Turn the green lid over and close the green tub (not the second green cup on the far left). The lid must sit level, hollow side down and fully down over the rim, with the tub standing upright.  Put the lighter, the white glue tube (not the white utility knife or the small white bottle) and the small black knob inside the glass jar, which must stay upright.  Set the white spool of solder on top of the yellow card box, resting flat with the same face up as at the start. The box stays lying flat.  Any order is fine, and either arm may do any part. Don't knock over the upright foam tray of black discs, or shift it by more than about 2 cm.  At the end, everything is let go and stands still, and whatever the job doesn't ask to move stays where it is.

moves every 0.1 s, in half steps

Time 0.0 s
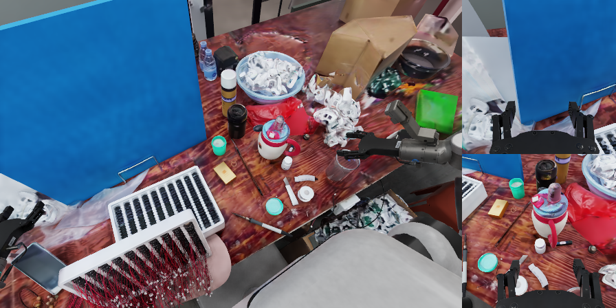C560 R585645344432558546557502582072e635638241 L361647298485530594599498516072e431651187

R497512501499498497500e502500501
R488548500495492490500e505496508
R476594497490486482500e509492515
R466630486487478475500e512490519
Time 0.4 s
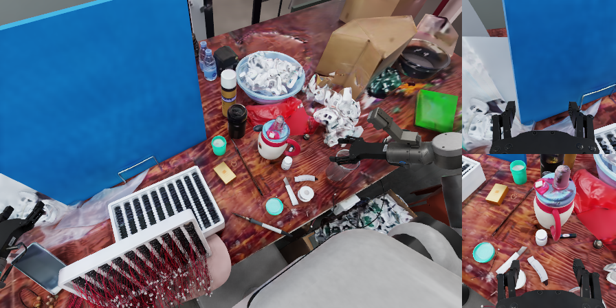C560 R582658344436566539551500586072e636637243 L361647298485530594599498516072e431651187

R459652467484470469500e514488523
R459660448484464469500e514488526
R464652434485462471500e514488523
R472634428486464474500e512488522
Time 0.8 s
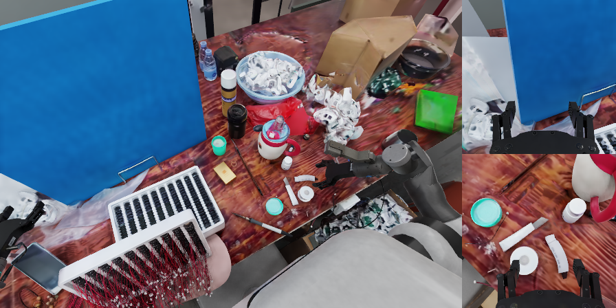C560 R576689334446583517528499596072e639634248 L361647298485530594599498516072e431651187

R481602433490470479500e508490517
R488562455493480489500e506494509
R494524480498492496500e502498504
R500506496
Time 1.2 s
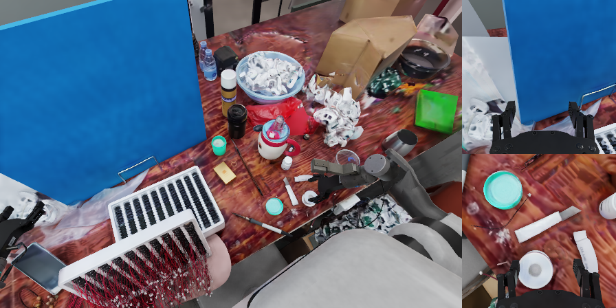C560 R574700326451587508517501599072e640633250 L361647298485530594599498516072e431651187

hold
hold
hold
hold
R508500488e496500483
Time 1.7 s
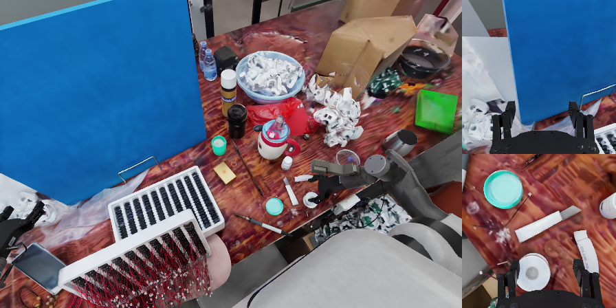C560 R574700326451587508517500599072e639633249 L361647298485530594599498516072e431651187

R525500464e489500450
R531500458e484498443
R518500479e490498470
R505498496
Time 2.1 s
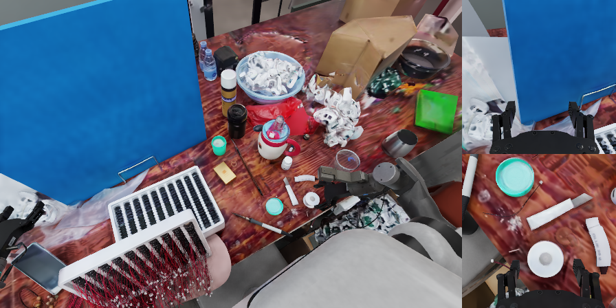C560 R578700320451587508517501599072e638633241 L361647298485530594599498516072e431651187

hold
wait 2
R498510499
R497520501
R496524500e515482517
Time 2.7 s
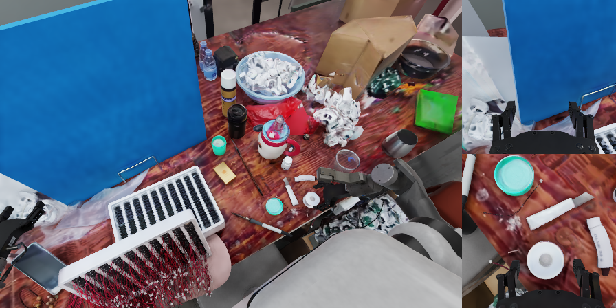C560 R578703321451587508517500599072e638633241 L361647298485530594599498516072e431651187

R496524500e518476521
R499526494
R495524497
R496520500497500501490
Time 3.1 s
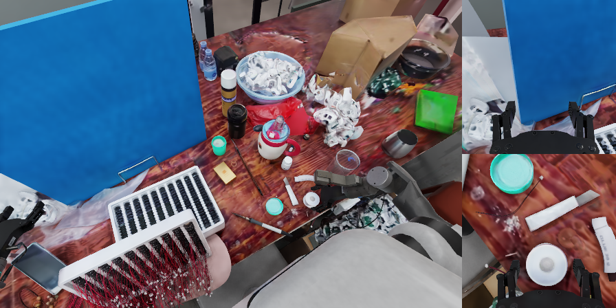C560 R577707320451587508517501599071e640631244 L361647298485530594599498516072e431651187

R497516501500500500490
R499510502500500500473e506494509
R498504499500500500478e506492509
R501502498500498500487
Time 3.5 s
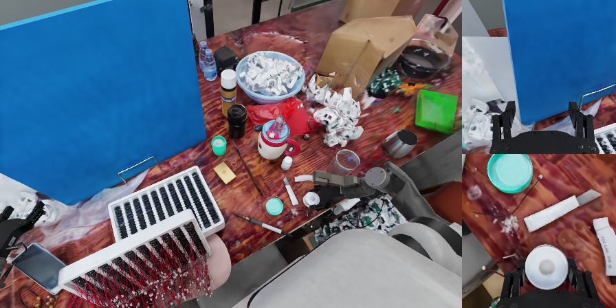C560 R577708321451587508516500599055e640630245 L361647298485530594599498516072e431651187

R501502498498500499487
R501502498498500499487
hold
hold
R501496498
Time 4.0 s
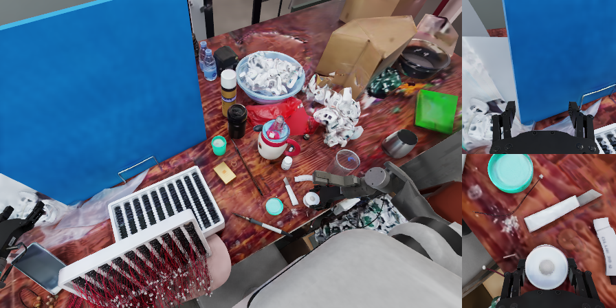C560 R577708321451587508516501599055e640630245 L361647298485530594599498516072e431651187

R501488498
R504468500
R506450502
R496438507
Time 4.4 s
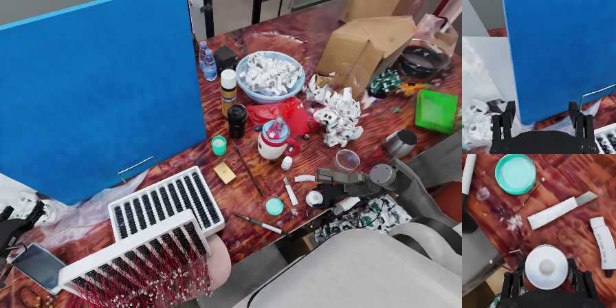C560 R578702320451587507516502599055e641628245 L361647298485530594599498516072e431651187

R482430510e515472514
R458424518e520474536
R444424524
R448436522
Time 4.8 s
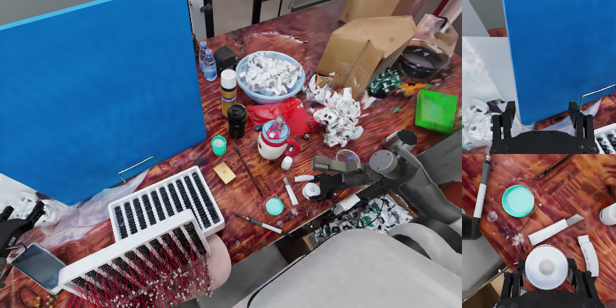C560 R570688323452587507517502599055e644624251 L361647298485530594599498516072e431651187

R459450516
R477474509
R491488504e506488509
R499496502e505488503
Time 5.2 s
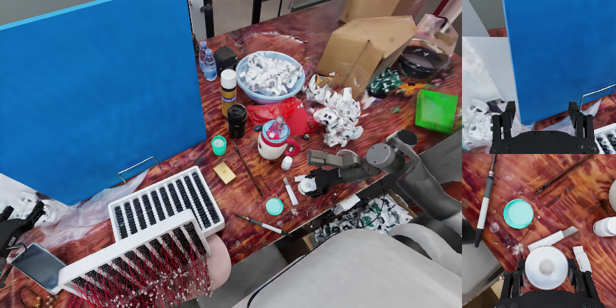C560 R566684324451587507516501599055e644624255 L361647298485530594599498516072e431651187

hold
hold
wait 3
R497500501e498504499
R492504505500502504490e496510502
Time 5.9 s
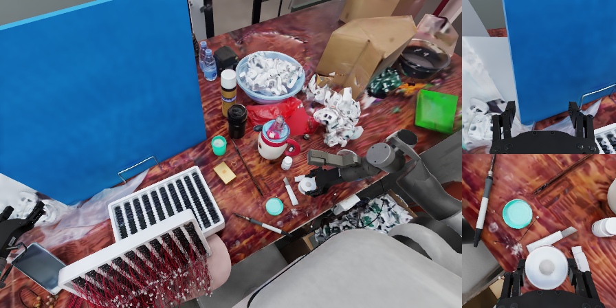C560 R566683325451587508516501599055e644625256 L361647298485530594599498516072e431651187

R487510509496504507490e492520505
R483516513496506507490e489530510
R473520516496506510490e484540514
R464522520494506513490e479548518
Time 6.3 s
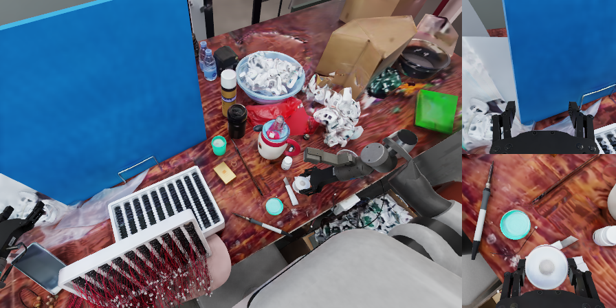C560 R561686328446584507519505598055e642631258 L361647298485530594599498516072e431651187

R454526523492506512490e474552526
R444528524491504514490e469556535
R433528524491502514490e464558539
R424530523491500514490e458556547
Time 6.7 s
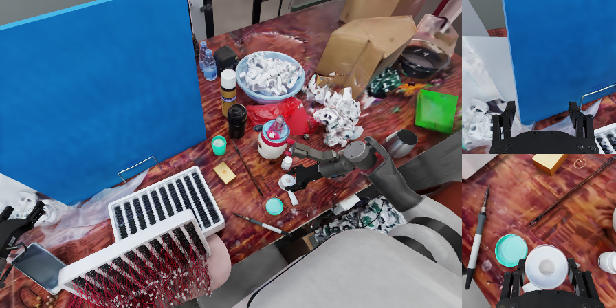C560 R549692332438579503521512597055e635642265 L361647298485530594599498516072e431651187

R413526521492496512490e454554554
R406524518494494510490e447550561
R398520518495490508490e443544568
R398518516495488504490e439536573
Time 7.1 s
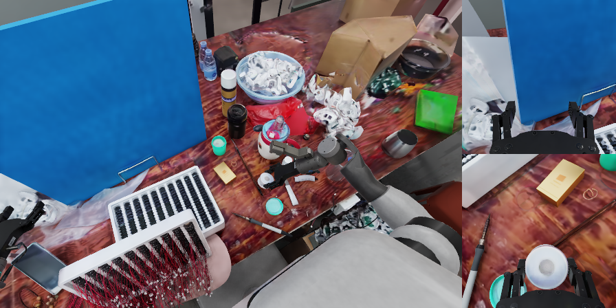C560 R530696336433574497515517597055e625651278 L361647298485530594599498516072e431651187

R398514516497486501490e437526576
R399510514501484498490e436518578
R406506514503484495490e437508576
R415504515505484492490e438498575
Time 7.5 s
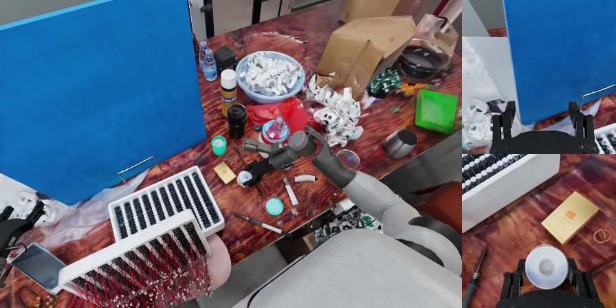C560 R510698339436576490505517599055e612654293 L361647298485530594599498516072e431651187

R424502518508484491490e442490572
R435502520511484490490e445484567
R446502525513486487490e449478562
R455500526511490486490e452474557
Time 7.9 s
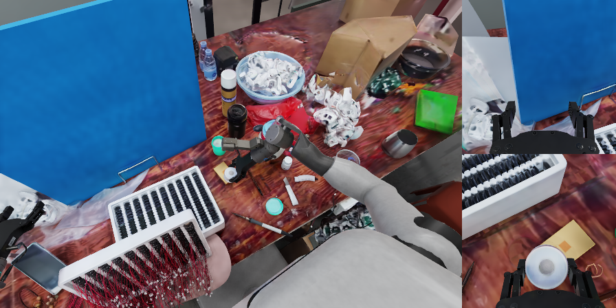C560 R498698344443581490495509599055e602651306 L361647298485530594599498516072e431651187

R464496527513492487490e459474550
R472496525512492489490e467474541
R482498521509494489490e472478532
R488500519508496491490e481484523
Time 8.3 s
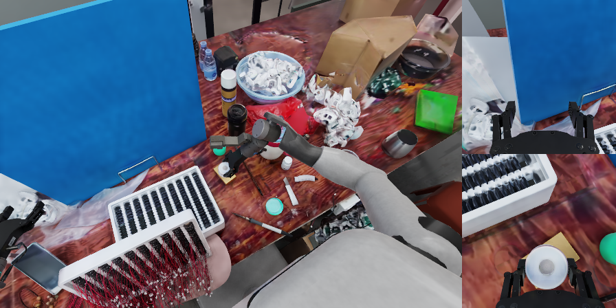C560 R493697348450586494491502600055e596646314 L361647298485530594599498516072e431651187

R494500510505498496490e490490512
R498500503e495496504
hold
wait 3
R502510501
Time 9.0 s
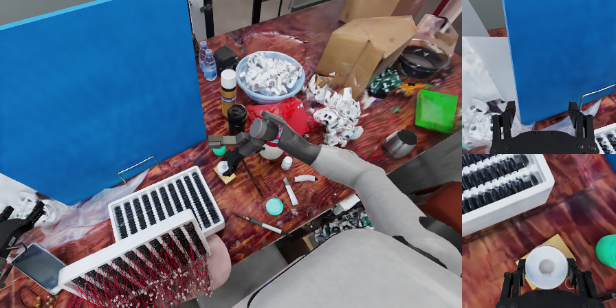C560 R492697349450587495491501600055e594645315 L361647298485530594599498516072e431651187

R503518502
R503524499
R501526498
R499522497
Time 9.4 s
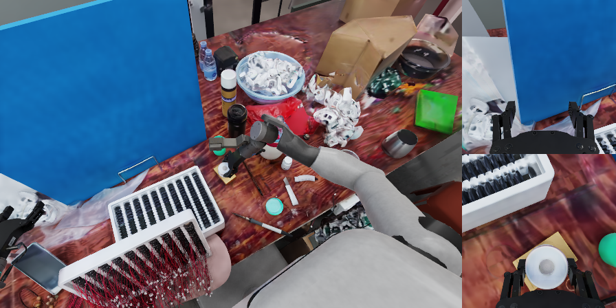C560 R493702350450587495491501600055e594646314 L361647298485530594599498516072e431651187

R498518499
R498510499500500500519
R499504497500500500519
R499502497500500500514
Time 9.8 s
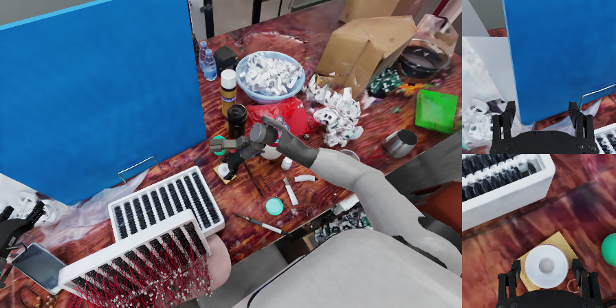C560 R493703350451587495491501600071e594647314 L361647298485530594599498516072e431651187

hold
R500494500
R500488500
R499466502500500500491
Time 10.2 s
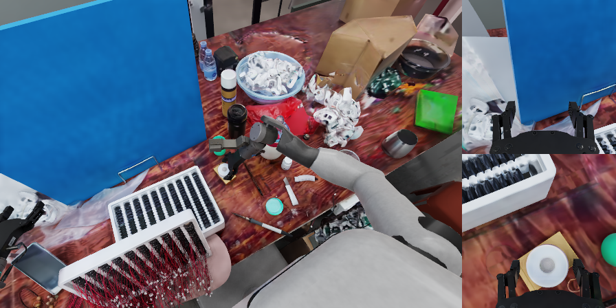C560 R493702349451587494491501600070e594646314 L361647298485530594599498516072e431651187

R499448502500500500491
R497450501502498501476
R497462501502498501480
R500482500500500500488
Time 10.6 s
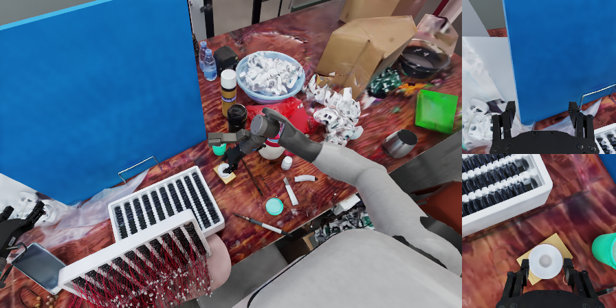C560 R493693350451587495490500600046e595644316 L361647298485530594599498516072e431651187

R500494500
hold
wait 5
Re501498503
R504498498502496497500e502490508
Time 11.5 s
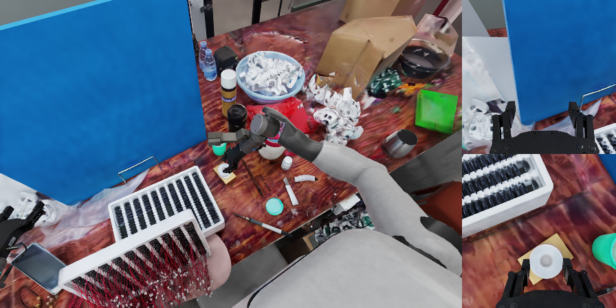C560 R493693349451587494490501599045e595642317 L361647298485530594599498516072e431651187

R509496496508492491500e504478517
R515494495513488487500e505466522
R522494495513484482500e509456527
R535498496515484481500e511448528
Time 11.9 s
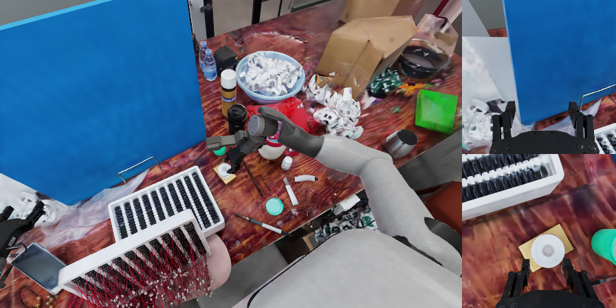C560 R497692348461592498481494598045e596635322 L361647298485530594599498516072e431651187

R549500501515484476500e518440528
R566504504515486472500e519432526
R580504508517488470500e524428522
R595508511515492469500e528426515
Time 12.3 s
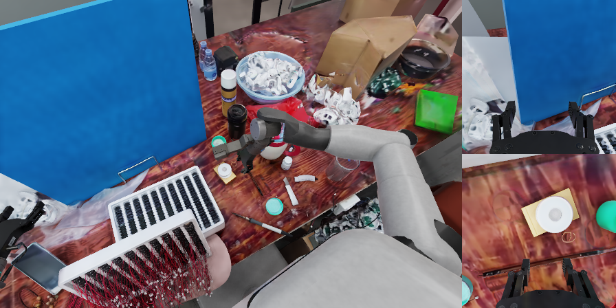C560 R512693350480598505470489595045e601622326 L361647298485530594599498516072e431651187

R607508511511494467500e532428509
R618506511509498468500e534430503
R625506508508502469500e538432496
R628504503505506470500e540438490
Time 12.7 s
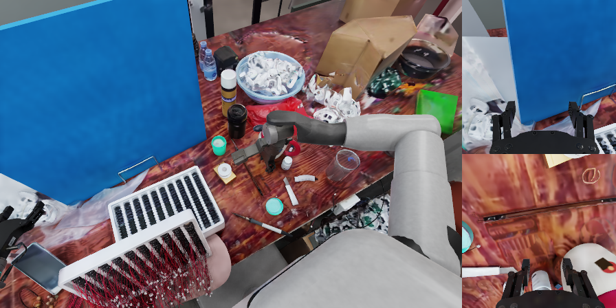C560 R537694351503599511468491594045e609608326 L361647298485530594599498516072e431651187

R624504496501508472500e538448484
R616502489498508477500e539456480
R607502480497510482500e538462477
R592504475496510483500e533470478
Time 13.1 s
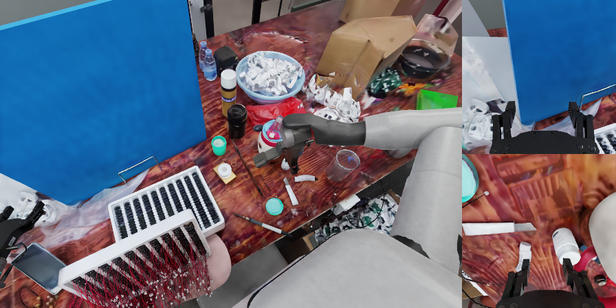C560 R560695349519598509474497596045e616599323 L361647298485530594599498516072e431651187

R575504474494508487500e526478481
R560502476494508491500e522484483
R542502482497506493500e519488486
R522502488e510494492
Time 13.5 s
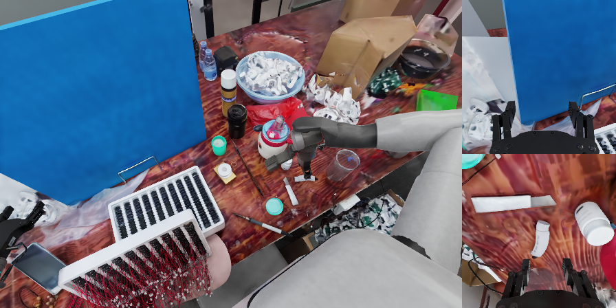C560 R571695344526596505478501598045e620596320 L361647298485530594599498516072e431651187

R508500495e504498498
hold
hold
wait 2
R500508500
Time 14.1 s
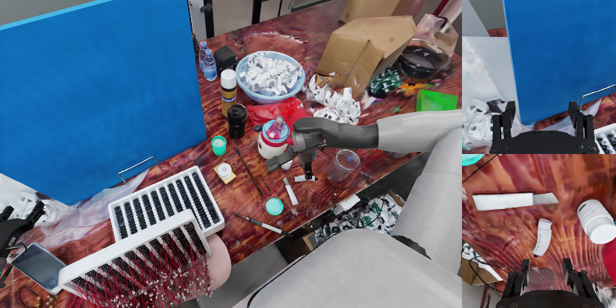C560 R572696344526596505478501598045e621596319 L361647298485530594599498516072e431651187

R500516500
R498516499
R498516499
R500518500
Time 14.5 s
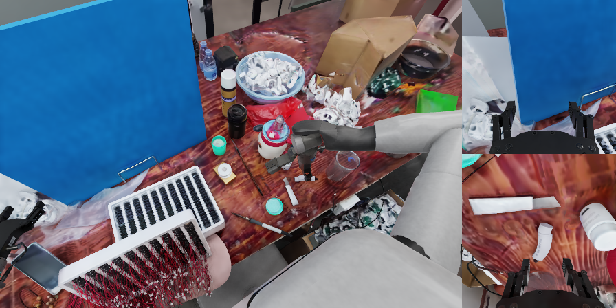C560 R572699344526596505478501598045e620597320 L361647298485530594599498516072e431651187

R500516500
R499516502
R499518502
R500516500
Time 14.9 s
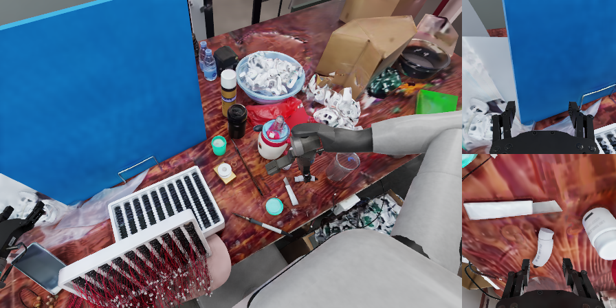C560 R572702344526596505478501598045e620599320 L361647298485530594599498516072e431651187

R500516500
R499518502
R499514502
R499514502
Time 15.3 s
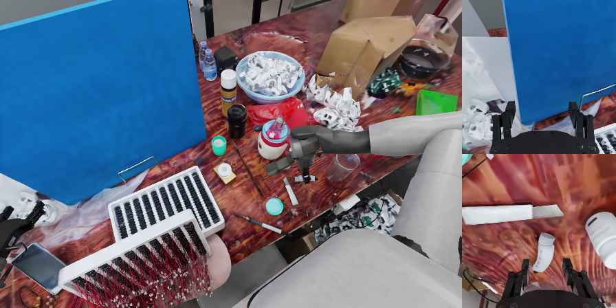C560 R573705344526596505478501598045e619600321 L361647298485530594599498516072e431651187

R499518502
R500516500
R498516499
R497518501
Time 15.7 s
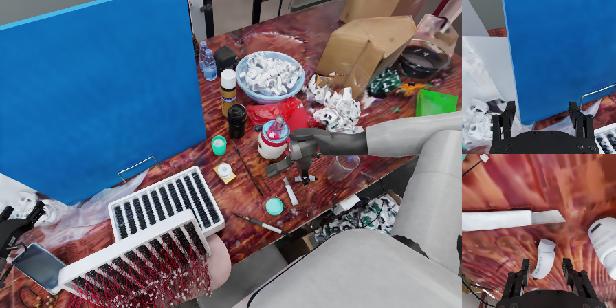C560 R573709344526596505478501598045e618601321 L361647298485530594599498516072e431651187

R500516500
R500512500499500502488
R499512502499500502488e490496508
R499510502500500500492e489494507
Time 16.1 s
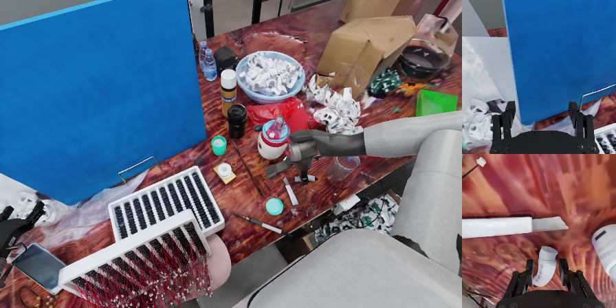C560 R573712344526597505478501598034e617602322 L361647298485530594599498516072e431651187

R501506503
R500504500
R500504500
R500504500
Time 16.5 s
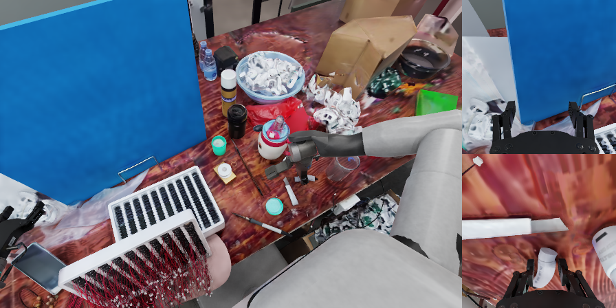C560 R573712344526596505478501598033e616601322 L361647298485530594599498516072e431651187

R499504502
R499506502
R500500500
hold
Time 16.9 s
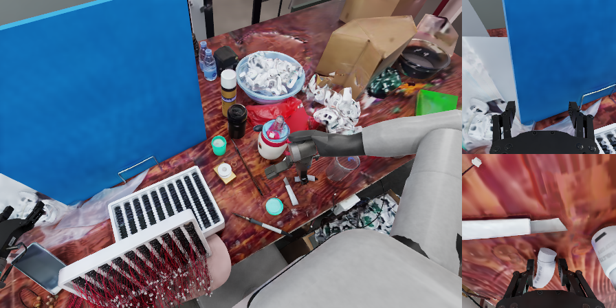C560 R573712344526596505479501598033e616602322 L361647298485530594599498516072e431651187

hold
hold
R500500500500500500468
R500500500500500500468
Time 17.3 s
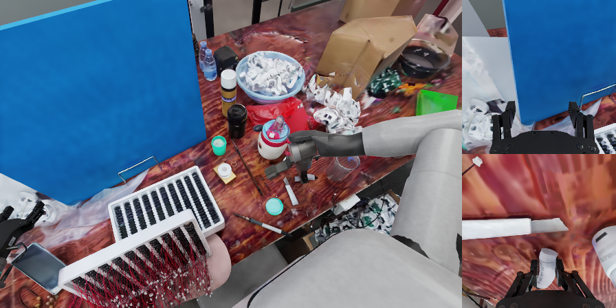C560 R573712344526596505478501598023e616601322 L361647298485530594599498516072e431651187

R500498500500500500478
R500498500500500500478
R499488502500502500478
R497480501
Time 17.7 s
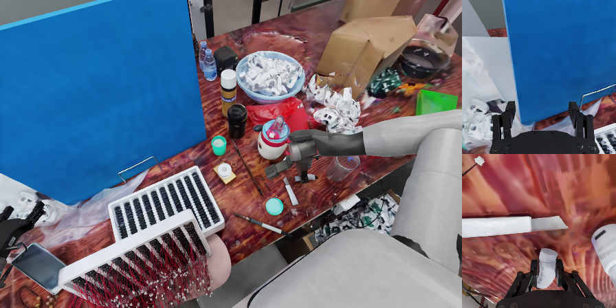C560 R573711344526596504479501598023e617601322 L361647298485530594599498516072e431651187

R497462501
R496450500
R494456501
R496468502
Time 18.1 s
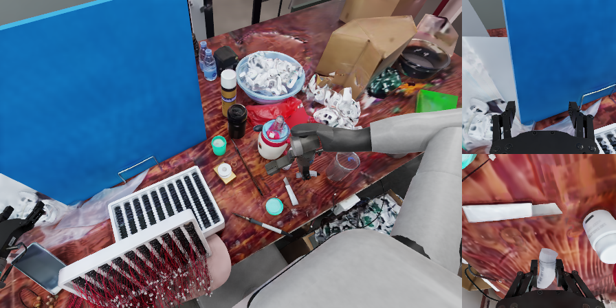C560 R572702344526596504479501598023e619597321 L361647298485530594599498516072e431651187

R500484500
R500494500
hold
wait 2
R498500496495502504490e506502494
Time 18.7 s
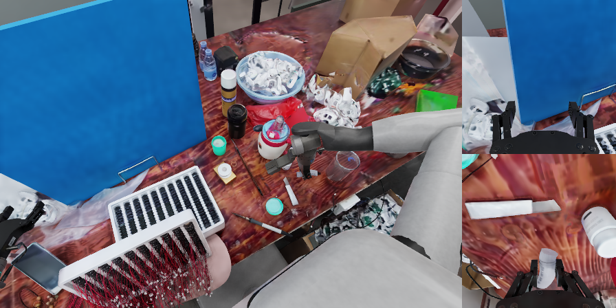C560 R572701344526597504479502598023e620597320 L361647298485530594599498516072e431651187

R494500484486510515490e523508482
R488492478476522530490e548516462
R488476478470530543490e565520442
R493454493471534553490e575518422
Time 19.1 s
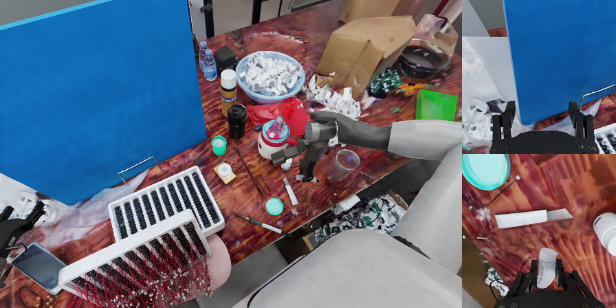C560 R569698338500599483492517598023e630599310 L361647298485530594599498516072e431651187

R507428511477536559490e575510408
R529402533487536561490e571500396
R553384543500532557490e561490389
R568376546509528549490e549484393
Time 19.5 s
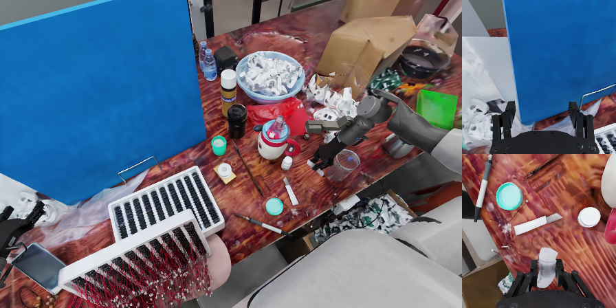C560 R576677343455587480505524597023e643599290 L361647298485530594599498516072e431651187

R574382540516522538490e533478407
R567402528516514527490e520478427
R544440516512508515490e511486457
R516476508507504504490e505494482
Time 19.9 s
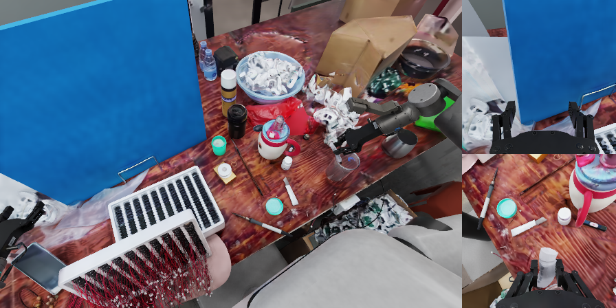C560 R587661348439579493510517598023e647596277 L361647298485530594599498516072e431651187

R502494501
hold
hold
hold
R503500502501500503490e501498498
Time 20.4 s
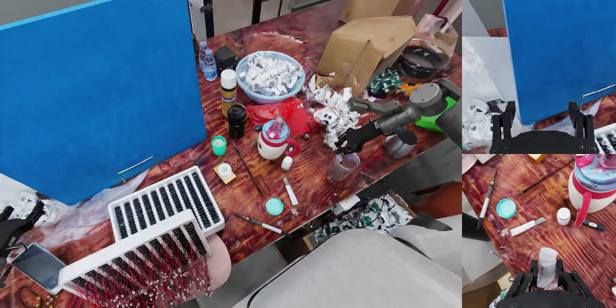C560 R587660348439579493510516598023e648596276 L361647298485530594599498516072e431651187

R515502502502500508490e503496492
R532506506506504513490e504494483
R546510506509506515490e504490474
R557510508513508517490e504488472
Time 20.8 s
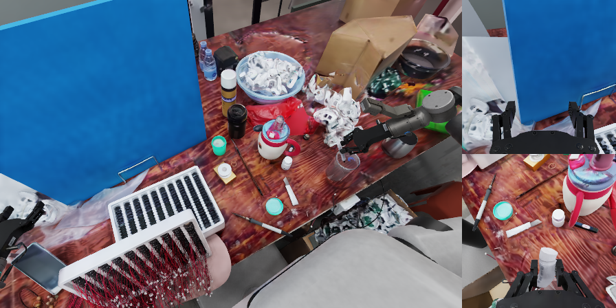C560 R593661349431572499510511599023e648594273 L361647298485530594599498516072e431651187

R562508506515510517490e503486473
R562506506516512512490e503486473
R553502505514510509490e501488479
R534502503508506505490e499494490
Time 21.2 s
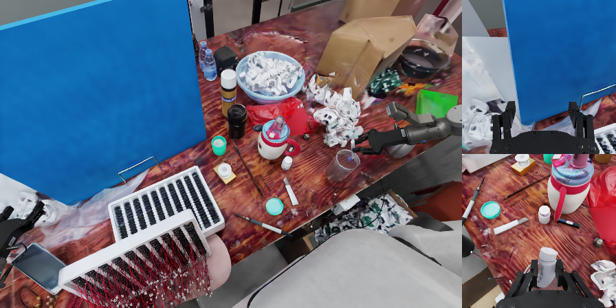C560 R603661351425565511515501599023e648592269 L361647298485530594599498516072e431651187

R516502501e499498497
R506502499
hold
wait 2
R501512498
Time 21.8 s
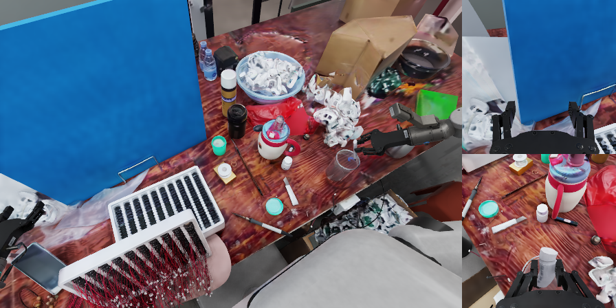C560 R605662351425565513516500599023e648592268 L361647298485530594599498516072e431651187

R501522498
R500526500
R499526502e497488519
R499526502e495484523
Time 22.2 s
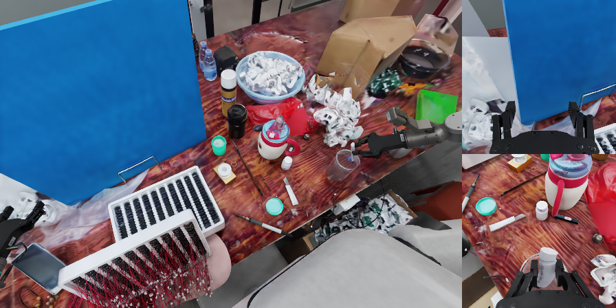C560 R605666351425564513516500599023e648591271 L361647298485530594599498516072e431651187

R501528498
R500526500
R498526499
R498526499
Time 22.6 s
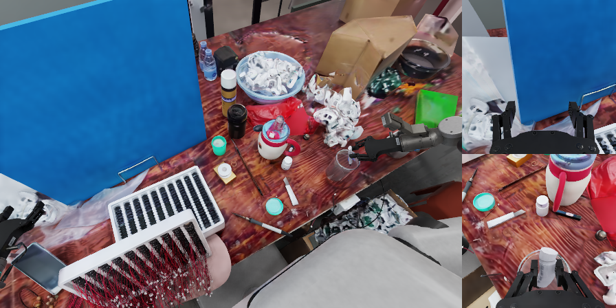C560 R605672351425565513516500599023e648590274 L361647298485530594599498516072e431651187

R500526500
R500526500e495494523
R500526500e494492525
R501528498
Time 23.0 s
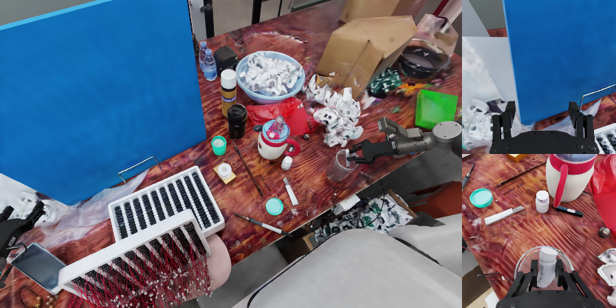C560 R605677351425565513516500599023e647590277 L361647298485530594599498516072e431651187

R500528500
R498528499
R498526499
R500516500
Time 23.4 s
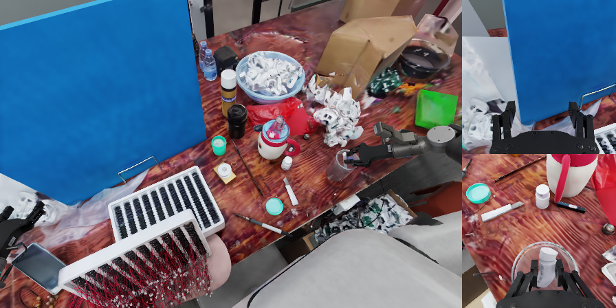C560 R605682351425565512516500599023e646591280 L361647298485530594599498516072e431651187

R500512500
R499514502
R498512499500500500514
R500504500500500500508
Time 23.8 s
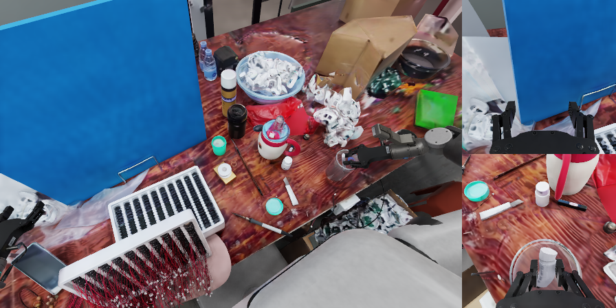C560 R605684351425565513516500599027e646592281 L361647298485530594599498516072e431651187

R500500500500500500506
hold
R500494500e497490505
R500488500e498488503
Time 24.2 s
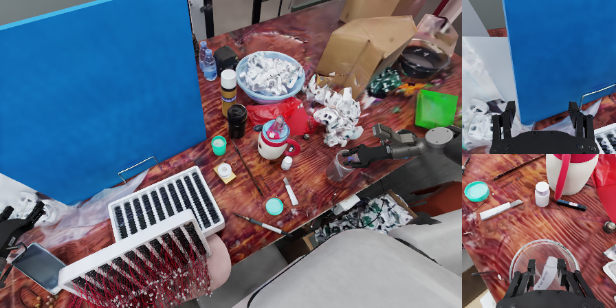C560 R605683351425565513517500599030e646591281 L361647298485530594599498516072e431651187

R497468501500500500490
R497452501500500500490
R499456502500498500474
R496466502500498500479
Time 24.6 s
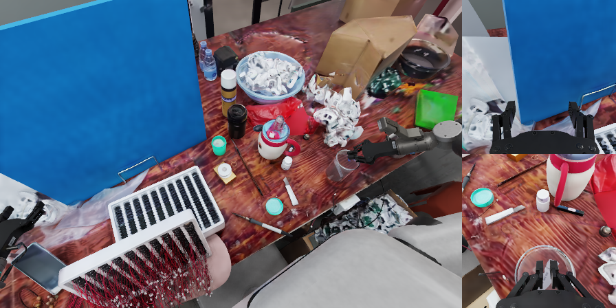C560 R605675351425565512516501599005e646588278 L361647298485530594599498516072e431651187

R496482502502500501491
R499494502
hold
hold
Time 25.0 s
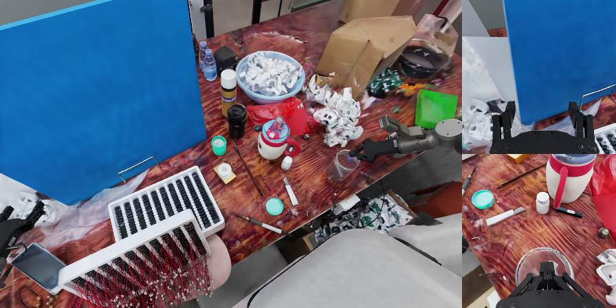C560 R605674351425565512516500599000e646588278 L361647298485530594599498516072e431651187

hold
R492502512499498497500e498502511
R478510538498494492500e494510536
R451522573500490486500e483524568
R425532599502490482500e475538588
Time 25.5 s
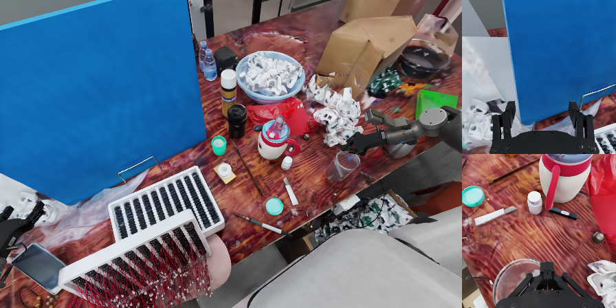C560 R599678361430571508512500599000e644592287 L361647298485530594599498516072e431651187

R401538610502494482500e462554597
R388542609501498487500e455568593
R384542597500502493500e449576581
R396540578499508497500e450574563
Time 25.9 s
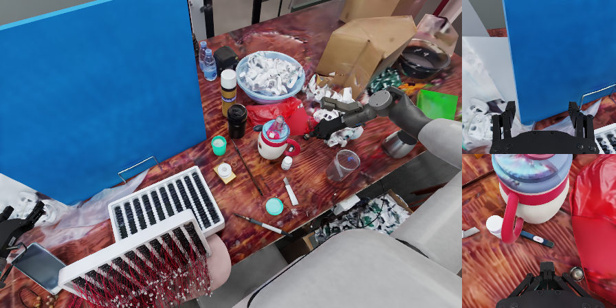C560 R577687382437577508512500599000e635604304 L361647298485530594599498516072e431651187

R422536552497510501500e461564539
R454524528497508501500e475542520
R483508513e490516508
R497502505
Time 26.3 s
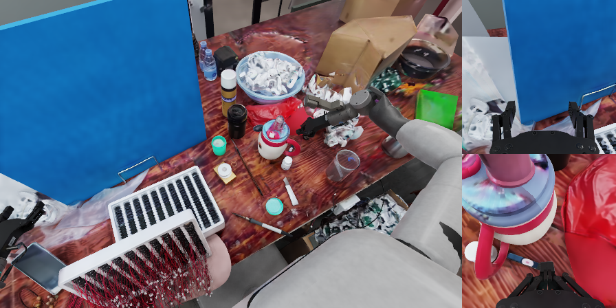C560 R568691387437577510516501599000e630612309 L361647298485530594599498516072e431651187

hold
hold
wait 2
R500510504
R500520507
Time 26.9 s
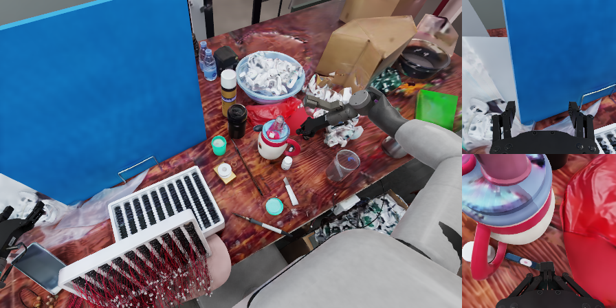C560 R568693388437577510517501599000e630613309 L361647298485530594599498516072e431651187

R497526505
R496528502
R496528500
R496528500
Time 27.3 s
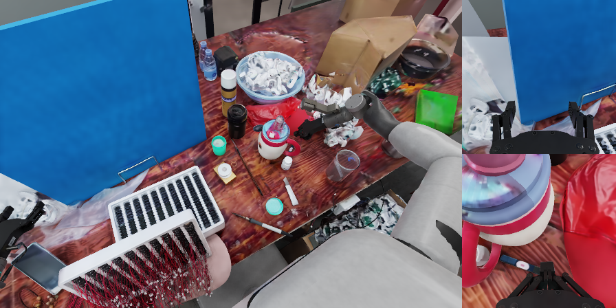C560 R567698389437577510517501599000e628616311 L361647298485530594599498516072e431651187

R496530500
R494530498
R496528500
R496528500
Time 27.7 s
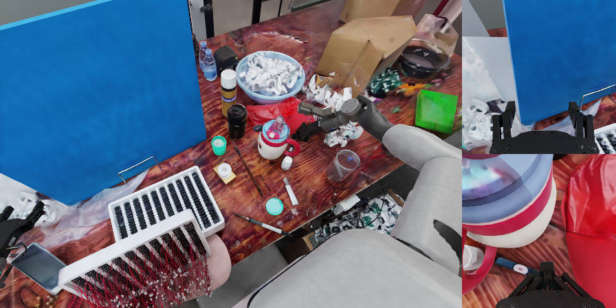C560 R566703389437577510517501599000e625619312 L361647298485530594599498516072e431651187

R496530500
R495530497
R497528498
R496528500
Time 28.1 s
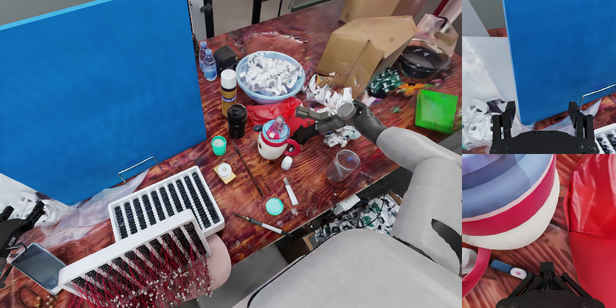C560 R565708389437577510517501599000e623622313 L361647298485530594599498516072e431651187

R496526500
R497522498
R505512496
R510506492
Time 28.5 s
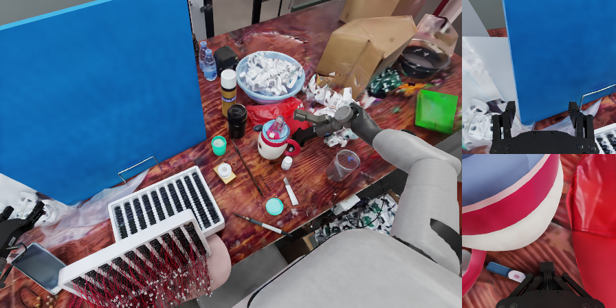C560 R564712389437577510517501599000e622623313 L361647298485530594599498516072e431651187

R515502488
R514500485
R514500485
R515500484
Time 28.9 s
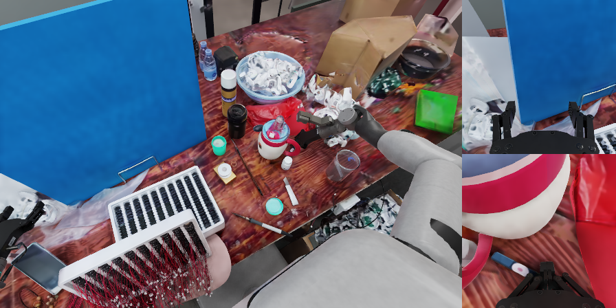C560 R567712386437577510517501599000e624622312 L361647298485530594599498516072e431651187

R516500482
R518500483
R515502484
R514502485
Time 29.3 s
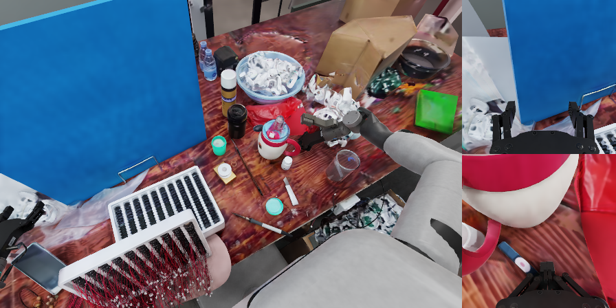C560 R571712383437577510517501599000e627620310 L361647298485530594599498516072e431651187

R510502488
R509500489
R509500489
R512500489
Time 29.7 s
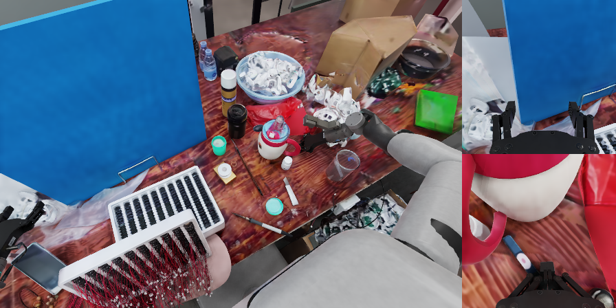C560 R573712381437577510517501599000e629619309 L361647298485530594599498516072e431651187

R507500493
R502498497
R497494498
R496484502
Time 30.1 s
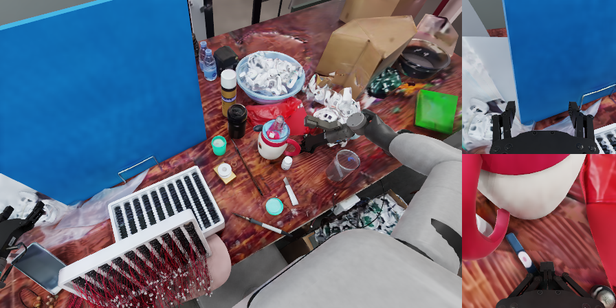C560 R573711381437577510517501599000e629618308 L361647298485530594599498516072e431651187

R495474504
R495472504502500501534
R497476501501500503534
R497486501499500502526
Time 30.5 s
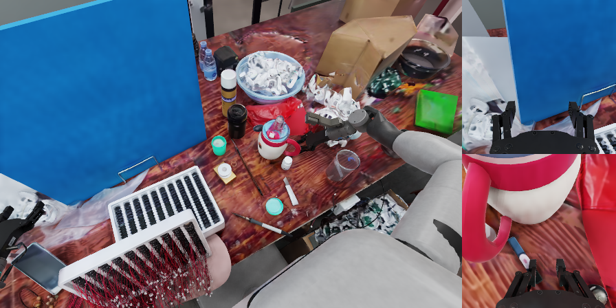C560 R573707381437577510517501599030e630616308 L361647298485530594599498516072e431651187

R499494502500500500507
hold
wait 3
R498496499502492501500e496502502
R495494497506478502500e486510510
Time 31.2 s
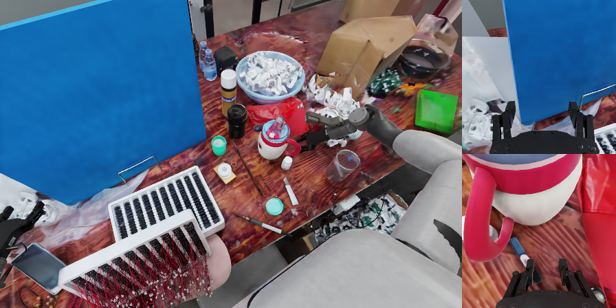C560 R572706381436577508512499599034e630616309 L361647298485530594599498516072e431651187

R497494493507460500500e474518522
R507496485508448495500e464522531
R520498487508448491500e461516532
R530502486505454489500e463512529
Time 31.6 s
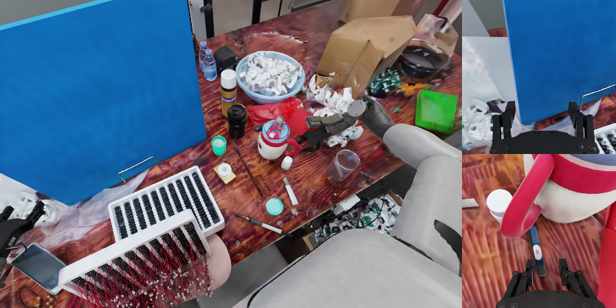C560 R575706377440579488474495597034e624619313 L361647298485530594599498516072e431651187

R524502492501470491500e473508521
R512500500500490496500e486502510
hold
hold
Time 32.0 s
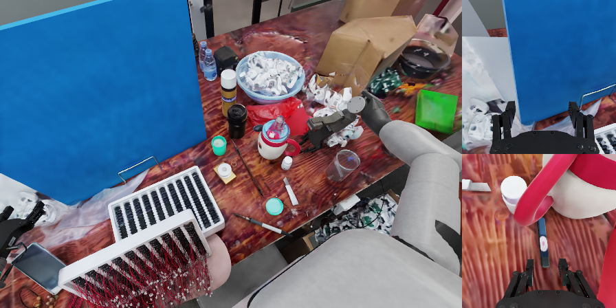C560 R577706377444581484466495594034e621620316 L361647298485530594599498516072e431651187

hold
hold
R498512499
R497520501
R497526498
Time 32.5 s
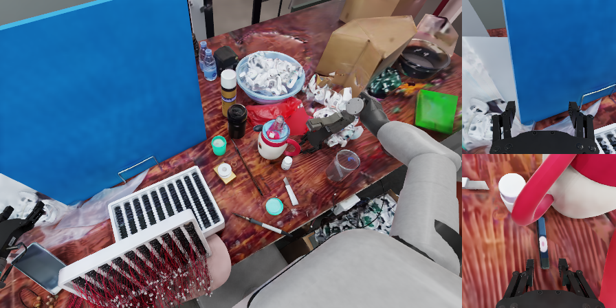C560 R577708377444581484466495594034e620621316 L361647298485530594599498516072e431651187

R497526498
R497522498498500499487
R497520498498500499487
R502512497500500500471
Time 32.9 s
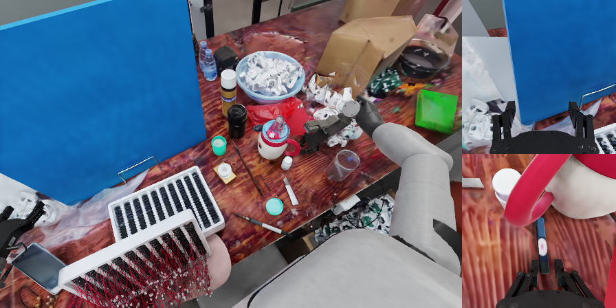C560 R576711377444581484466495594018e617623317 L361647298485530594599498516072e431651187

R504506498500500500478
R505504496498500499489e500492504
R504504498498500499489
R507506497499500497489
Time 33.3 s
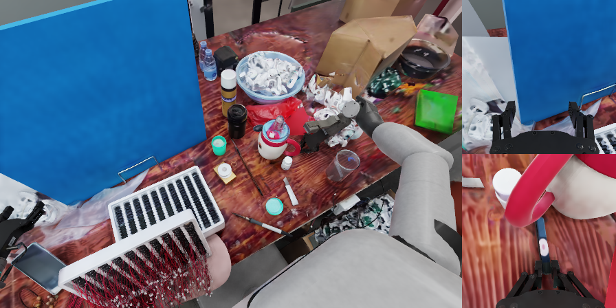C560 R576711377444581484465495594013e617622317 L361647298485530594599498516072e431651187

R506504499
R504504498
R507504500
R511502502
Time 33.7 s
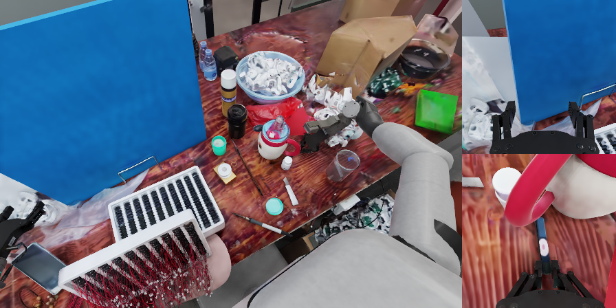C560 R576711377444581484465495594013e617622318 L361647298485530594599498516072e431651187

R519502507
R522500509
R515500507
R515494507
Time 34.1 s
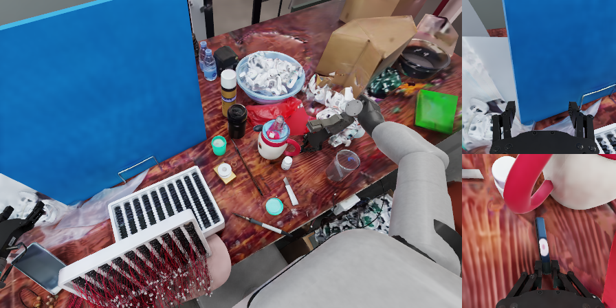C560 R579711378444581483466496594013e616623318 L361647298485530594599498516072e431651187

R515490510
R513470513e499476509
R509452513e511466505
R516462508
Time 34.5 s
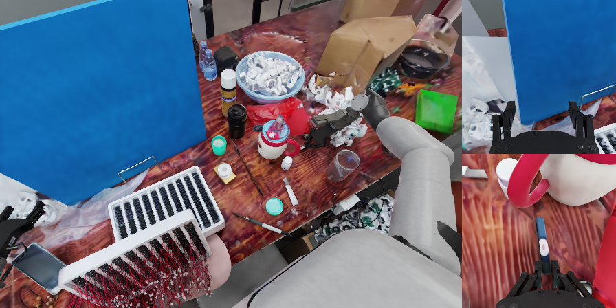C560 R583706380445582483466496594013e616619319 L361647298485530594599498516072e431651187

R509474508
R501486506
R500494504
R498496503
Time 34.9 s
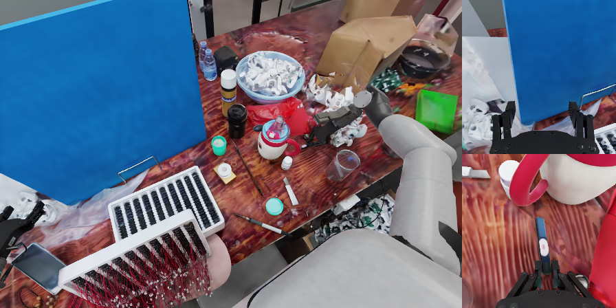C560 R584704381445582483466496594013e617618319 L361647298485530594599498516072e431651187

R496496502
R496496502
R496496502
hold
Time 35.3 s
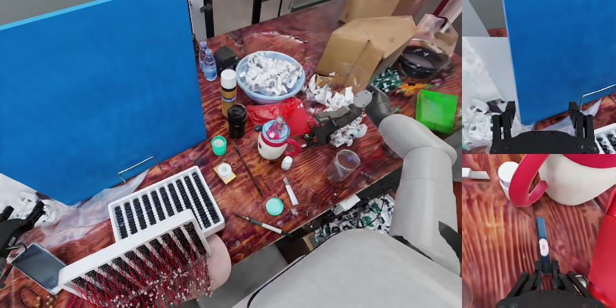C560 R583703381444581483466496594013e617618319 L361647298485530594599498516072e431651187

hold
hold
R501498498e504500498
R509492494e514494492
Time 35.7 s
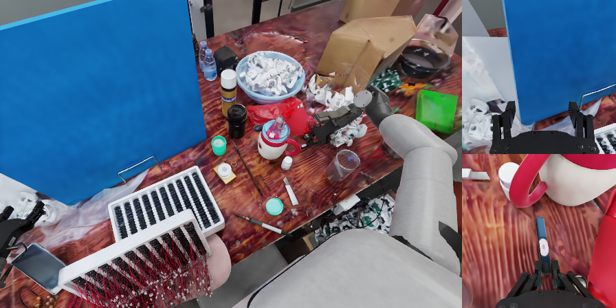C560 R583703381444581483465495594013e618618319 L361647298485530594599498516072e431651187

R520484487e527486484
R531472482501498498490e539478475
R537462476505496496490e550470466
R540452471506496494490e558462457
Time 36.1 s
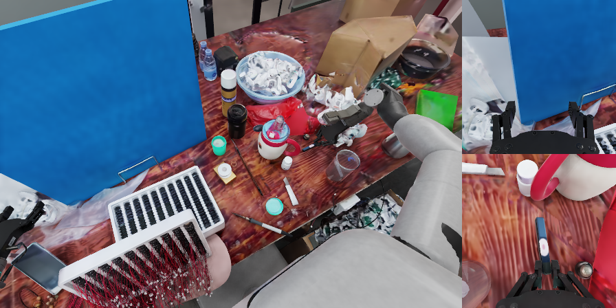C560 R590696377446583484464494593013e626613313 L361647298485530594599498516072e431651187

R540442466507494493490e557454451
R540434464509492489490e556446445
R539428461511490486490e552440441
R536424459513488482490e547438437
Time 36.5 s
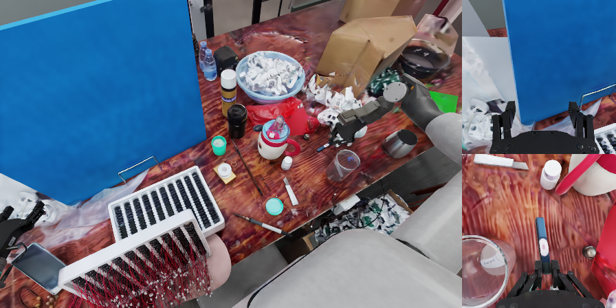C560 R599683369455588488459492591013e636601302 L361647298485530594599498516072e431651187

R533424455515488481490e538436436
R526424455515486481490e530432438
R523430456512484477490e519432444
R518440457512486477490e512438448
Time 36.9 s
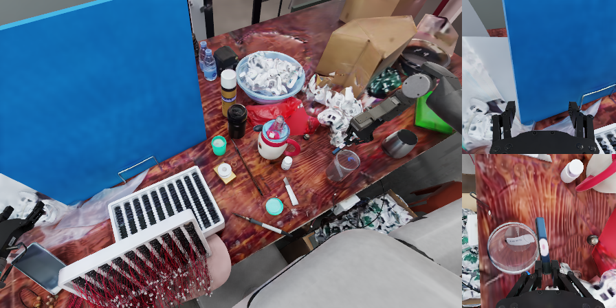C560 R605668360470595493449490585013e642588290 L361647298485530594599498516072e431651187

R513448461511488479490e507446452
R510458466507488481490e503456462
R505470473505490484490e500466474
R504482483504494490490e499478483
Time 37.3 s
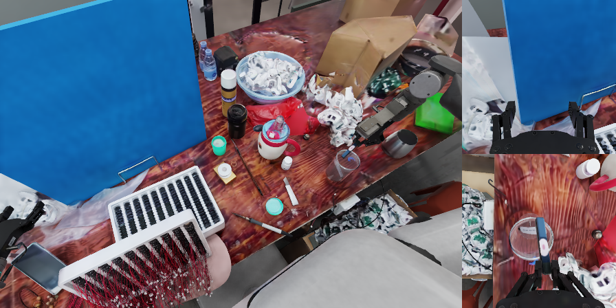C560 R607661354481598496442492581013e643580283 L361647298485530594599498516072e431651187

R502492494e500492493
hold
hold
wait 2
R504504498502498494490e499498497
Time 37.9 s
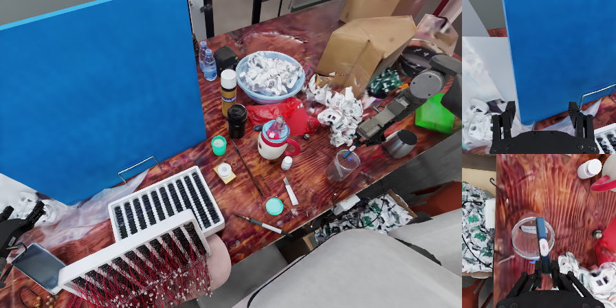C560 R608660353483598497441492581013e643579282 L361647298485530594599498516072e431651187

R513516491507492481490e502496494
R519524488514482466490e503496488
R518522490519474460490e502496485
R509512496525472461490e502496485
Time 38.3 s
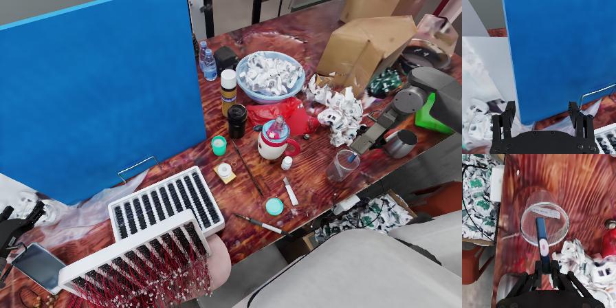C560 R613664353508599509430500571013e644578280 L361647298485530594599498516072e431651187

R499502502524476470490e504496483
R493498500515484484490e502498489
R496500500506492494490e500498496
hold
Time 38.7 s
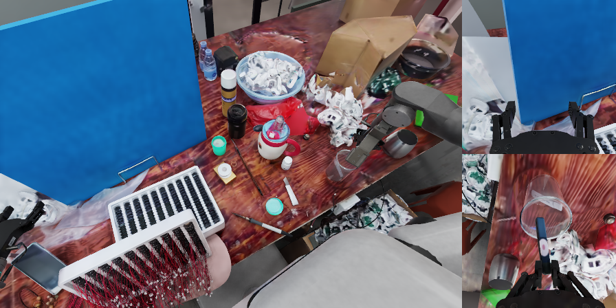C560 R612664353518596519423501564012e644578278 L361647298485530594599498516072e431651187

hold
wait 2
R498510499
R497518498
R495526497
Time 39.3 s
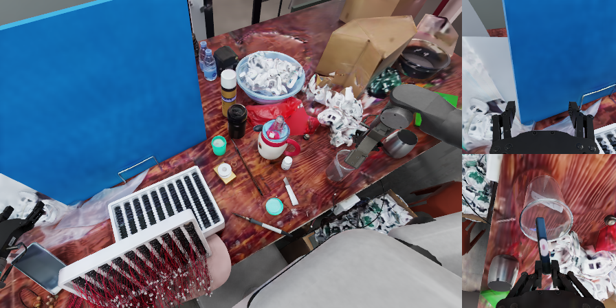C560 R612666353518596520423501564012e644578278 L361647298485530594599498516072e431651187

R497526498
R499526497
R499526497
R498526499
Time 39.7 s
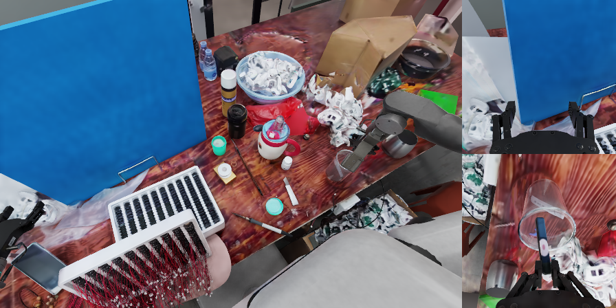C560 R612671353518596520423501564012e644579280 L361647298485530594599498516072e431651187

R498526499e494496513
R500528500e494496513
R502524501
R500526500
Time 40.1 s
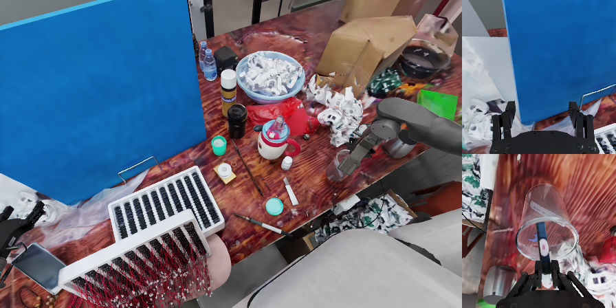C560 R612676353518596520423501564012e643579282 L361647298485530594599498516072e431651187

R500526500
R501526498
R502526501
R502526501
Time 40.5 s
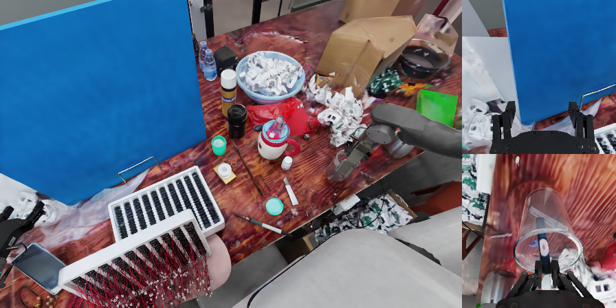C560 R612681353518596520423501564012e643580284 L361647298485530594599498516072e431651187

R500526500
R500526500
R500526500
R503522499
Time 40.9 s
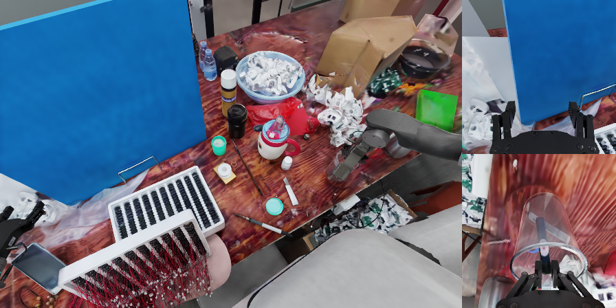C560 R612686353518596519423501564012e643582286 L361647298485530594599498516072e431651187

R501520498
R500510500500502500514
R500504500500502500508
R502500501500500500505
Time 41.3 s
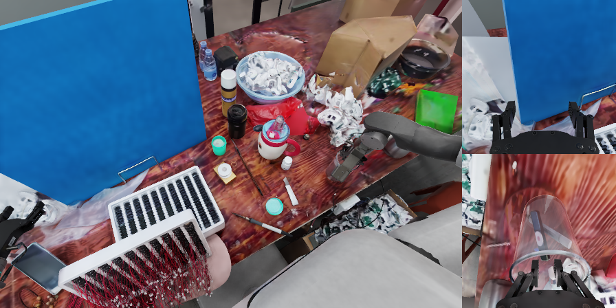C560 R612688353518596519423501564021e642582287 L361647298485530594599498516072e431651187

hold
R501494503
R501488503
R499466502500502500506
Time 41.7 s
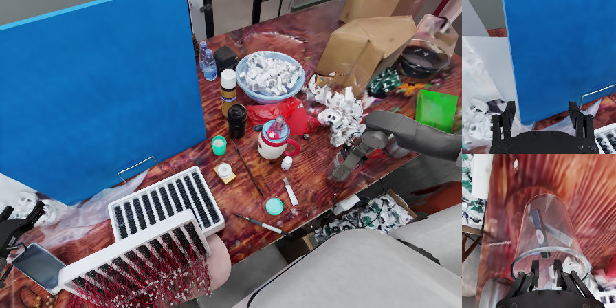C560 R612686353518597519423502564021e643582286 L361647298485530594599498516072e431651187

R499448502500500500506
R490436515502500501527
R484430525502500501524
R476424546503500502515
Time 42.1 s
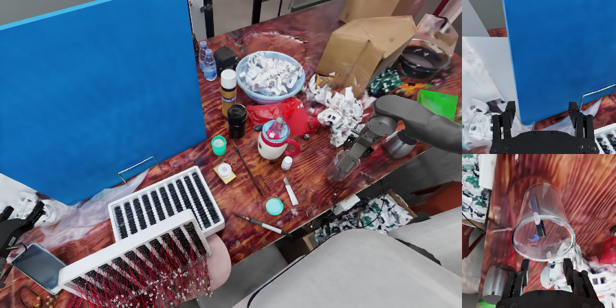C560 R611674355519597518424503564047e643581285 L361647298485530594599498516072e431651187

R467422560
R468438553
R476454542
R486476522
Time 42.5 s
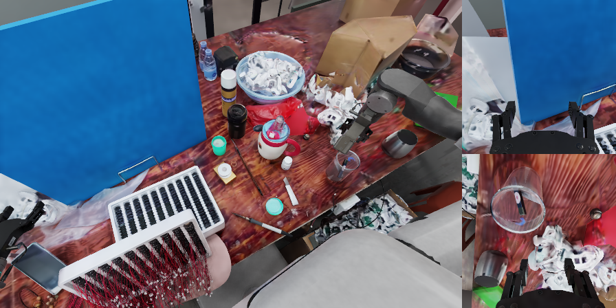C560 R606663364518596519424502565049e642587290 L361647298485530594599498516072e431651187

R492490509e496494507
R497498501e496488502
hold
hold
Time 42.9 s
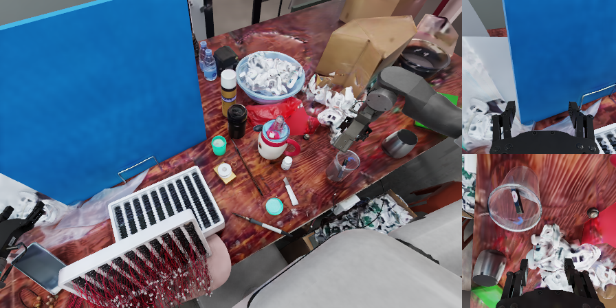C560 R606662365518596519424501564049e642586290 L361647298485530594599498516072e431651187

hold
hold
hold
R500502504499502502500e500506504
R498514515500512507500e497518512
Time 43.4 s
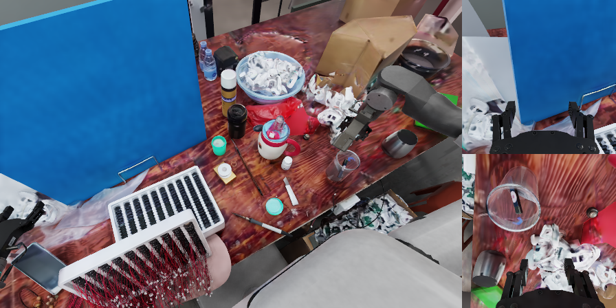C560 R605663366517597519425500566049e642587291 L361647298485530594599498516072e431651187

R493530529499524513500e495532523
R491546540497534519500e490546534
R489558547495542523500e483556541
R483568553492548523500e475562550
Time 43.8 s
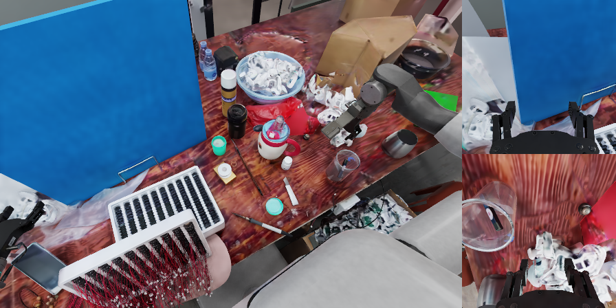C560 R603673374507599513446493584049e639597298 L361647298485530594599498516072e431651187

R477576559492550521500e464564557
R472578558489552517500e453560563
R468578553487552513500e446556563
R465572551489548510500e438548560
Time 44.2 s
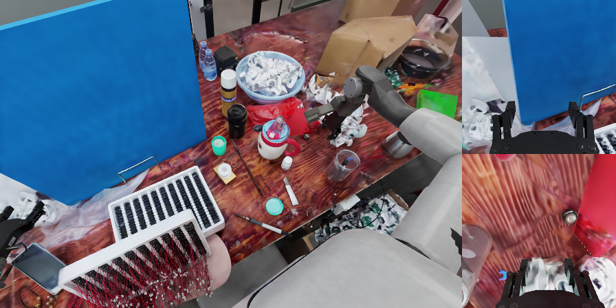C560 R596689385499600504482495598049e629608311 L361647298485530594599498516072e431651187

R464562549491544504500e435536558
R466550542491540499500e433528553
R469536537494534498500e436518545
R477524533497528498500e447512535
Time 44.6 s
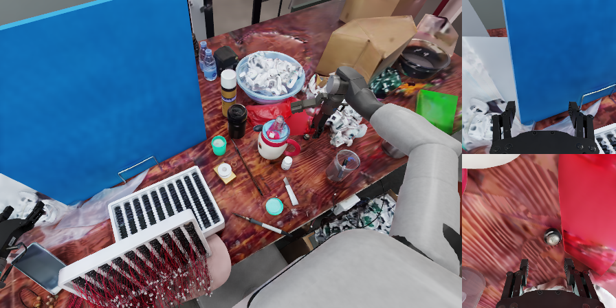C560 R589698393499600499510501600049e617614320 L361647298485530594599498516072e431651187

R486514526498520496500e458506525
R490508515499512497500e474502514
R498504506e491500506
hold
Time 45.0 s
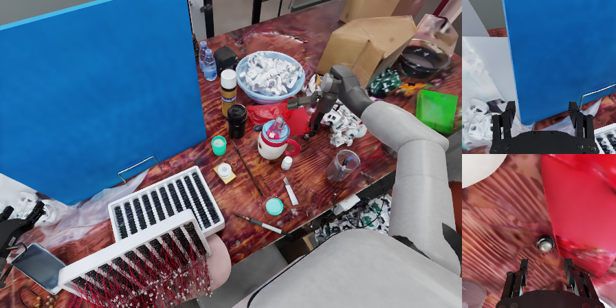C560 R588700396500600499517501599049e612615323 L361647298485530594599498516072e431651187

hold
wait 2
R497508501
R497518501
R498526499
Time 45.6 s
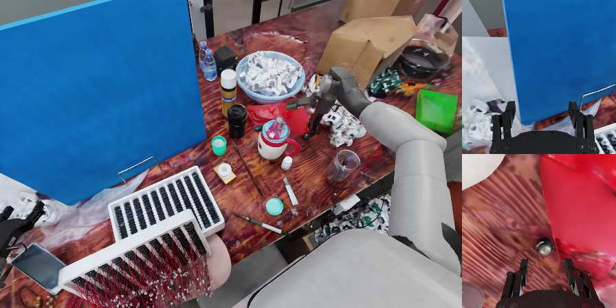C560 R587702396500600499517501598049e611616324 L361647298485530594599498516072e431651187

R501526498
R501526498
R501526498
R498526499e489496507
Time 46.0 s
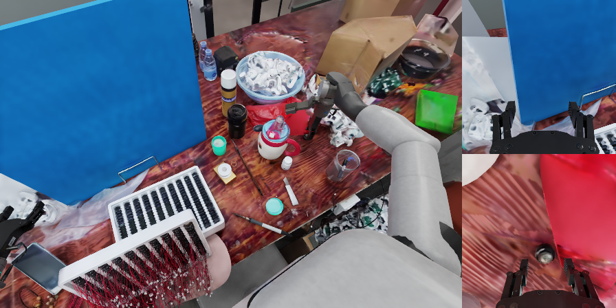C560 R587707396500600499517501598049e609617324 L361647298485530594599498516072e431651187

R498526499e489496507
R507520500499498497488
R503518499498500499488
R501512498500500500471
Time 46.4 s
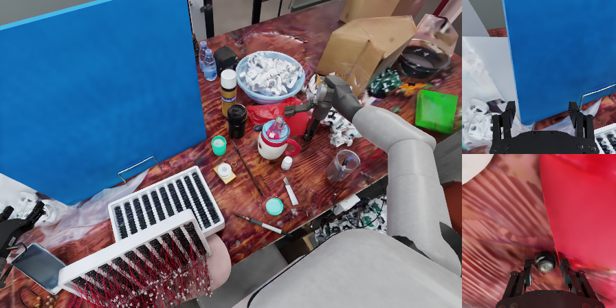C560 R587711396500600499517501598034e607617325 L361647298485530594599498516072e431651187

R501506498500500500477
R501502498500500500487
R501500498500500500488
R501500498500500500488
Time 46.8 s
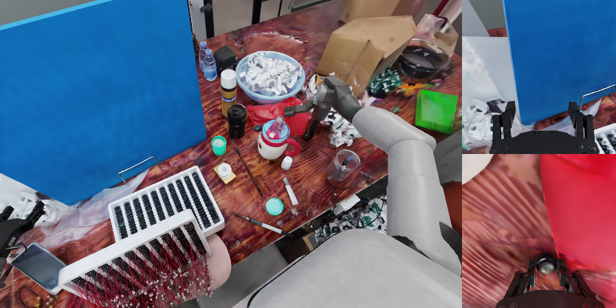C560 R587711396500600499517501598029e607618325 L361647298485530594599498516072e431651187

R501500498500500500488
hold
hold
R500494500
R500488500
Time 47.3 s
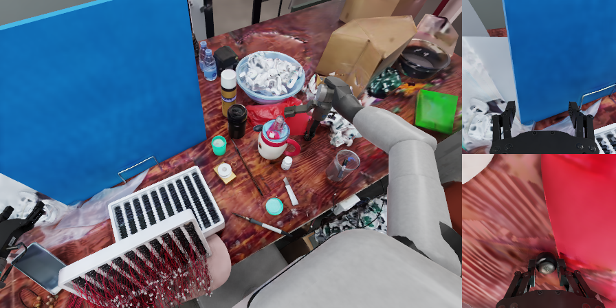C560 R587711396500600499517501598029e608617325 L361647298485530594599498516072e431651187

R499470502
R501454503e513468501
R506440490e533456493
R515432476
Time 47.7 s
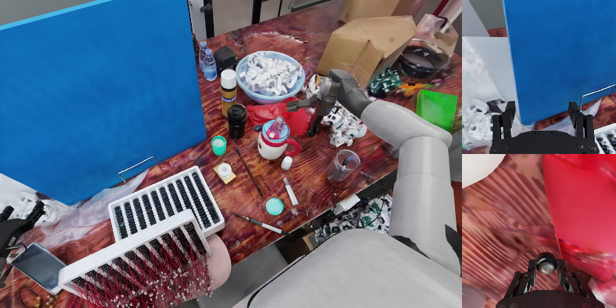C560 R588701394500600499518501598029e613611323 L361647298485530594599498516072e431651187

R520428458
R522426447
R518442452
R511458467
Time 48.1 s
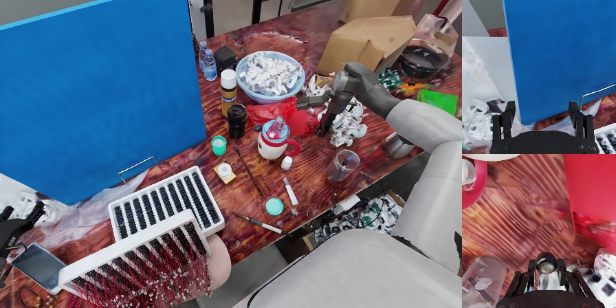C560 R592688385500600499518501598029e624605316 L361647298485530594599498516072e431651187

R504478483
R500492496
hold
hold
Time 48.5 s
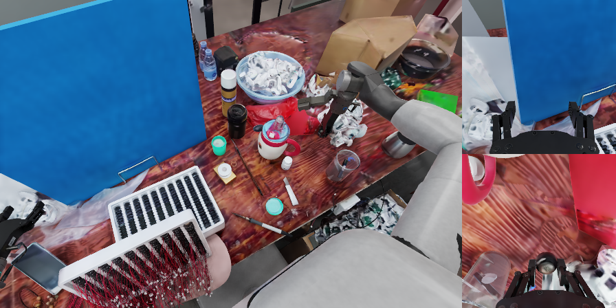C560 R593687383500600499517501598029e627604313 L361647298485530594599498516072e431651187

hold
R505482492502500504490e517496485
R519444470509504513490e551484445
R530412453515506517490e575474412
R524422458514502511490e559476422
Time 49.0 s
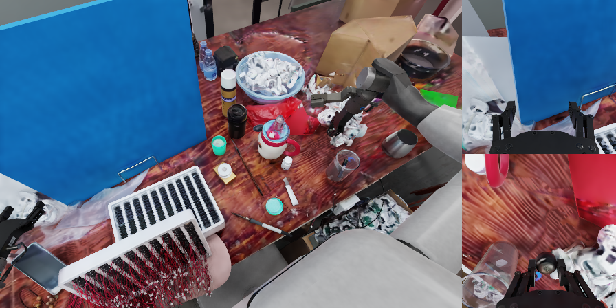C560 R597675377492600506520496598029e636601304 L361647298485530594599498516072e431651187

R506462480507500504490e524490463
R497490493
hold
hold
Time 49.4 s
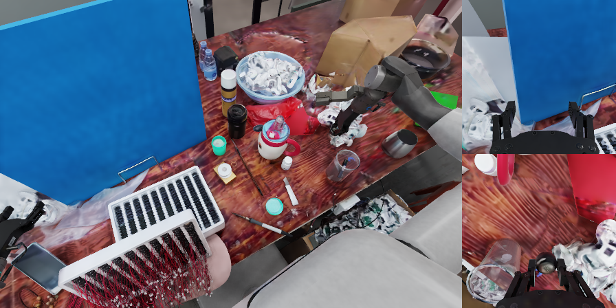C560 R597672375491599507520495598029e639599299 L361647298485530594599498516072e431651187

hold
R508506484499498502490e509496486
R527518446496496507490e526486452
R546522406492496509490e538468418
R551516386493496507490e537448400
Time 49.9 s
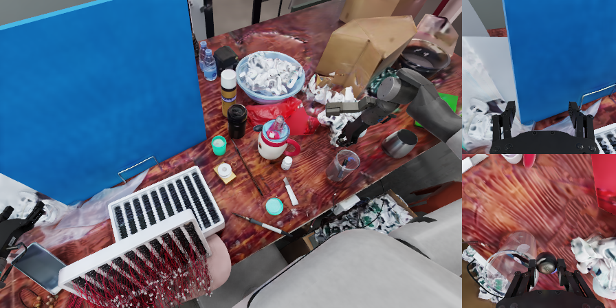C560 R604675362486599504518499598029e644595289 L361647298485530594599498516072e431651187

R540504395496496507490e525440409
R522498428e511454441
R508498469e502480478
R498500492
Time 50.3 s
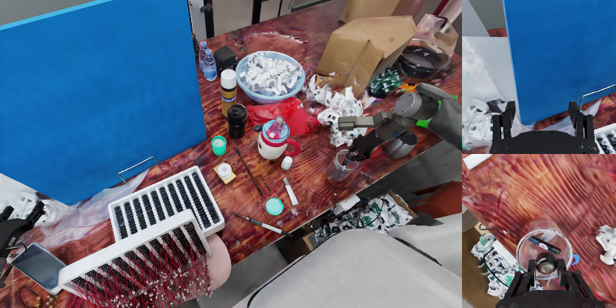C560 R608675350484599502517501599029e646588277 L361647298485530594599498516072e431651187

R497500501
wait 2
R497510501
R498520499
R499526494
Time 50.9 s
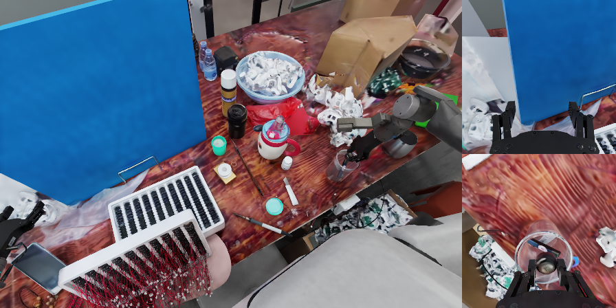C560 R608677350484599503517500599029e646588278 L361647298485530594599498516072e431651187

R499528497
R499528497
R501526498
R501526498
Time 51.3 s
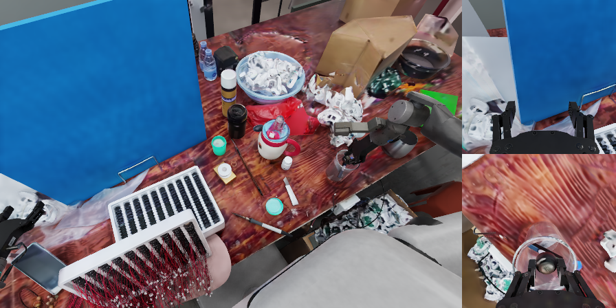C560 R607682350484599503517500599029e646589279 L361647298485530594599498516072e431651187

R501528498
R502524497
R502520497
R501512498497500501514
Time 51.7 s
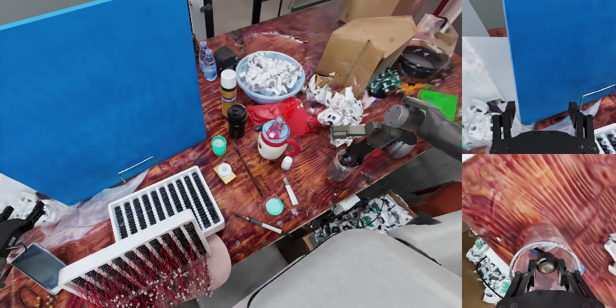C560 R607686350484599502517500599030e646589281 L361647298485530594599498516072e431651187

R501506498497500501508
R501502498
hold
R499494497
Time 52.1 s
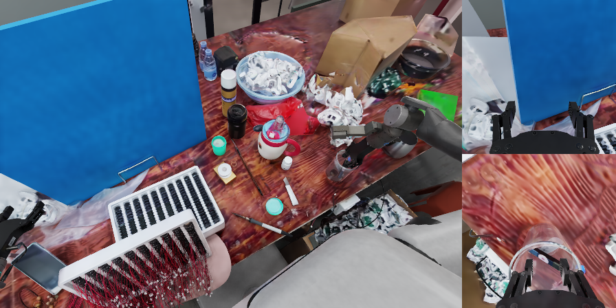C560 R607686350483599502517501599037e646589281 L361647298485530594599498516072e431651187

R501486498
R501466503
R501448503
R501428517503500499506
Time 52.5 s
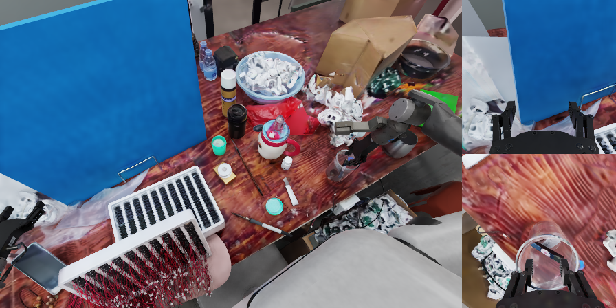C560 R607679350483599500517503599037e646588280 L361647298485530594599498516072e431651187

R504416531503500499506
R507408545e494486513
R506404551e491486525
R506404551
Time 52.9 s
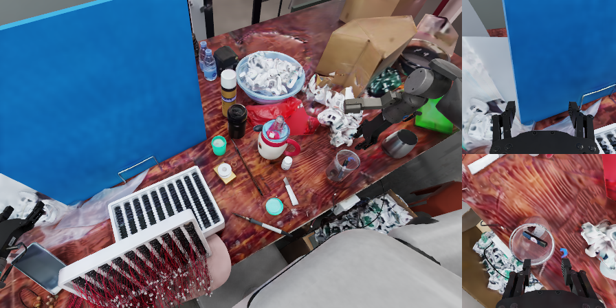C560 R608660357483599501517502599042e645585282 L361647298485530594599498516072e431651187

R506404554
R506422542
R510442533
R505472515
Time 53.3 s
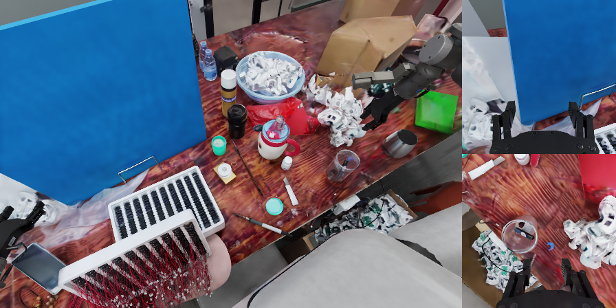C560 R609646365483599502517501599042e640574287 L361647298485530594599498516072e431651187

R504492505
hold
hold
R502502504501498498500e499498502
R510506514503492495500e496496507
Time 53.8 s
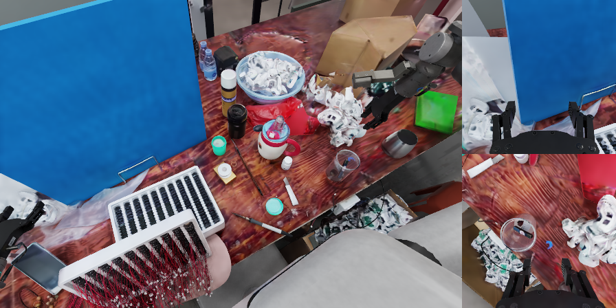C560 R610646366484599502515501599042e639573288 L361647298485530594599498516072e431651187

R522510526506486490500e491492514
R529516537510480485500e487490520
R530524545512472481500e483488527
R529528552511464479500e479488534
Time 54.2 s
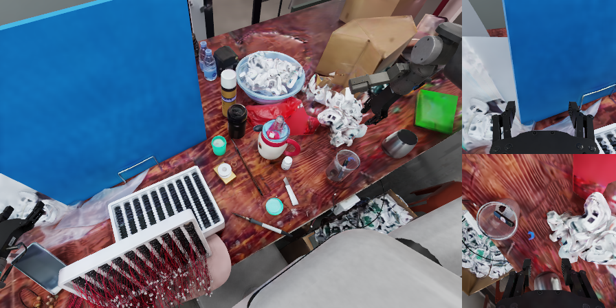C560 R615650374494600507496492600042e636571293 L361647298485530594599498516072e431651187

R526532552508460479500e474492541
R519538552507456481500e470496543
R510546547505452484500e469500545
R501552539501450487500e468504546
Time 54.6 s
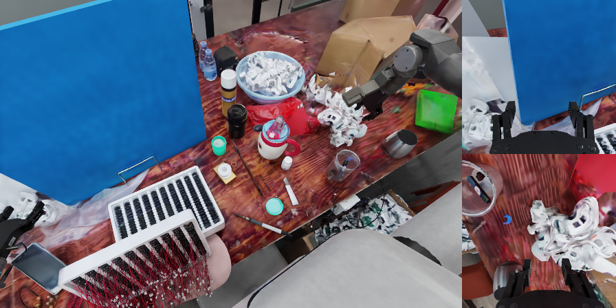C560 R618658384503599512461490592042e630570301 L361647298485530594599498516072e431651187

R496558528496450488500e467510548
R489562517493452493500e470516547
R485564505490456496500e473520542
R484562495487460499500e476522537
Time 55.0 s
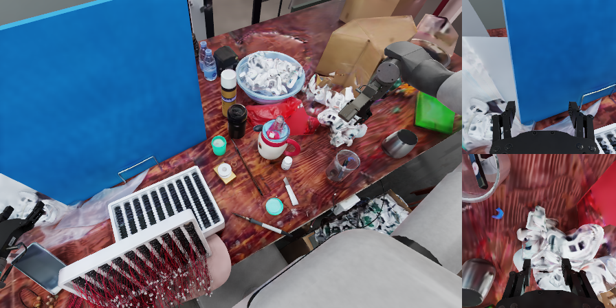C560 R615671387503600508431496573042e624573310 L361647298485530594599498516072e431651187

R486556489486466500500e480524532
R490546486488474500500e484520525
R492536486492482502500e488514516
R495520492494488501500e494508510
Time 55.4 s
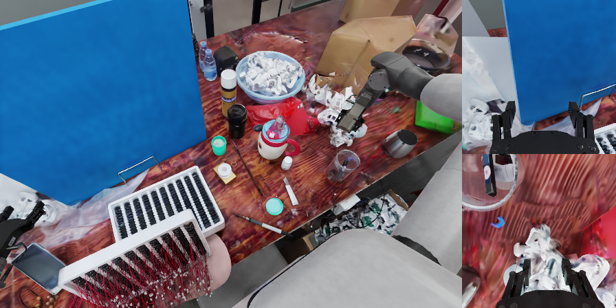C560 R612680384501600500420501559042e621577314 L361647298485530594599498516072e431651187

R501506498e497504505
hold
hold
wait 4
R500502500500500500492
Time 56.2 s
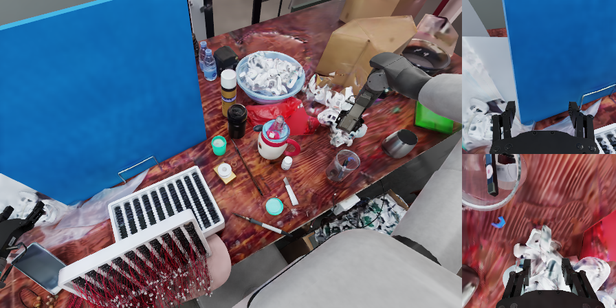C560 R612680384501600499419501558041e621578315 L361647298485530594599498516072e431651187

R500506500500502500492
R500506500500502500495e516522494
R499506502e521526492
R496508502
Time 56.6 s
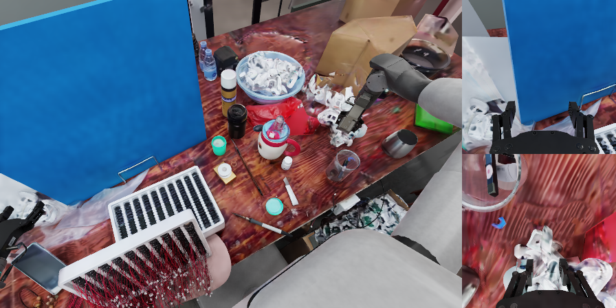C560 R613681384501600499419502559035e623581314 L361647298485530594599498516072e431651187

R497506501
R500506500
R500508500e512518496
R500508500e513520494
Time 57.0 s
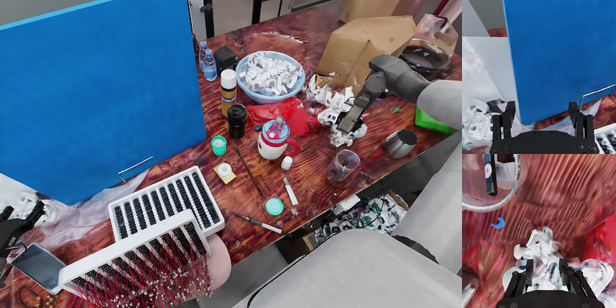C560 R613683384502600499419502559035e624583314 L361647298485530594599498516072e431651187

R497508501502504501500
R499506502
R499508497
R499508497
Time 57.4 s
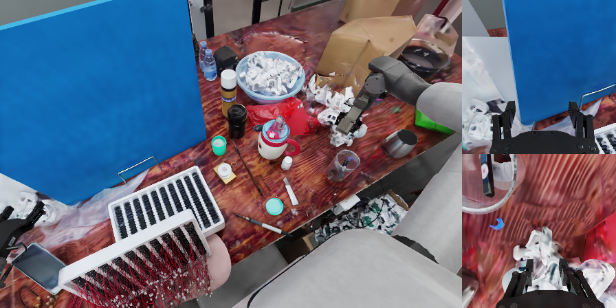C560 R613684384502600500420501560035e625584314 L361647298485530594599498516072e431651187

R498508499
R498508499
R500506500e506514499
R500506500500502500500e507516497
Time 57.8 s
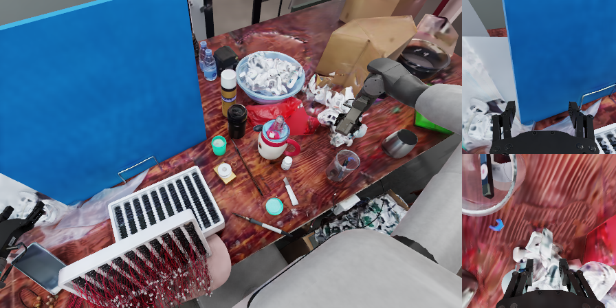C560 R613685384502600500420502560035e625585314 L361647298485530594599498516072e431651187

R498508499
R500508500
R500508500
R500506500500502500500
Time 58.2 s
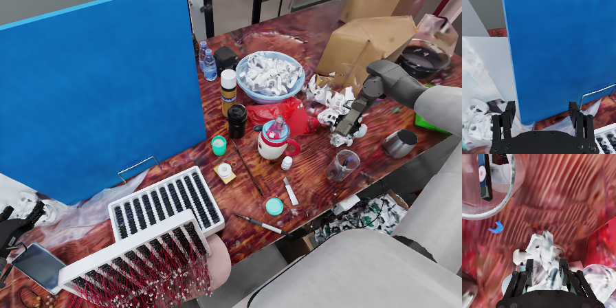C560 R613686384502600500420502560035e625586314 L361647298485530594599498516072e431651187

R499506502
R499506502
R499506502
R499506502501502503500e507512497
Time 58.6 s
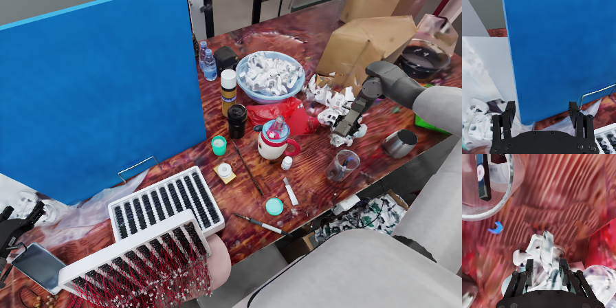C560 R613687384502600500420502561035e625586314 L361647298485530594599498516072e431651187

R497506501e507512497
R501508498
R500506500500502500500
R500506500
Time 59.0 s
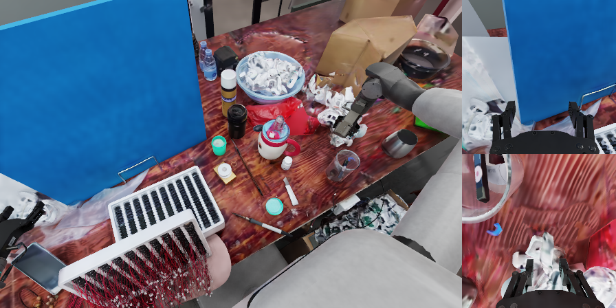C560 R613689384501600500421501561035e625588314 L361647298485530594599498516072e431651187

R497506501
R497508501
R500508500
R500506500500504500500
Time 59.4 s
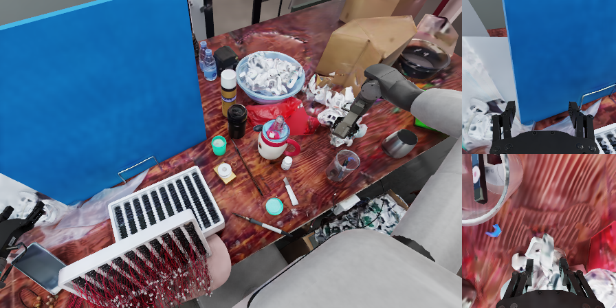C560 R613690384501600500421501562035e625588315 L361647298485530594599498516072e431651187

R500506500
R497506501e504510498
R497504501500500500475e507510497
R500502500500502500475
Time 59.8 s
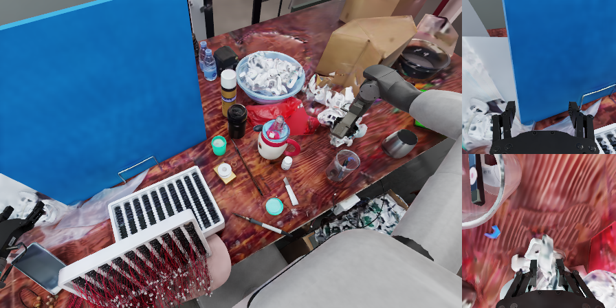C560 R612691384502600499422502562018e625589315 L361647298485530594599498516072e431651187

R500500500500502500485
hold
hold
hold
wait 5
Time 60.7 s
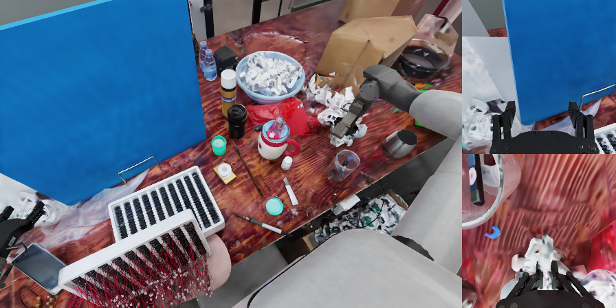C560 R612691384502600499422502563009e625589315 L361647298485530594599498516072e431651187

R501504498500500500513
R501506498500500500513
R500504500500500500509
R500504500
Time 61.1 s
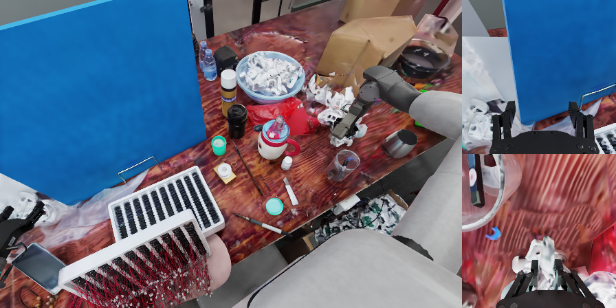C560 R613692384501600499422502563022e625590315 L361647298485530594599498516072e431651187

R499506502
R499506502
R501504503
R498504503
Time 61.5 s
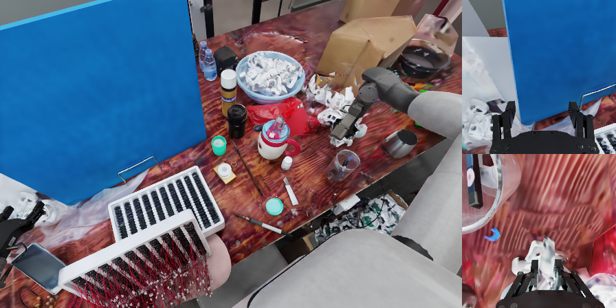C560 R613693384502600499422502563022e625590315 L361647298485530594599498516072e431651187

R498504503502498501494
R499506502502498501494e504510498
R500506500
R498504499
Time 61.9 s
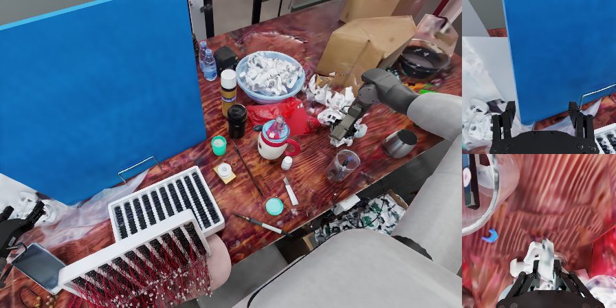C560 R612694384501600500422501563017e625591315 L361647298485530594599498516072e431651187

R500502500500500500484
R501500503500500500484
R501500503500500500494
hold
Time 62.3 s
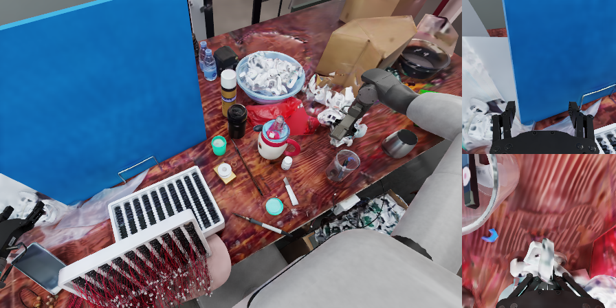C560 R613694384501600500422501563000e625591315 L361647298485530594599498516072e431651187

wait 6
R500500500500500500536
R500500500500500500536
R500500500500500500527
R500500500500500500508
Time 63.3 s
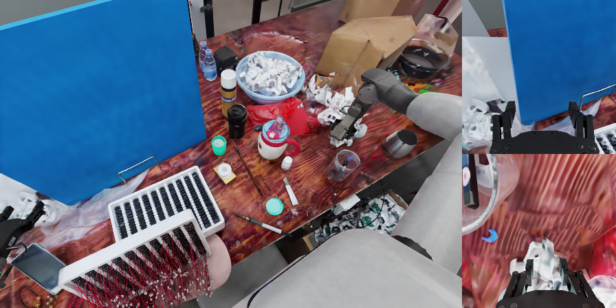C560 R613694384501600500422501563035e625591315 L361647298485530594599498516072e431651187

hold
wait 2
R500490500
R500482500
R498460499500500500509
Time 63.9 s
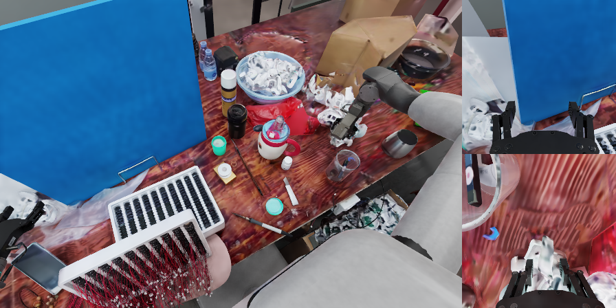C560 R613691384501600499422502563037e626591314 L361647298485530594599498516072e431651187

R498440499500500500509
R494424501502500501528
R491418499502500501524
R471416482502500501519
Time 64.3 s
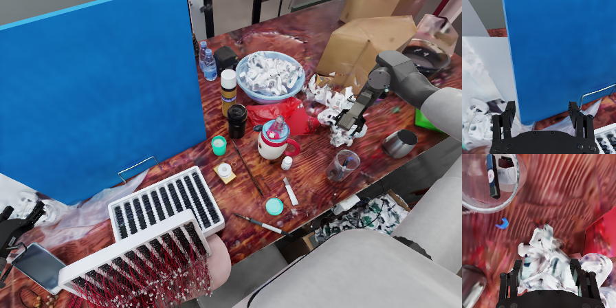C560 R612676382503600499423503563067e630589310 L361647298485530594599498516072e431651187

R453414466502500501508
R441412455e510430466
R446410447
R462426455
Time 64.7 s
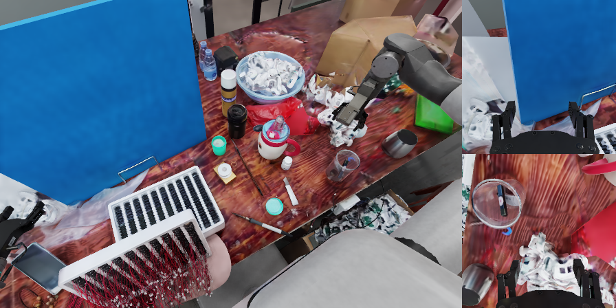C560 R601658373501600500422501563072e633579303 L361647298485530594599498516072e431651187

R468446465e494442475
R486474481
R500494493
R502504497
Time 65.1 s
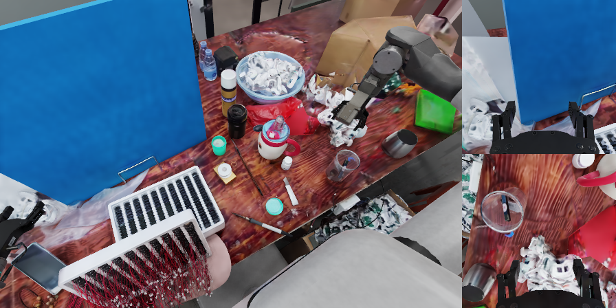C560 R598653370502600500422502563072e632573301 L361647298485530594599498516072e431651187

hold
R502512494499502502500e507508497
R497540479495506508500e515526495
R487578456487512513500e523548493
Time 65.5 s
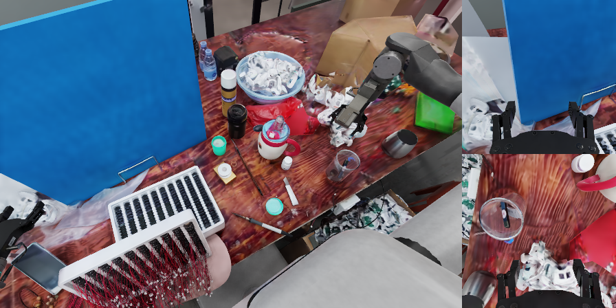C560 R597659367497600497424500565072e634577300 L361647298485530594599498516072e431651187

R469610433480514516500e527570496
R440630415478512519500e525588497
R406636398476510523500e518602502
R374630382472504525500e504608509
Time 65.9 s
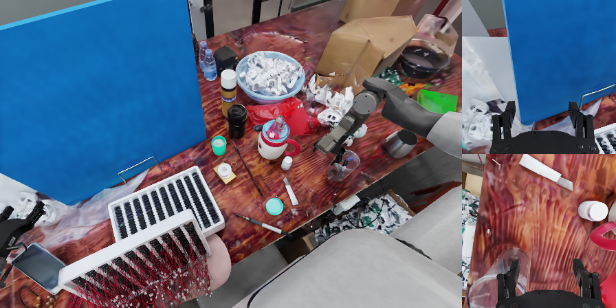C560 R582685349482597482431500572072e637595300 L361647298485530594599498516072e431651187

R350612374473496523500e488606519
R342588371477490521500e475600524
R349562376481486519500e467586526
R372540388484484514500e464568527
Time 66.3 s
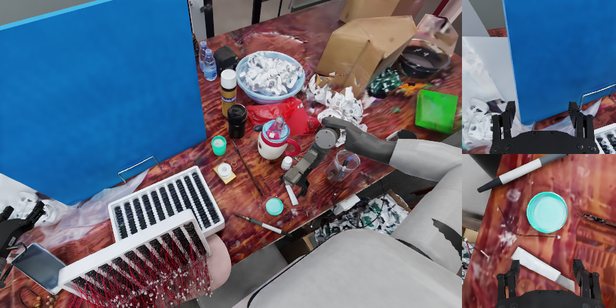C560 R552702324470589466427501568072e633614305 L361647298485530594599498516072e431651187

R404522413489486510500e466548524
R443510447496490507500e479526515
R478502479e491510506
R496500495
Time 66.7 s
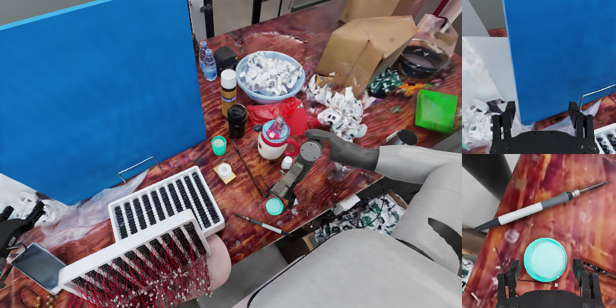C560 R542704315469587461423501564072e629620307 L361647298485530594599498516072e431651187

hold
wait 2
R500508500
R499518497
R499522497
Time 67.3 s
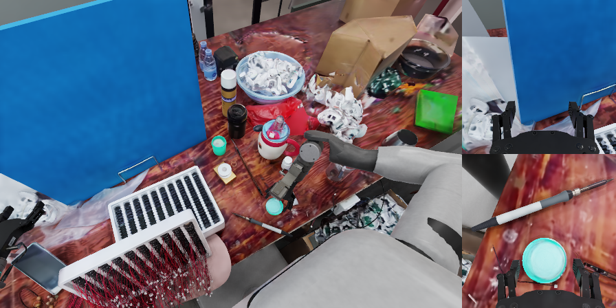C560 R541706315469587462423500564072e629621307 L361647298485530594599498516072e431651187

R500524496
R499524494
R499524494
R500520496
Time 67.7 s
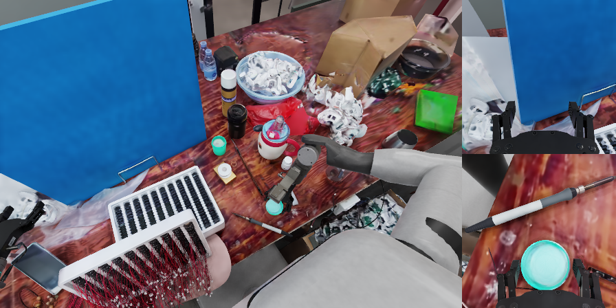C560 R541710314469587462423500564072e628623308 L361647298485530594599498516072e431651187

R499518497
R499510497498500499480
R501504498498500499480e497494508
R501502498500500500486e498490506
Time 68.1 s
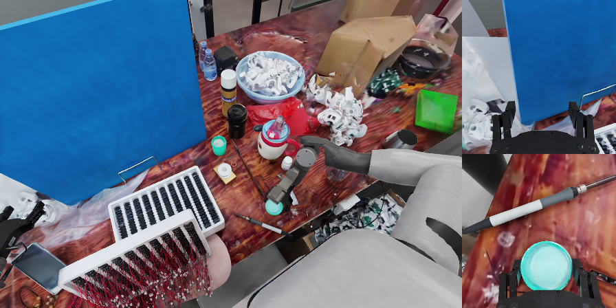C560 R541712314469587461423501564067e627623308 L361647298485530594599498516072e431651187

R503502499500500500486
R503502499500500500486
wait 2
R504494500
R504488500
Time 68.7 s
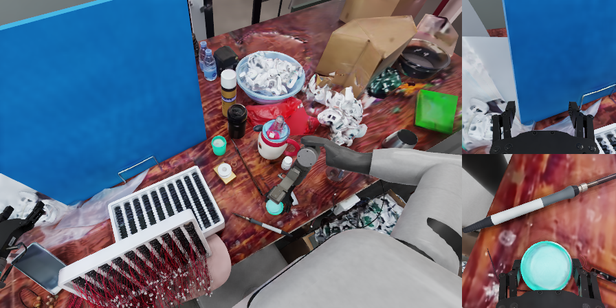C560 R541712314469587462423501564067e628622308 L361647298485530594599498516072e431651187

R502466504
R500448507
R500454512
R498466506
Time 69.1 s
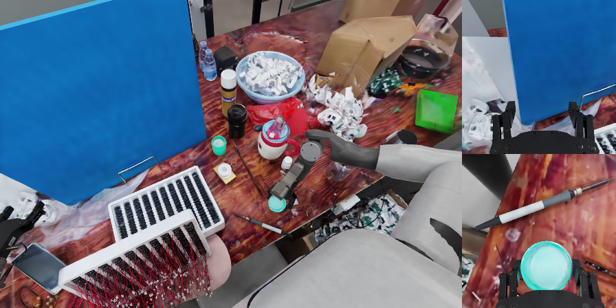C560 R542704315469587461423501564067e629618308 L361647298485530594599498516072e431651187

R498480503
R496490502
R497496501
R497496501
R497496501
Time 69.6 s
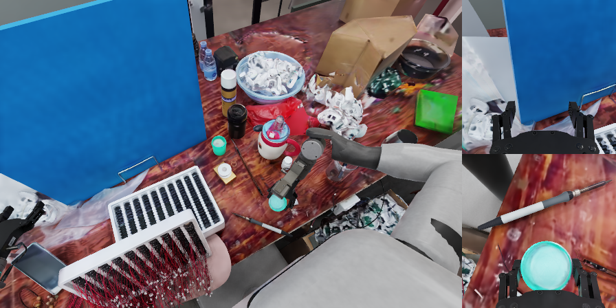C560 R542703315469587461423501564067e630617308 L361647298485530594599498516072e431651187

R497496501
hold
hold
R464474520504502509490e491506506
R379402563512504536490e474516522
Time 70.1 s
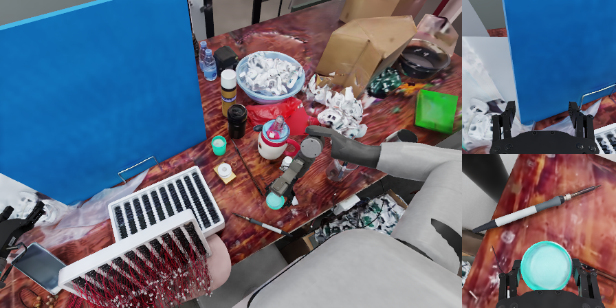C560 R536697318463585463424495564067e628618309 L361647298485530594599498516072e431651187

R294298601521504568490e452524538
R361350570515502547490e466516528
R363300560518502554490e458510533
R336208550519498574490e438508546
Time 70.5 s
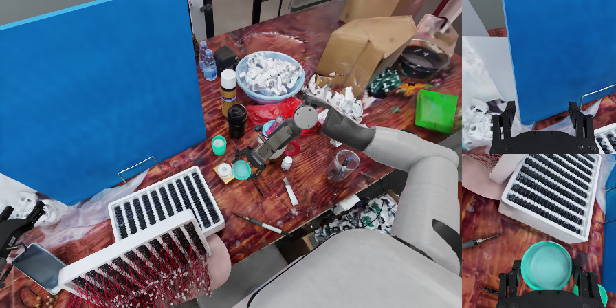C560 R502656332429565473436457563067e620621315 L361647298485530594599498516072e431651187

R390282532518496554490e455502533
R437324510512496541490e465496525
R452346501507496538490e467496522
R474402500507498523490e481498512
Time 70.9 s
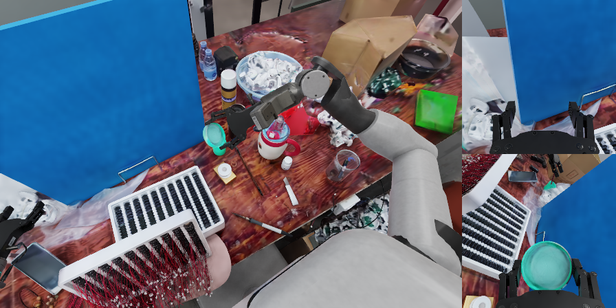C560 R487620335413543475451434557067e612621321 L361647298485530594599498516072e431651187

R494482501
hold
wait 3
L502496504e499500502
L508484514504502500500e498498503
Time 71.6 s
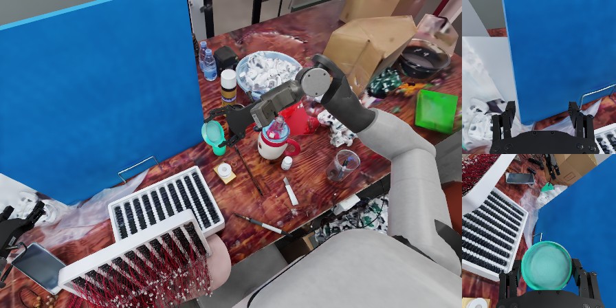C560 R487619335413543475451433557067e612621322 L361646299485529594599498516072e431650187

L518466528509504501500e494496506
L528448542512504500500e492494509
L538432552516506501500e490492512
L550422560520508498500e488490516
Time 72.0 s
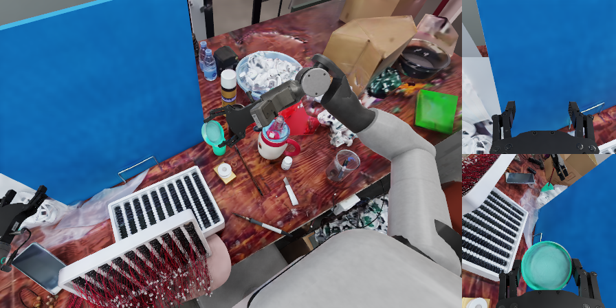C560 R487619335413543475451433557067e612621322 L368635307488519597599495513072e429649190

L559414564521510497500e485488519
L571406567521512497500e483486520
L581402566520512494500e482484521
L592402563520514491500e481482523
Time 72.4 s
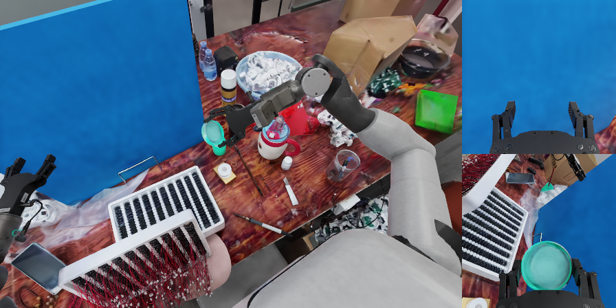C560 R487619335413543475451433557067e612621322 L382616321497504600599488504072e426647194

L602406560517516487500e481480523
L609412555514518485500e479478525
L618422549512518484500e481476523
L622434542507518481500e480474520
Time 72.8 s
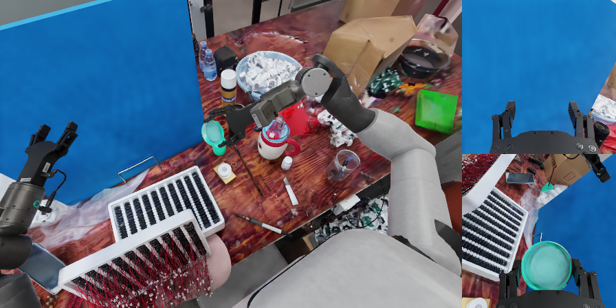C560 R487619335413543475451433557067e612621322 L405599331508494599596475490072e422642198

L627446535503520481500e481472523
L628458529497522482500e481472523
L630474523493522481500e482470521
L629490513487520483500e481470519
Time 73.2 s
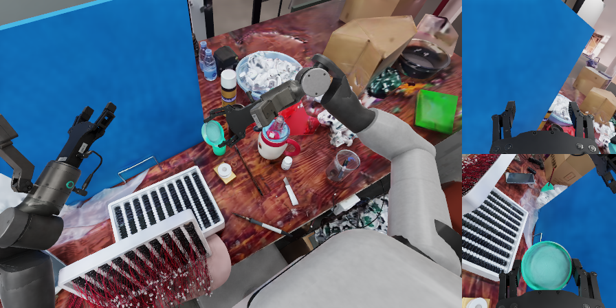C560 R487619335413543475451433557067e612621322 L431593337522495597588459478072e418637203

L627504505482520484500e485470516
L624514498478520486500e485470516
L617526491477520488500e486470515
L610534484475518491500e488472511
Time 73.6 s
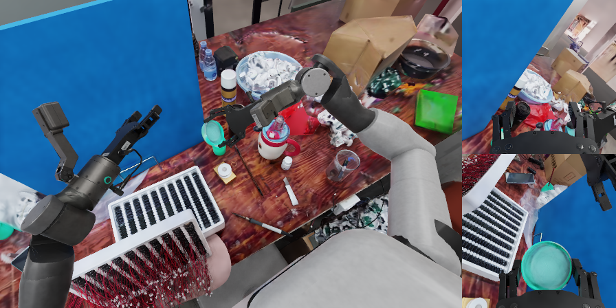C560 R487619335413543475451433557067e612621322 L456597337536507593579444474072e415631206

L599542478474516493500e489474510
L591542472474516496500e490476508
L578544471474512496500e491478506
L567542469478512498500e492480505
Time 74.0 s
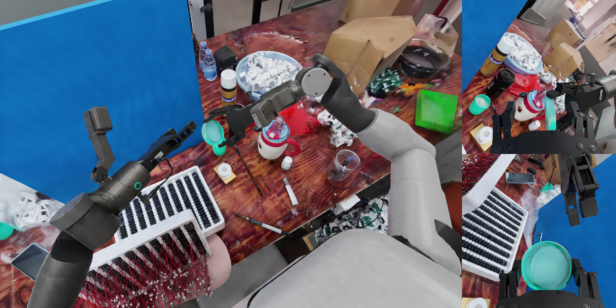C560 R487619335413543475451433557067e612621322 L474606331546523586573436478072e413627207

L554538470481510500500e493482503
L540532474483508501500e495486504
L529522480487506501500e496490502
L516514489494502501500e497494501
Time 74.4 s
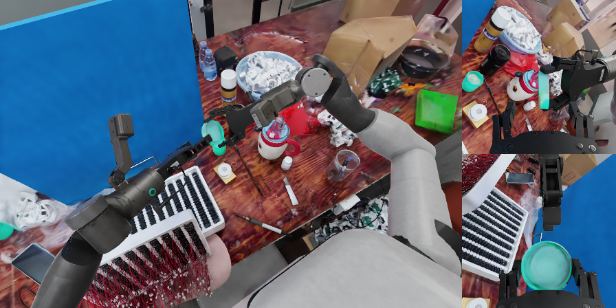C560 R487619335413543475451433557067e612621322 L481612327550531581572433481072e413624208

L506506494e498498499
hold
hold
hold
hold
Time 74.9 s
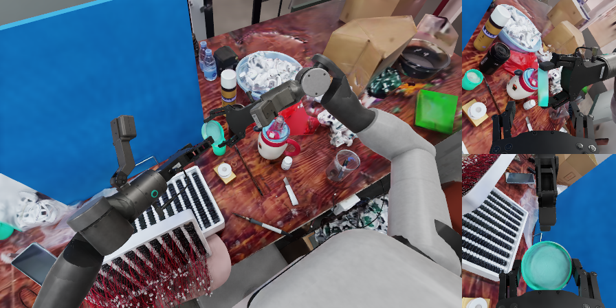C560 R487619335413543475451433557067e612621322 L482613326550532581572433481072e413624208

L508504510500500500472
L515508517500500500472
L520508517498502499482
L514504516498500499480
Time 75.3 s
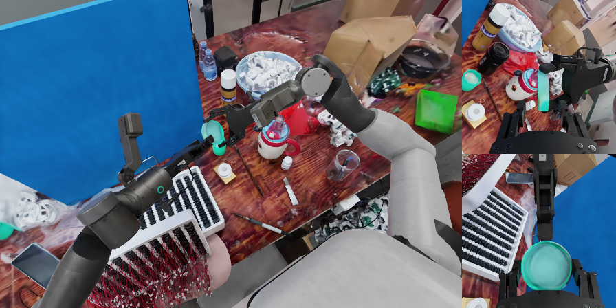C560 R487619335413543475451433557067e612621322 L484614329550532580572433482042e414625211

L510504514500500500483
L511504512500500500490
L510502514e510516518
L510502514e512516519
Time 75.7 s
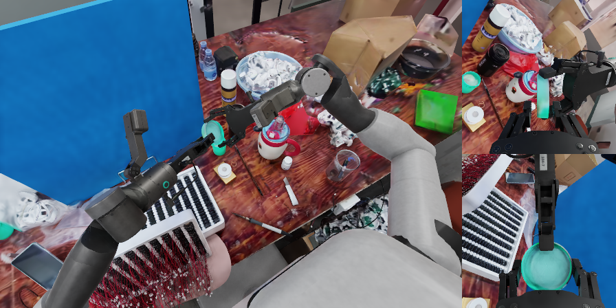C560 R487619335413543475451433557067e612621322 L486615332549532581572433482029e415627215

L510504511
L506504506500502500478
L503504502500502500478
L503502499500502500487
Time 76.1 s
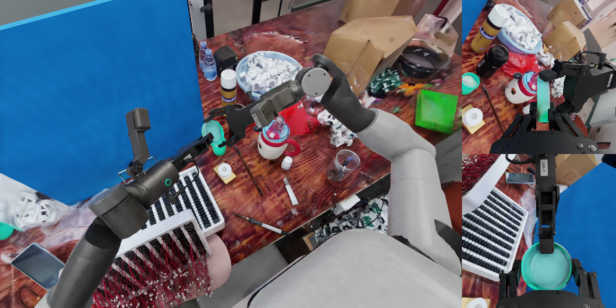C560 R487619335413543475451433557067e612621322 L486615333550532581572433482014e415628216

L503500499500502500493
L503500499500500500494
L504500498500500500494
hold
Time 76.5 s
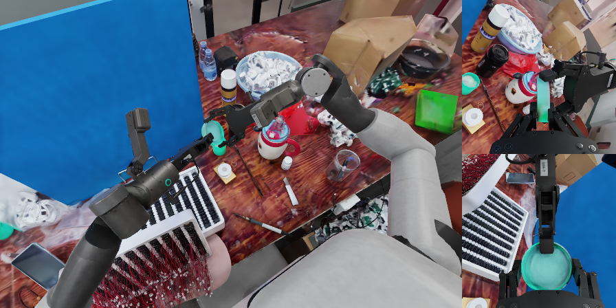C560 R487619335413543475451434557067e612621322 L486616333550532581572433482014e415628216

hold
hold
hold
R500500500500500500514
R500500500500500500507
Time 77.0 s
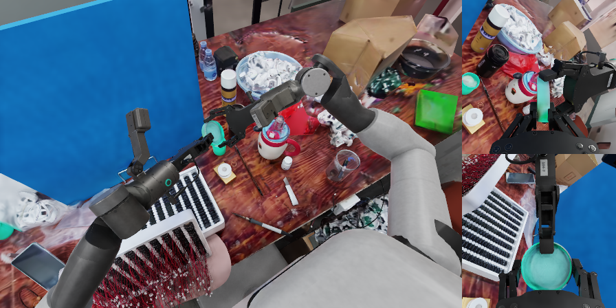C560 R487619335413543475451434557069e612621322 L487615333550532581572433482014e415628216

R500500500500500500505
L496502502
L496502502
hold
L494504501
L492506502
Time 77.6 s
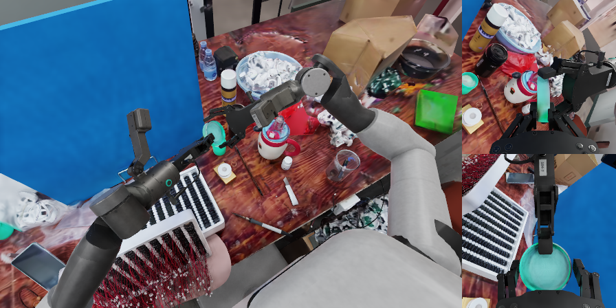C560 R487619335413543475451434557072e612621322 L487616333550532580572433481014e415628216

L489508502
L489508502
L491508504
L491506504
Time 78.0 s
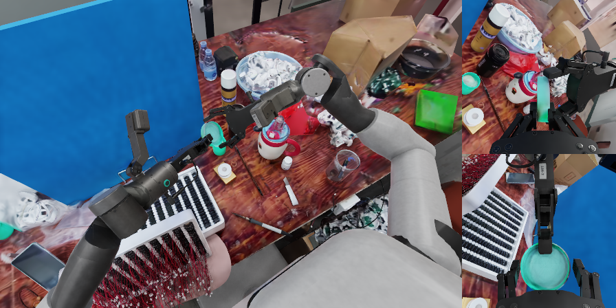C560 R487619335413543475451434557072e612621322 L486617333550532580572433481014e415629215

L492506502
L492506502
Re506488502 L492506502
Re506486502 L492506502
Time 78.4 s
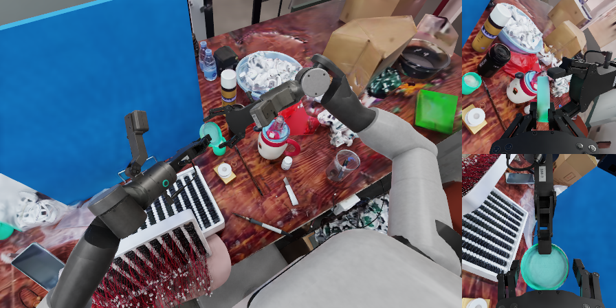C560 R487619335413543475451434557072e612620322 L485618333550532580572433481014e415629215

L492506502
L492506502e506510499
L492506502e506512499
L493502503
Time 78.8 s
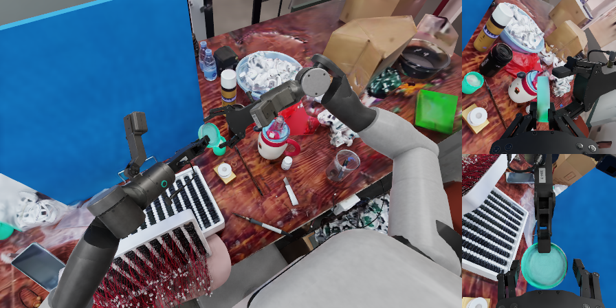C560 R487619335413543475451434557072e612620322 L484619333550532580572433482014e416630214

L492502502
L494502501
L494502501522514536490
R500500500501502498500 L494500501545530574490
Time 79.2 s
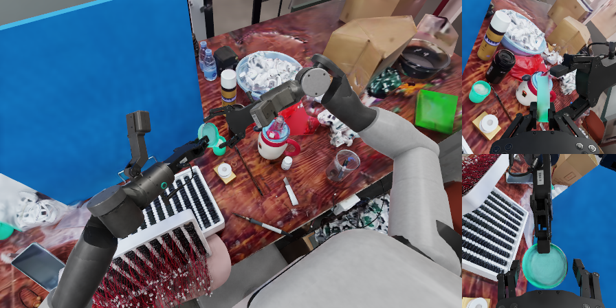C560 R487619335413543476451434557072e612620322 L483619334550531580581451468014e415629214

L496502500549532583490
L496500500550532582490
R502502501502502497500 L499500497550534582490
L499498497552534583490
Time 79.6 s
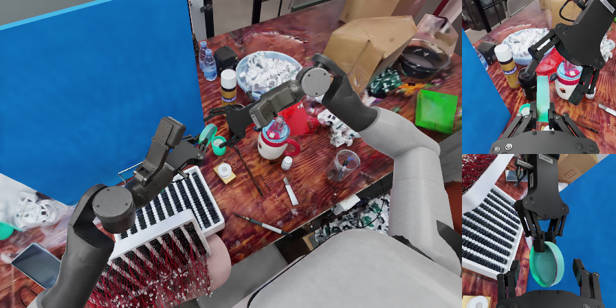C560 R487619335413544477451434557072e613619322 L483620333551532580578522442014e412622212

R501500498504502498500 L499498497551534584490
Re507488500 L499500497551532584490
R500500500501504498500 L498498499552532583490
L501500498550534582490
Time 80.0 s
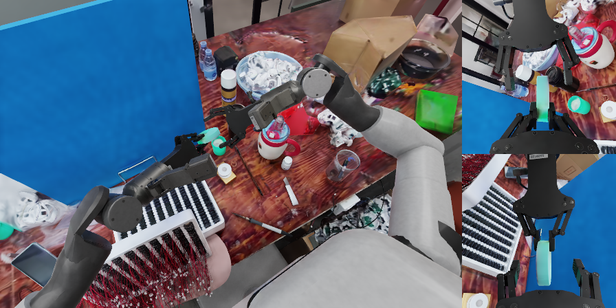C560 R487619335413545479451433557072e613618322 L484620333551532580529581449014e410613211

R498500499502502497500 L498498499550534582490
L496498500551534584490
L496500500551532584490
R500502500502504497500 L497498501552532583490
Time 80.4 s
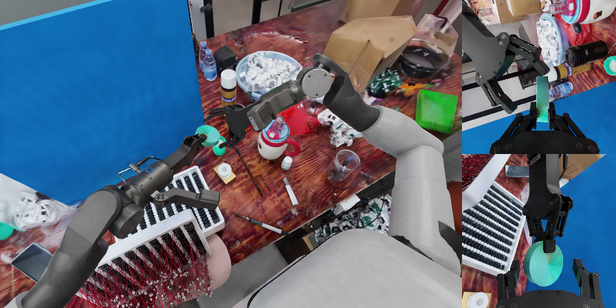C560 R487619335414547480451434557072e613617322 L484621333550533580462592486014e409608211

R502500501502504497500 L498498499550534582490
L497498501550534582490
L497496501529518544490
L498498499506504509490
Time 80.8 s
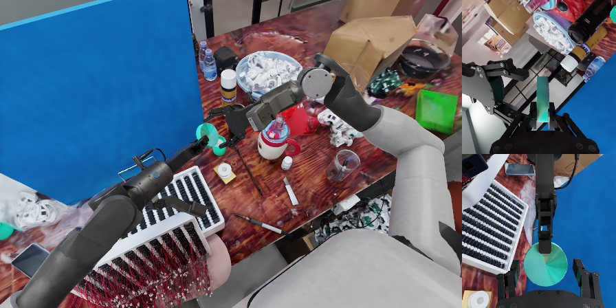C560 R487619335414547481451434556072e613617322 L483622333551533580428567518014e409605211

hold
L497498501
L497498501
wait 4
L508490495
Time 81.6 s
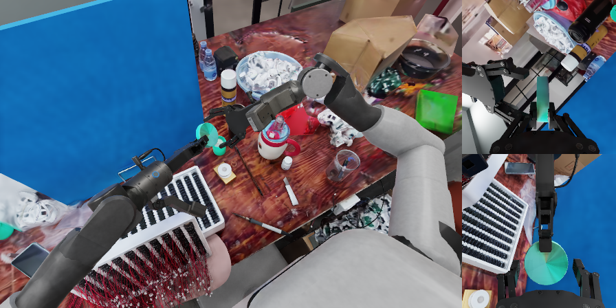C560 R487619335414548481451434557072e613617322 L483621333550533580428567518014e409604211

L517480492
L527470491
L533468493
L524478496
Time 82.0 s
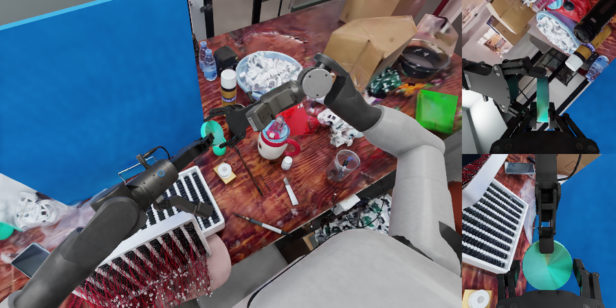C560 R487619335414548481451434557072e613617322 L487617331550533580428567518014e409603212

L511490498
hold
hold
R500500500501502498481
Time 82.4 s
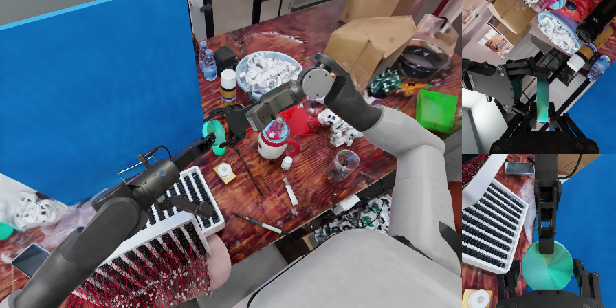C560 R487619335414548482451434557070e613617322 L488616331550533580428566518014e409603213

R500500500501502498481
R498500499500500500486
R498500499500500500486
R498500499500500500486
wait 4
L500500500500500500514
L500500500500500500513
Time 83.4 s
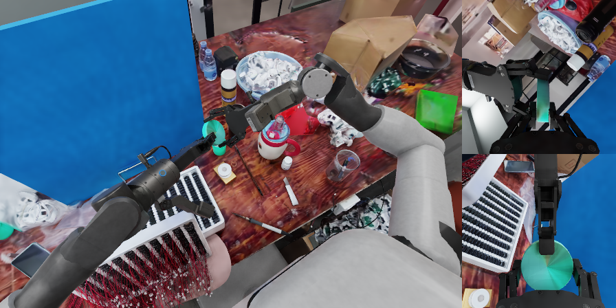C560 R487619335414548482451434557067e613617322 L488616331550533580428567518020e409603213

L500500500500500500510
hold
hold
hold
hold
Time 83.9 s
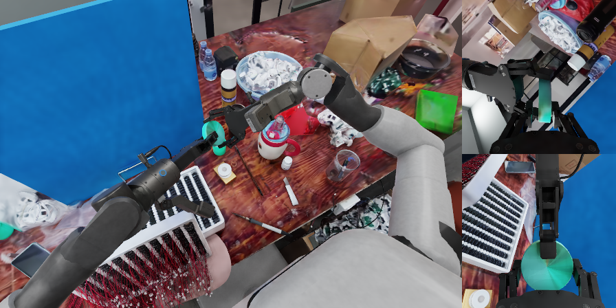C560 R487619335414548482451434557067e613617322 L488616331550533580428567518025e409602212

L491496485499500502524
L482490469499500502524
L473464461500498500538
L473442461500498500526
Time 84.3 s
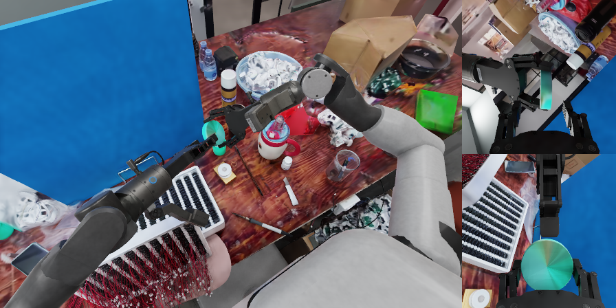C560 R487619335414548482451434557067e613617322 L485611325550534580428567517063e408601206

L474418467503500502514
L476404471
L484438485
L492476497
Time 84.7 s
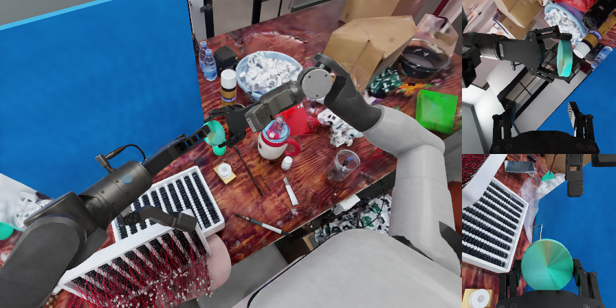C560 R487619335414548482451434557067e613617322 L482597320551533580428566519071e408596201

hold
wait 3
R498506503e497502501
R490520515492504497490e490504505
R479542529482506491490e475506513
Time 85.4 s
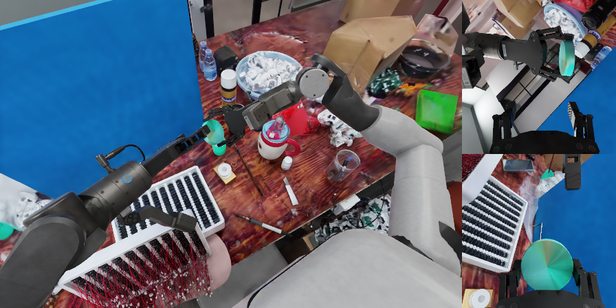C560 R486621338415549482451437560067e611617323 L482598320550533580427566518071e408596201

R471566538475508484490e458506521
R464588546471512479490e447508523
R461608546469514473490e439506525
R462628545467514467490e429502526
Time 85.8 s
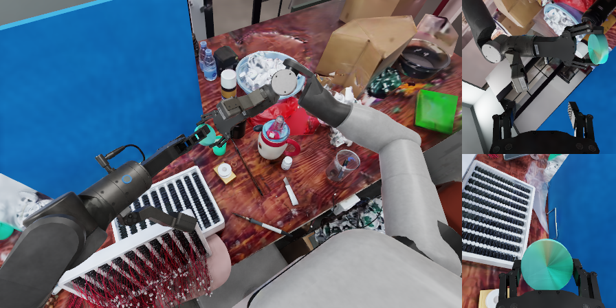C560 R478640347421558479449459576067e600618327 L481598320550533580427566518071e408596201

R468642543468516461490e420498525
R476650542474518455490e415494522
R489648540478518453490e412488520
R503640544484520450490e410484514
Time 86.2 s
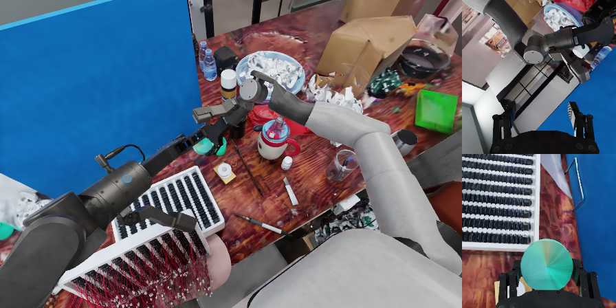C560 R475670356440576476453491588067e583617332 L481598320550533580427566518071e408596201

R518624554493522451490e414480509
R526602559499522452490e417476504
R536578566505522456490e422474500
R538550567507522462490e431474497
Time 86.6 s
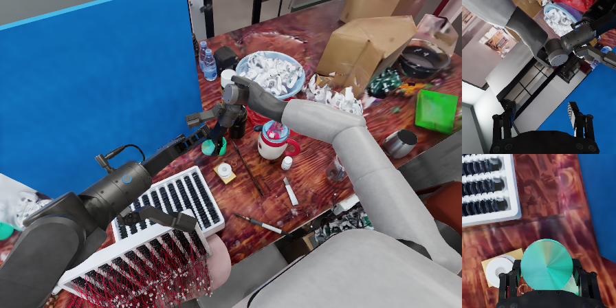C560 R480689368464592484467504594067e567612332 L481598320550533580427566518071e408596201

R537528564510520469490e442476494
R530512557512516474490e452480493
R523504543509512482490e462484493
R513500527506506490490e479490496
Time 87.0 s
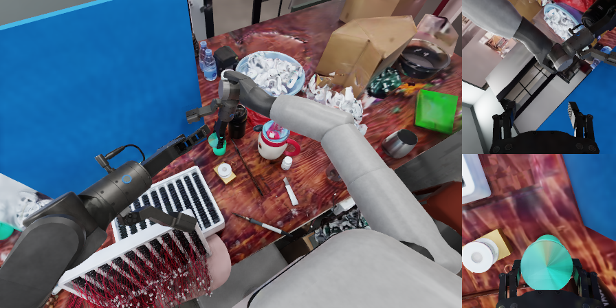C560 R486691378478597493478502598067e558609331 L481598320550533580427566518071e408596201

R509500513503502495490e491496499
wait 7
R500502500
R500504500
R500508500
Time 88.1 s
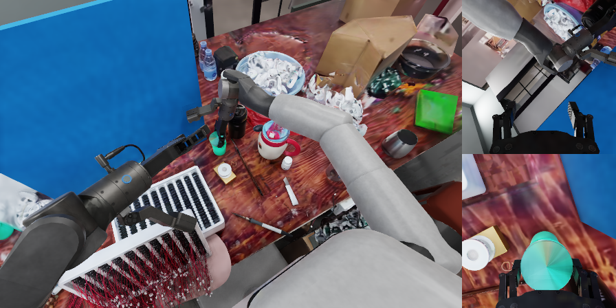C560 R486692379479598494479502598067e557608331 L481598320550533580427566518071e408596201

R500510500
R498508499
R500506500
R500508500
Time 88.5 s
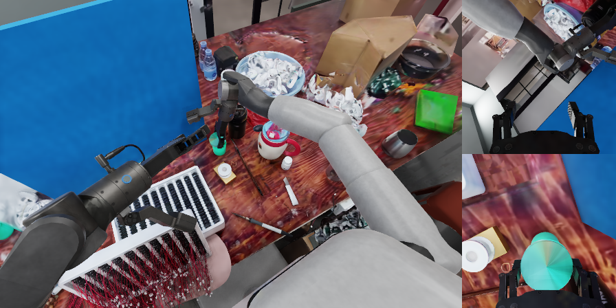C560 R486693379479598494479502598067e556609331 L481598320550533580427566518071e408596201

R500508500
R500508500
R500508500
R500508500
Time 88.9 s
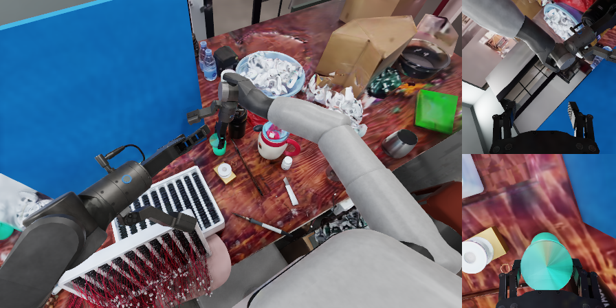C560 R486694379480598494479502598067e556609331 L481598320550533580427566518071e408596201

R500508500e494494498
R499508502e492494497
R502506504
R499504502
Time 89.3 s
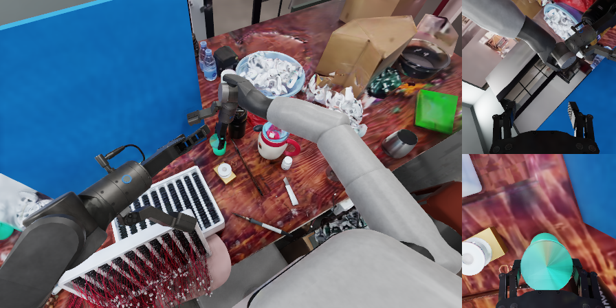C560 R486695379480598494479501598067e555609331 L481598320550533580427566518071e408596201

R500504500
R504504500
R507502500
R504502500
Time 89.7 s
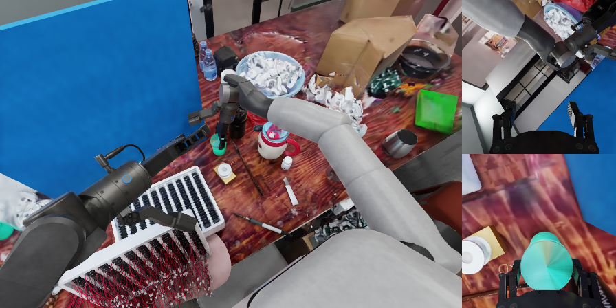C560 R487696379480598494478502598067e556609331 L481598320550533580427566518071e408596201

R503502499500500504490
R504502500498500506490
R506502502498500506490
R503502499498500511490
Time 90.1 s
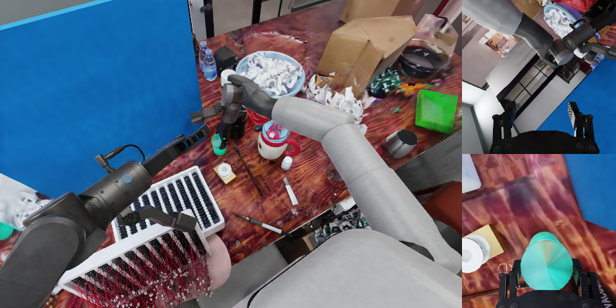C560 R488696380476597494478501598067e559609332 L481598320550533580427566518071e408596201

R501504498495500516490
R503504499495502511490
R501504498497502512490
R498504499496500517490
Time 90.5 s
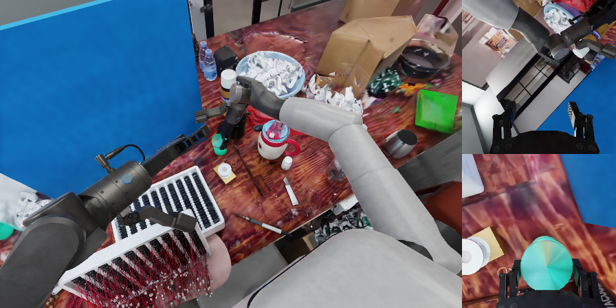C560 R488697380467594491478501598067e565611332 L481598320550533580427566518071e408596201

R503504499497500512490
R501504498496500510490
R497504498498500511490
R500508500498502506490
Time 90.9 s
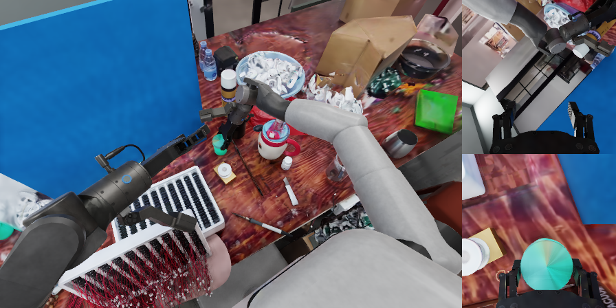C560 R489698380461592490478501598067e568612333 L481598320550533580427566518071e408596201

R500506500
R498506499e494496501
R498508499
R503510499
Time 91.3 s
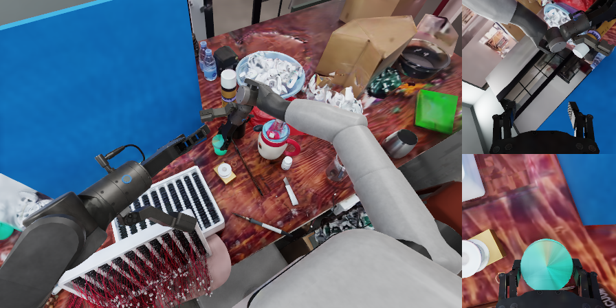C560 R488698380460591490479502598067e568612333 L481598320550533580427566518071e408596201

R503510499
R503510499
R503510499
R504510498
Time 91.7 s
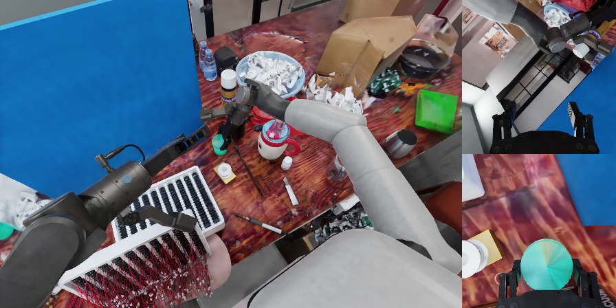C560 R488698380460591490479501598067e568612333 L481598320550533580427566518071e408596201

R504510498
R504510498
R504510498
R504510498
R504510498
R504510498
R504510498500500500514
R504510498500500500507
R504508498499500497505
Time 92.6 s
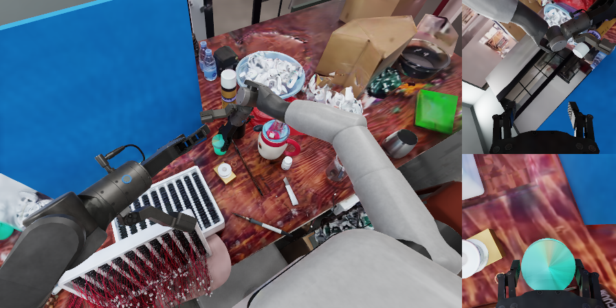C560 R488699379460591490479502598071e568613333 L481598320550533580427566518071e408596201

hold
hold
hold
R500490500
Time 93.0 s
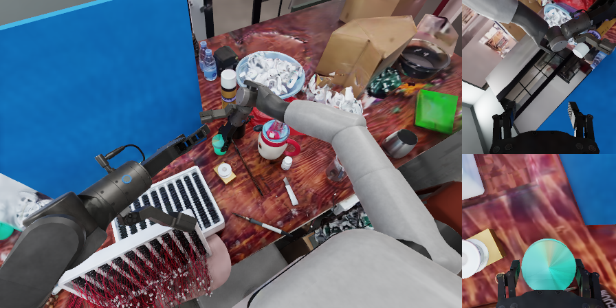C560 R488699379460591490479502598072e568612333 L481598320550533580427566518071e408596201

R500480500
R500466500
R500456500
R499442502
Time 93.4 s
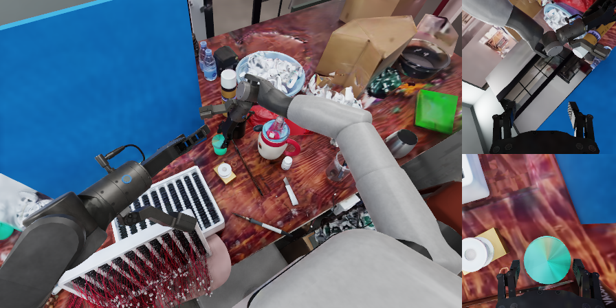C560 R489692379461591490479502598072e570609333 L481598320550533580427566518071e408596201

R497434501
R497444501
R498460499
R498480499
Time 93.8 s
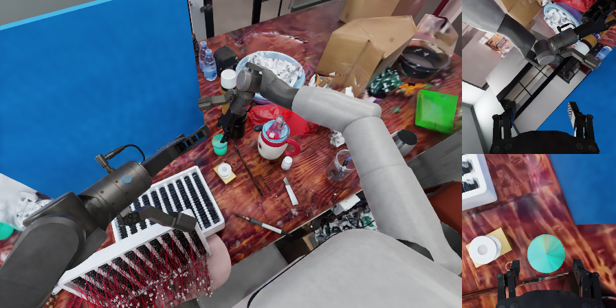C560 R489683380461591490479502598072e572604334 L481598320550533580427566518071e408596201

R498492499
hold
hold
hold
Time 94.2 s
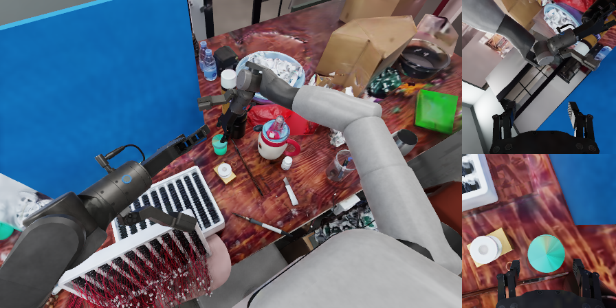C560 R489682379461591490479502598072e572604334 L481598320550533580427566518071e408596201

hold
hold
hold
hold
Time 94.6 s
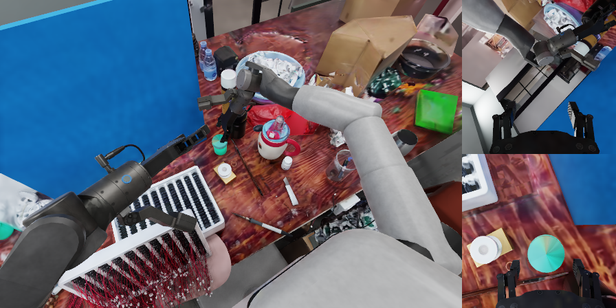C560 R489682379461591490479502598072e572604334 L481598320550533580427566518071e408596201

hold
hold
hold
hold
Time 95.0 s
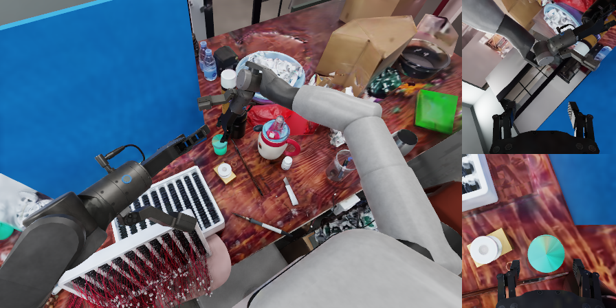C560 R488682379461591490479502598072e572604334 L481598320550533580427566518071e408596201

done
